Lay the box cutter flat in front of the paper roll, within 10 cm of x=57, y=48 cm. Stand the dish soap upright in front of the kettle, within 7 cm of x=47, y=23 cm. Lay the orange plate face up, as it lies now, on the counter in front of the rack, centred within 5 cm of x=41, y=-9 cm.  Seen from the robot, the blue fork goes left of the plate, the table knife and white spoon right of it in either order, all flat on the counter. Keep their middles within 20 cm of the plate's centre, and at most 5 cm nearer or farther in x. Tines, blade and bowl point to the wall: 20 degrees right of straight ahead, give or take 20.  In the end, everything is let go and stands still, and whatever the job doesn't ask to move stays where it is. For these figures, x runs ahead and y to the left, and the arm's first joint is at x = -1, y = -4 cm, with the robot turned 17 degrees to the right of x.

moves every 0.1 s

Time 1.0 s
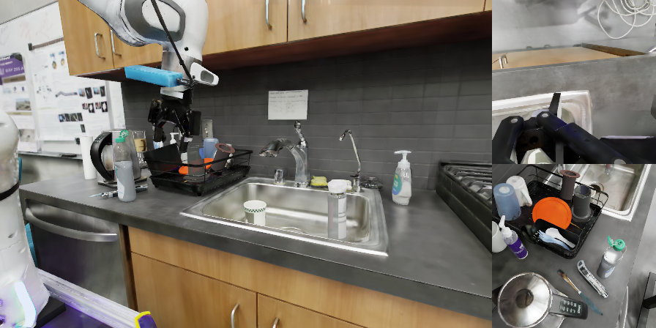C511 R451523400476597504417478550088e378429321

R491497508502498499468
R482494515504495497468
R471491524506493496471
R463488529508492494481
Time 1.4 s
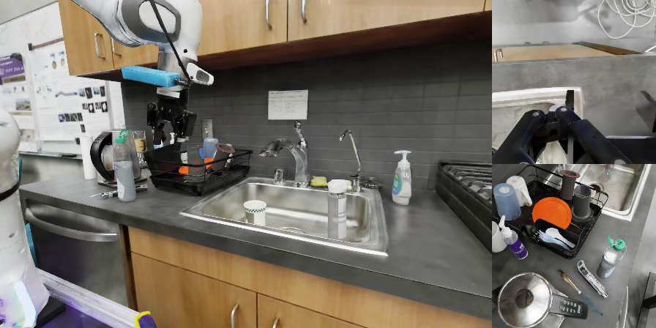C511 R447522405478597505413479545060e377430320

R460486530509492494492
R459485529509493494500
R459485528509493494500
R459486528509493494500
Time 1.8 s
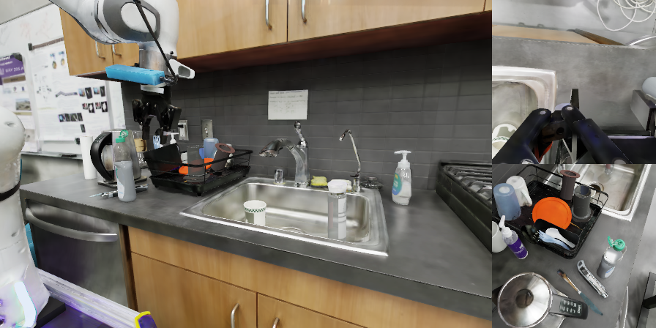C511 R436518415483598510408481535056e374432315

R470489520507495496500
R470490520507495496500
R469489522508495496500
R464488527509494495500
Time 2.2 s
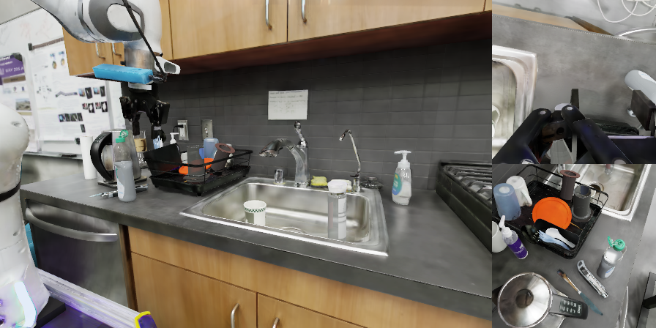C511 R427515422487598515405483526056e373434311

R471490521507496496500
R470490521507496496500
R469489522507495496500
R464488526508494495500
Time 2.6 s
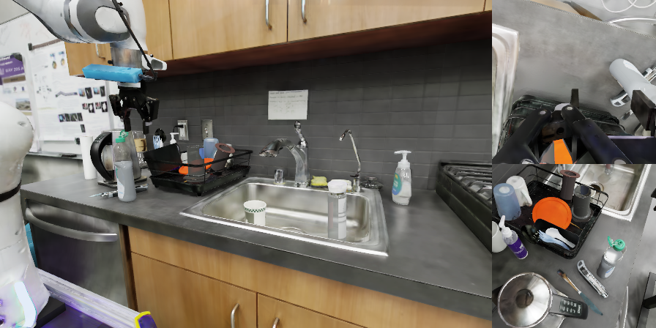C511 R418512429490598520403487518056e373436308

R471490520506495496500
R470490520506495496500
R470489522507495496500
R465488526508494496500
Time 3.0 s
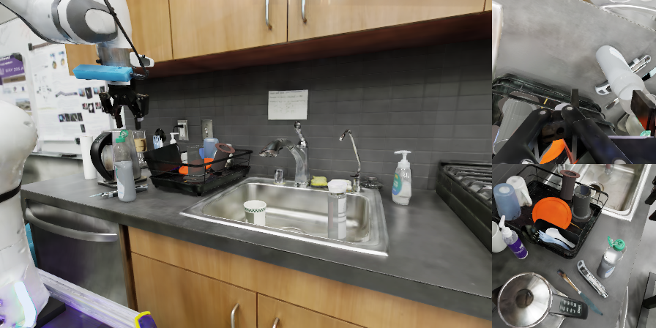C511 R410510437494597525401491510056e374436307

R472490520506495497500
R471490520506495497500
R473490521506495497500
R473490522507495497500
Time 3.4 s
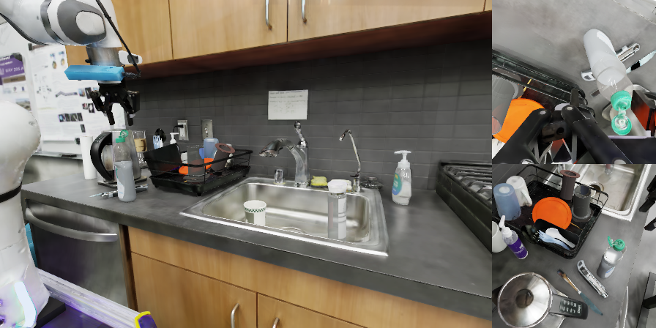C511 R401507443496595530400495503056e375436307

R474491521506496497500
R482493516504497498500
R485495514503498499500
R487495513502499499500
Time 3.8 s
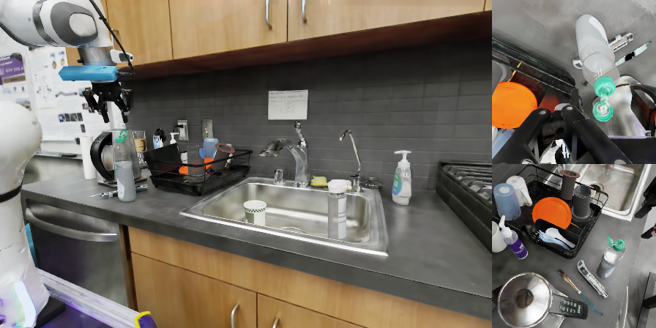C511 R396505447498594534400498498056e376436307

R488495513502499500500
R488494512502499500500
R489494512
R490493511502499500500
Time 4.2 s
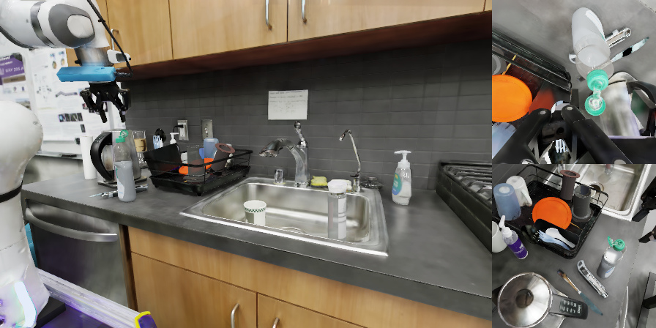C511 R393505450498593535400499496056e376435308

R490493511
R490494511502499500500
R492495509
R495496507
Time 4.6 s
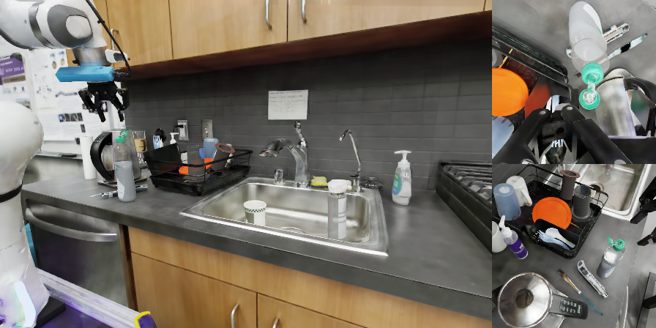C511 R391504451498593537400501494056e377435309

R496496506
R497496505
R497496505
R497496505
R498496504
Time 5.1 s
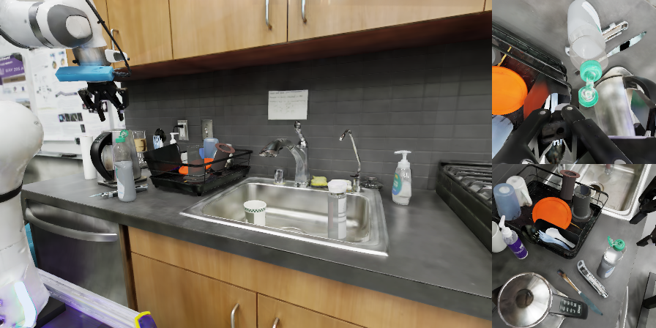C511 R390504452498593537400500494056e377435309

R499498503
R500499502
hold
hold
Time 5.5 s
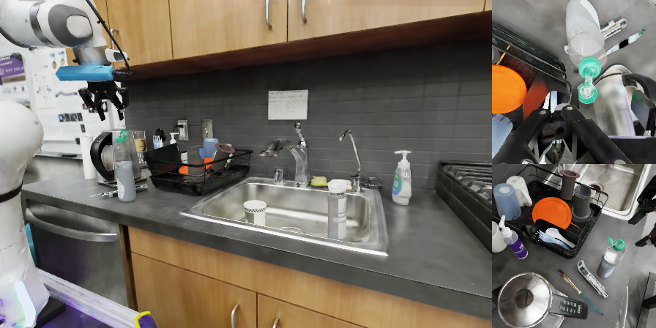C511 R390503453497593537400500494056e377434310

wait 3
R502507499500497499500
R504515500500493499500
R506524501500489499500
R507532502500486500500
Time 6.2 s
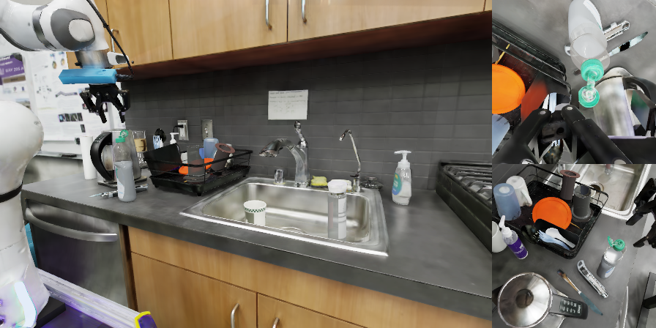C511 R391506453497593537401501490056e377433311

R505526501500488500500
R502525503500491501500
R499522504501494500500
R498521504501495500500
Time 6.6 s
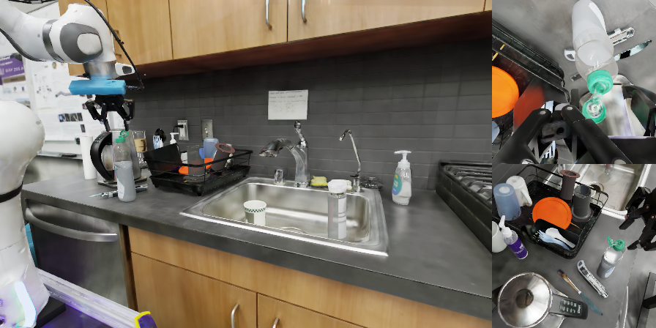C511 R392513455495593536401500484056e380431315

R498517502501496500500
R498515501500496501500
R498512501501496501500
R498512501501497500500
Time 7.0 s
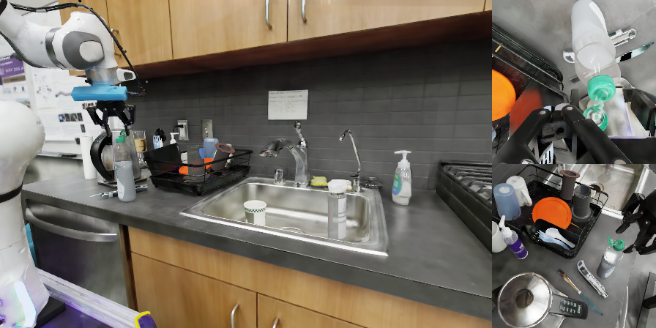C511 R392517456494593536401500484056e381430318

R498512501501497500500
R498513501501497500500
R498513501501497500500
R498511500500497500500
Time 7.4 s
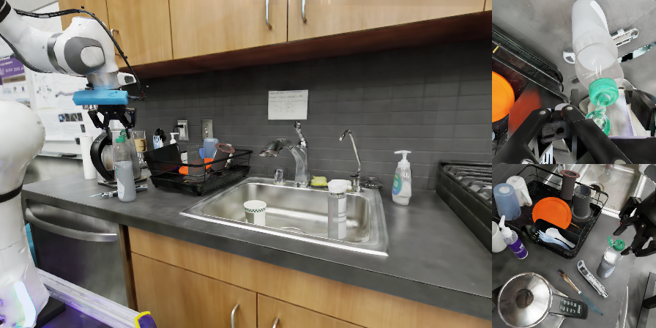C511 R392519457494593536401500484056e381430320

R499508499500497500500
R499505498501497500500
R499503498501497500500
R498503497501497500500
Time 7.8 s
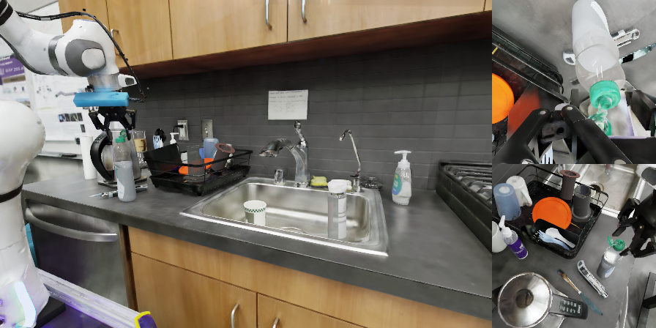C511 R392520457494593536401500484056e381429321

R498503497501497500500
R499502497501497500500
R500501497
R500500498
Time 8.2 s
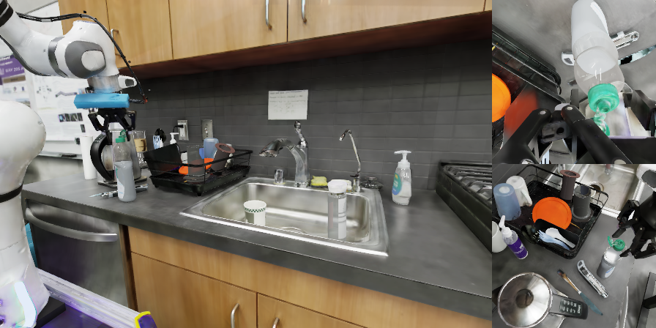C511 R391521457494593536402500481056e382429320

hold
R500499498
R500498499
hold
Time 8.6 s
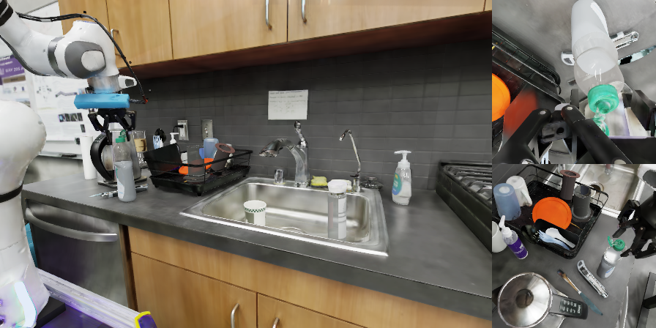C511 R391521457493593537402500481056e382429320

hold
hold
R500501499499500500460
R500501499499500500460
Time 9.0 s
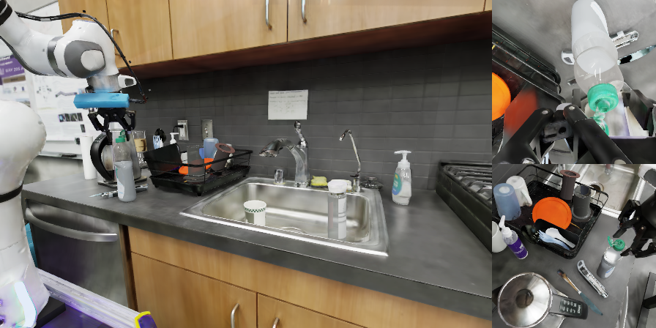C511 R391521457493593537402501481048e382430320

R500501500499500500460
R500501500499500500460
R500500500499500500468
R500501500499500500476
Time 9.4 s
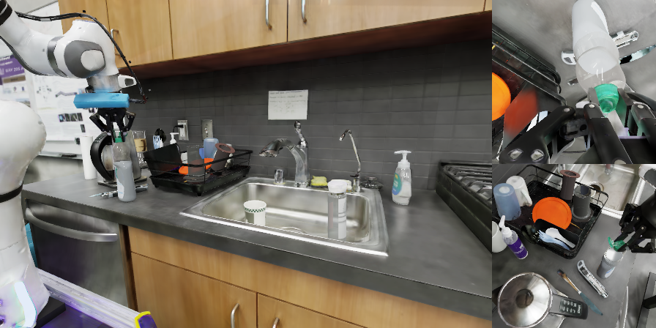C511 R392521457493593537402501481024e382430320

R500501500499500500477
R500501500499500500477
hold
hold
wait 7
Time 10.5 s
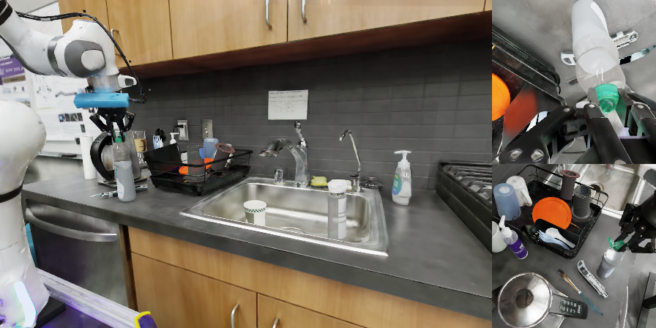C511 R391521457493593536402500481024e382430320

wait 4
R500491496501504499490
R500481493501508497490
R498470490501513495490
R496459489502516493490
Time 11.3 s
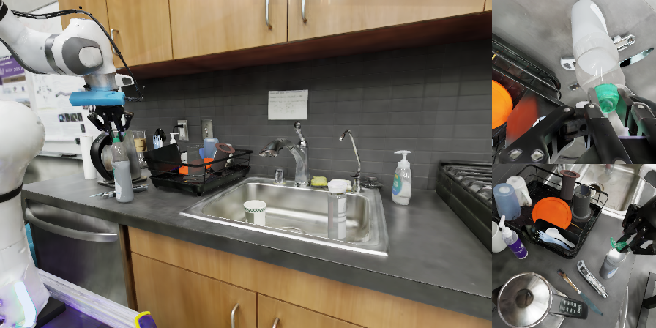C511 R390520455496594533401501487024e380430319

R486454495504513495490
R476453500505510498490
R467458506504506500490
R462464510503504502490
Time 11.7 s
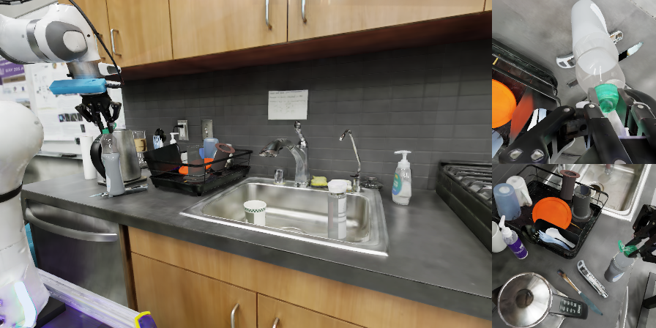C511 R384513453501595532400503494024e376432314

R456468513503502504490
R452470515503501505490
R450472517502501506490
R449473519501501506490
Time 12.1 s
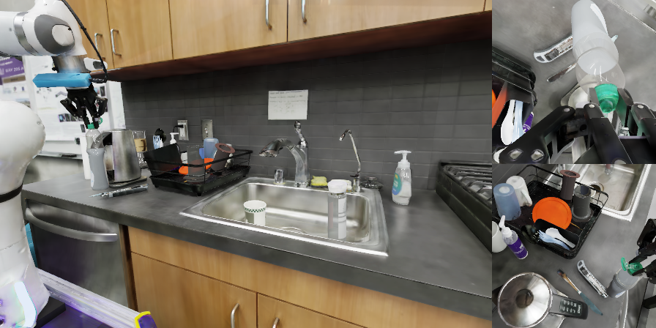C511 R370509455497595531400499494024e376431316

R449476522501501507490
R448478524501501507490
R449483527500500504490
R450486529500499501490
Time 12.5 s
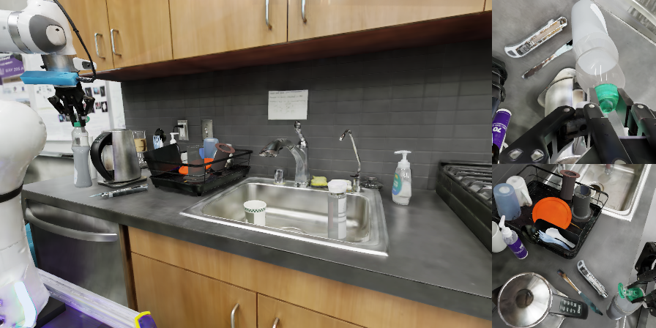C511 R356507459493596528400495493024e376429323

R451489531499498499490
R453491533499498498490
R456494536499499497490
R459495538499499496490
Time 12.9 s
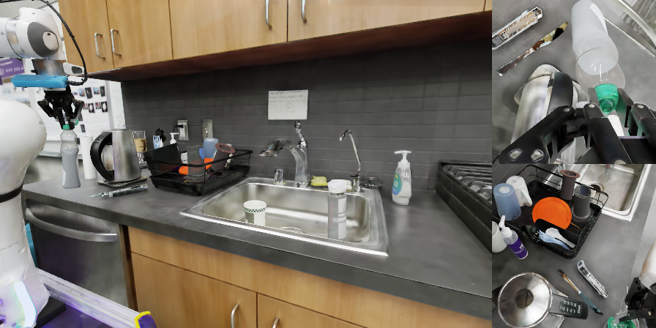C511 R344509464494597524401496489024e376426334

R460496539499499496490
R460496540499499496490
R461496540499499496490
R463495538499499497490
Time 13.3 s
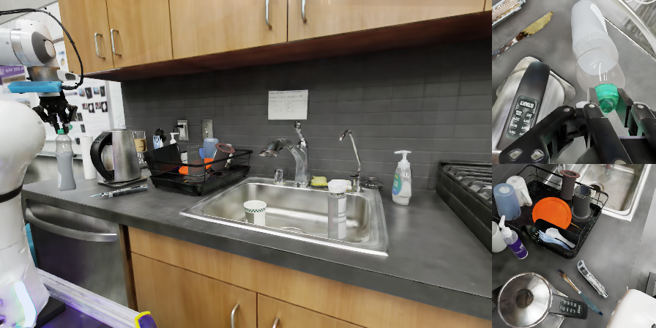C511 R331514473498598518401501486024e376425351

R470492532500499498490
R476494527504499500490
R482496522508499501490
R487494516509500501490
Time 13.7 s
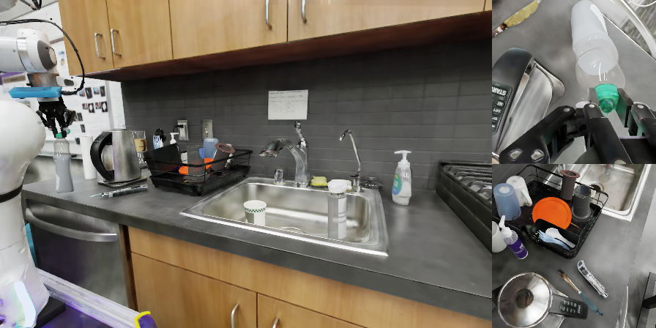C511 R325518479498599516401501483024e376426361

R492494511512500502490
R496494507513500502490
R499495504514500502490
R501491502512500501490
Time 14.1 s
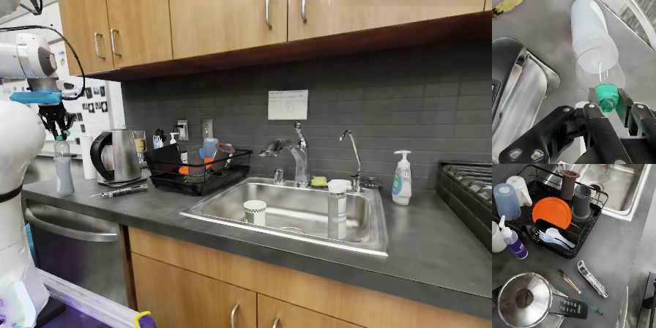C511 R323520481496598522402500482024e376426362

R502494499512500501490
R503497498512499502490
R503499497512499502490
R504502496512499502490
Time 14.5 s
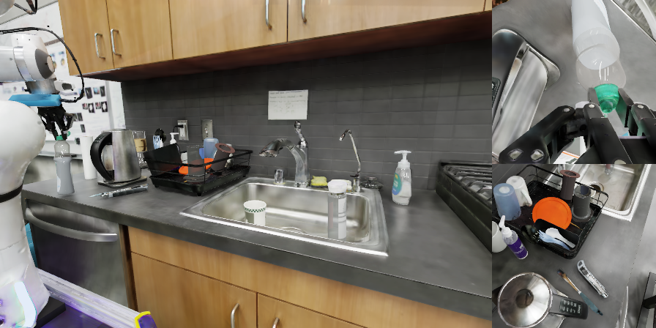C511 R323520481494595530402500482024e376426358

R504502496509499502490
R504502495507499501490
R503501495504500501490
R503501495503500501490
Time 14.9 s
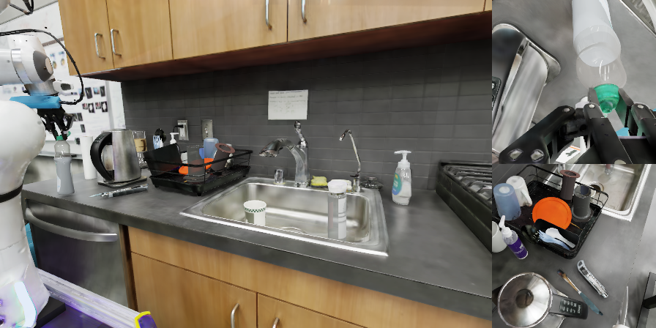C511 R323520481494594534402500481024e375426356

R503502496503500501490
R503502496503500500490
R502501496
R502501496
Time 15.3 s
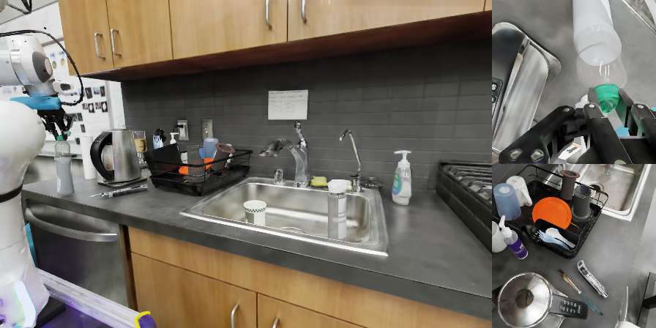C511 R324520481493593536402500482024e375426354

R501501497
R500501498
R500501498
hold
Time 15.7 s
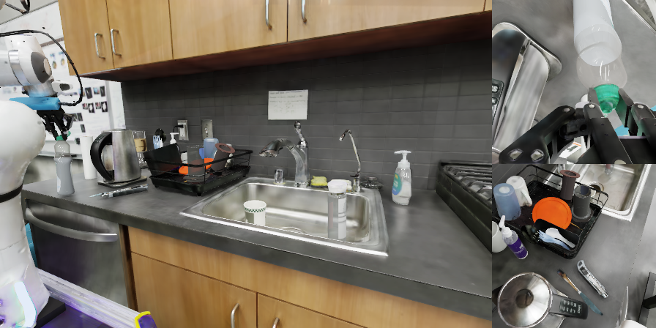C511 R324520480493593537402500482024e375425353

hold
hold
R500501500499499500533
R500501500499499500533
R500501500499500500533
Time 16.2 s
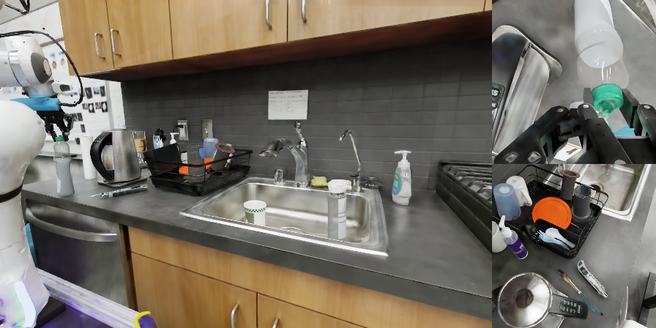C511 R325522479494593536402501481037e375425353

R498497503500500501523
R496492506501500501514
R496491506
R496492506
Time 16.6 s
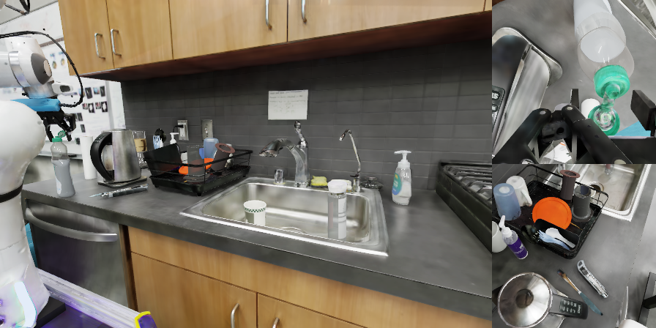C511 R325521479494593536402501481056e375425353

R497494504
R499497502
hold
hold
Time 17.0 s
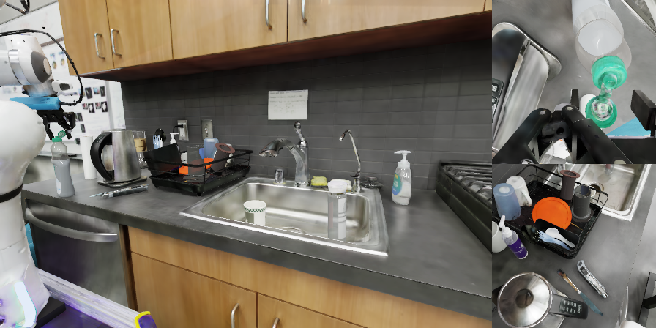C511 R324520480493593536402500481056e375425353

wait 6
R501490496499505501500
R502480492497509501500
R509469486495516502500
R516461481495522502500
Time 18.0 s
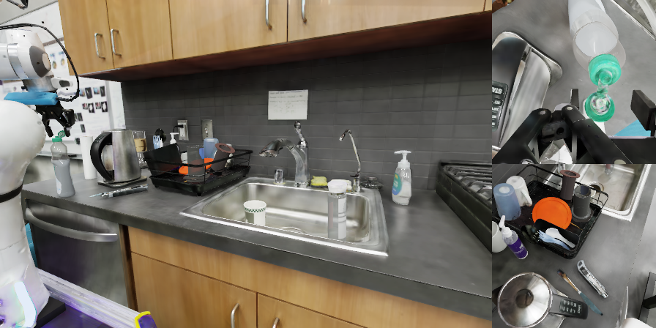C511 R325516478494595532401498488056e375425352

R528467478494525502500
R539476476494527502500
R537487480496522502500
R540494481496521502500
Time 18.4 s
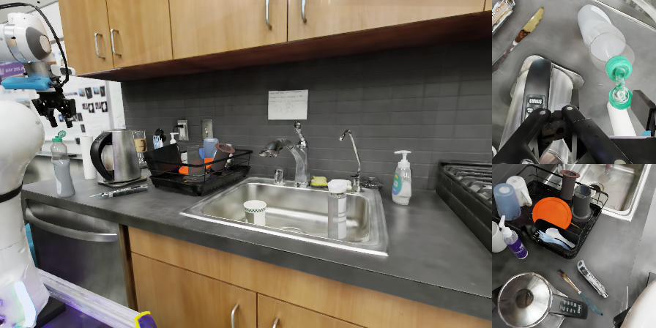C511 R333509473498597526401495510056e374425345

R543499480496522502500
R541501480496521501500
R544500479496522501500
R546499477496523501500
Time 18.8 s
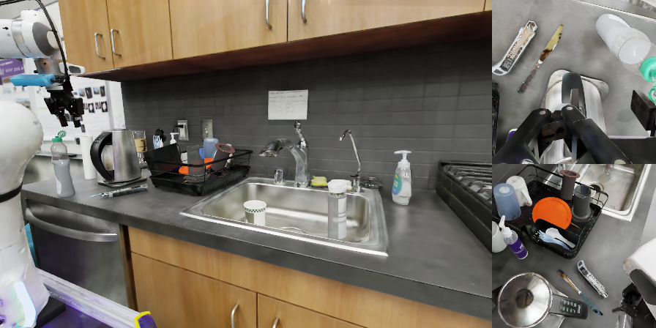C511 R344509469500598520404495528056e374426341

R542499478496521501500
R544499478496521501500
R545499477496522502500
R541500479497521501500
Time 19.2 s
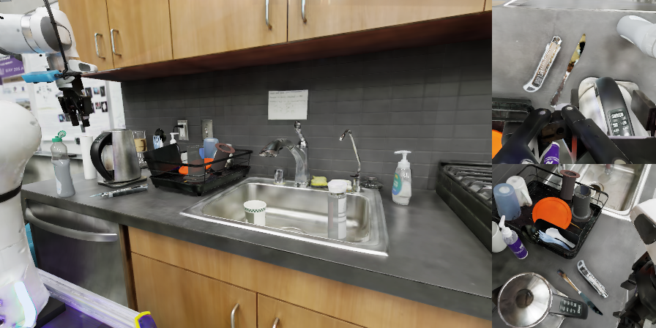C511 R355508465501599514410495543056e374426338

R543500479496522501500
R544501477495523501500
R539501480496521501500
R540505481495523502500
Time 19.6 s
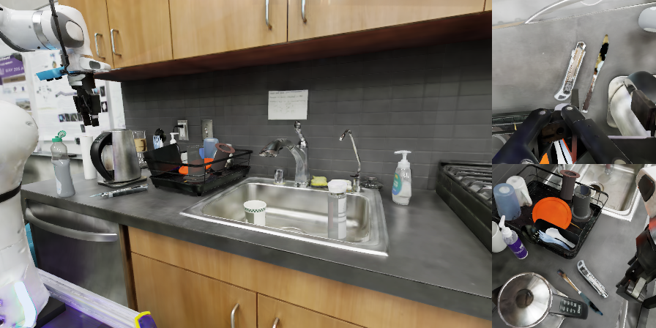C511 R367508460501600508419496559056e373426335

R542508482495526502500
R542518485494526502500
R541527490494525502500
R528524493496518501500
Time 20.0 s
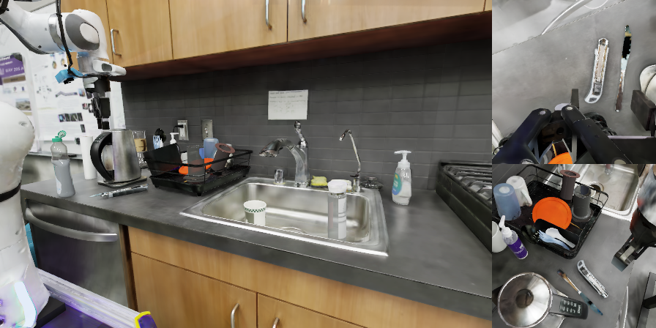C511 R380512456500600501435499576056e373426337

R518531501498512500500
R511537508500508499500
R510545513501506499500
R509538512501505499500
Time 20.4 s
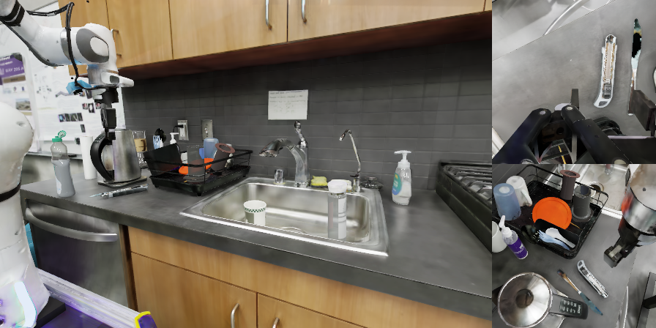C511 R383520457498600499439500579056e375426341

R507540514501504498500
R505542517501504497500
R504546519502504497500
R504539515501503496500
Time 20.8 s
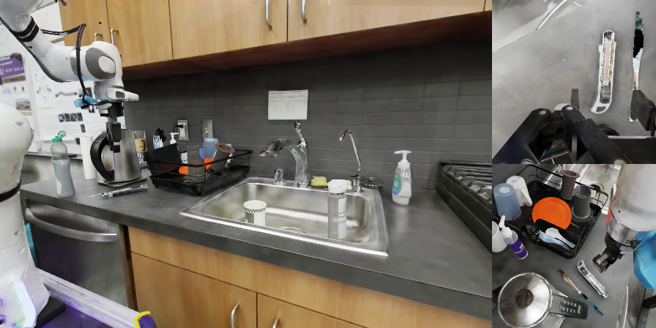C511 R384533462497600499440499580056e378425350

R505540516501503496500
R505539516501503496500
R504538517502503497500
R503536515502503497500
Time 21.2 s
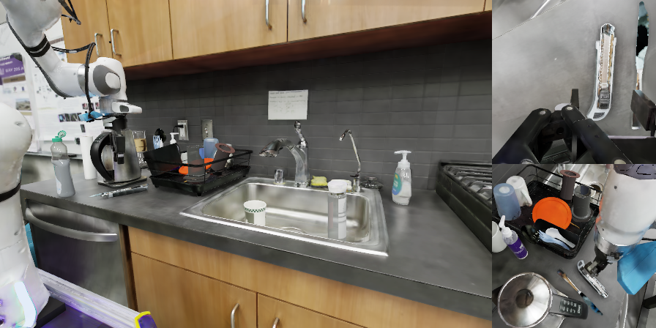C511 R384543466497600498440499580056e381426359

R503526512502503497500
R503522510501503497500
R503517510501503497500
R503515510502503497500
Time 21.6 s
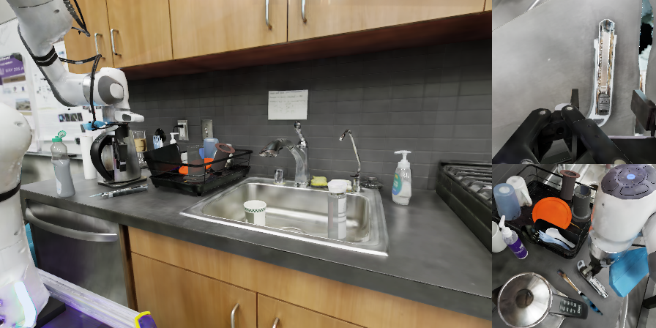C511 R384549468497600498440500580056e384426364

R503514510502502497500
R503513509502502497500
R503513508502502497500
R502512508502503497500
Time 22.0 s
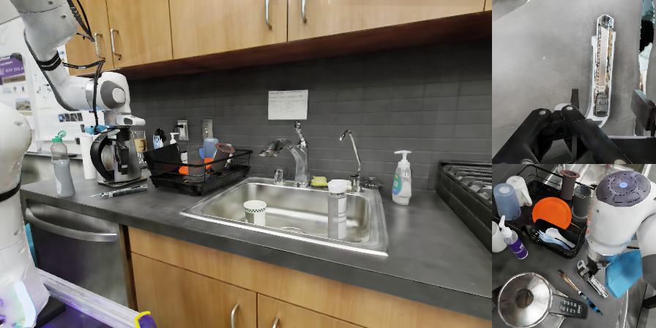C511 R384553470497600498440500580056e385427367

R502512508502503497500
R502510507502503497500
R502507506502502497500
R502505505502502497500
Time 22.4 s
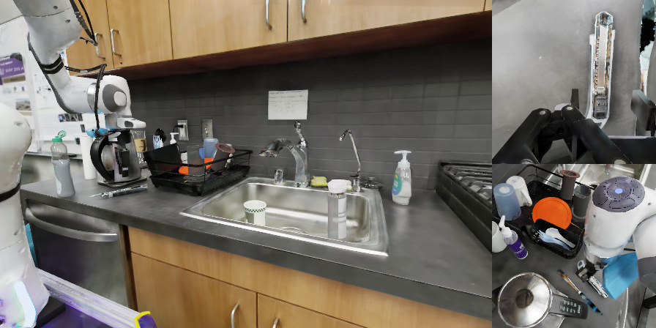C511 R384555471497600498440500580056e386428370

R502503504502502497500
R502502503502502497500
R502502503502502497500
R502502502501502498500
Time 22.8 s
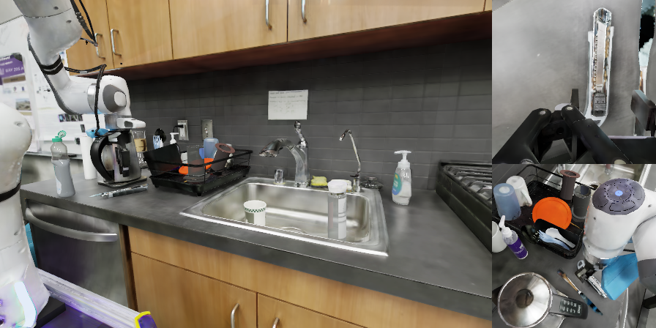C511 R384555471498600499441500581056e386428370

R501502500
R501502500
hold
hold
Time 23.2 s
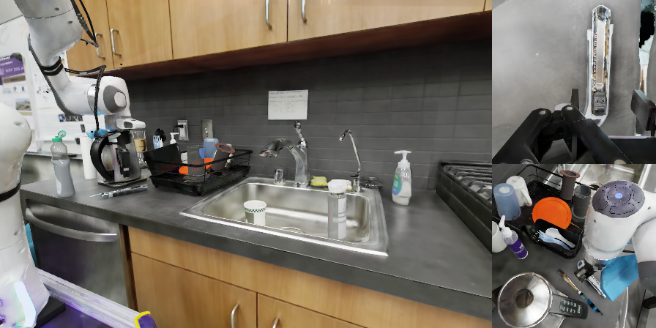C511 R384556472499600500442500581056e386428370

hold
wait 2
R500510500
R500521501
R500520501
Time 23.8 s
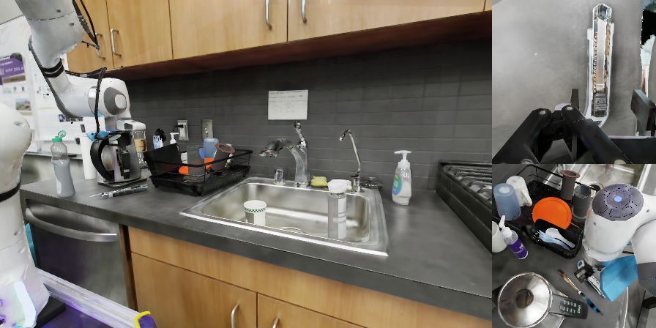C511 R385558472500600500442500581056e387428372

R500524501500499500500
R500523502
R501522502
R501518501
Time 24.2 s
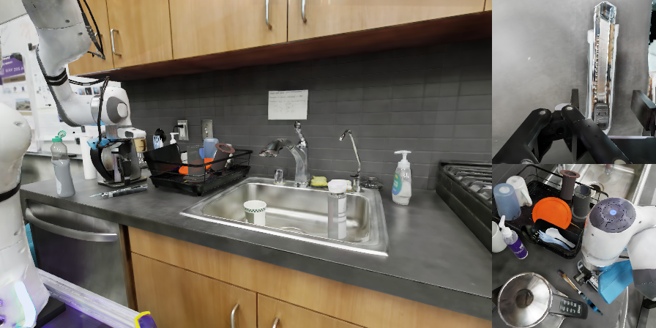C511 R384565472500600500441500581056e389430376

R502515500
R502512500
R503511500
R503511500
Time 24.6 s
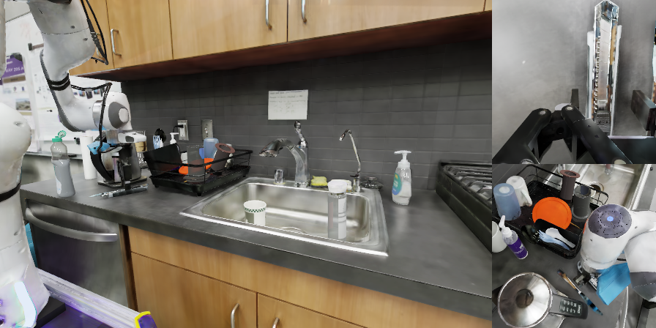C511 R384568473499600500441500581056e390431379

R503511499
R503511499
R503509499
R503506499
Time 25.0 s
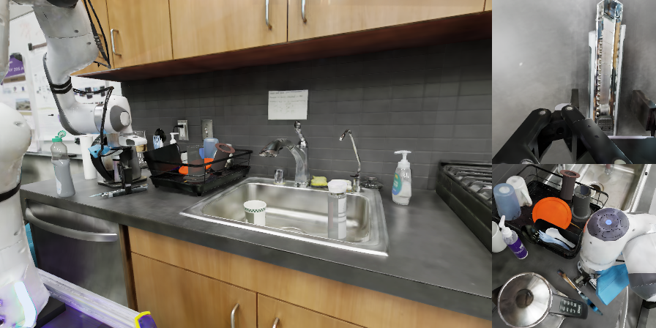C511 R384571473499600500441500581056e391432381

R502503499
R502502499
R502501499
hold
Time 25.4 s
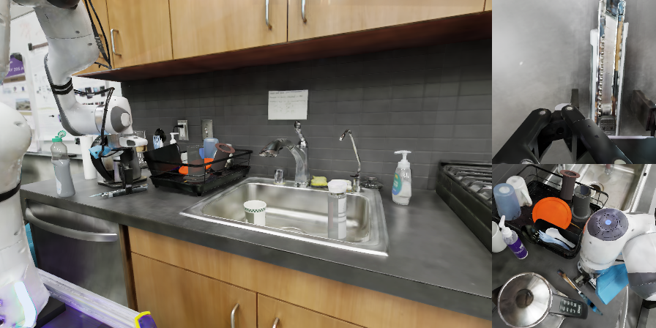C511 R385571473499600500441500581056e391432381

hold
hold
hold
hold
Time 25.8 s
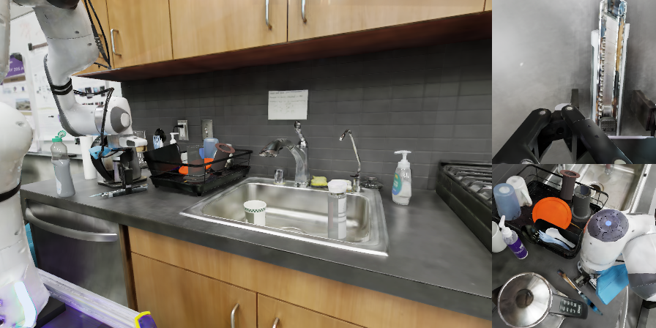C511 R384572473500600500441500581056e391432381

hold
hold
hold
R501499500501500500460
R500499500501500500460
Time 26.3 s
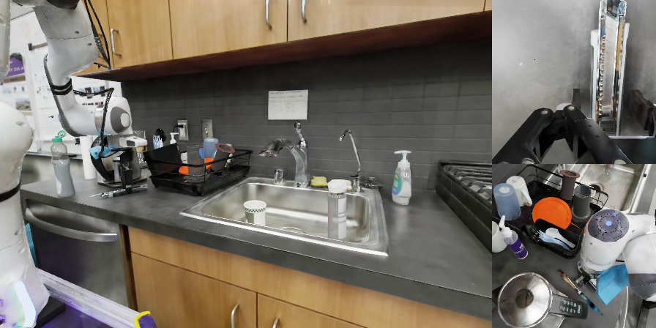C511 R384572473500600500441500581048e391432381

R500499500500500500460
R500499499500500500460
R501499499500500500468
R501499500500500500468
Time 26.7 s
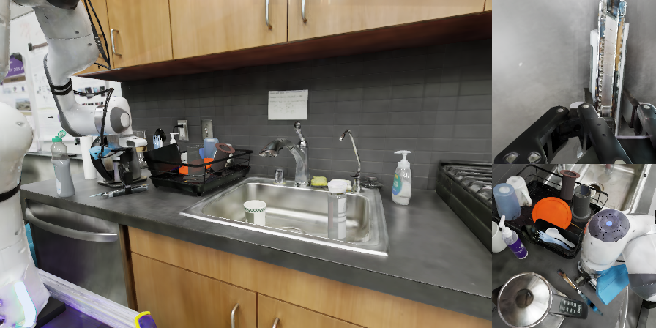C511 R384572473500600500441499581032e391432381

R501499500500500500468
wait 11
R497487494500499500490
R494476489500498500490
R484461477500496501490
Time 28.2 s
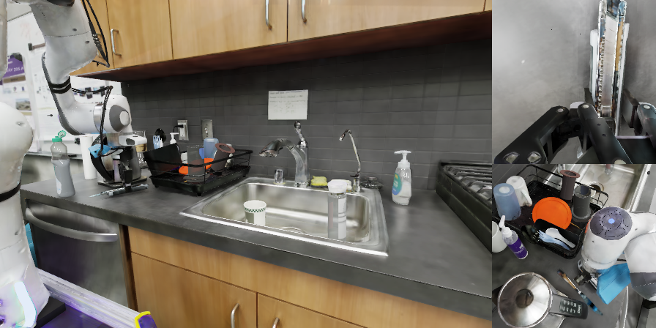C511 R384569472500600501441499581032e389431378

R475450467499493501490
R467456462499493500490
R462467460499493500490
R459479461499493500490
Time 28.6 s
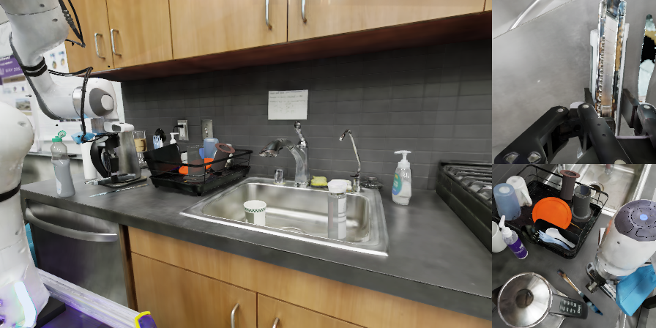C511 R377558465500600501437499578032e383427366

R469490470499495500490
R470494473499495501490
R467496474499496501490
R461496472499496502490
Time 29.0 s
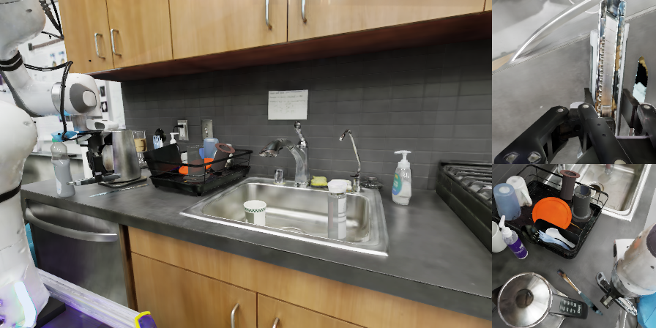C511 R366555457500600501433499574032e378426357

R468496478499496501490
R467494477499497501490
R465493476499497501490
R459493473499497501490
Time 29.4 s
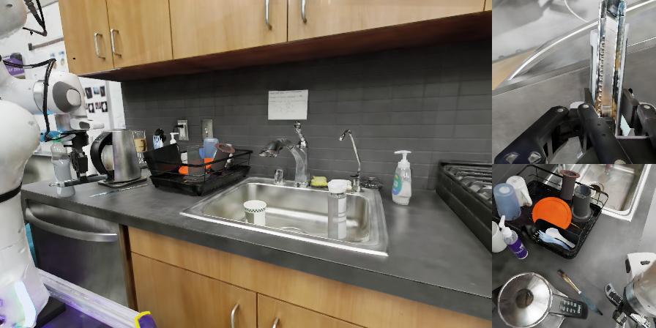C511 R356555450500600501430499571032e376425352

R466494477
R464494478500498501490
R462494479499498501490
R456494478499498501490
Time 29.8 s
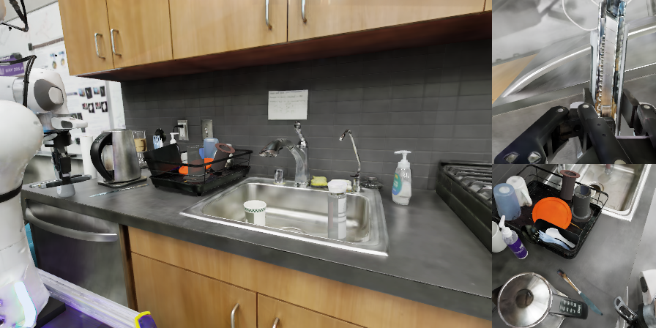C511 R348554445500600501427499569032e374425347

R464495483
R462495486499498501490
R459495489499498501490
R451495490498497501490
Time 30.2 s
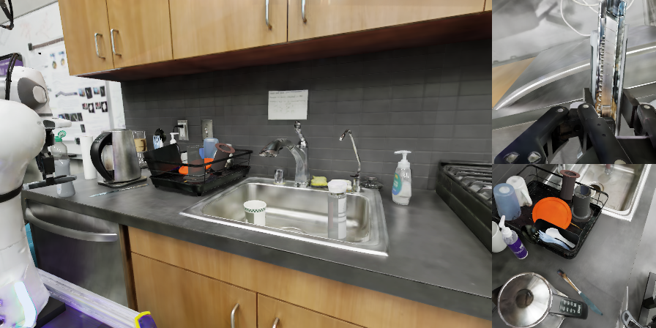C511 R336553441501600502425499566032e373426345

R458495493498498501490
R455496497498498502490
R452497502497497502490
R446499505497496502490
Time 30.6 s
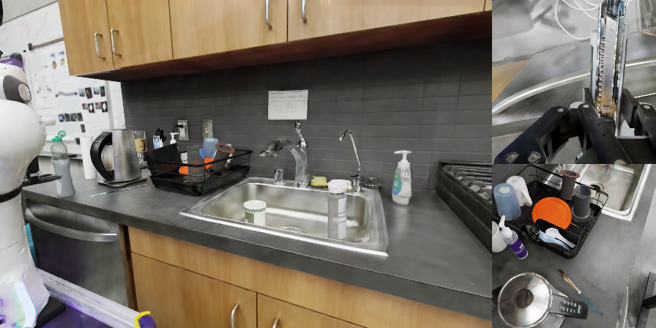C511 R326551439501600504423498563032e372426345

R455500505496497501490
R453501509496497501490
R451501513496497501490
R446501516496497502490
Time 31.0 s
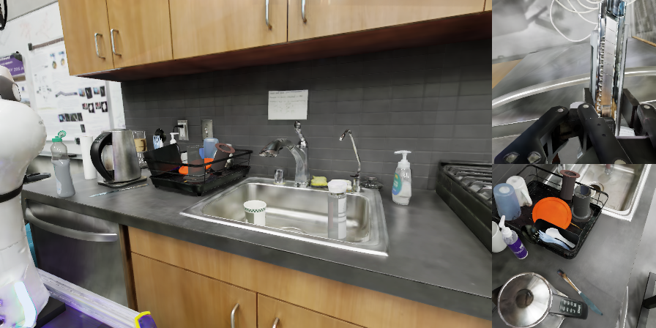C511 R315551441501600504420499560032e372426353

R455501513496498502490
R454502516495498502490
R453502519496497502490
R447502522496497502490
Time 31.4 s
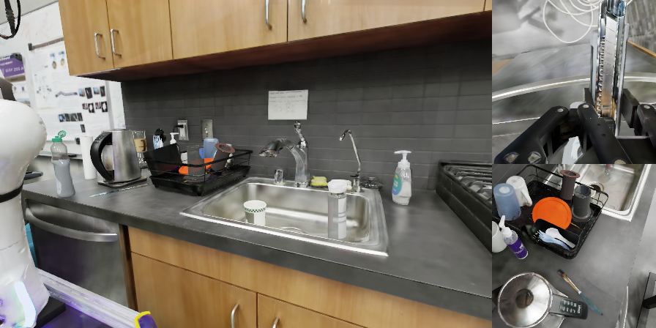C511 R304550446501600504418498557032e372428364

R455503517496498502490
R456505522495498502490
R457506527495497501490
R455506533496497501490
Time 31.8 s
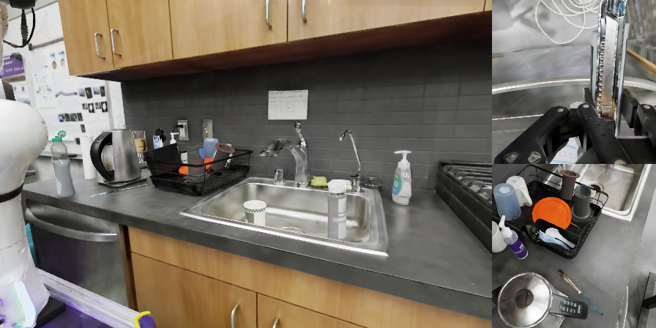C511 R294550452501600504416498554032e372431376

R463506527496498501490
R467509531496498501490
R470510536496497501490
R469510543497496501490
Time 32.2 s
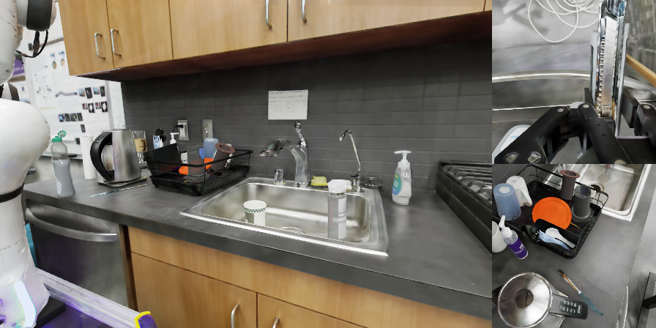C511 R287551461500600503414498551032e371437387

R474510534496497501490
R479512537496497500490
R484514541496495500490
R486514548497494500490
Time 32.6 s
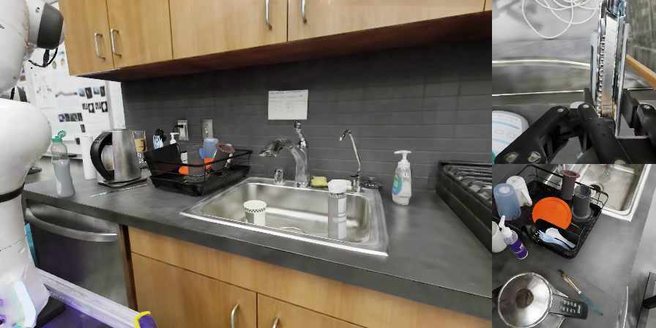C511 R284552472500600503413498549032e369443396

R487513538497495500490
R490514539497495500490
R493515540497495500490
R495515546498494500490
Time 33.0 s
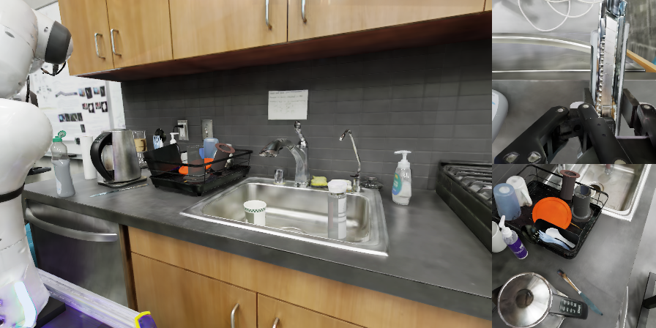C511 R284554483499600502411498546032e367449403

R495514536498495500490
R496516538497495500490
R496517540497494500490
R497517546498494500490
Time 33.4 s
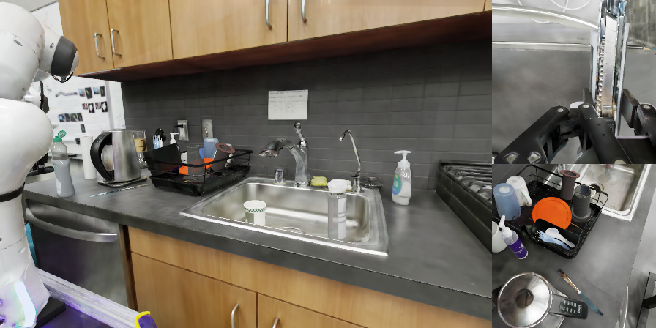C511 R286555494499600502410498543032e366456408

R496516536498495500490
R496522534498495499490
R496525530498495499490
R495524525498495499490
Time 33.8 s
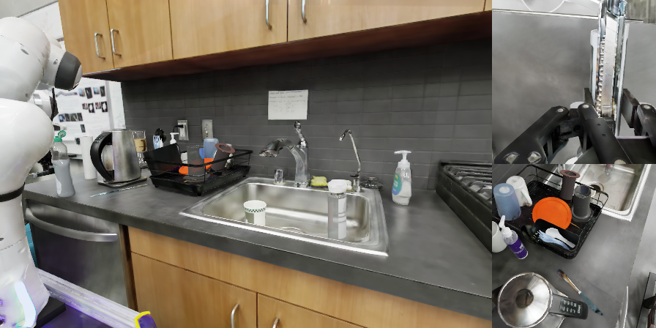C511 R287558503499600502408498540032e364462413

R495527521498497500490
R495528517498497500490
R496527514498498499490
R495522510498498499490
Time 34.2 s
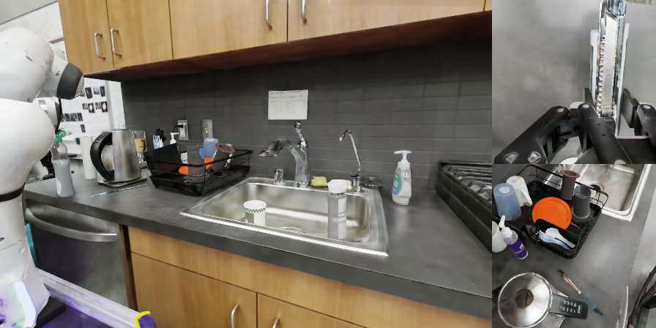C511 R288563509498600501408498539032e363469416

R495521507
R495519505
R496519504
R497520504
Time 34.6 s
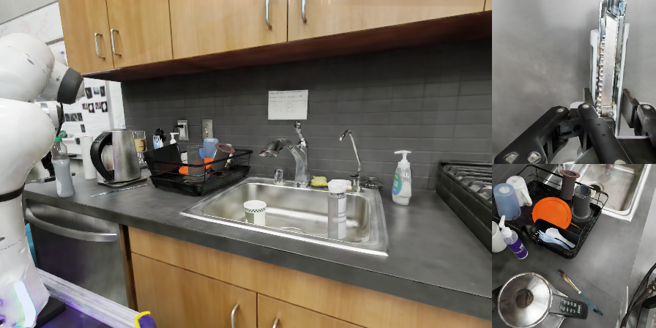C511 R288566510498600501408498539032e362471417

R497521504
R497521504
R497519503
R496516503
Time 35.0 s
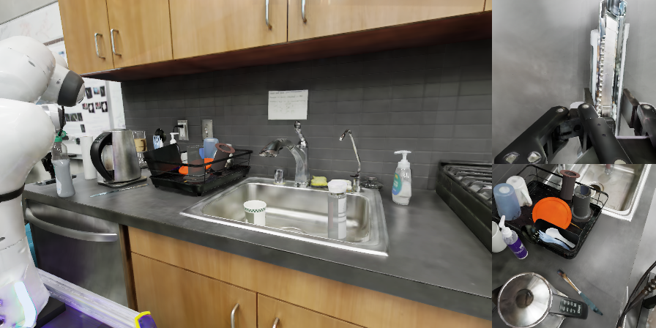C511 R288569510499600500408499539032e361473418

R495513503
R495511503
R495511502
R496511502
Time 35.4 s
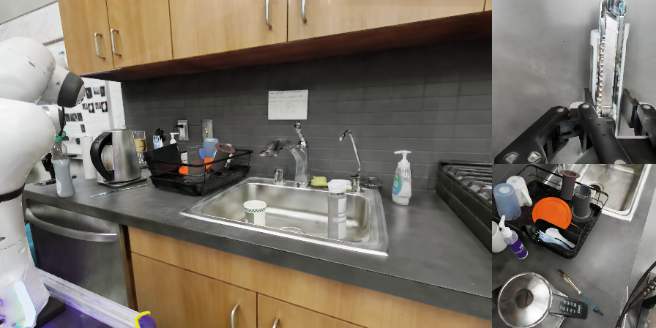C511 R288569511499600500408499539032e361474418

R496511501
R497508501
R499504501
hold
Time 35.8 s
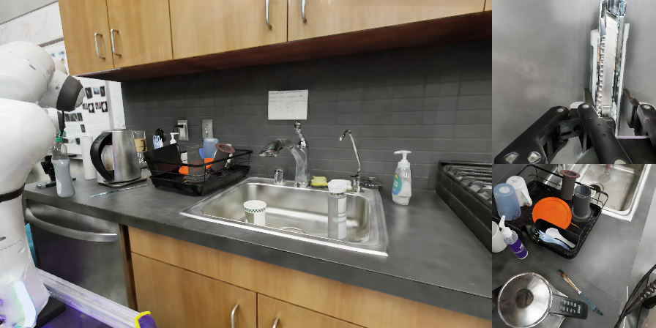C511 R287572511499600500407499538032e360476419

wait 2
R501499498
R501499498
R501499498
R501499498
R501499498
R501499498
R501499498
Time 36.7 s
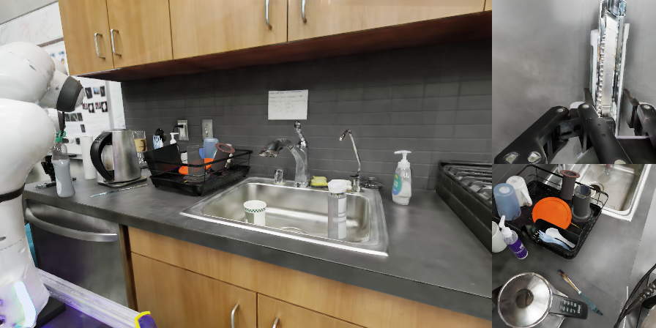C511 R287572512499600500407499538032e360477419

R501499498500500500524
R501499498500500500524
R501499498500500500524
R501499498500500500516
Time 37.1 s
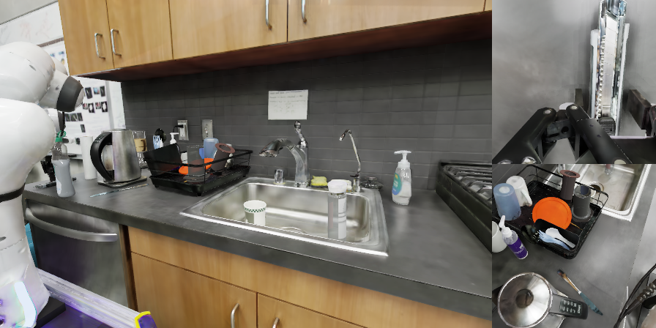C511 R287572512499600500407499538053e360477419

R501499498500500500506
R501499498
hold
hold
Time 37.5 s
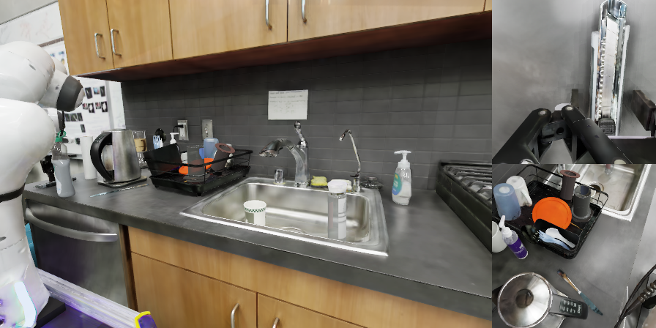C511 R287572511499600500407499537056e360476419

hold
hold
hold
hold
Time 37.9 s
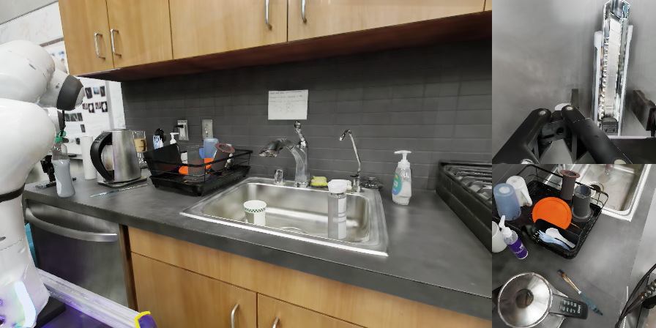C511 R288571511500600500407500537056e360476419

hold
R498501501
R498500501
R498500501
R498500501
R498500501
R498501501
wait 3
R498488497500500500492
R496474494500500500492
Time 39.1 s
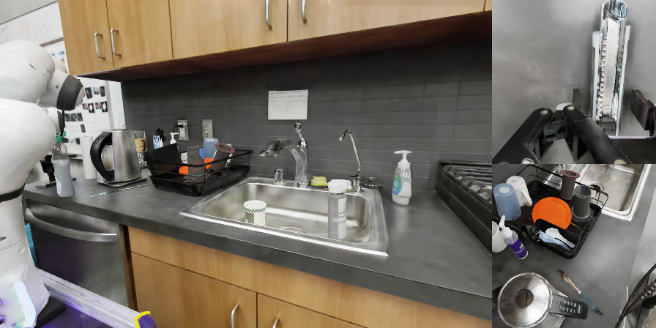C511 R287571511499600500407499537051e360475418

R494458480501501500494
R494446466
R497453453500501498500
R500465445
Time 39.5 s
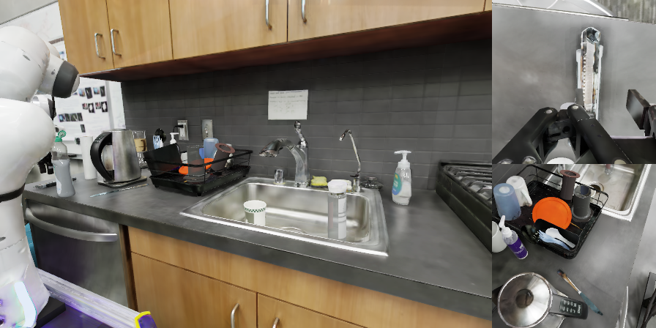C511 R282557504498600503407497537048e361466414

R504478442500501497500
R507489455
R508493457
R508492456
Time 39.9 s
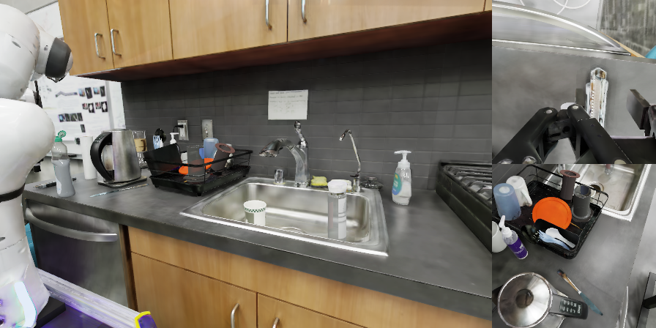C511 R281553491500600503407499537048e363455407

R507490452500502500500
R506490460
R512489459
R517489458502502500500
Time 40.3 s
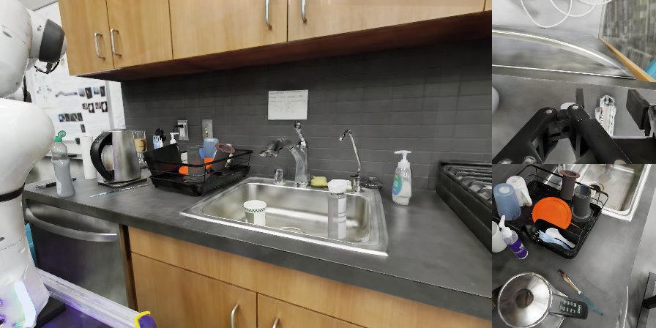C511 R281552479500600503407499537048e365447400

R521489455
R520490464
R527490466
R533490468502501500500
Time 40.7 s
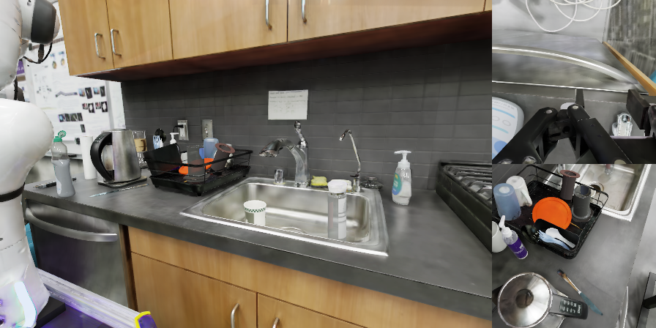C511 R286551468501600504408499538048e368440391

R538491467
R532492474
R536491477502500500500
R539492478
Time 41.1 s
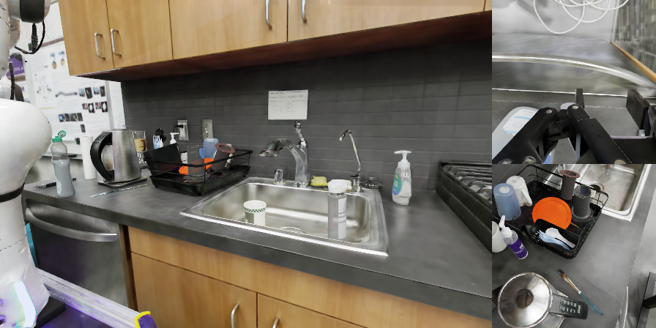C511 R295550460501600505408499540048e371433381

R543492478
R536492483502498500500
R536491483503498500500
R537491482503498500500
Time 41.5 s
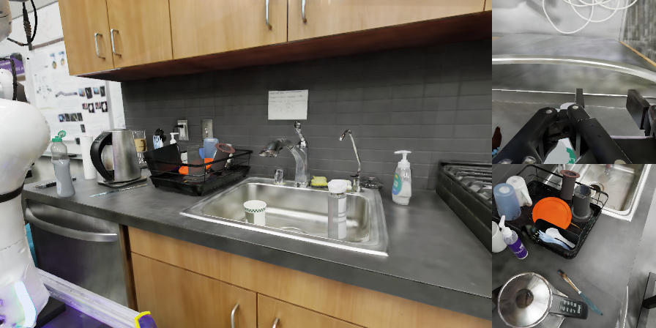C511 R306551455502600505409500541048e373429371

R541491480503498500500
R534491485503498500500
R536490486503498501500
R538490486503498501500
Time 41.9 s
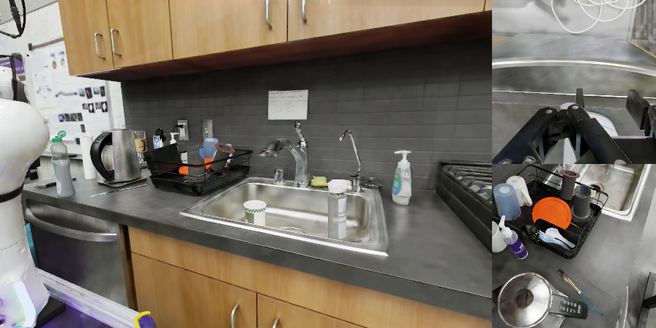C511 R316551449503600506409500541048e373427361

R542490485503498501500
R534490489503498501500
R535491491503498501500
R537492493503498501500
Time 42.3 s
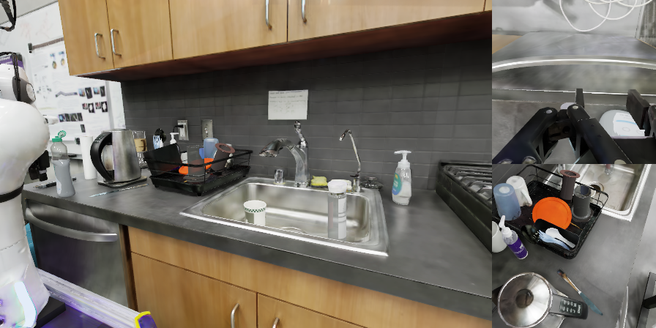C511 R329551444503600507409500542048e374425349

R541493493503497501500
R532493496503497501500
R533494500503497501500
R534495503503498501500
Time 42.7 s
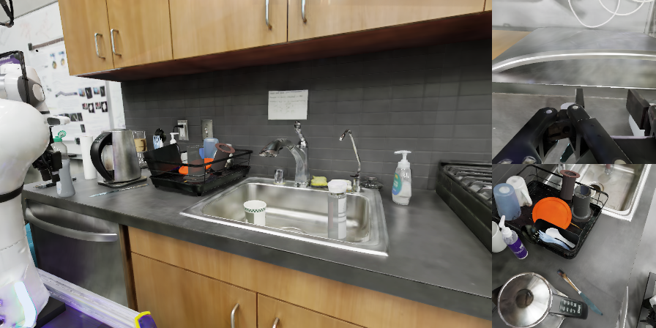C511 R339551442504600508409500542048e375425343

R539497506503498502500
R531496507503498502500
R532498512503497502500
R533499517502497501500
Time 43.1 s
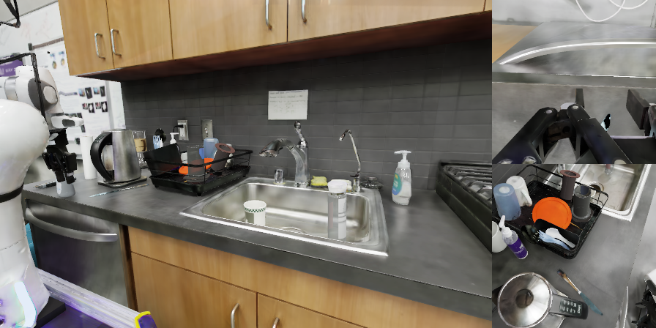C511 R352553443504599510409499542048e377425340

R537501521502497501500
R530500520502497501500
R530502523502497500500
R531504527502497500500
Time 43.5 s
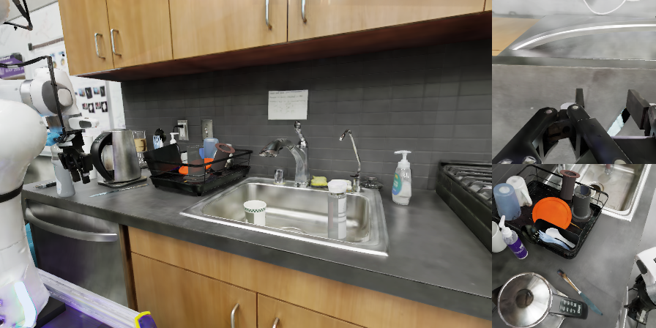C511 R363554446503599512410498543048e377425342

R535507531501497500500
R529506528501497500500
R527507533501497500500
R526507540501497500500
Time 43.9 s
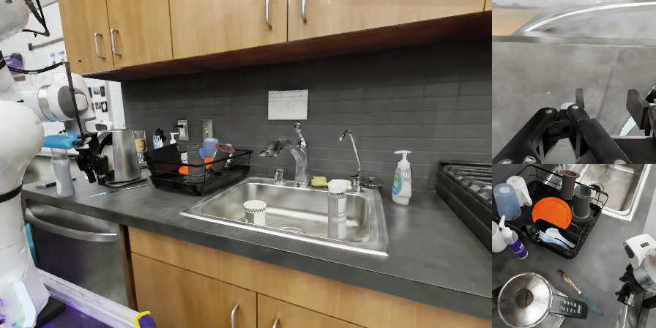C511 R372557451504599513410498543048e379425347

R526507544501496500500
R524508551500496500500
R521509555500497501500
R513507546500497501500
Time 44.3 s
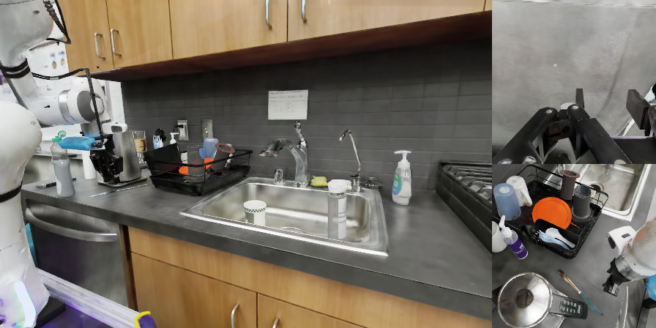C511 R380559461504599514410497543048e382425357

R507507546499497501500
R504506544499496500500
R503505543500497500500
R503504536
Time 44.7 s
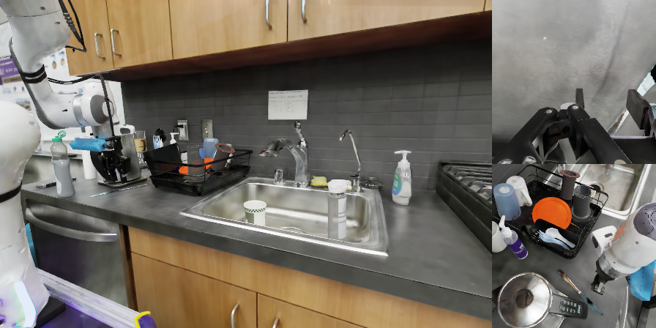C511 R381561469503599514409497541048e384427366

R503503532
R502502530
R502501528
R502501526
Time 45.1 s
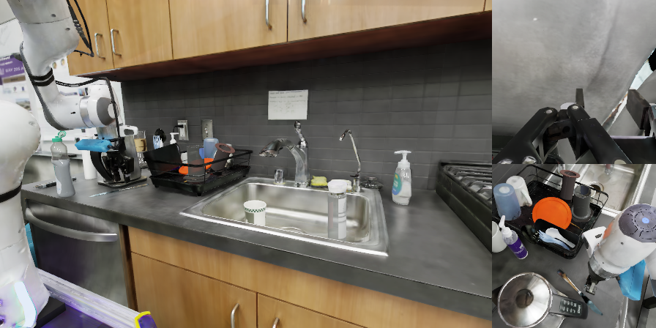C511 R381562474502599514409497541048e385428371

R502501524
R502501523
R502501523
R502500521
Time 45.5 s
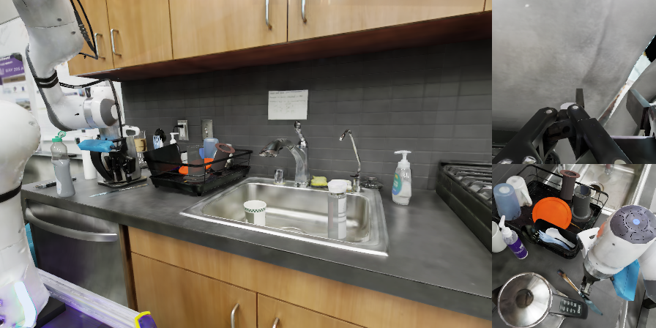C511 R381562477502599514409496541048e386429374

R502500518
R503500515
R503499512
R503498511
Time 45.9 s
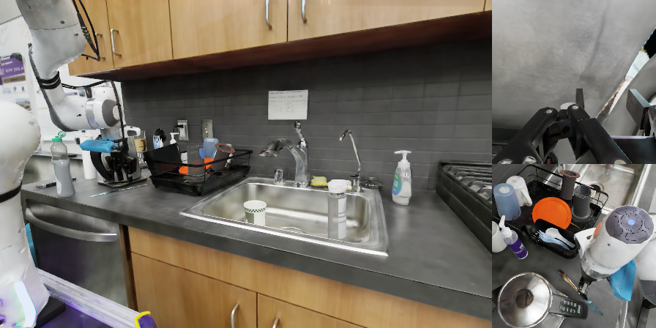C511 R381563479502599515409496541048e387430376

R503498511
R502498511
R502499509
R501500506
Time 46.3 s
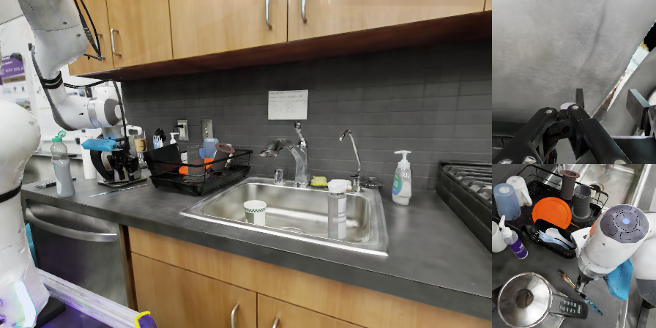C511 R382562481503599514409497541048e387430377

R500501503
hold
hold
R499499499
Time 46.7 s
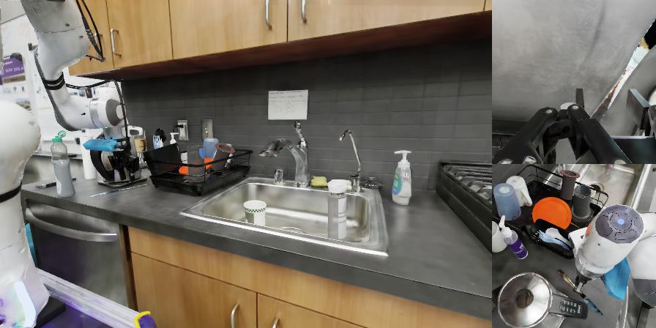C511 R382563482503599513409497541048e387431378

R499499499
R499499499
R499499499
R500499499
R500499499
R501499499
R500499499
R496504506
R493509513
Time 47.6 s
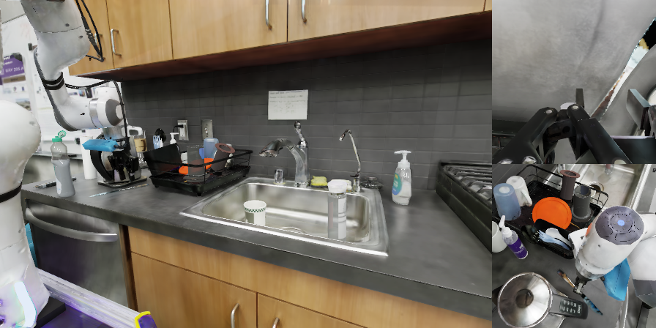C511 R381563482503599514409497541048e387431379

R493510514
R494516514
R497520512
R498522511
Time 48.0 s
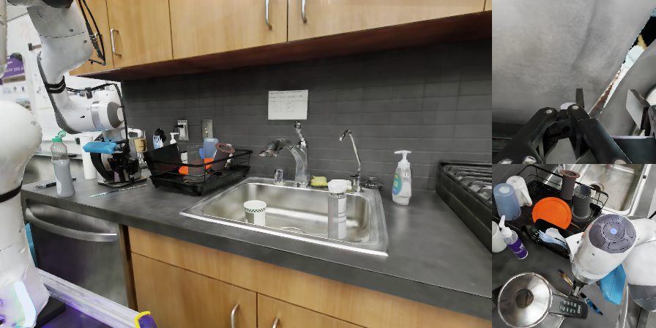C511 R380566484504599513409498541048e388432382

R498520510
R498517510
R498515509
R498513509
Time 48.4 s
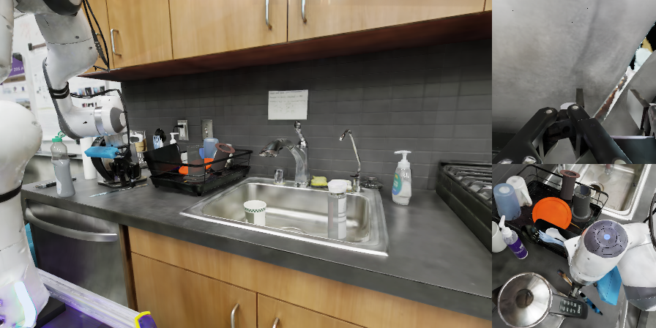C511 R380569485504599512409499541048e388434385

R498513509
R498513508
R497511508
R497508507
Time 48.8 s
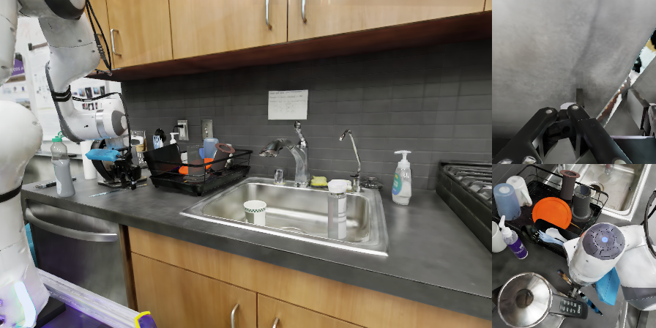C511 R380572486504599512409499541048e389435387

R497506507
R497506506
R498505506
R498505506
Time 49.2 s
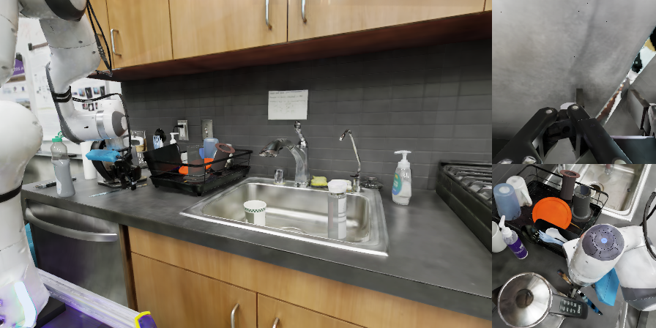C511 R380573486504599513409498541048e389436388

R499504505
R499503503
R499503501
R499504500
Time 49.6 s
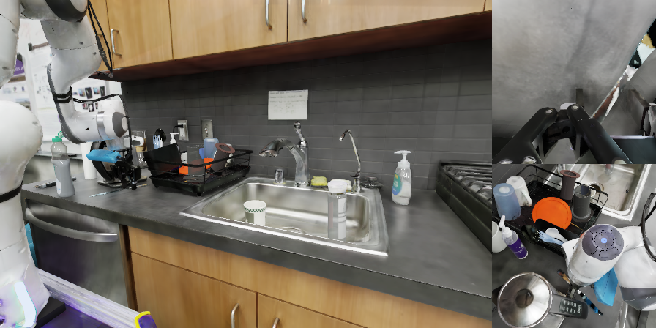C511 R380573488503599514409497541048e389436388

R499504499
R500504499
R500504499
R500504499
R500504499
R500504499
R500504499
R500502499
R500500499
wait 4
R500498499499499500460
R500496499499499500460
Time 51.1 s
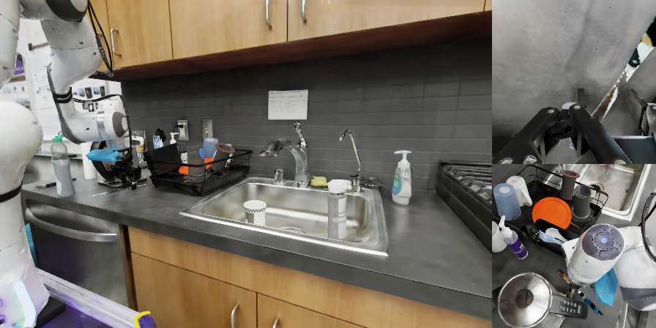C511 R380572488503599514409497541040e389436389

R500495498499499500460
R500496496499499500466
R499497496499499500476
R499497495499499500486
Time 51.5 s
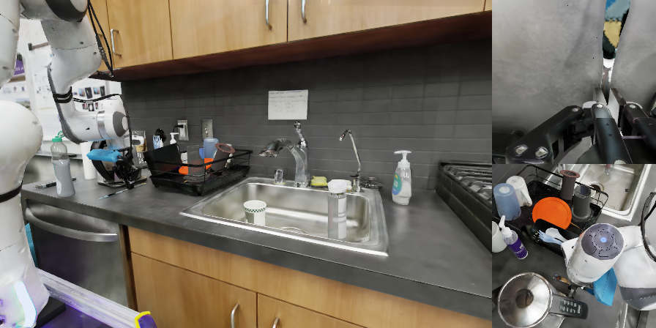C511 R380572488503599515409497541012e389436389

R499497495499499500489
R499497495499499500489
R499497495499499500489
R499497495
R499497495
R500497495
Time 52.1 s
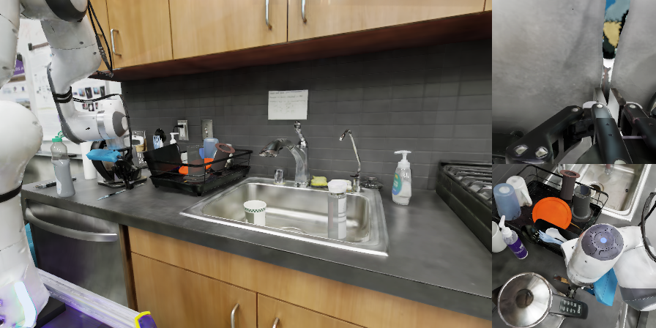C511 R380572488503599514408497540012e389436388

R500497496
R501497497
R502497498
R502497499
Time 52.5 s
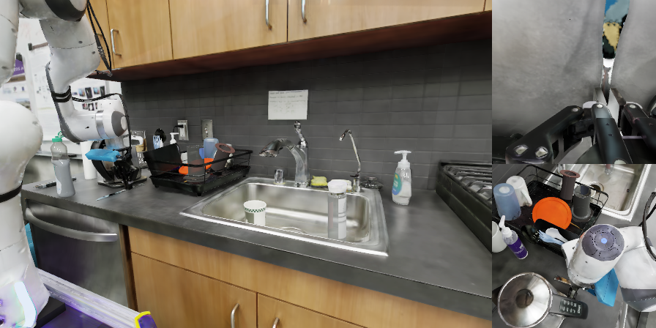C511 R379572487503599513408497540012e389436388

R502497500
R502497501
R501497502
R501497503
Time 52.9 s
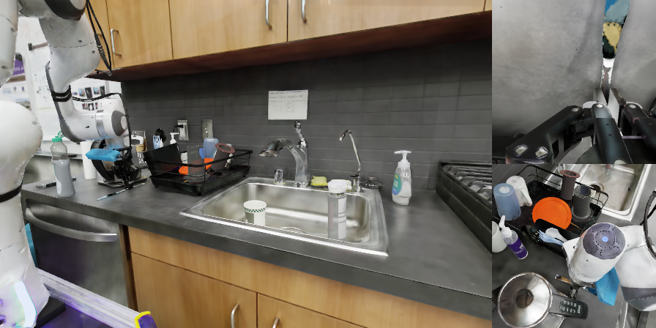C511 R380572487503599513408498540012e389435387

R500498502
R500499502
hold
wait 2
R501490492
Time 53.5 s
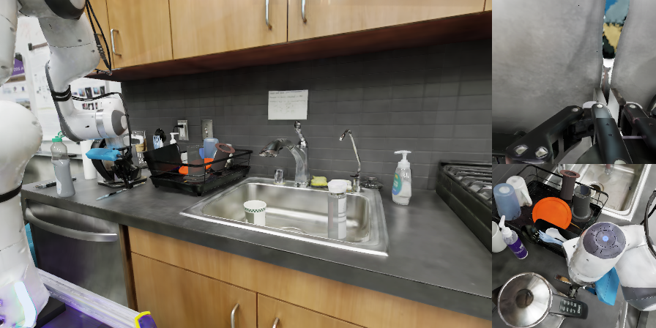C511 R380571487503599514408497540012e389435386

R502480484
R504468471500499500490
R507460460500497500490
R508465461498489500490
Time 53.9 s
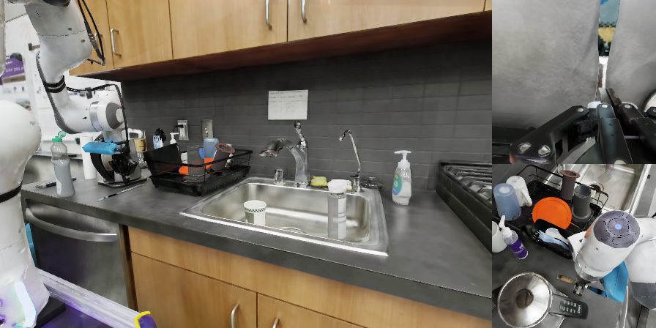C511 R380565483502599513408496539004e388432380

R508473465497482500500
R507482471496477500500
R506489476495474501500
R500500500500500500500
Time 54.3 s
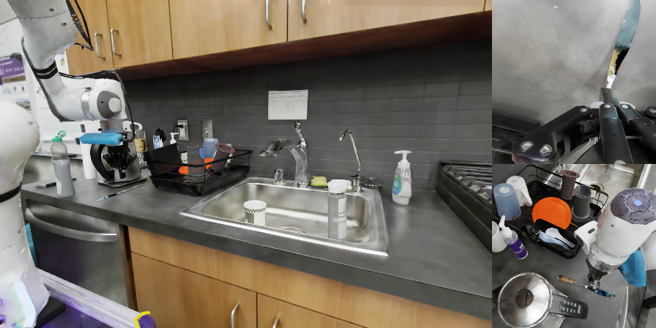C511 R382557473498600509402496518000e385428369

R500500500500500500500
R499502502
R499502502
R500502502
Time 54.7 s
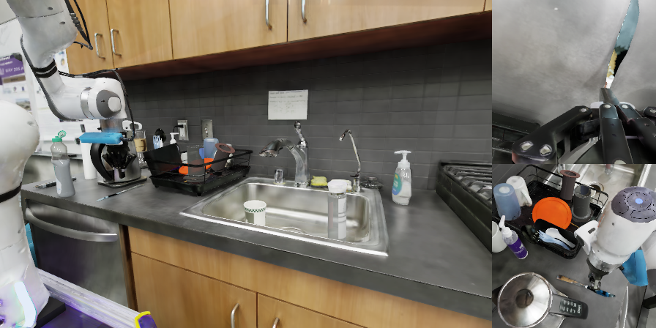C511 R381557473498600509402496518000e385427368

R501502502
R501502502
R500504508499506500534
R500505514497510500534
R498508523495516501531
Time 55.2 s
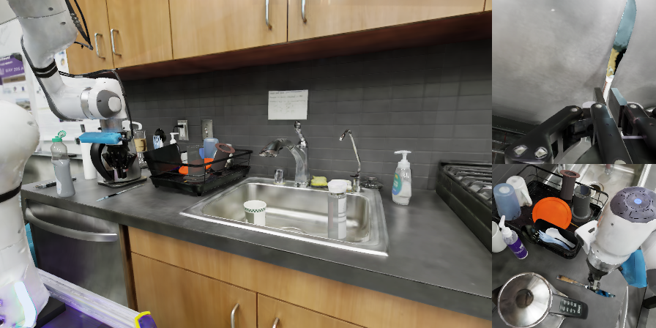C511 R381557473498600509403496523018e385428369

R497510531492520501521
R497517532492519501511
R497523530493516500500
R498530523495510500500
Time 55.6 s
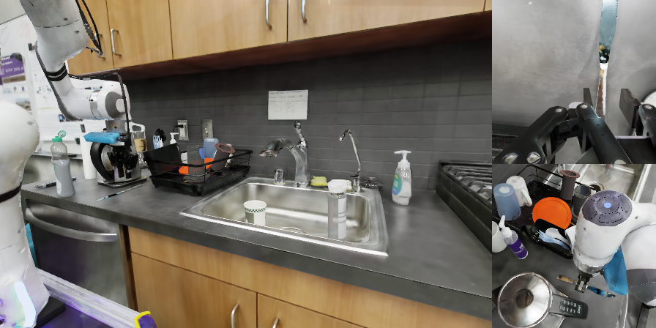C511 R380560480497600503408496540035e387430377

R499532516497506499500
R499530511498503499500
R500524510
R500520510
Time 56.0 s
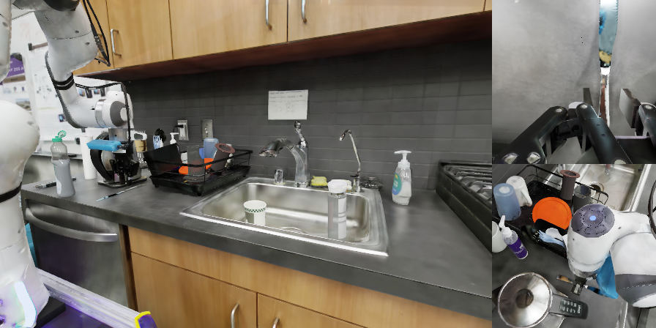C511 R380567480496600500409496542035e389433384

R501517510
R501515510
R501515510
R501515510
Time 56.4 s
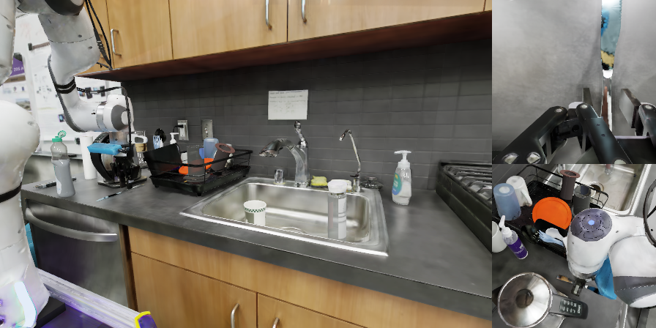C511 R380570481496600500409496542035e390434386

R501515510
R501514509
R501511509
R501509509
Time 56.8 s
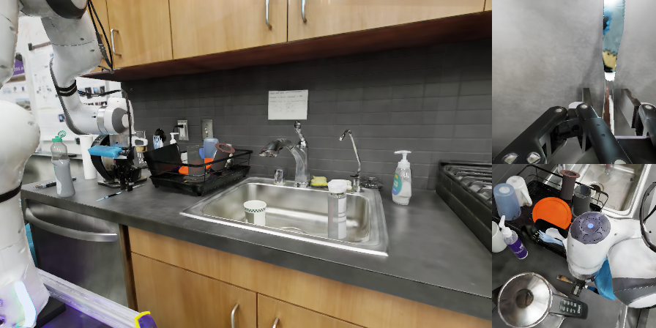C511 R380572481496600500409496542035e390435387

R501507509
R501506509
R501506509
R501506509
R500506507
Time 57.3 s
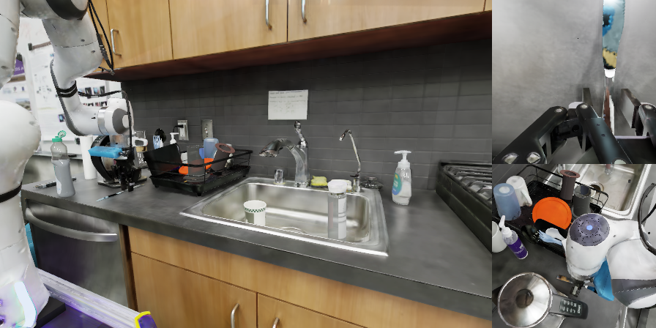C511 R380572482497600501410497543035e390436388

R500505505
R500504503
R501504501
R501504499
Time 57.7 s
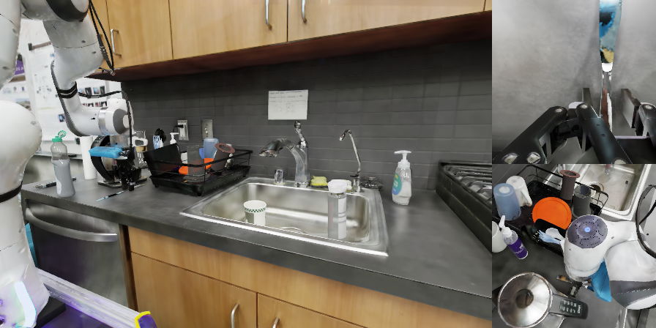C511 R380572483498600502410497543035e390436389

R500504498
R500504498
R500504498
R500504498
R500504498
R500504498
R500504498
R500503498499500500466
R500502498499500500466
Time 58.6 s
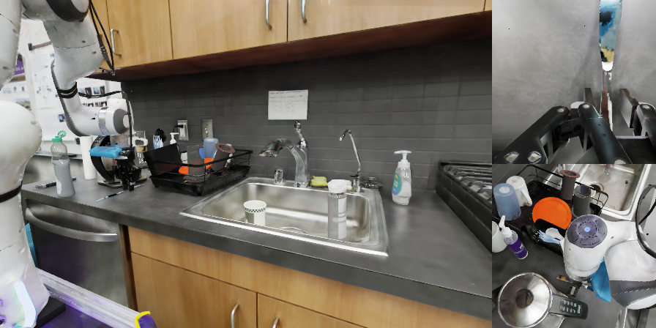C511 R380572483498600502410497543032e390436389

R500502498499500500469
R499500496499500500479
R497500496499500500488
R497500496499500500489
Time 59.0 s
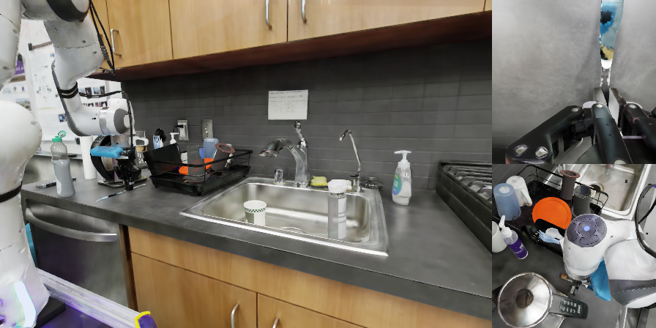C511 R381572484498600502410498543012e390436389

R497500496499500500489
R497500496
R497500496
R498500496
R498500496
R499500496
R499500496
R499500496
R499500496
R499500496
R499500496
R499492489501495499490
R499485483502491498490
R500478472503484497490
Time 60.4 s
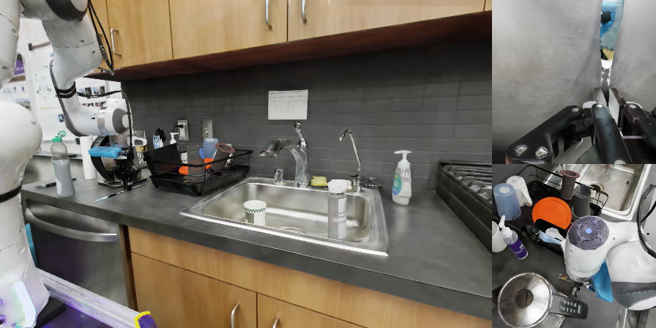C511 R380572482499600501408498540012e389435387

R503471465504478497490
R507468464504474498490
R509467465503472500490
R511471466501472501490
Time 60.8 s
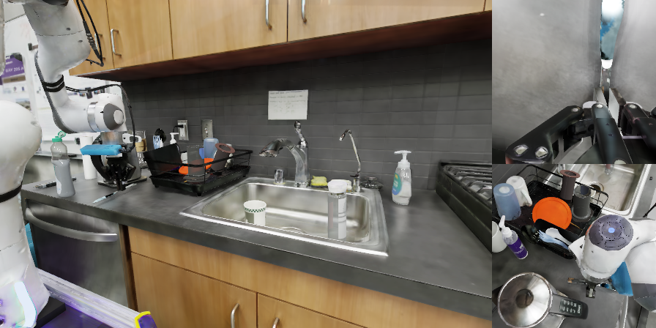C511 R379569473500600501402500520012e387432380

R512475465499471502490
R512478465498471502490
R511479465498471503490
R511479466498472503490
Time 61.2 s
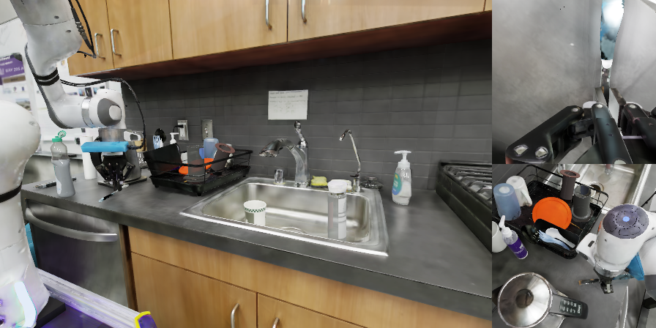C511 R381567463499600496400498492012e386429372

R510479466498472503490
R511479466498471503490
R511479466499471503490
R512480467499472503490
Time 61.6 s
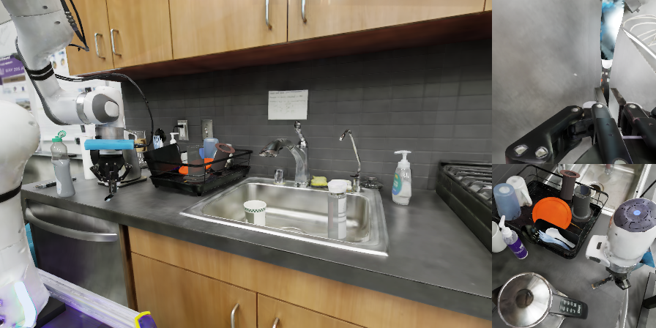C511 R383565451498599489408494462012e384427365

R513480467499472503490
R513481469498472503490
R514481472498472504490
R515483475499471504490
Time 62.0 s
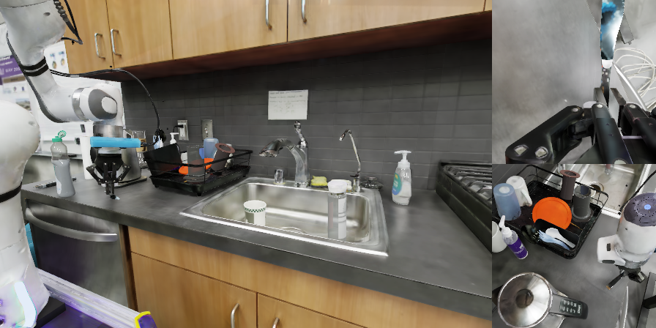C511 R386563441499599483422489439012e383425359

R517484477499471504490
R519486480500471503490
R520487482500471503490
R521488486502470504490
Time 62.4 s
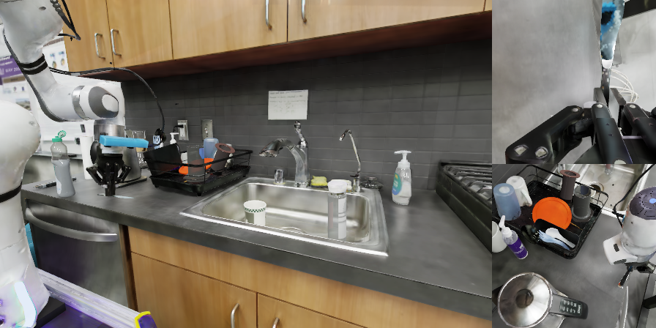C511 R390563435500598479442483420012e383425355

R522488488503470505490
R523489490504470505490
R524489492505470505490
R525490495506470506490
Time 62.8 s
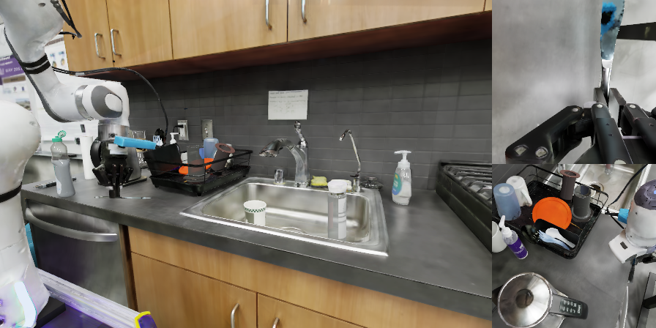C511 R396563431501598479467480408012e384425352

R525491497506470506490
R527493500507471506490
R528494502507471506490
R529495504507470506490
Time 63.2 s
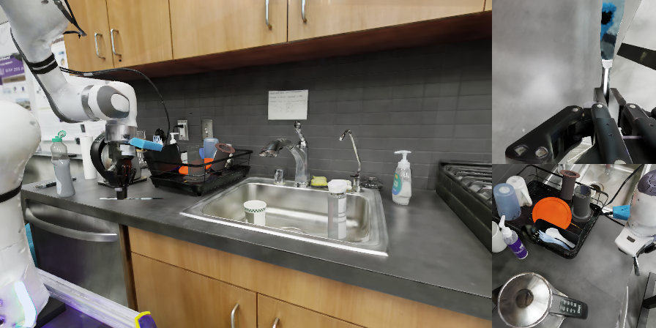C511 R404563428500598480495480402012e386425351

R530496505507470506490
R530497506507470506490
R530498506507470506490
R531499506506470506490
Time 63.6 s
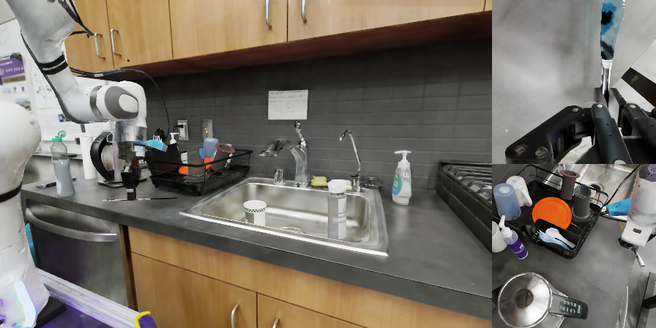C511 R411564428498598483524483404012e388425350

R531500507506470506490
R530502508506470505490
R528503510506472505490
R522501511505479504490
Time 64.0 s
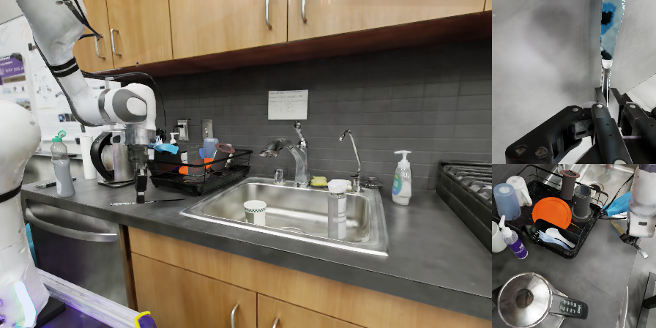C511 R418566427497599484549488414012e390425352

R518501513506478502490
R516501514508477501490
R513500514508481500490
R510500512508482500490
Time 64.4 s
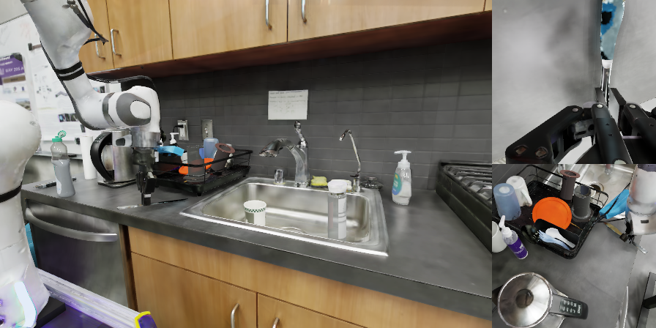C511 R421568428497599486563491423012e391425354

R509501510508481499490
R508502509508481499490
R507503509509480499490
R507503509509480500490
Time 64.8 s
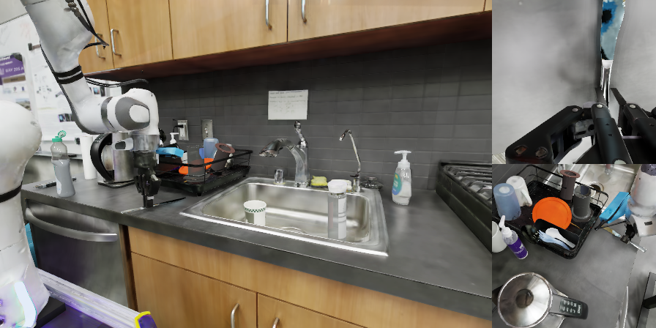C511 R422571429500600491576494436012e391425356

R506501508507485500490
R505498506505490500490
R505496506504494500490e505500494
R505495506504496499490e505500493
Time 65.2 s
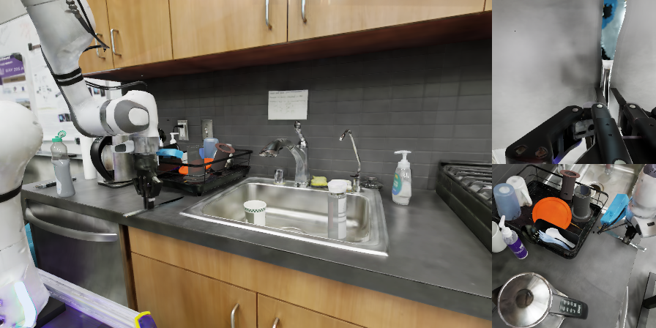C511 R423572430500600493582496442012e392425356

R505495507504497499490
R504494507504498500490
R503494506504499500490
R502495504503499500490
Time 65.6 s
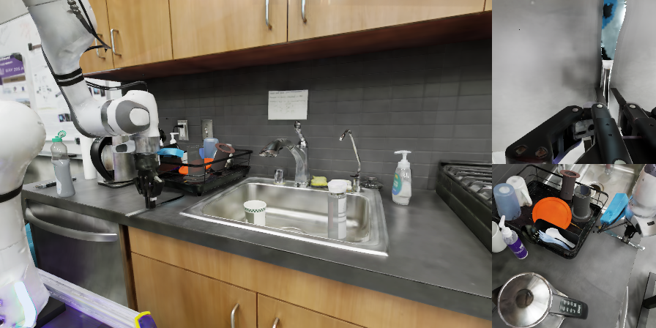C511 R424572431501600495582496443012e393425356

R501495502
R500496500
R499497499
R499498499
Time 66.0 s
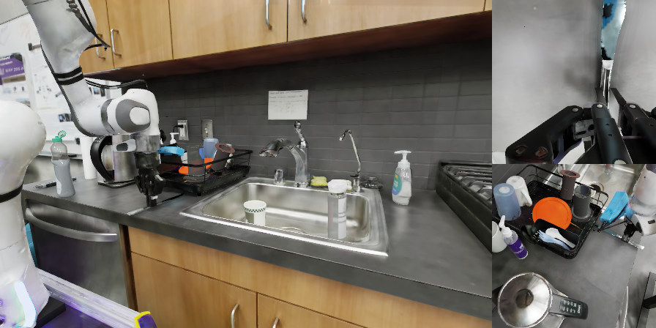C511 R424571432501600497583497444012e393425355

R499499498
hold
hold
hold
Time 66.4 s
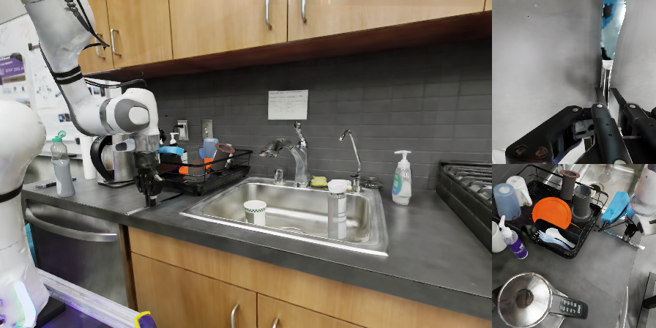C511 R424570431501600497583498444012e393425354

hold
hold
R500501500500500500526
R500501500500500500526
R500501500500500500525
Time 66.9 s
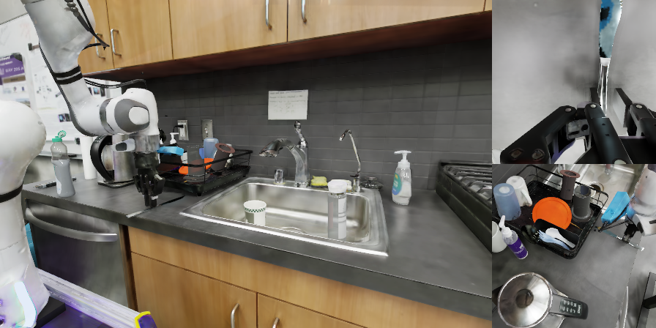C511 R424570431501600497583498444026e393425354

R500501500500500500515
R500501500500500500506
hold
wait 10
R500494501500504502505
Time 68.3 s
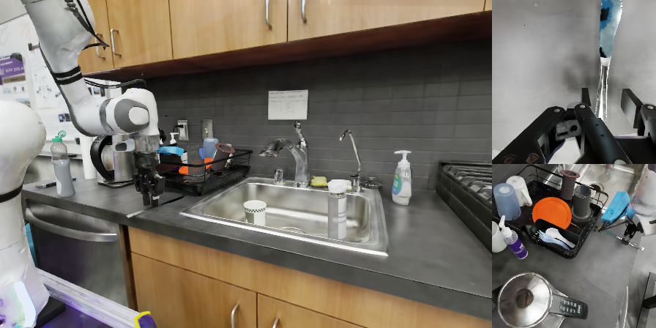C511 R424570431501600497583498444037e393425354

R500488501501508503505
R499477502502515506500
R497467504503520508500
R495461506503524510500
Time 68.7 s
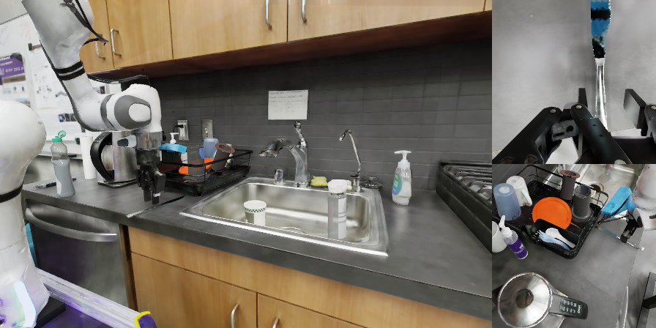C511 R424566432497600500576503435043e393425350

R493458508504526511500e506501458
R490460510504527512500e508502461
R486462513504528513500
R482465518503527513500
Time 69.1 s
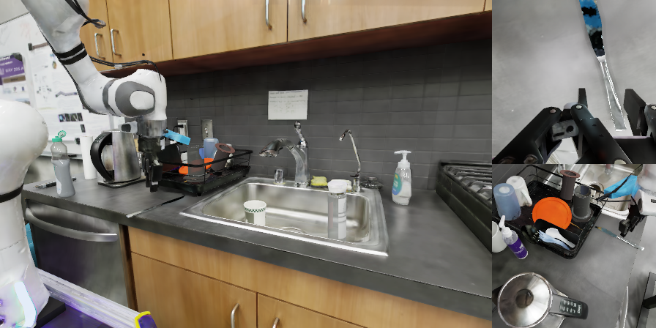C511 R424557435488599508556513419043e394425341

R480467521503527513500
R480469525503527513500
R479471527503527513500
R479472528502527513500
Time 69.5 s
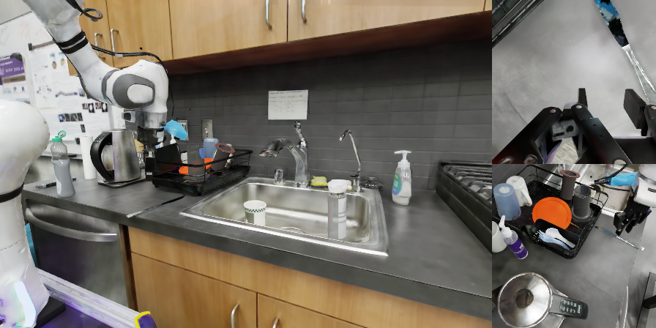C511 R419549442481597517532523408043e395426337

R479472529502527513500
R479472530503527512500
R479472531503527512500
R479472533504527512500
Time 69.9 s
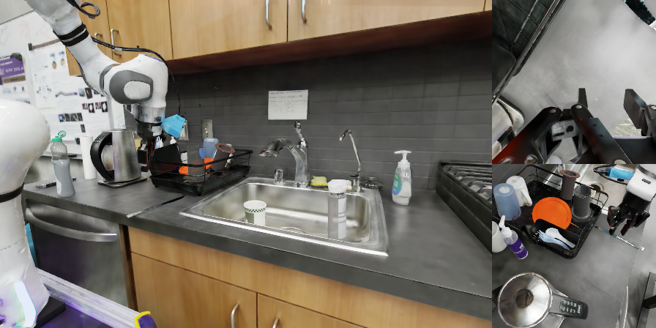C511 R415543450476593526505528404043e395426336

R479472533504527512500
R479472533504527512500
R479472533504526512500
R479472533504526512500
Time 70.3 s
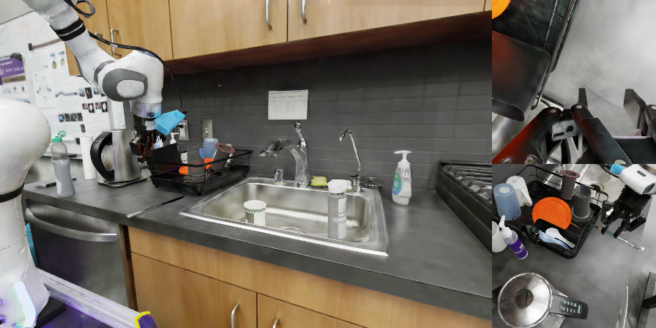C511 R410536459474589537478532408043e394426336

R480472532504526512500
R480473532504527512500
R480473532504527512500
R479473532504527512500
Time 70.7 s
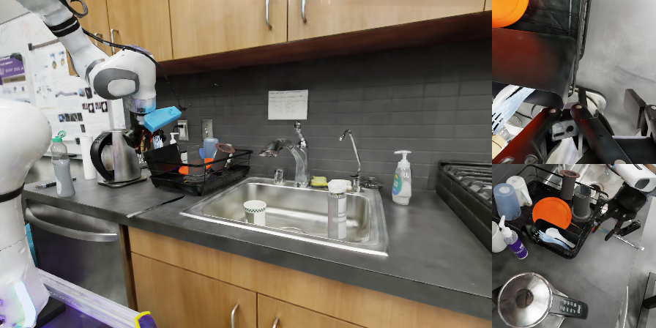C511 R406530468477585548452533419043e393426336

R479473532504526513500
R479473533504526513500
R480474533504526513500
R482476534504526513500
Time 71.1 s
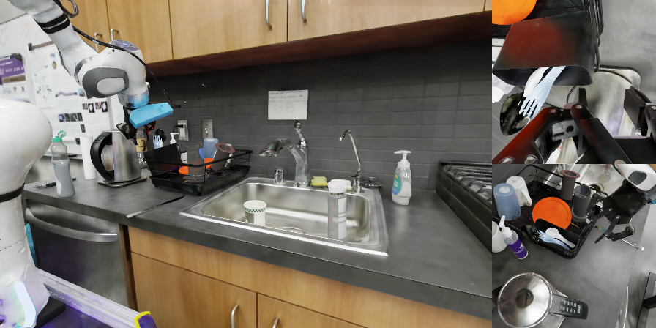C511 R401522476481579558430531435043e391426337

R484479535503526513500
R487483537503526512500
R490486538503526512500
R495490539503526512500
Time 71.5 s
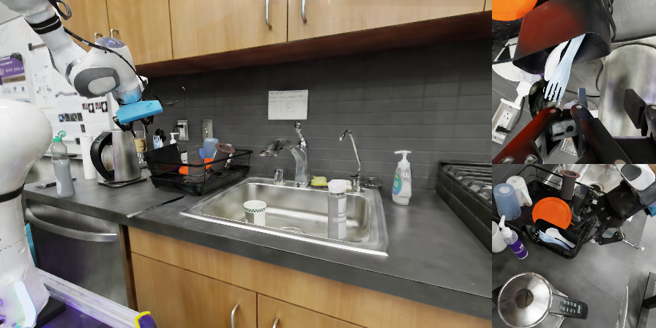C511 R398516484489574566414526456043e389425340

R499493539503526513500
R501497531501519510500
R503499530501517509500
R504500528501516508500
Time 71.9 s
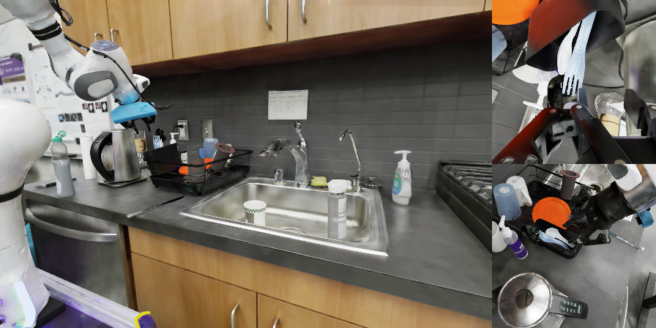C511 R399515491495572569406520473043e387425346

R504499526501515508500
R502500524501513507500
R501501522501511506500
R501501520501509505500
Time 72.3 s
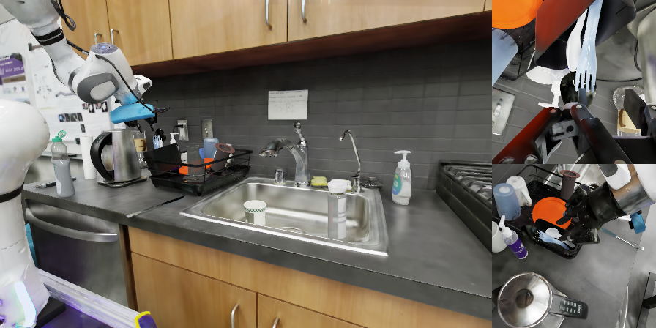C511 R401514496501570571402515487043e385425352

R501501519501508505500
R501501518501508505500
R501501518500508505500
R500502515500506504500
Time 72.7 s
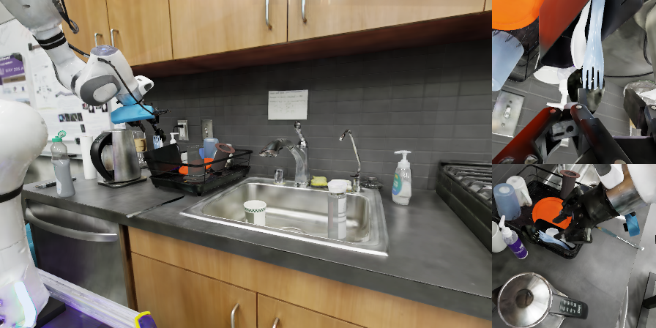C511 R402514499504569572401512494043e385425355

R498502512500504503500
R497502509500502502500
R496501508
R496501508
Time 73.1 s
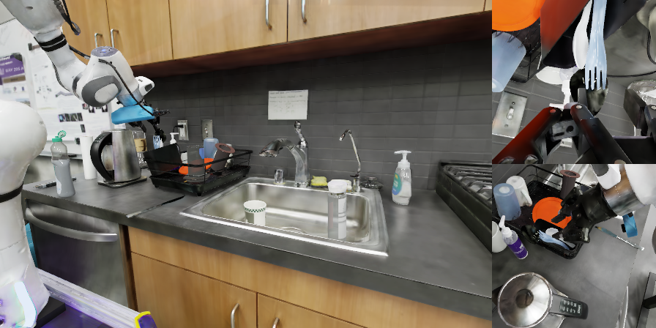C511 R403514500505569572401512495043e385425356

R496500508
R497501507
R498501505
R499501503
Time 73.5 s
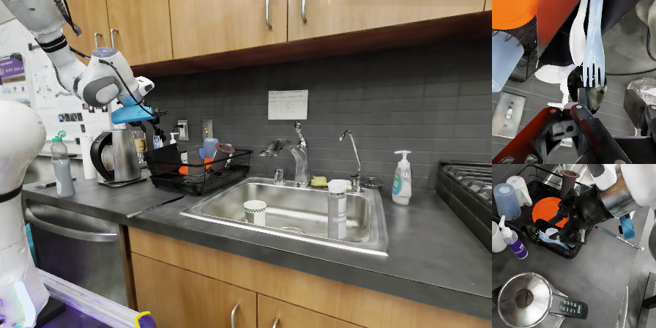C511 R402514502505569572401511496043e384425358

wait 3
R499500498
R499500498
R499500498
R499500498
R499500498
R499500498
R499500498
R502507505500500500500
R504514510501501499500
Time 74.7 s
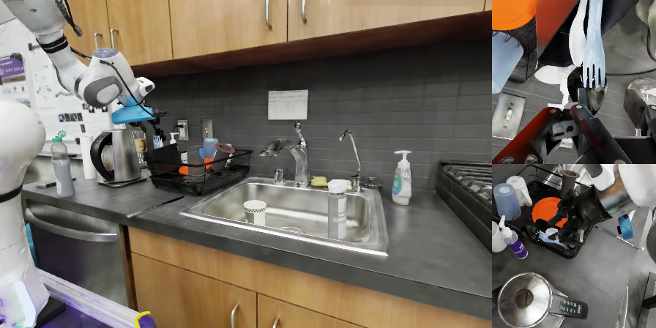C511 R402515502504570572401510496043e385425359

R504515511
R505516517501501497500
R506515519502501497500
R507514520502501497500
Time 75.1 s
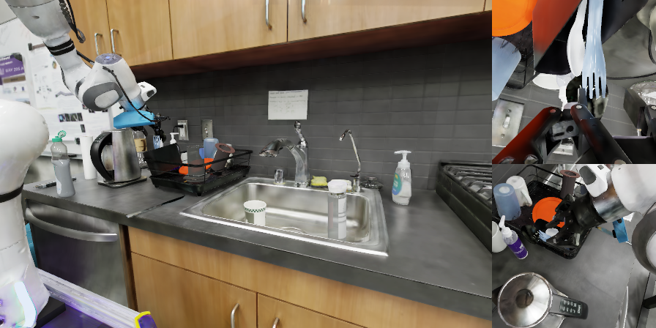C511 R402519504504570571400509497043e385426363

R506511516502501497500
R506509516502501497500
R506508514502501497500
R506508513502500497500
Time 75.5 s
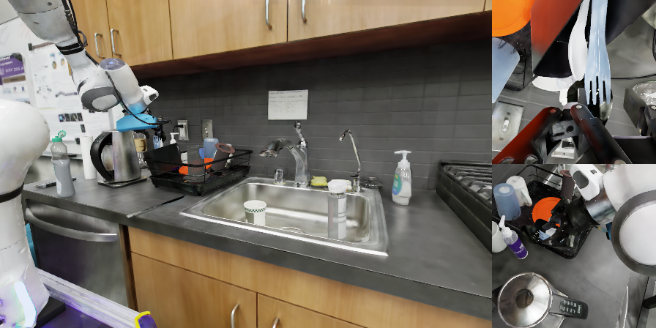C511 R402521507504569572400509497043e385427368

R505509513501500496500
R504509513501500496500
R504510512501501497500
R505508508500501497500
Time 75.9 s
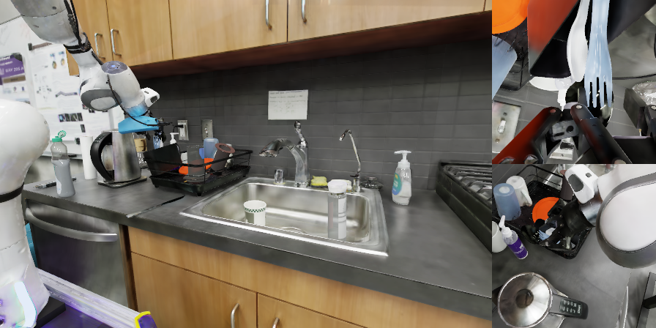C511 R402523510503569572400509496043e384428372

R506506506500502497500
R507505504500502497500
R507504503500502497500
R507503502500502497500
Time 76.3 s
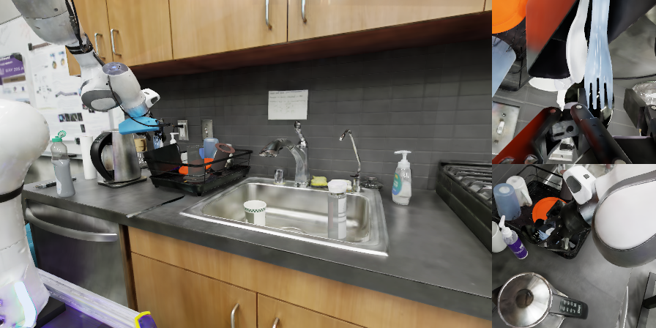C511 R402523510504569572401509496043e384429373

R507503502500502497500
R505504502500501497500
R503503502
R501502502
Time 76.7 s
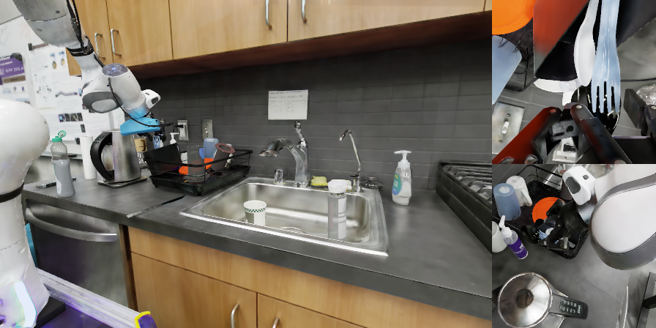C511 R404524511506569572401512498043e384429374

hold
hold
R499499499
R499499499
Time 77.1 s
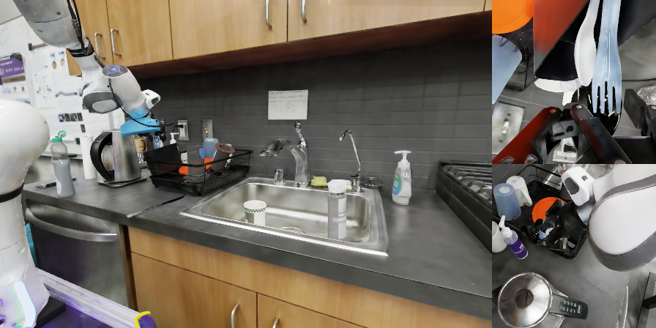C511 R404525511507569572401512498043e384429375

hold
hold
hold
hold
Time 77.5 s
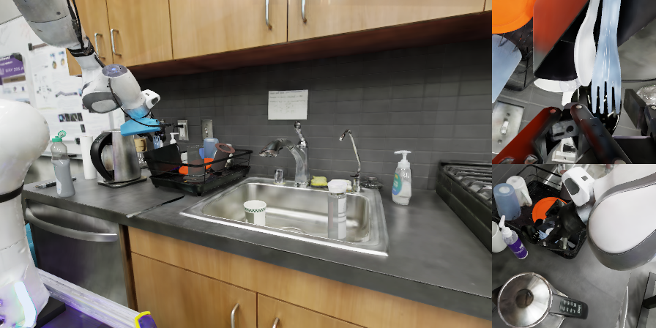C511 R404525511507569572401512497043e384429375

hold
hold
R500499499500500500460
R500499499500500500460
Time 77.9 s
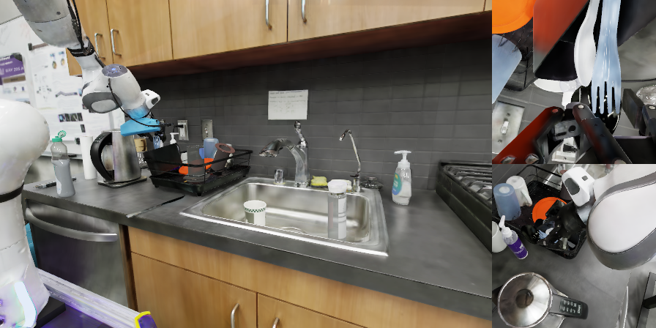C511 R404525511507569572401512497034e384429375

R500499499500500500461
R500499499500500500471
R500499499500500500473
R500499499500500500473
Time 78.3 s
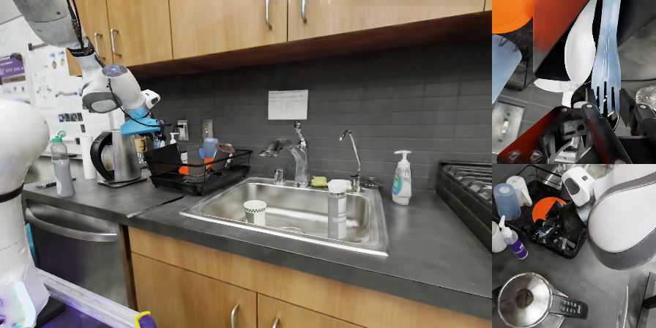C511 R404525511507569572401512497027e384429375

R500499499500500500473
hold
hold
hold
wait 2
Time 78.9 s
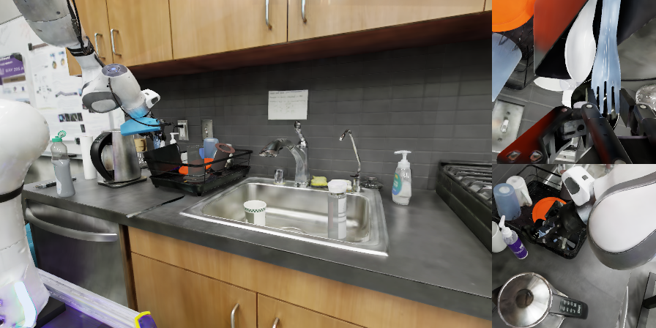C511 R404524511507568573401513497027e384429375

hold
hold
R500501498
R500501498
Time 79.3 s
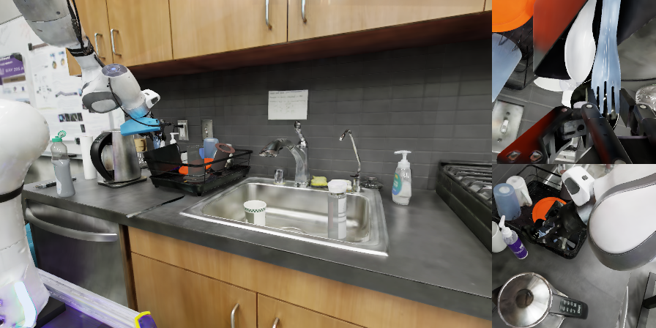C511 R404524511507569573401513497027e384429375

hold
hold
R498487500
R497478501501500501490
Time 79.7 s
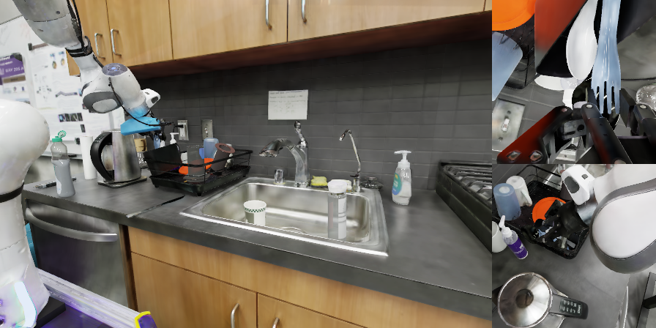C511 R404523512507568573401513497027e385429374

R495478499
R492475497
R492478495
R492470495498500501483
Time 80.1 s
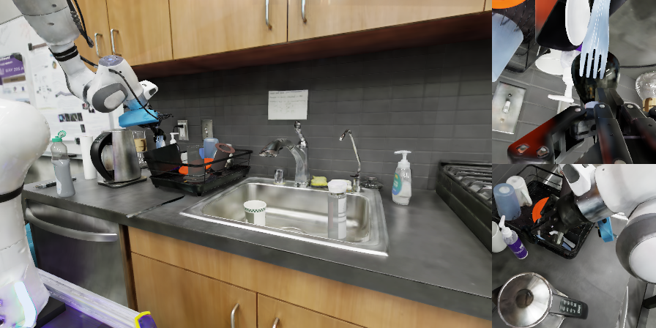C511 R402514513507566574401513497004e385427368

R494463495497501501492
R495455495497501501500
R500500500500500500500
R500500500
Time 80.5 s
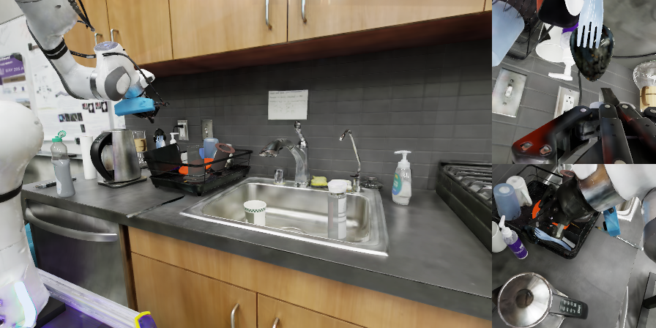C511 R401506512507567574401513497000e386426362

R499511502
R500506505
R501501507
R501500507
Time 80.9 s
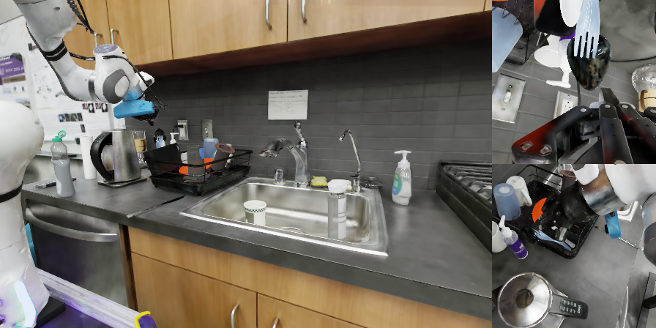C511 R400508511506567574401512497000e386426362

R501500507
R506508504498500501540
R509514501496501502540
R511517499495502503537
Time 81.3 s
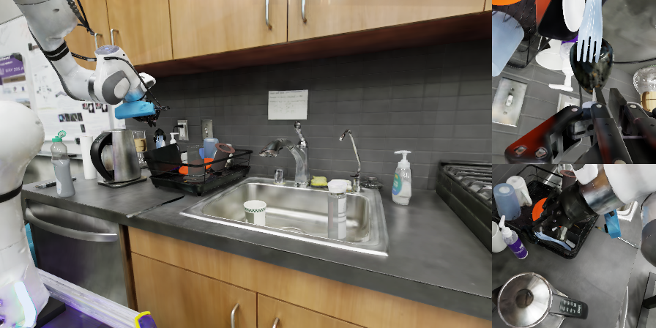C511 R401509510506568573401511498013e386426362

R510518498494502503527
R508516498494501503518
R506513498495501503508
R505511499495500503500
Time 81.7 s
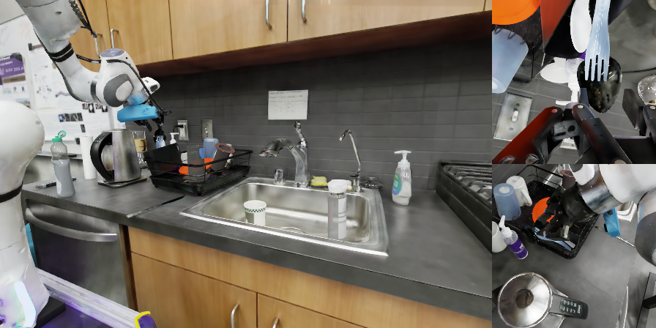C511 R405514509506571570400508501041e386426364

R504510499495500503500
R504509499496500502500
R504509500496500502500
R503508501496500502500
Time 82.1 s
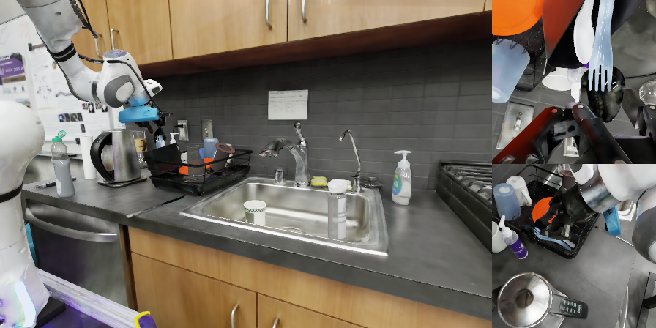C511 R406516508506573568400506502041e387426364

R502506501497499502500
R501503502
R500502503
R499501504
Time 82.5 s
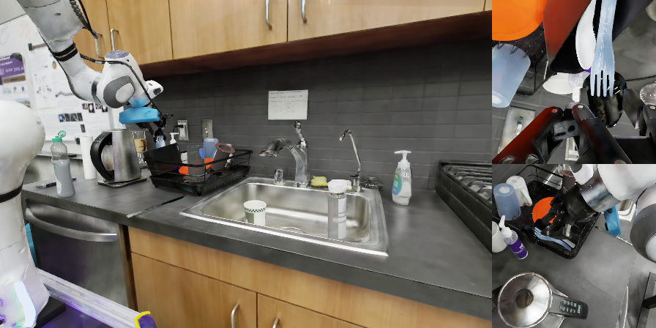C511 R407518507505574567400505502041e387426364

R499501504
R500500504
R500500504
R500500503
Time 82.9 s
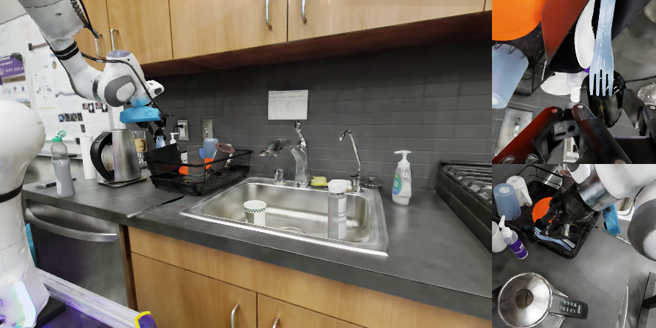C511 R406517508504575567400505501041e387427364

hold
hold
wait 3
R500505501503502499500
R500511503507504498500
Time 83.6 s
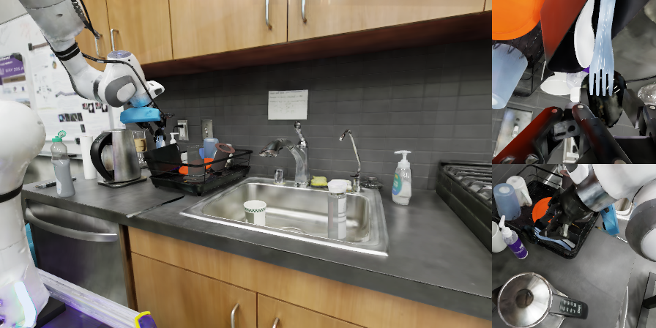C511 R406518508504575566400505501041e387427365

R500515506507504498500
R500518506505503498500
R501516506504502498500
R502511507503501498500
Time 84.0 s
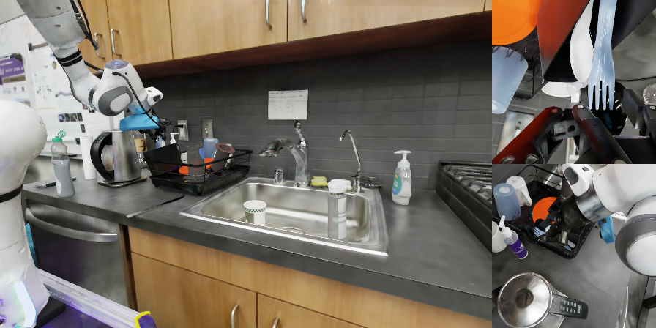C511 R406523510507572570400505504041e386428370

R503506509503500498500
R505504510
R507504510
R507504510
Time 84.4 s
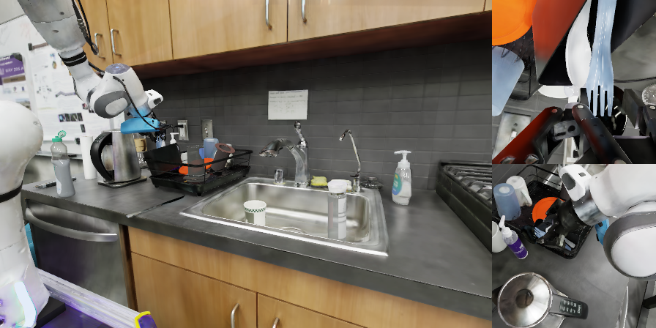C511 R405525512506571570400505503041e387429374

R506503508
R506501505
R505500503
R505499502
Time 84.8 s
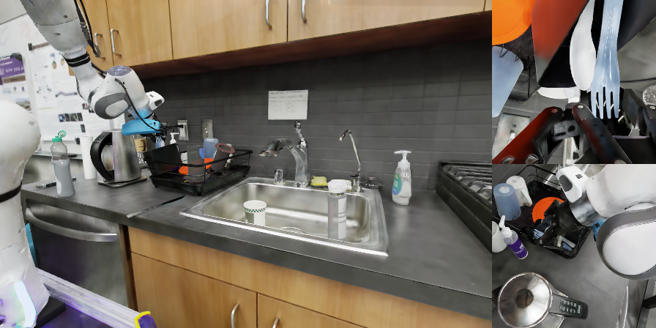C511 R405526513506571570400505503041e387430375

R505498501
R506498501
R505499501
R503500500
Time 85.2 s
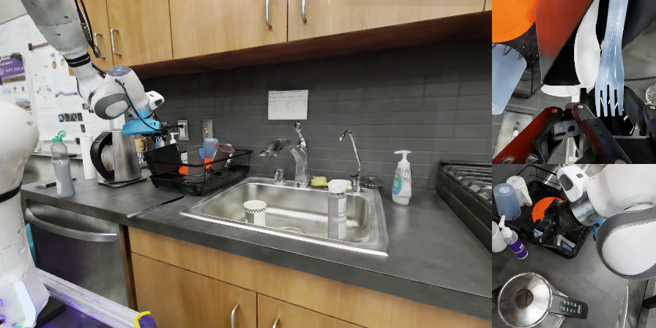C511 R407526513507570571400507504041e387430376

hold
hold
hold
hold
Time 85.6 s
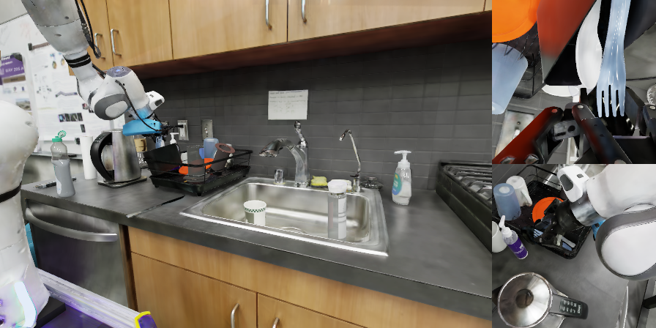C511 R407526514508570571400507504041e388430376

R500500500500500500460
R500500500500500500460
R500500500500500500463
R500500500500500501473
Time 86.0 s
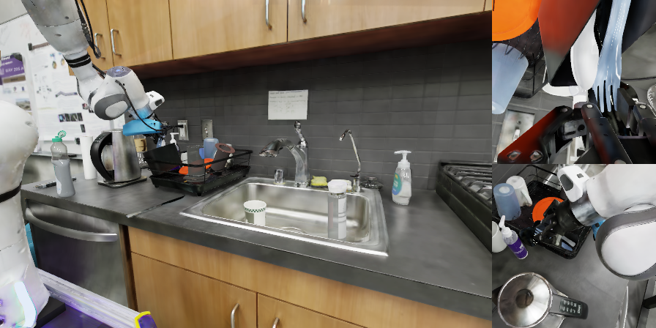C511 R407526514508570571400507504027e388430376

R500500500500500501474
R499500500500500501474
hold
hold
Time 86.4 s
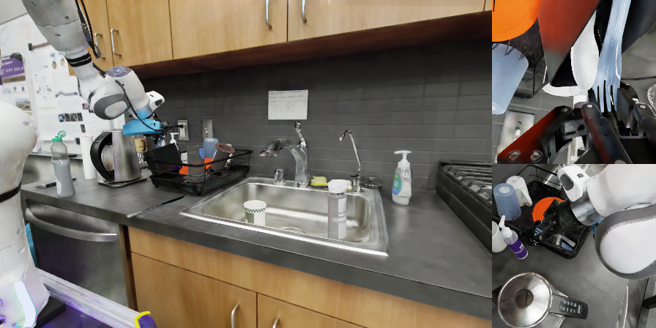C511 R407526513508570571400507505027e388430376

hold
hold
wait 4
R497488501
R495476501
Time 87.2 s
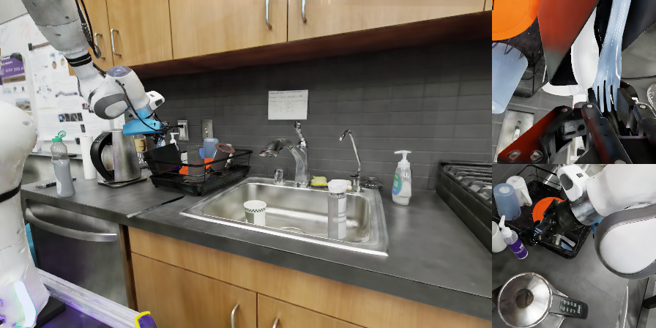C511 R407525514507569572400507504027e388430376

R494465501
R494467496
R494463490
R493460486498502501490
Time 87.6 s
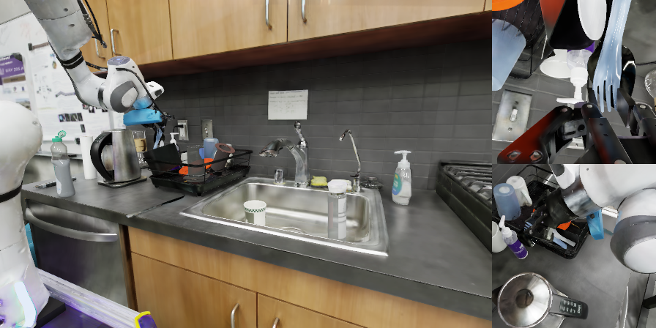C511 R405515518507569572400507503027e388428372

R491454486
R491450487
R493448489
R490457479496504501490
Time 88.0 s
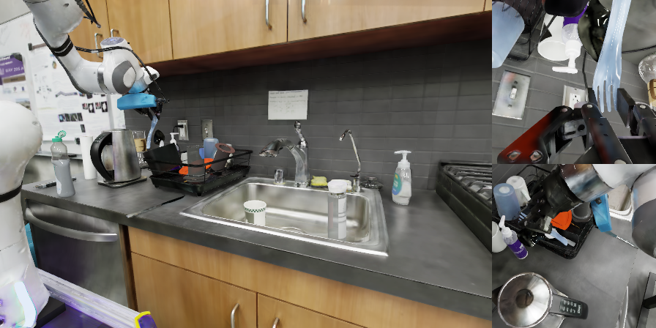C511 R402502517506569572400507503027e387426364

R486466469493505502490
R483484457491507502490
R482496450489508503490
R483506445489508503490
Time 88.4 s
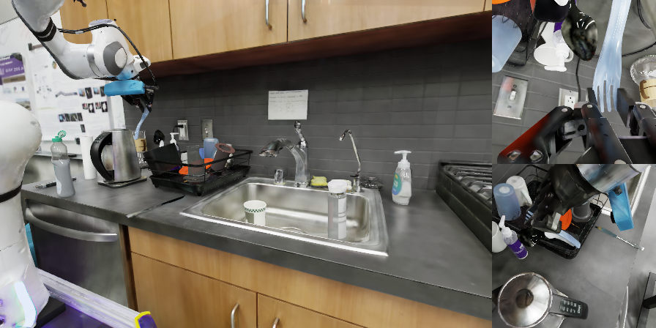C511 R396494510507575566400504506027e384425355

R490508455492507501490
R492512454492507501490
R492515452490508501490
R489518448489509502490
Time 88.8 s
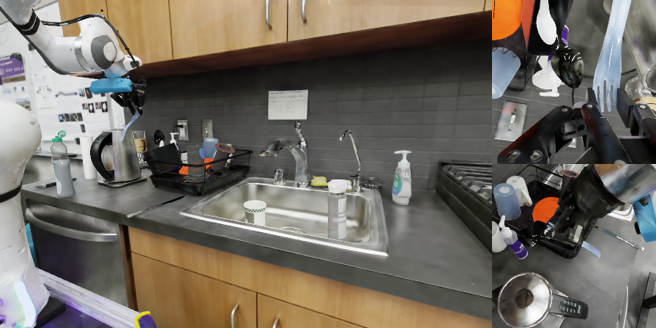C511 R390498498507582557401501510027e381425347

R493512458492508501490
R496518461491509501490
R498527463490510501490
R498536462488510502490
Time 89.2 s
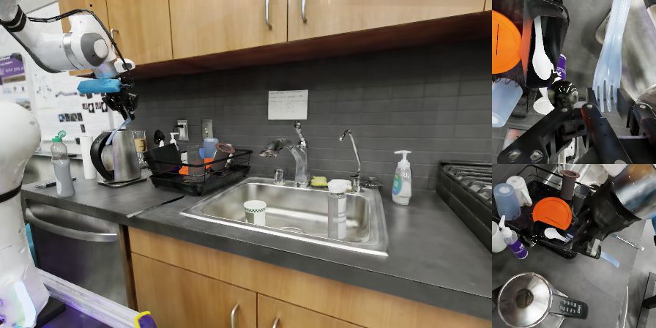C511 R386504489507587548401499516027e379425342

R501543469488510502490
R504546475488510502490
R506549481488510502490
R506537488491508501490
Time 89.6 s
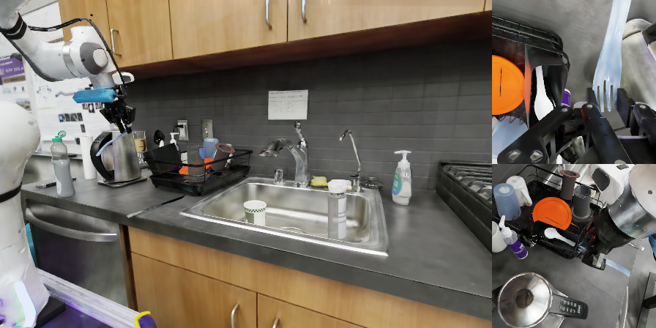C511 R385516482507593537403498523027e379425344

R507538491491508501490
R507541492491508501490
R507546492490509501490
R507535494492507501490
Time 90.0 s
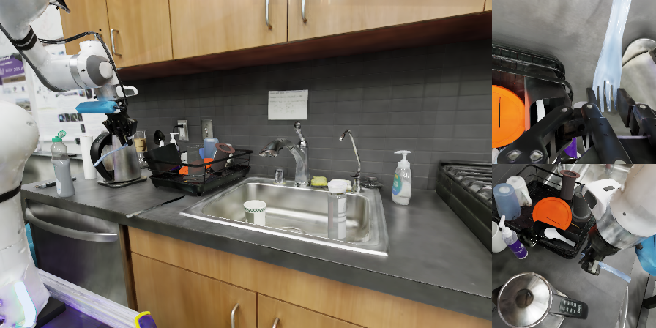C511 R386528480506596528404498528027e381425351

R507537495492507500490
R507539495491507500490
R507544495490508501490
R506534497492507500490
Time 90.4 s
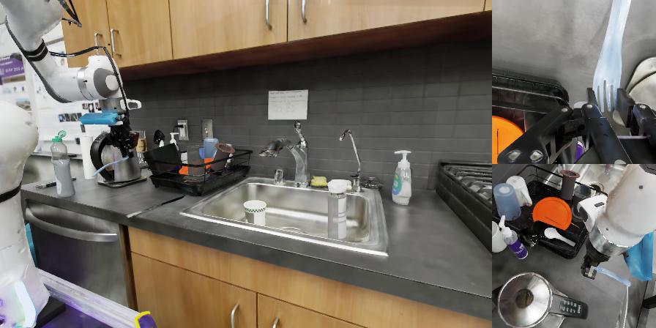C511 R386540478504598519405497533027e383426359

R507536498492507500490
R507538498491507500490
R507535498492507500490
R508538499494505499490
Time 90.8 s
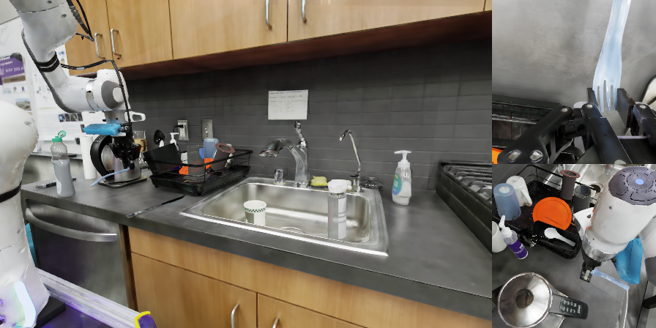C511 R387551478502599511407498537027e385427367

R509539500496504498490
R508529501499503498490
R508528501500503498490
R508525501501502497490
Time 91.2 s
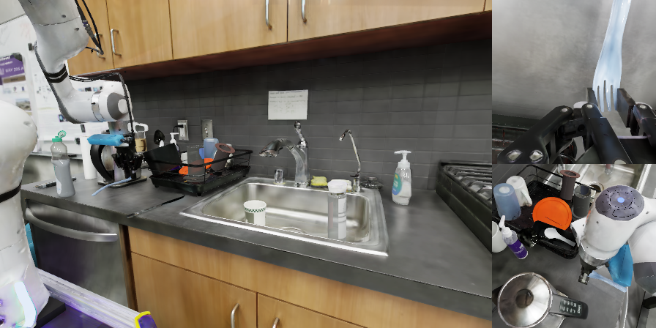C511 R387559477501600508407498538027e387429374

R508522500501502497490
R508521499501502497490
R507519498501502497490
R507517497501502497490
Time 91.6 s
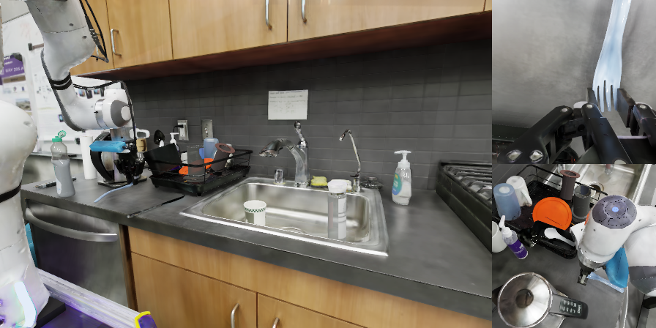C511 R388565478502600508407499538027e389431378

R506512497501502498490
R505511497501502498490
R505510496501502498490
R505512496501502497490
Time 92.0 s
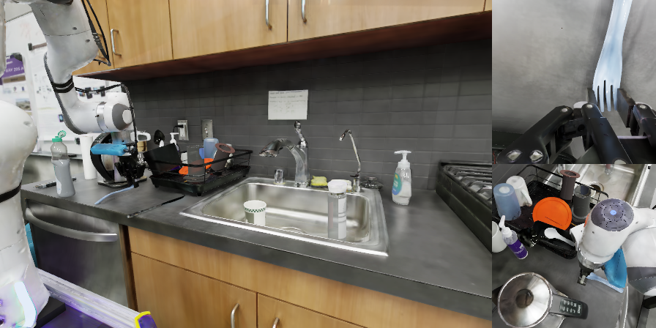C511 R389568478502600508408498538027e390432380

R505513496501502497490
R505513495501502497490
R504511495501502498490
R503508496501502498490
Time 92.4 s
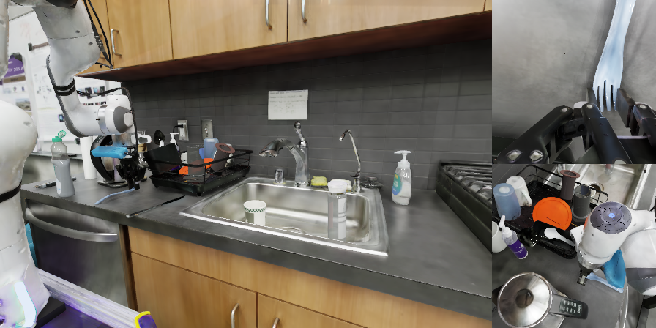C511 R389570478502600508408499538027e390432381

R503505496502502498490
R503504496502502498490
R503504495501502497490
R503504495501502497490
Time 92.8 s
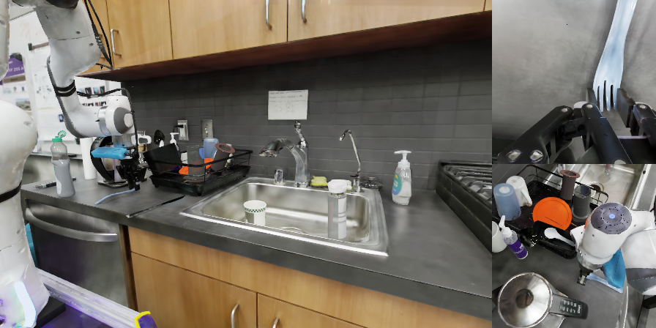C511 R389571478502600508408499539027e390433382

R502503495
R501502496
R500501497
hold
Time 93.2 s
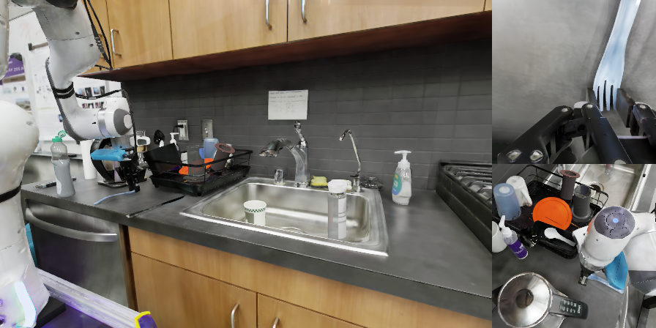C511 R390572477504600509408500540026e390432382

R500498499
R500498499
R500498499
R500498499
R500498499
R500498499
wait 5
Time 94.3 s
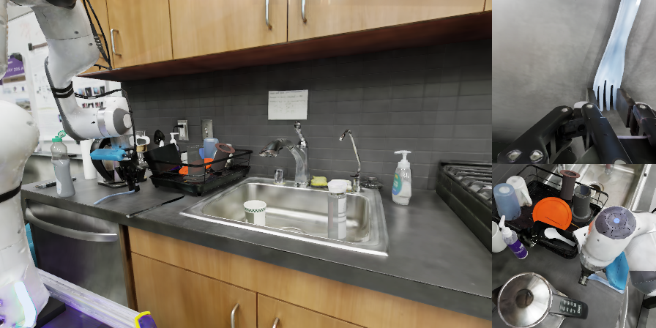C511 R390571477504599509408500540026e390432381

hold
hold
hold
R500500500500500500514
R500500500500500500511
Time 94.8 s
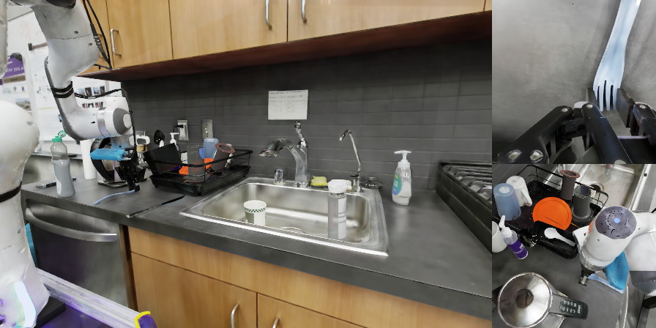C511 R390571477504599509408500540030e390432381

R500500500500500500511
hold
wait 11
R499489498502496501500
R499477497504493502500
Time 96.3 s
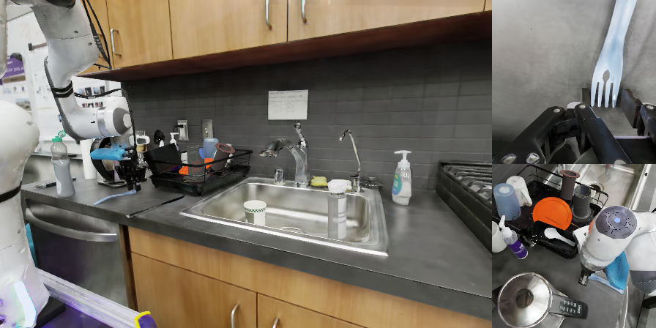C511 R390570477504599510408500539037e389432380

R497457494507487504500
R496441491509483506500
R496430488511480506500
R497424485512478505500
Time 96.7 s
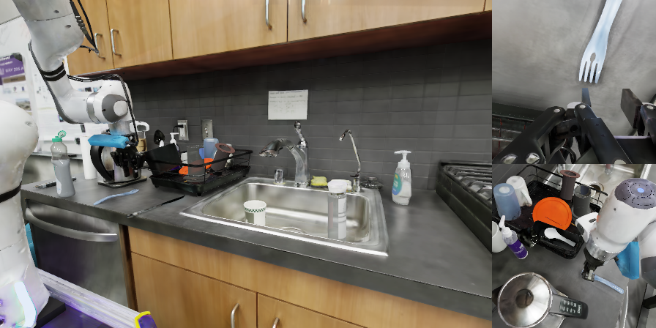C511 R388558477498598517404493527037e387428370

R500424484512477505500
R503426486513477505500
R514432493513476506500
R523438500513476506500
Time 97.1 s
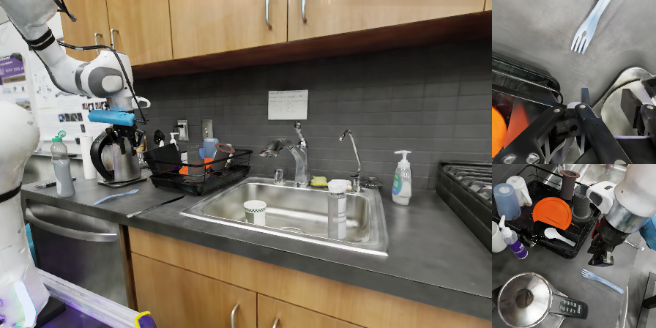C511 R389535474488595528401487505037e382425350

R535448511513476507500
R542455521513476507500
R540468533512477507500
R535478541511478506500
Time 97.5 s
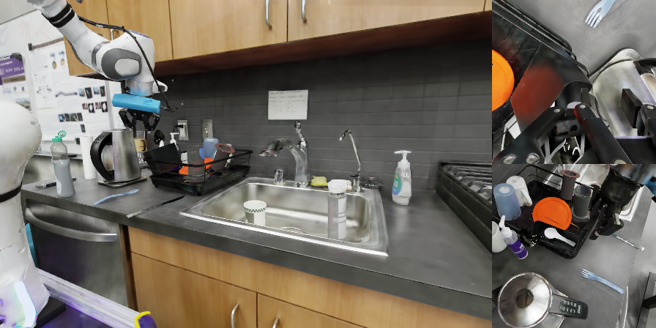C511 R403518476475589538404482479037e385425344

R527488544509481505500
R523499550508482505500
R520505551507484504500
R518508550507485504500
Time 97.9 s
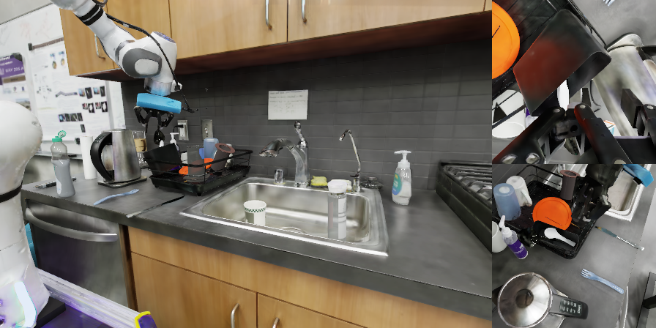C511 R410516485465585540409480463037e390425354

R517508546506487503500
R512506536505491503500
R511505532504492502500
R509503528504493502500
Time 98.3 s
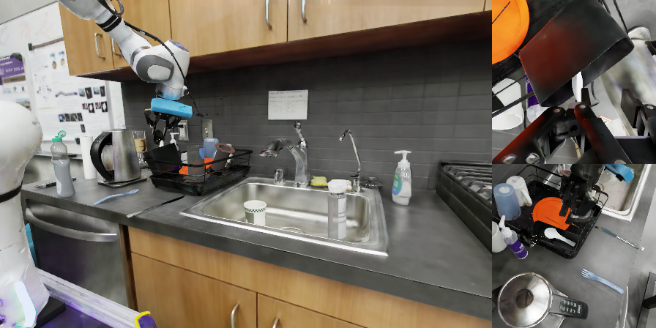C511 R413518492461583540413480456037e392427363

R509503526504493502500
R509503524504494502500
R509504523504495502500
R509504522504495502500
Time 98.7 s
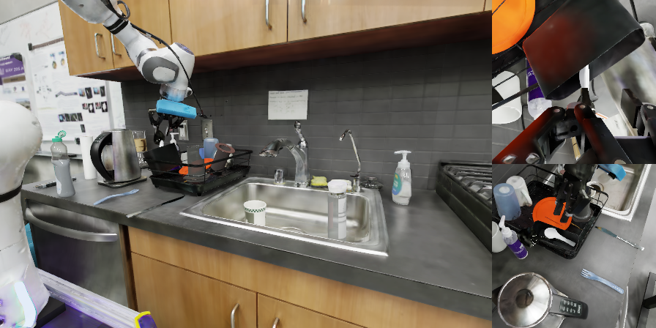C511 R414518496458582540415480451037e393428368

R509504521504495502500
R509504520503495502500
R508504517503496501500
R507504515503497501500
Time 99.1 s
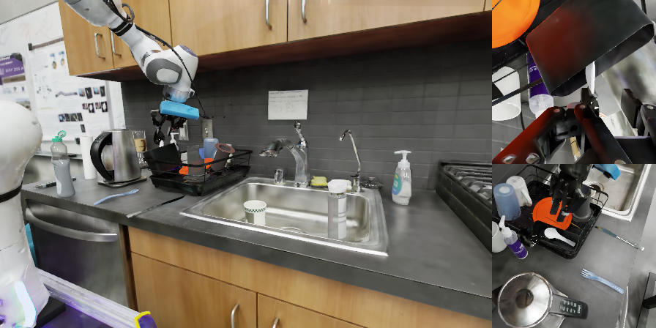C511 R415518499456581540416480449037e394429371

R506503513502497501500
R506503511502498501500
R506503511502498501500
R506503510502498501500
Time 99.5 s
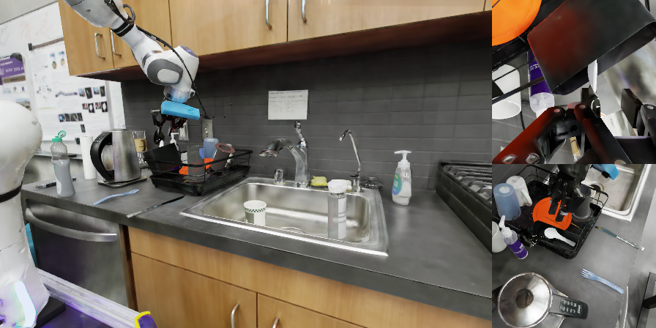C511 R415518500456581540417480448037e394429371

R505503509
R504503507
R502502504
hold
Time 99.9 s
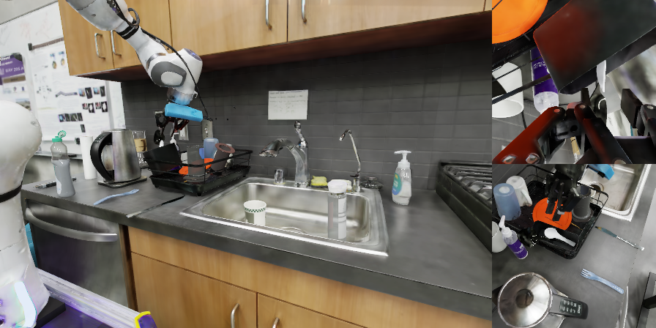C511 R417519502455580540418480447037e395430374

hold
R499498499
R499498498
R499498498
R499499498
R499499498
R499499498
R499499498
R499499498
R492508501499500500491
R486515503498500499491
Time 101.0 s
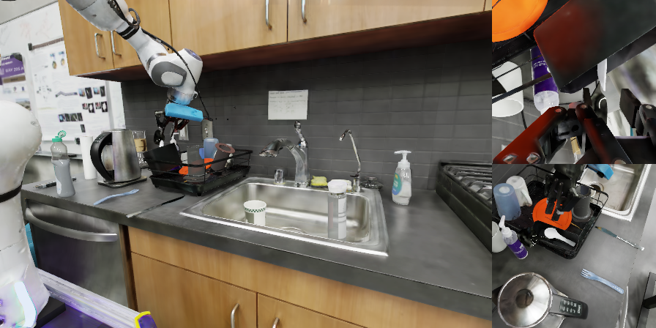C511 R417519502455580540418480447035e395430375

R486516504498500499493
R486520507
R489522510
R491522511
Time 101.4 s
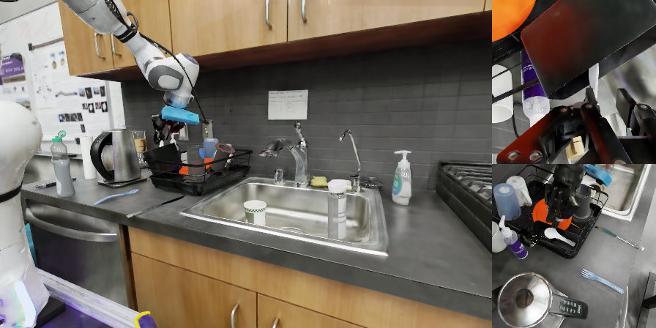C511 R412523503454580538419479446028e395431376

R494519510500502498500
R495517509
R496515509
R497515509
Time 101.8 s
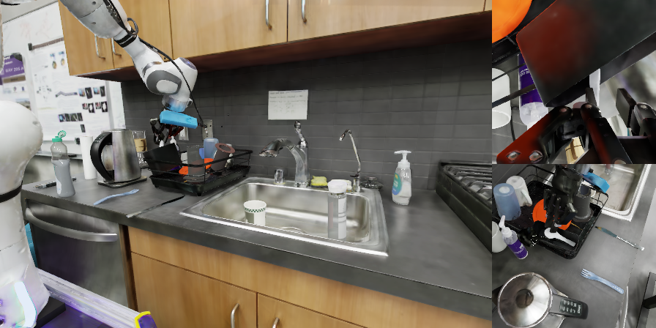C511 R410526504454580538419478446028e395431378

R496515509
R496516509
R496515509
R498513508
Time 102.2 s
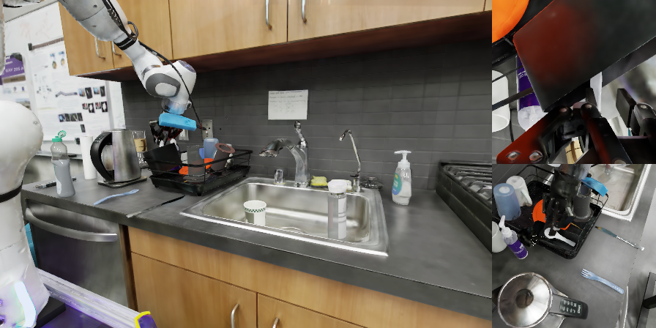C511 R409528505454580538418478446028e395432379

R499511507
R500508506
R501507506
R501507506
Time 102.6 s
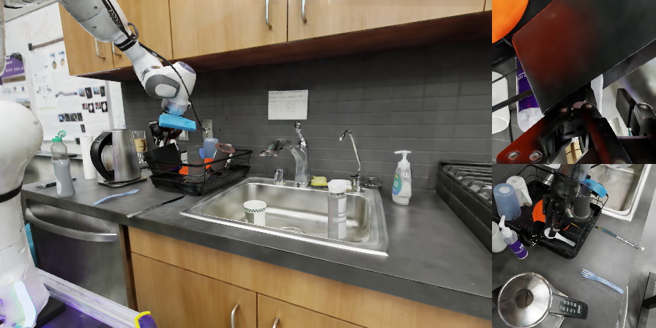C511 R409529505454580538418478447028e395432380

R501507506
R500507505
R499505503
R500503501
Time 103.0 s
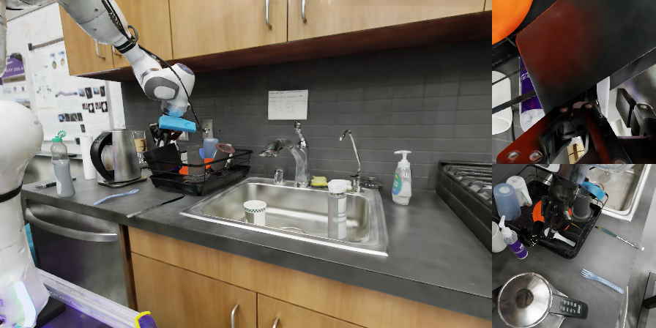C511 R409531507455581539418480447028e394432381

hold
hold
hold
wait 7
R500499499500500500472
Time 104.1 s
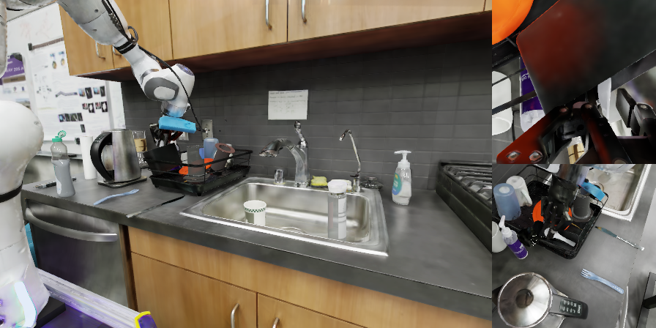C511 R409531507456581539418480447027e394432381

R500499499500500500472
R500499499500500500475
R500499499500500500486
R500499499500500500488
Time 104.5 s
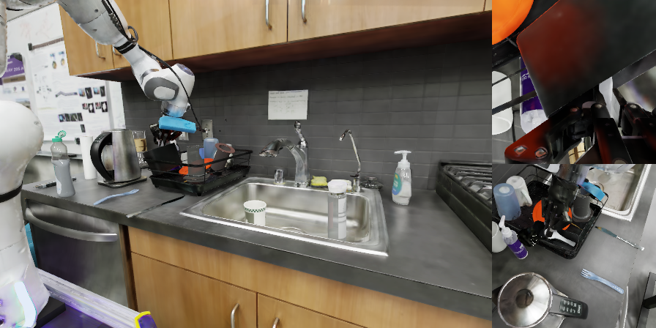C511 R409531507456581539418480447013e394432381

R500499499500500500488
R500499499499500500488
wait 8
R497488497502500499490
R495476495505500497490
R491462492508500496490
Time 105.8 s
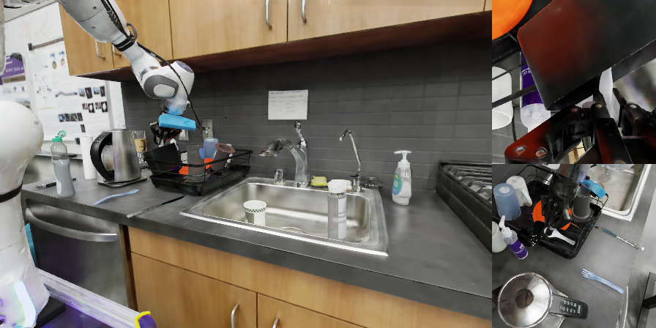C511 R409529507456581540418481446013e394432380

R488454490510500495490
R487451488511501494490
R486451487512501493490
R486453487512501493490
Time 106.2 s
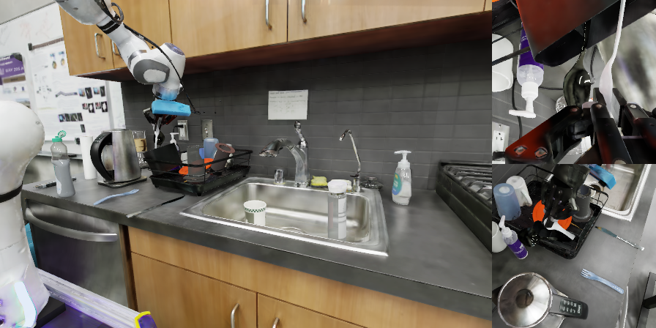C511 R406512504459578548417491444013e391427367

R486454487512501493490
R487460478509504494490
R488467470507507494490
R489481460502511496490
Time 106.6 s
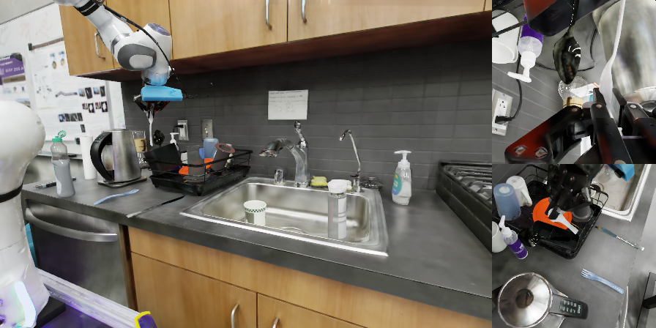C511 R402499499465575556415500447013e389425353

R489493452499513497490
R490501448497515498490
R495503460498512498490
R499505460497513499490
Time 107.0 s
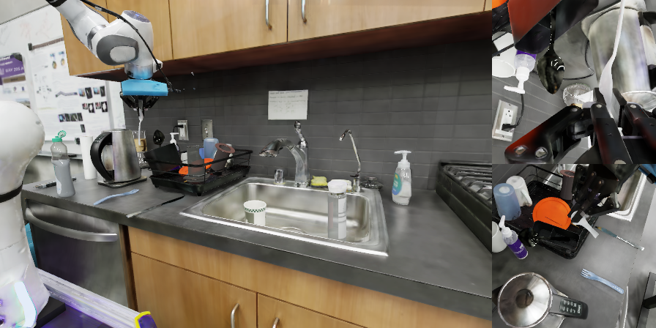C511 R399499486472578556410499457013e385425338

R503507459496514499490
R505508455495516499490
R511512455495518498490
R517515456495519498490
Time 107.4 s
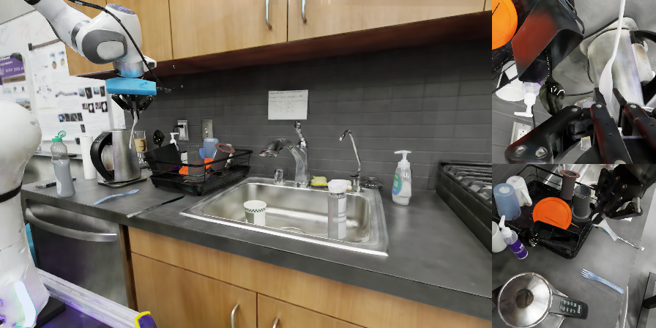C511 R400502473480582554405496470013e380427328

R520516460496519498490
R527519467496518498490
R533521473496517498490
R537523477496517498490
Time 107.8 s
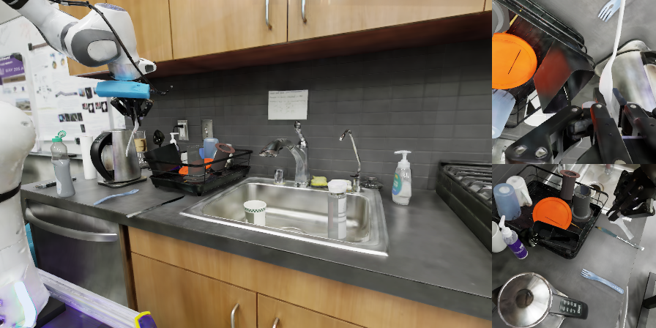C511 R407508462489585551401495487013e374430321

R529517486497513498490
R529517489497513498490
R531518491497513498490
R537521489496514498490
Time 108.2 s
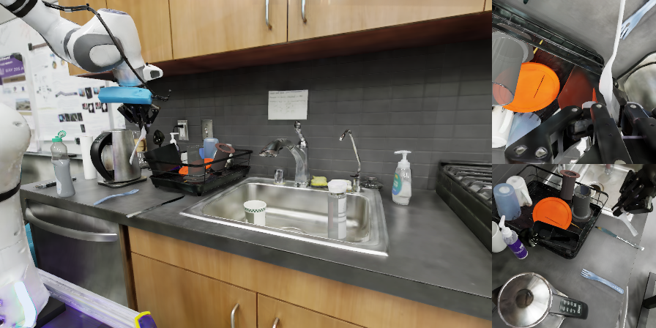C511 R415514457495588548400494500013e371430321

R530517493497511498490
R532519494497512498490
R534521494497513498490
R538525492496514498490
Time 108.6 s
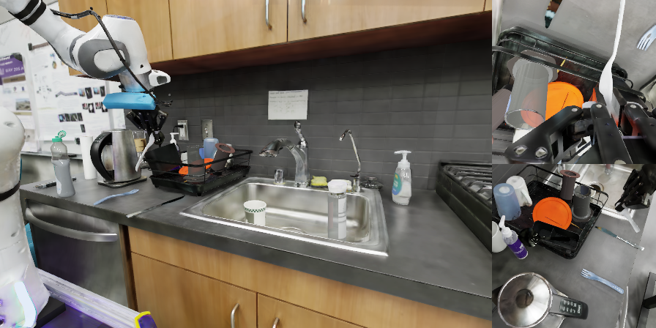C511 R424520452500590544401494512013e370430324

R531520496497511498490
R532520496496511498490
R534521495496512499490
R539524493495514499490
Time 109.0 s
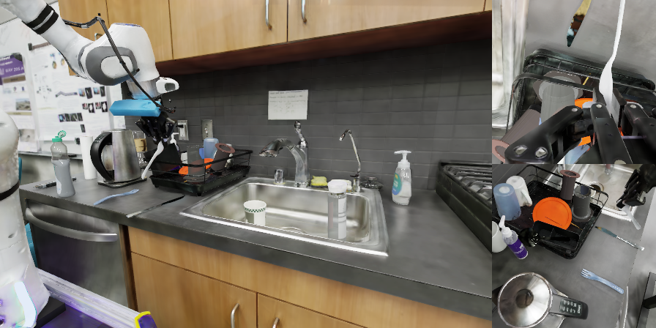C511 R433526448505592540403495523013e370428329

R532520496497511498490
R531523497496511498490
R529525497496512498490
R529525497496512498490
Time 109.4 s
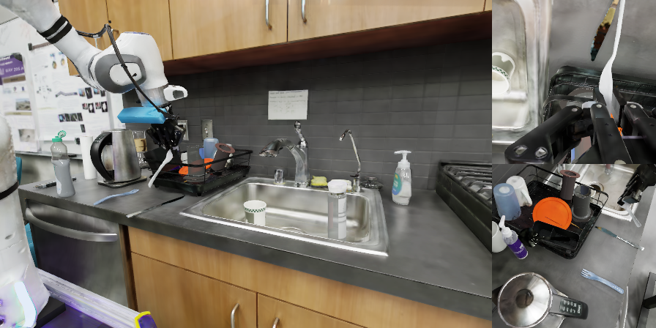C511 R441533444509594534406497535013e371427335

R527524498496511499490
R520517501498507499490
R515515505499506499490
R511513507499506498490
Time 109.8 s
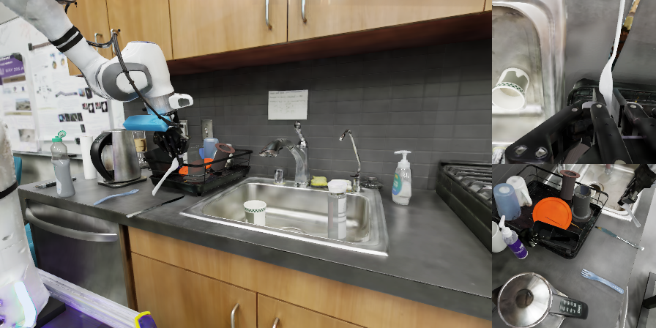C511 R446539442511595530409498542013e374426340

R509513508499505498490
R508513508499505498490
R508512507499504499490
R508512507500504499490
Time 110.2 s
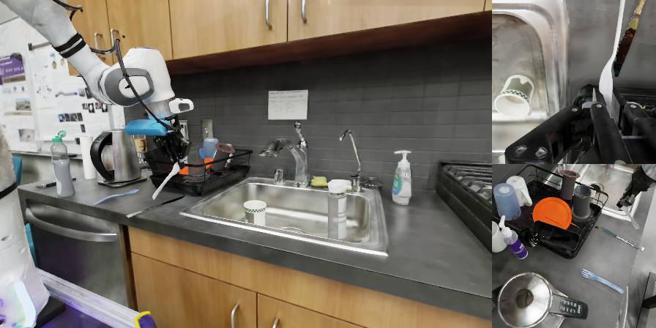C511 R446542441513595527411499546013e375425343

R508511507500504499490
R507511507500504498490
R506508507500503498490
R506505507
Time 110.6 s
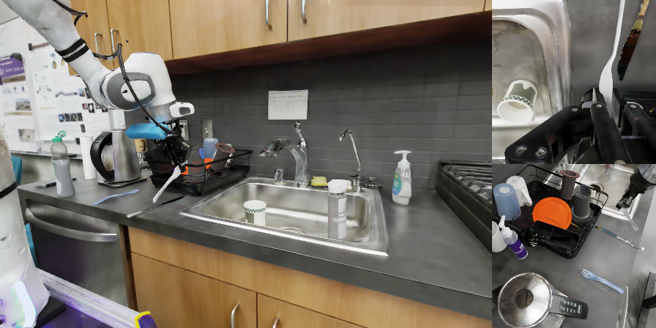C511 R447545441513596526413499549013e377425345

R505503507
R506501507
R505501507
R505501507
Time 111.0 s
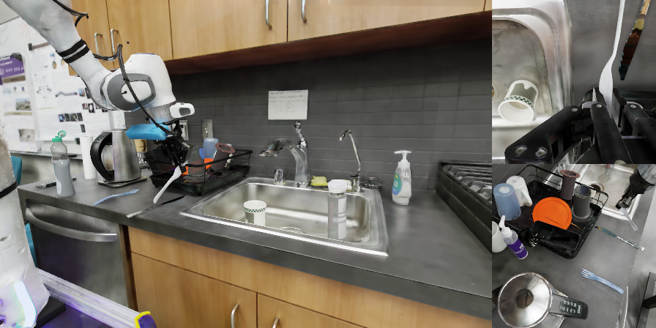C511 R447545442514596526413500549013e377425346

R504501507
R503501505
R502500504
R502499503
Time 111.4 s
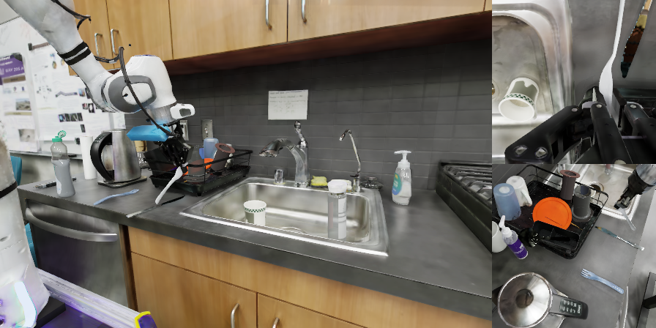C511 R448546443515595526413500550013e378425347

R501498502
hold
hold
hold
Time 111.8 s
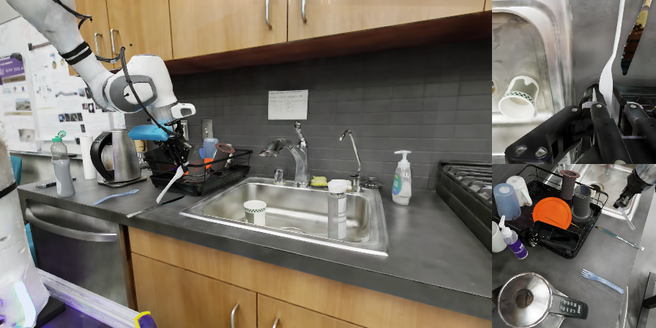C511 R448546443515595527413500550013e378425348

hold
R500505499500496500490
R500509499500492500490
R501517500501487501490
R502522502503484502490
R503528507507487505490
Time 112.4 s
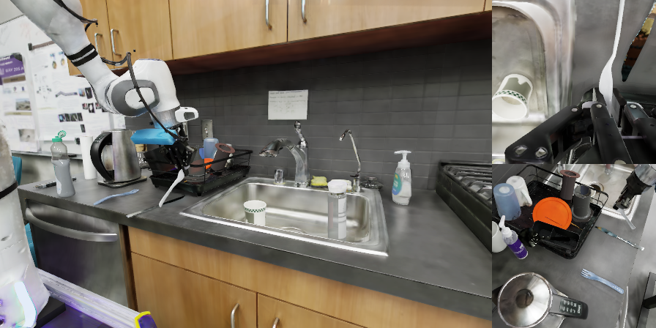C511 R449549443512595529409499541013e382425350

R503532511510489507490
R502533514512491508490
R503533516513492508490
R502525512509493505490
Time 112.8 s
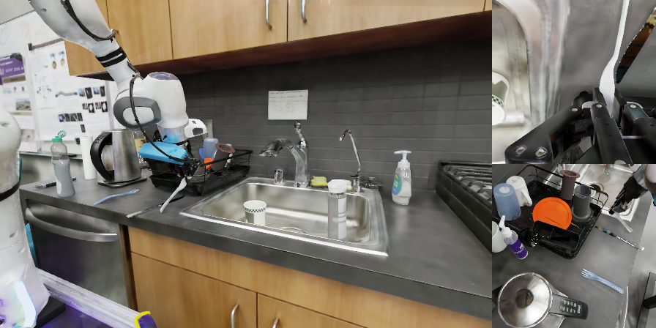C511 R449557447501591541407486533013e391425356

R501525510508493505490
R497523509507493506490
R495521509508493506490
R496517506506495505490
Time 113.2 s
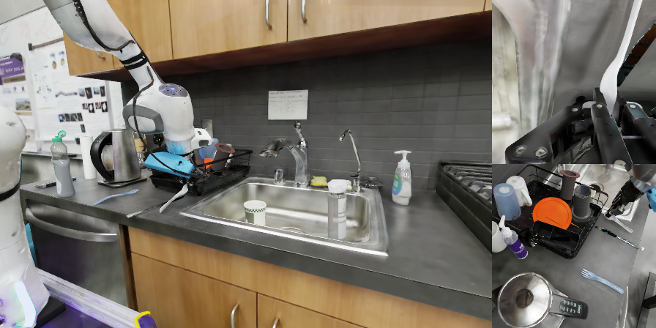C511 R449562449494588547406478528012e395427362

R496516505505495504490
R495514504504495504490
R495513504503495504490
R495513503503496504490
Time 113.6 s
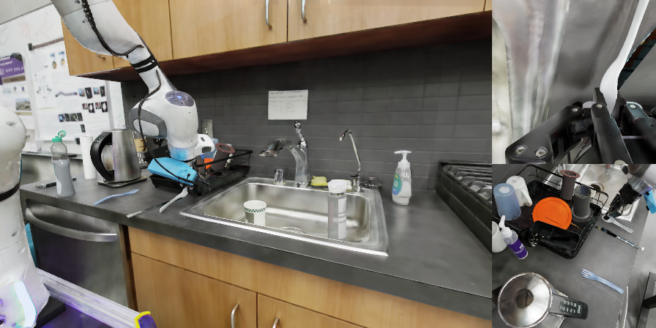C511 R448565451488586550407474524012e398428366

R495513503503496504490
R496512502503497504490
R498509501503497503490
R499507500502498501490
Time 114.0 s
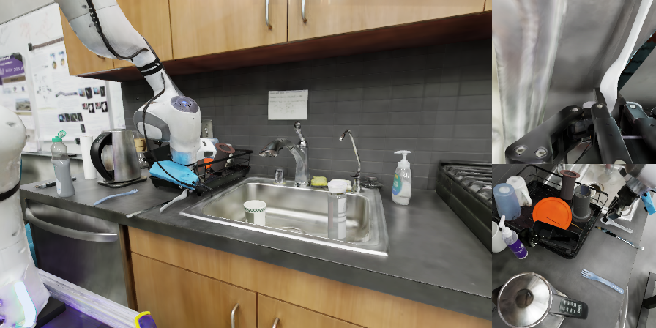C511 R447567452484585550407470522012e399429368

R499505499
R500504499
R500503499
R500503499
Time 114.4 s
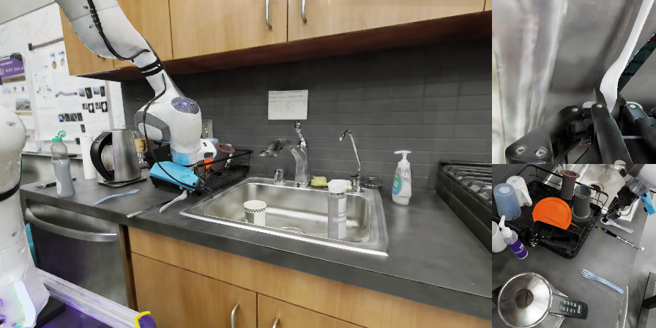C511 R447568452484585550407470522012e400429368

R500503499
R500503499
R499502499
hold
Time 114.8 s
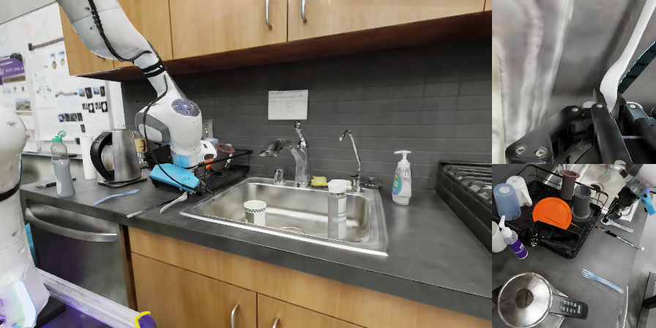C511 R447569451484584551407470520012e400429369

hold
hold
hold
hold
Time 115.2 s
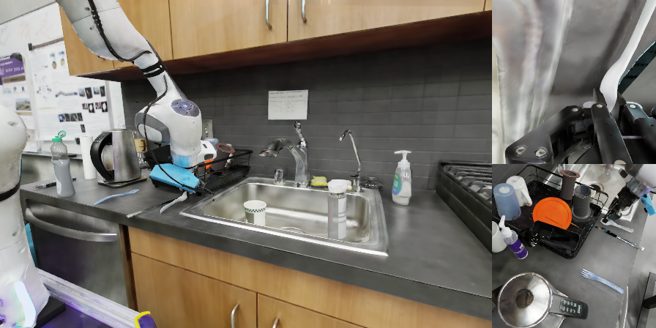C511 R447569452484584551407470520012e400429369

R500499500500500501518
R500499500500500501518
R500499500500500501518
R500499500500500500509
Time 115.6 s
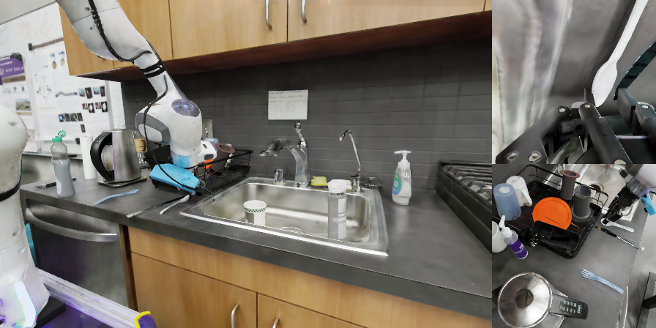C511 R447569452483584551407470520030e400429369

hold
hold
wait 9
R502490494499497498500
R503481488498493495500
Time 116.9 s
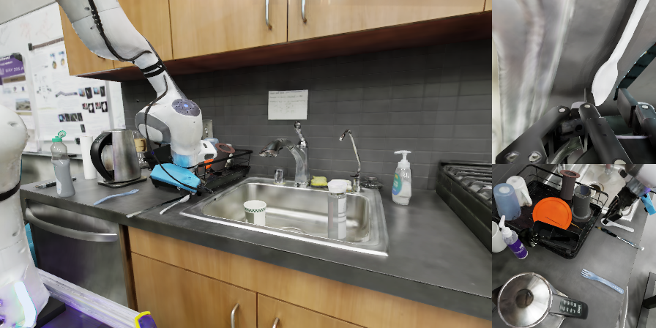C511 R447569451483585551406470519030e400429369

R502466481497488492500
R498455474496485489500
R485447471496483487500
R473444470496482487500
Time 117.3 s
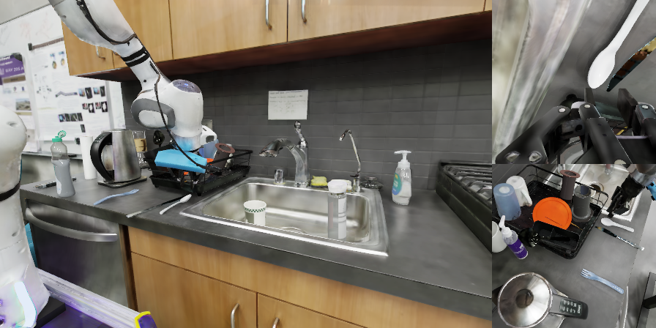C511 R449560448485589543402482504030e396426360

R463444470496481487500
R458445470496480487500
R460449475495480486500
R463453479495481485500
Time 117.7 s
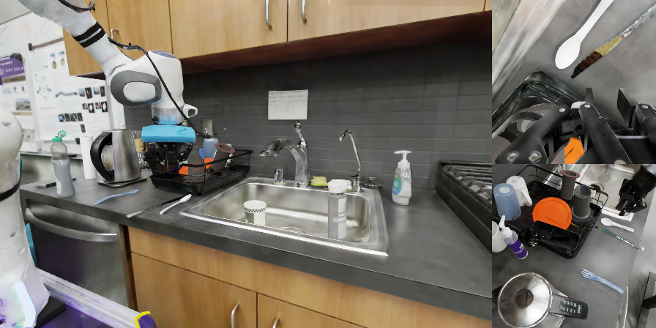C511 R439544442488593535402495482030e384425340

R470460489495481485500
R475466498494481484500
R482473511494481485500
R487478521493480485500
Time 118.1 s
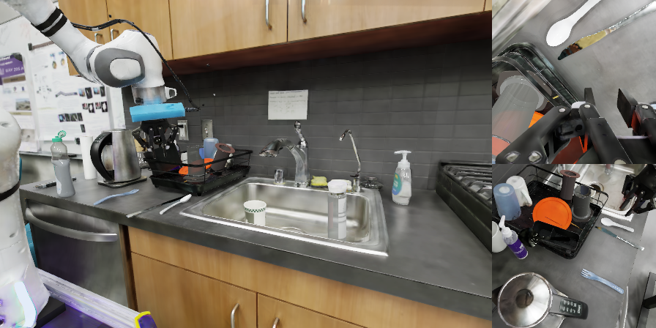C511 R429532443498596528410510459030e374427330

R494484534493481486500
R498489543493482487500
R501496540494486490500
R503500544494486491500
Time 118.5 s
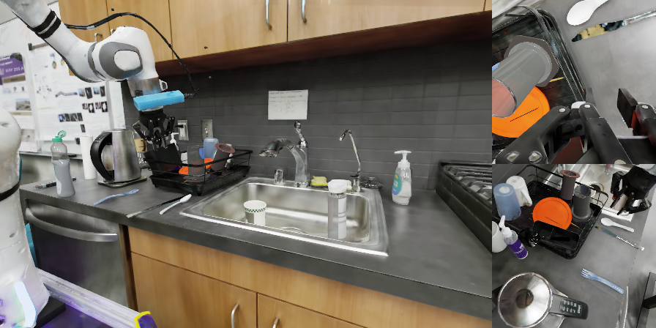C511 R428527452507597524421520442030e375426336

R504501547493486491500
R505500546494487492500
R504501550494486491500
R505501552494485491500
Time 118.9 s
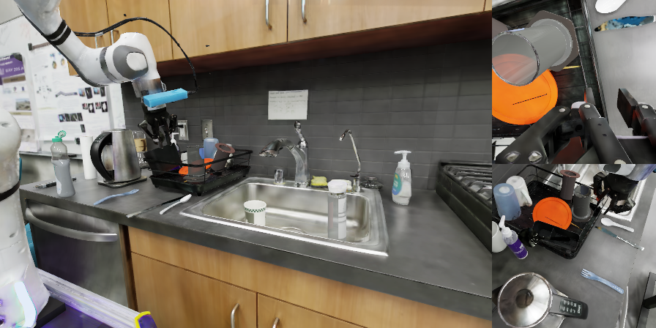C511 R429527464514597520433525430030e380425346

R504502546495487492500
R505507547494485491500
R506511547493483489500
R507520544495487492500
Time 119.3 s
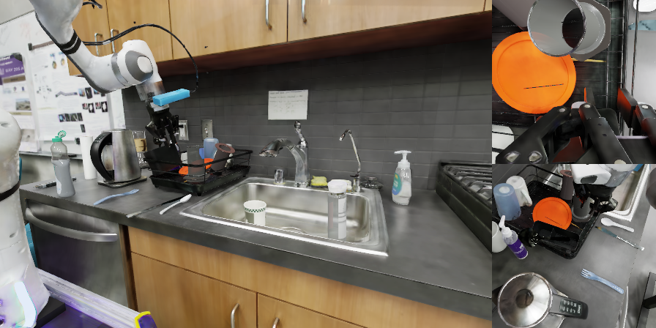C511 R430528476522596518448527419030e385425357

R507526539496492496500
R508528533498496499500
R506522526
R504519521
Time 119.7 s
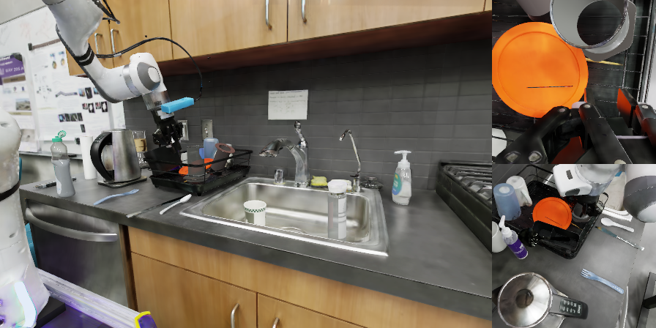C511 R433535483524596516454525415030e390427366

R503516517
R502514514
R501513513
R501512512
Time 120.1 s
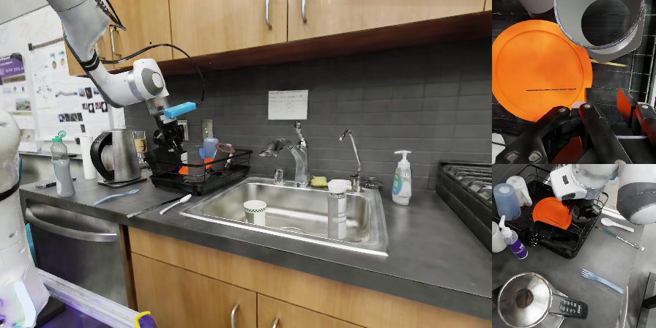C511 R434539484524596515454525415030e393428370

R501512511
R502512511
R502512511
R501509510
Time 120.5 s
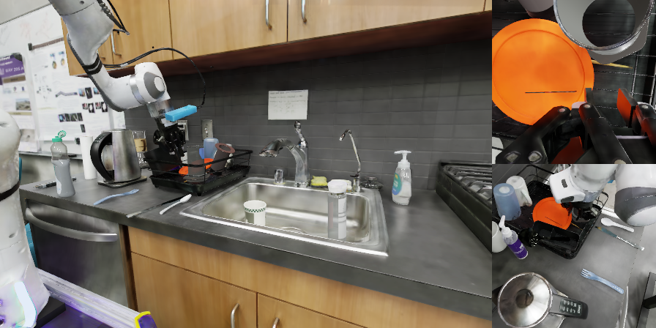C511 R434541485524596515454525415030e394429371

R501506510
R500503509
R500502508
R500502508
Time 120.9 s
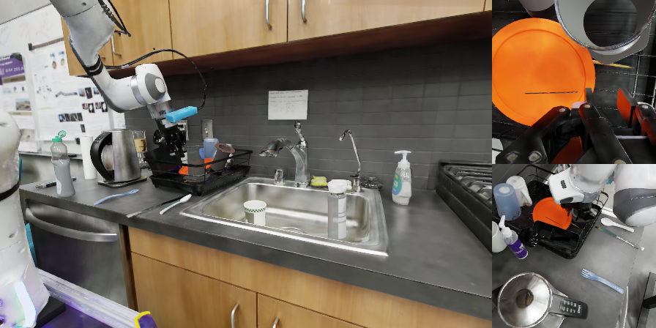C511 R434542486524596516454525415030e394429372

R500502508
R500502506
R499502505
R499502503
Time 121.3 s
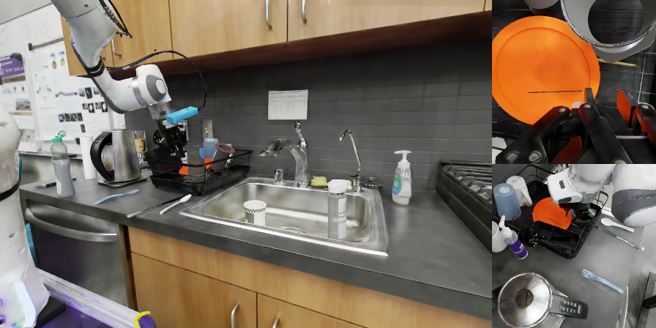C511 R434543487524596517453526416030e395430373

hold
hold
hold
hold
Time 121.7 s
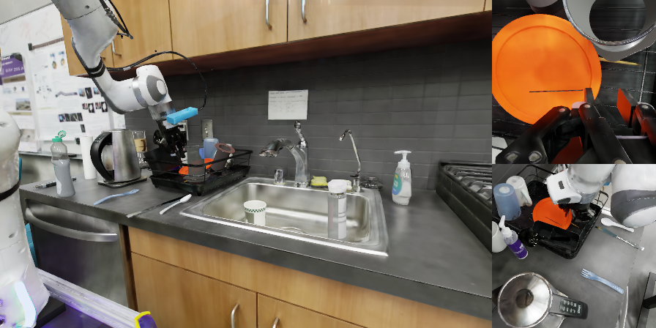C511 R434543488523596517453526416030e395430374

hold
hold
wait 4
R502510502501502502500
R503520505502504503500
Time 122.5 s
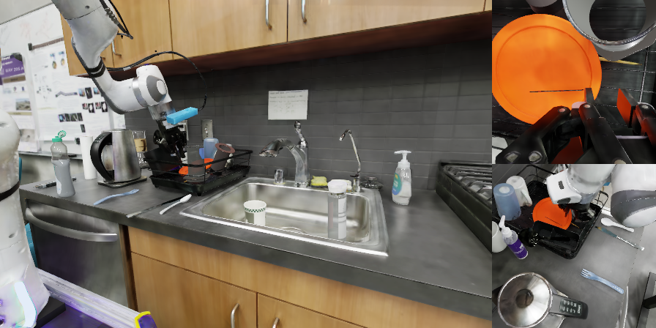C511 R434543488523596517452527416030e396430374

R503520505502504503500
R504525505501503503500
R505525505501503503500
R505523506501502502500
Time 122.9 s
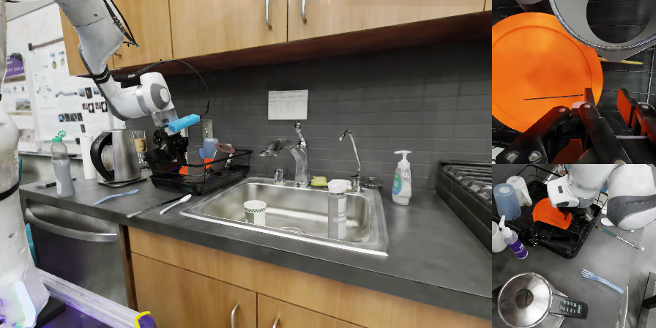C511 R435550489521596518449526418030e398432377

R505517506
R505514506
R505512505
R505510505
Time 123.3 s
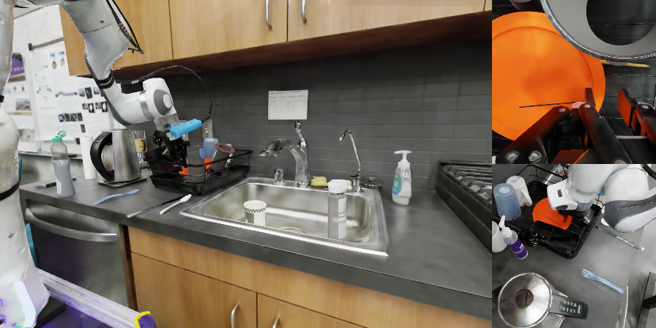C511 R436554490520596518448526419030e400433380

R504511505
R504511505
R504511505
R504512505
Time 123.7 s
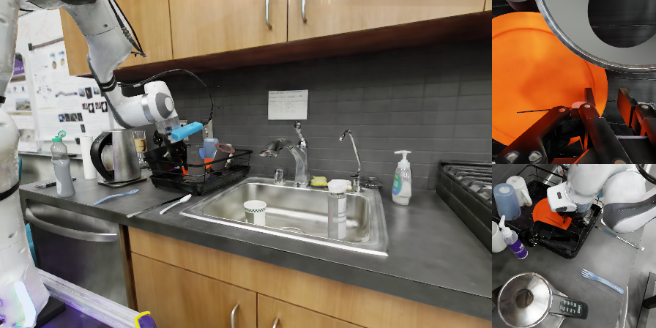C511 R436557490520596518448526419030e401434381

R503509504
R502506504
R502503503
R501502503
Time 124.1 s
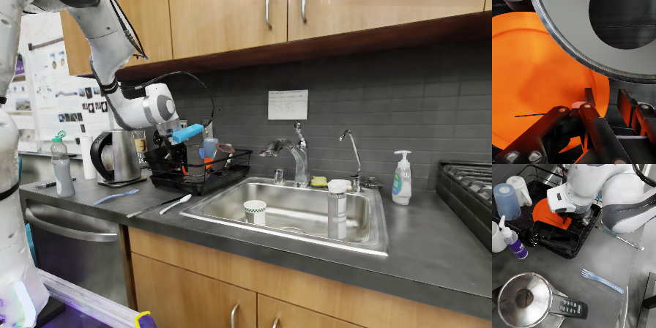C511 R437558491520596518448526419030e402435383

R501502502
R501502502
R501502502
R500501502
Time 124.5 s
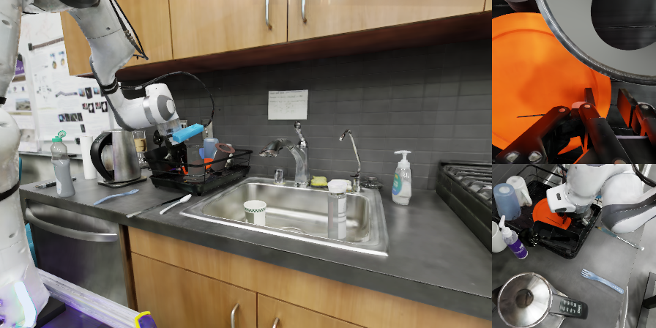C511 R437558491520596518448526419030e402435383

R500502501
hold
hold
hold
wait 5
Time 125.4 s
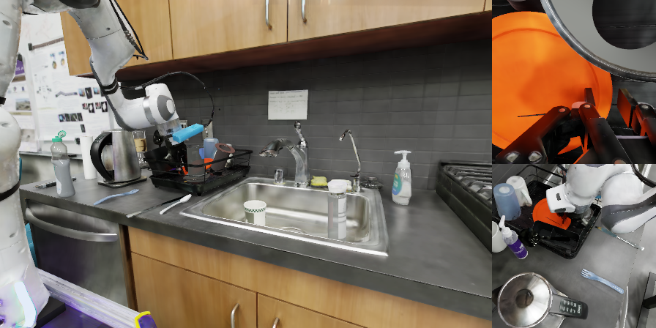C511 R437558491520596518448526419030e402435383

R500501500500500500470
R500501500500501500470
R500502499500501500473
R499503497499500500484
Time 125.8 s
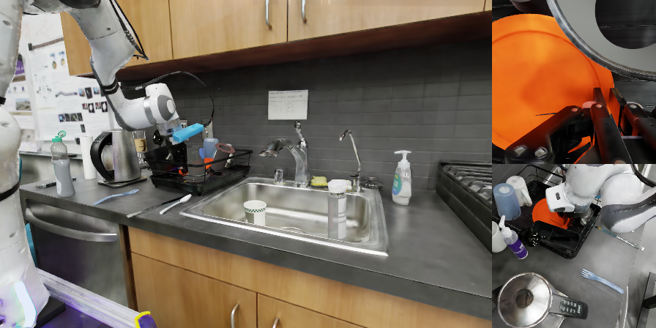C511 R437558492521596519448527419013e402435383

R499503497499500500488
R499502497499500500488
R499502497499500500488
R499502497
R499502497
R499502497
R499502497
R499502497
R499502497
R499502497
R499502497
R499502497
R499502497
R499498497498501498490
R499495497496502495490
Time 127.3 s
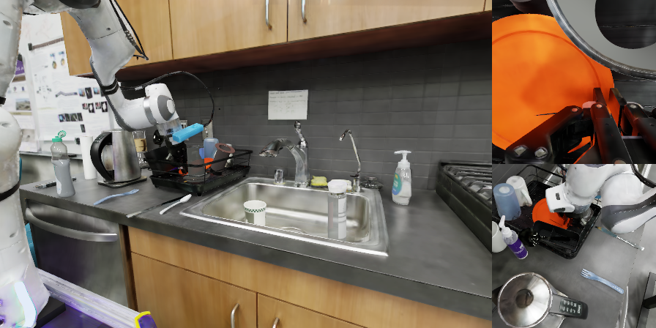C511 R437558492522596519448528419013e401435383

R501492499496505496490
R504490501497508497490
R508488505499510499490
R512487508500512500490
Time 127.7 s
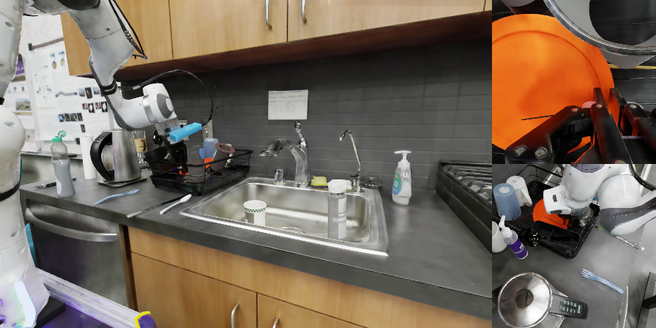C511 R437557492525596515443527423013e401435384

R513483509501511501490
R513480509501509501490
R512475508502507501490
R512470508502505500490
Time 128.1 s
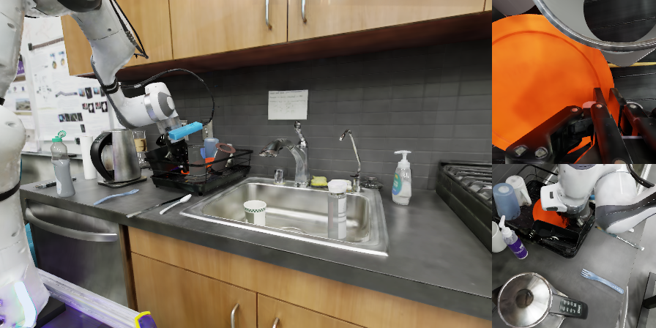C511 R438557493525596513437526426013e401436385

R509462506502503500490
R501457503502502500490
R493448499
R489440495502500500490
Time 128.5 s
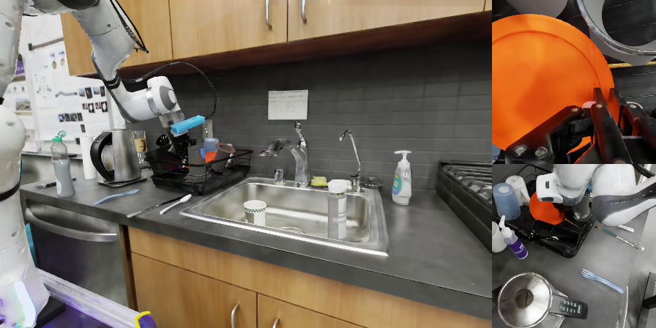C511 R441551495526595514435528429013e401435384

R486434492503500499490
R485432490503499499490
R483433487503499499490
R482435485503498500490
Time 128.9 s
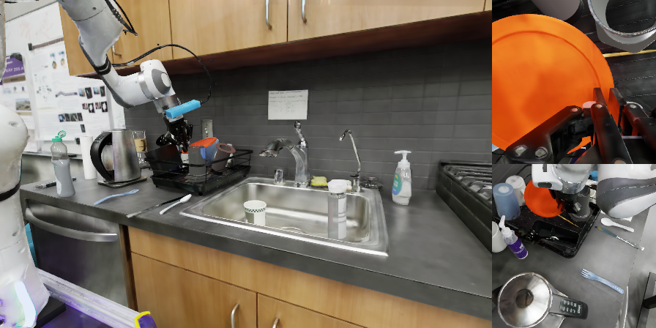C511 R439534496529594517435532431013e396431376

R477444474501497501490
R473453463500497502490
R476466464499497502490
R474475457498496503490
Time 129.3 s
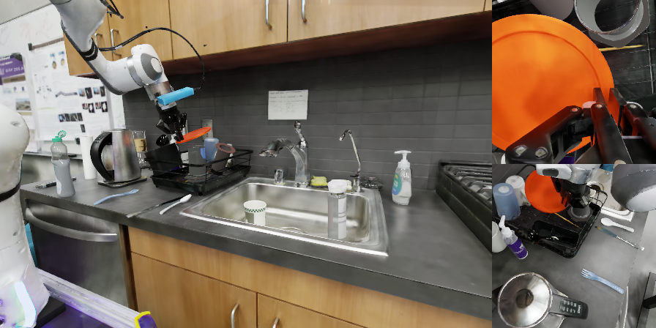C511 R434524491528594518435532431013e391428368

R472482452498496504490
R472486452498496504490
R471486449498496503490
R470485446498496503490
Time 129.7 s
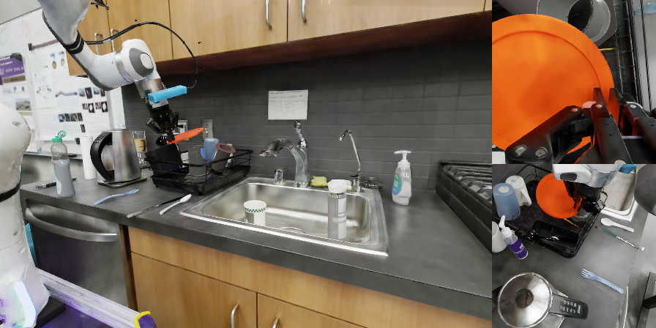C511 R428524481525596516435528429013e387426359

R472485449498496503490
R471485447498496504490
R471486446498496504490
R473486450499496504490
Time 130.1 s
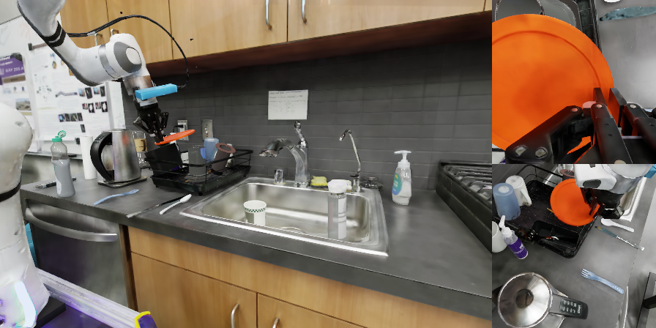C511 R420523469522597513436524427013e382425349

R473487449499495504490
R472487447499495504490
R474488450499496504490
R473488449499496504490
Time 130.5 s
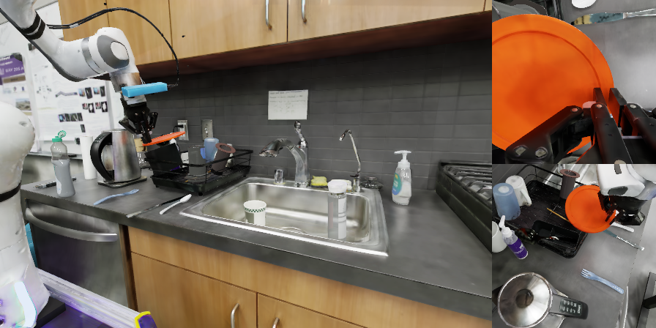C511 R414523458519598511436520426013e379425338

R473489448499496505490
R474489451499496505490
R474494451499495505490
R473499451499495505490
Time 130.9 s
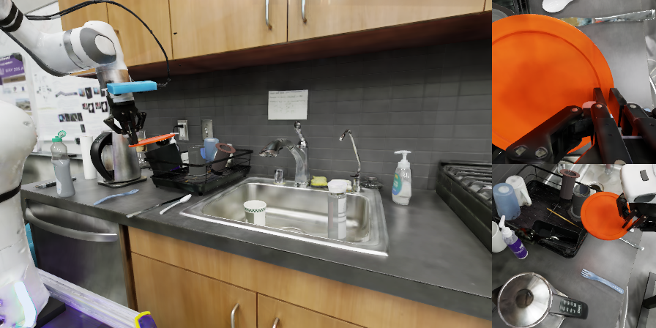C511 R407523446516598508437516424012e376428327

R474501455500495505490
R476511459499495506490
R478520463499495506490
R481522469499495506490
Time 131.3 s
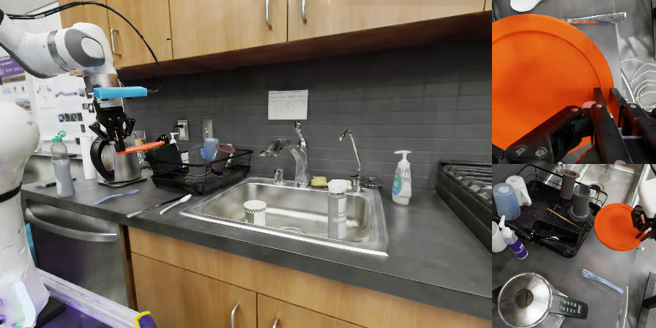C511 R401528436512599504438511422013e375430320

R485529478499495506490
R488534487500495506490
R491533493501496506490
R493537499500496506490
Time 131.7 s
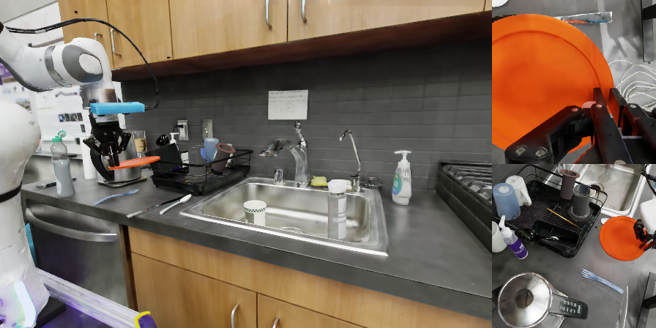C511 R398539431508600502440506420013e376430321

R494540503500496506490
R495537505500496506490
R496539506499496506490
R496540506499496506490
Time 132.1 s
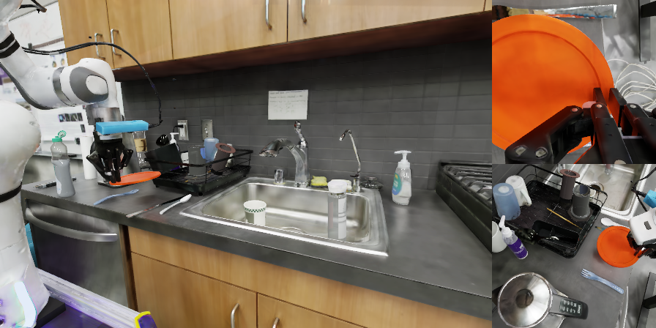C511 R398550432505600500441503419013e378427329

R496533506500496505490
R497530506500497504490
R497525505501498504490
R497515505502498503490
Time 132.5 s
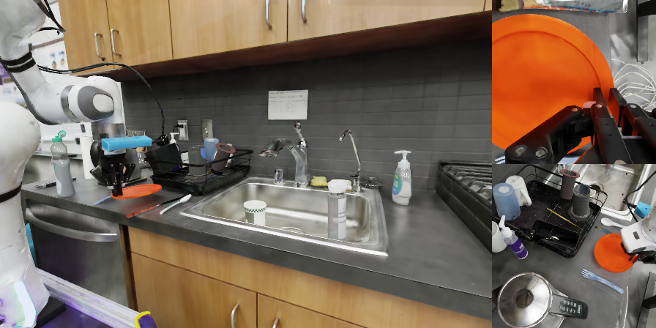C511 R397562433503600498443500418013e382425342

R498513504502498503490
R498510503502498502490
R499509503502498502490
R499505502503498502490
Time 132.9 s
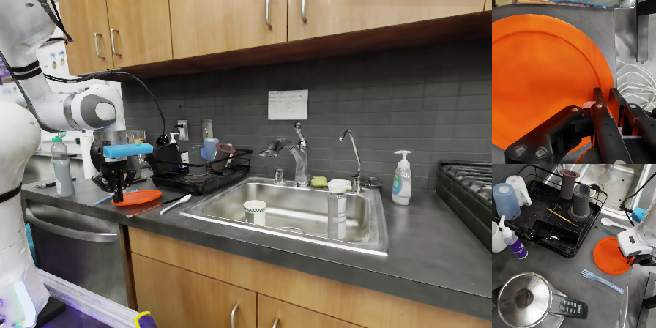C511 R397567433502600497443499418013e383425348

R500503502503498502490
R500503502503499502490
R500503501503499502490
R500504501503499502490
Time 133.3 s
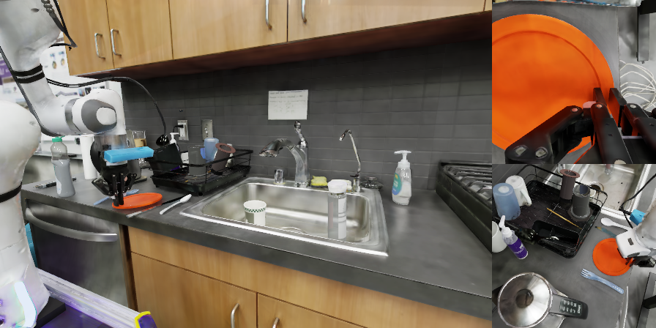C511 R397570433501600497443499418013e384425351

R500504501502499501490
R500501502502499501490
hold
R500498500
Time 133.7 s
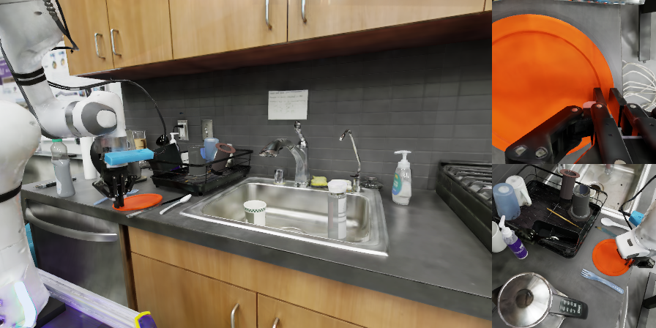C511 R397571434501600498443499418012e384425353

R500498500
R500498500
R500498500
R500498500
R500498500
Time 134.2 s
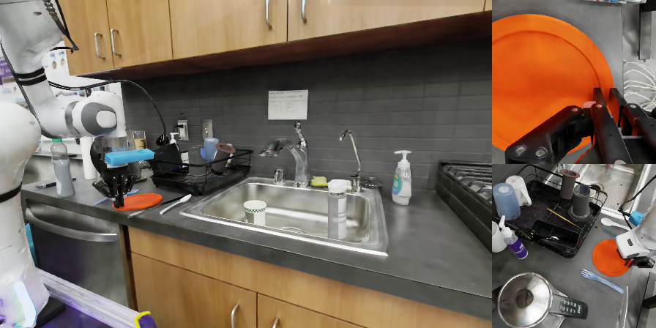C511 R397571434501600499444499417013e384425353

R501498499
R501498499
R501498499
R501498499
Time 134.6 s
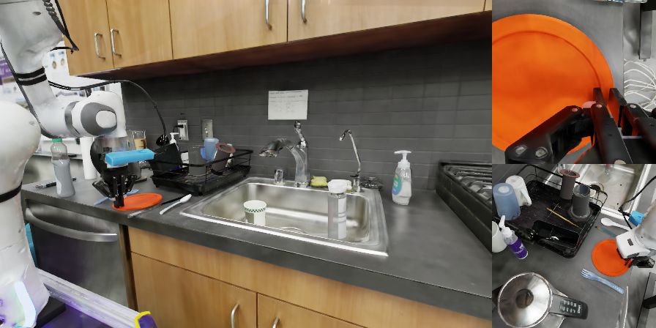C511 R397571434500600499444499417013e384425353

R501498499
R501498499
R501498499
R500498500500500500518
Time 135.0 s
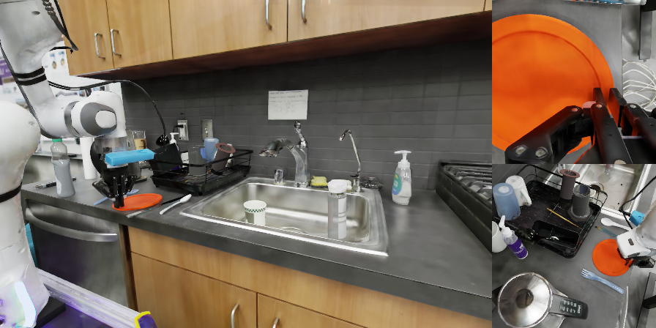C511 R397571433500600499444499417013e384425352

R500498500500500500518
R500498501500500500518
R500499500500500500509
hold
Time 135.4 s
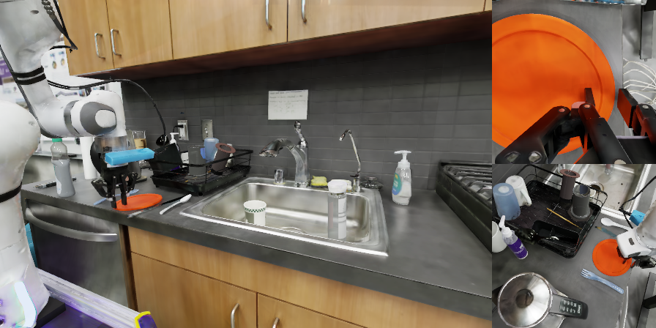C511 R397571434501600500444500417031e384425352

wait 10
R500490500
R500480500
R498463498
R497449496
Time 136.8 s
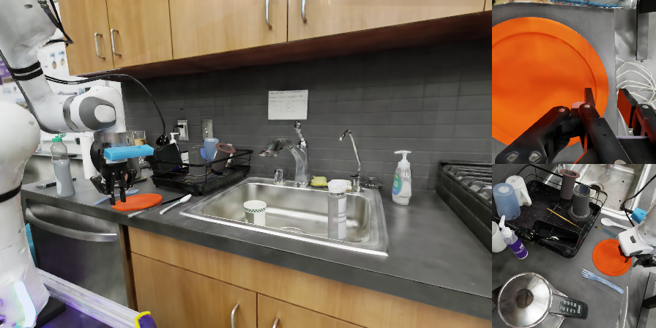C511 R397568433500600498444499417031e383425348

R492442487
R487440478
R482442470
R480446465503499500500
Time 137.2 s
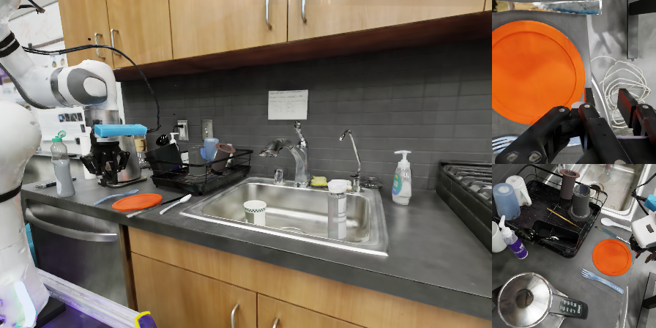C511 R394550427500600497444497417031e378428326

R482455466503500500500
R484462469503501500500
R489476479503501500500
R493487489503502499500
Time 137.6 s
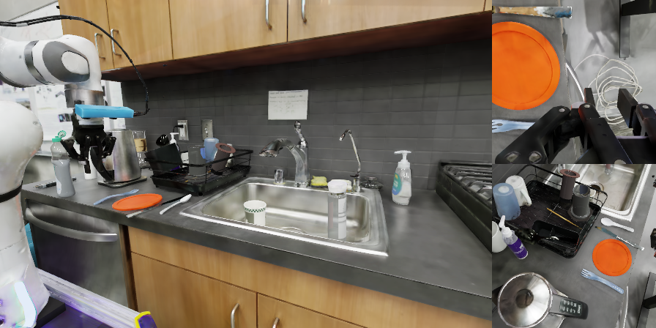C511 R390539419500600498446499416031e375436307

R496496496
R497500499
R497501501
R496501502
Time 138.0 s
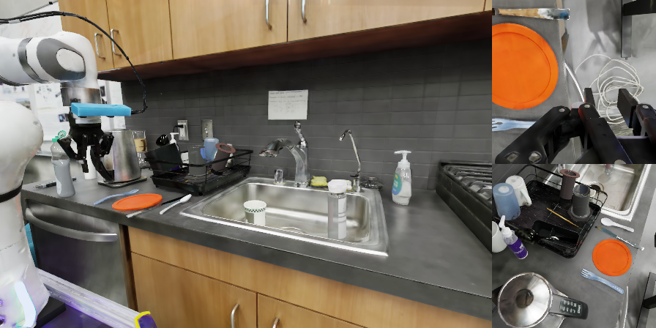C511 R390538417500600500445500416031e375438304

R497500502
R497500502
R499500502
R500500502
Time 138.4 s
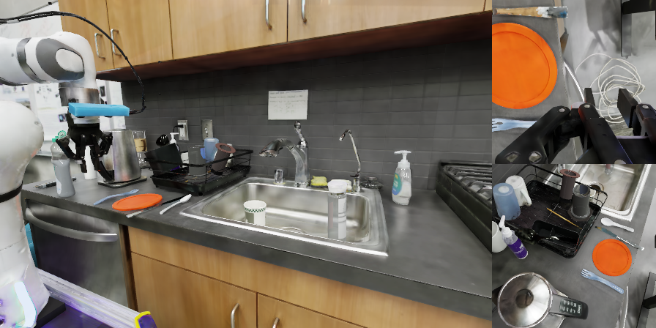C511 R389538418501600500444500417031e375438304

R501500502
R501500502
R501500502
R501500502
R501500502
R501500502
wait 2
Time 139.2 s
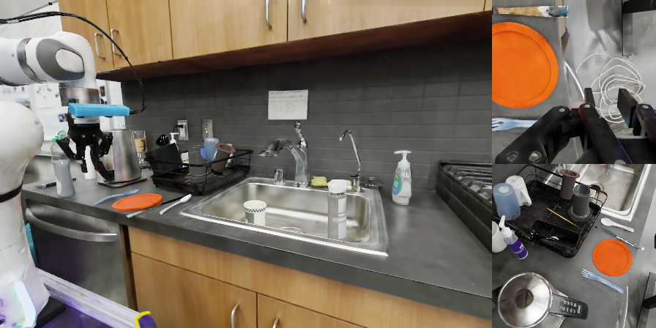C511 R389538418501600500444500417031e375438304

hold
hold
hold
hold
R501499500500500500540
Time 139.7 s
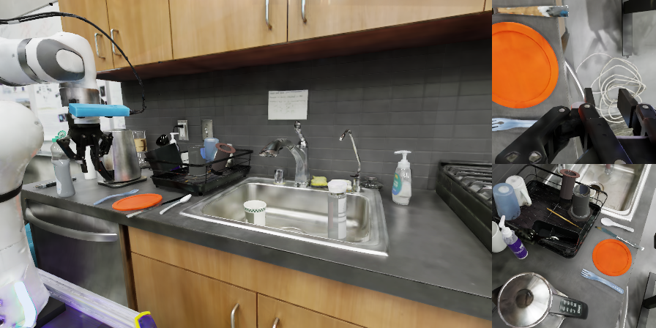C511 R389538418501600500444500417032e375438304

R501500500500500500540
R501500500500500500540
R501500500500500500540
R501500500500500500535
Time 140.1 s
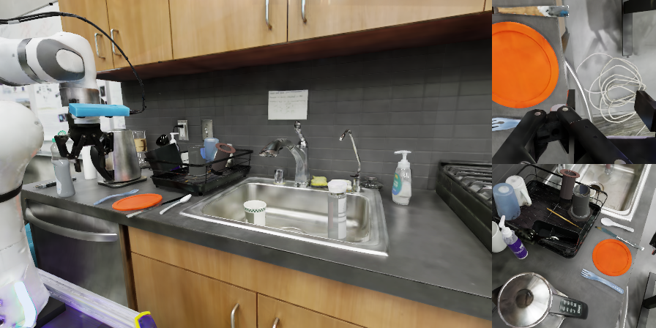C511 R389538418501600500444500417062e375438304

R501500500500500500526
R501500500500500500516
R501500500500500500507
hold
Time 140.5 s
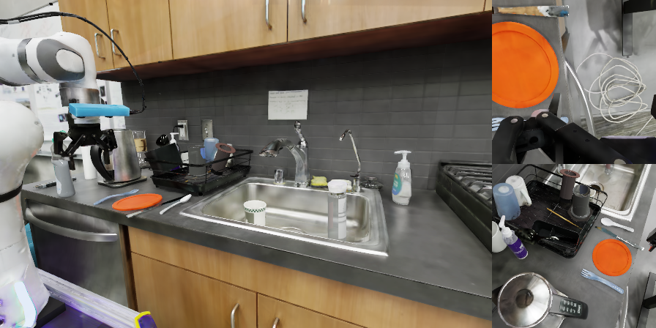C511 R389538418501600500444500417088e375438304

hold
hold
hold
hold
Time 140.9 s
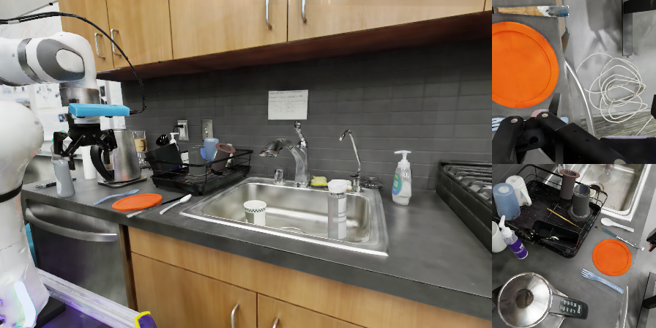C511 R389538418501600500444500417088e375438304

hold
hold
hold
hold
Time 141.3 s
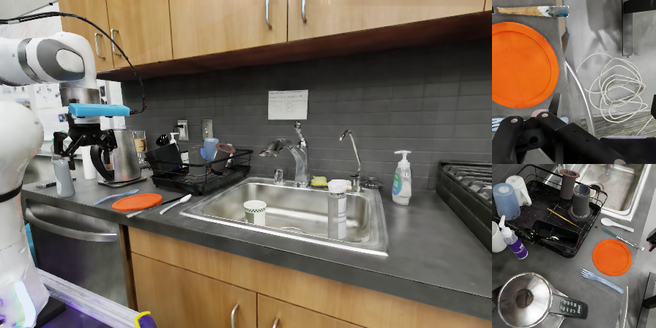C511 R389538418501600500444500417088e375438304

hold
hold
hold
hold
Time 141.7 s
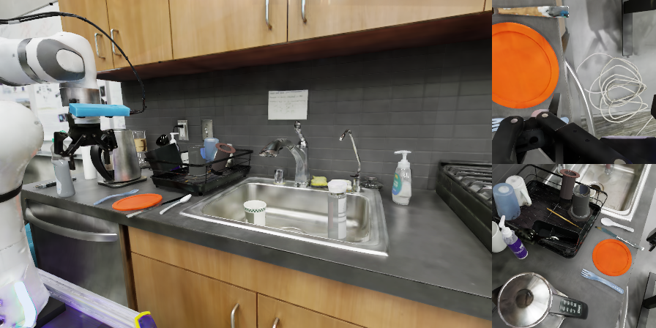C511 R389538418501600500444500417088e375438304

done
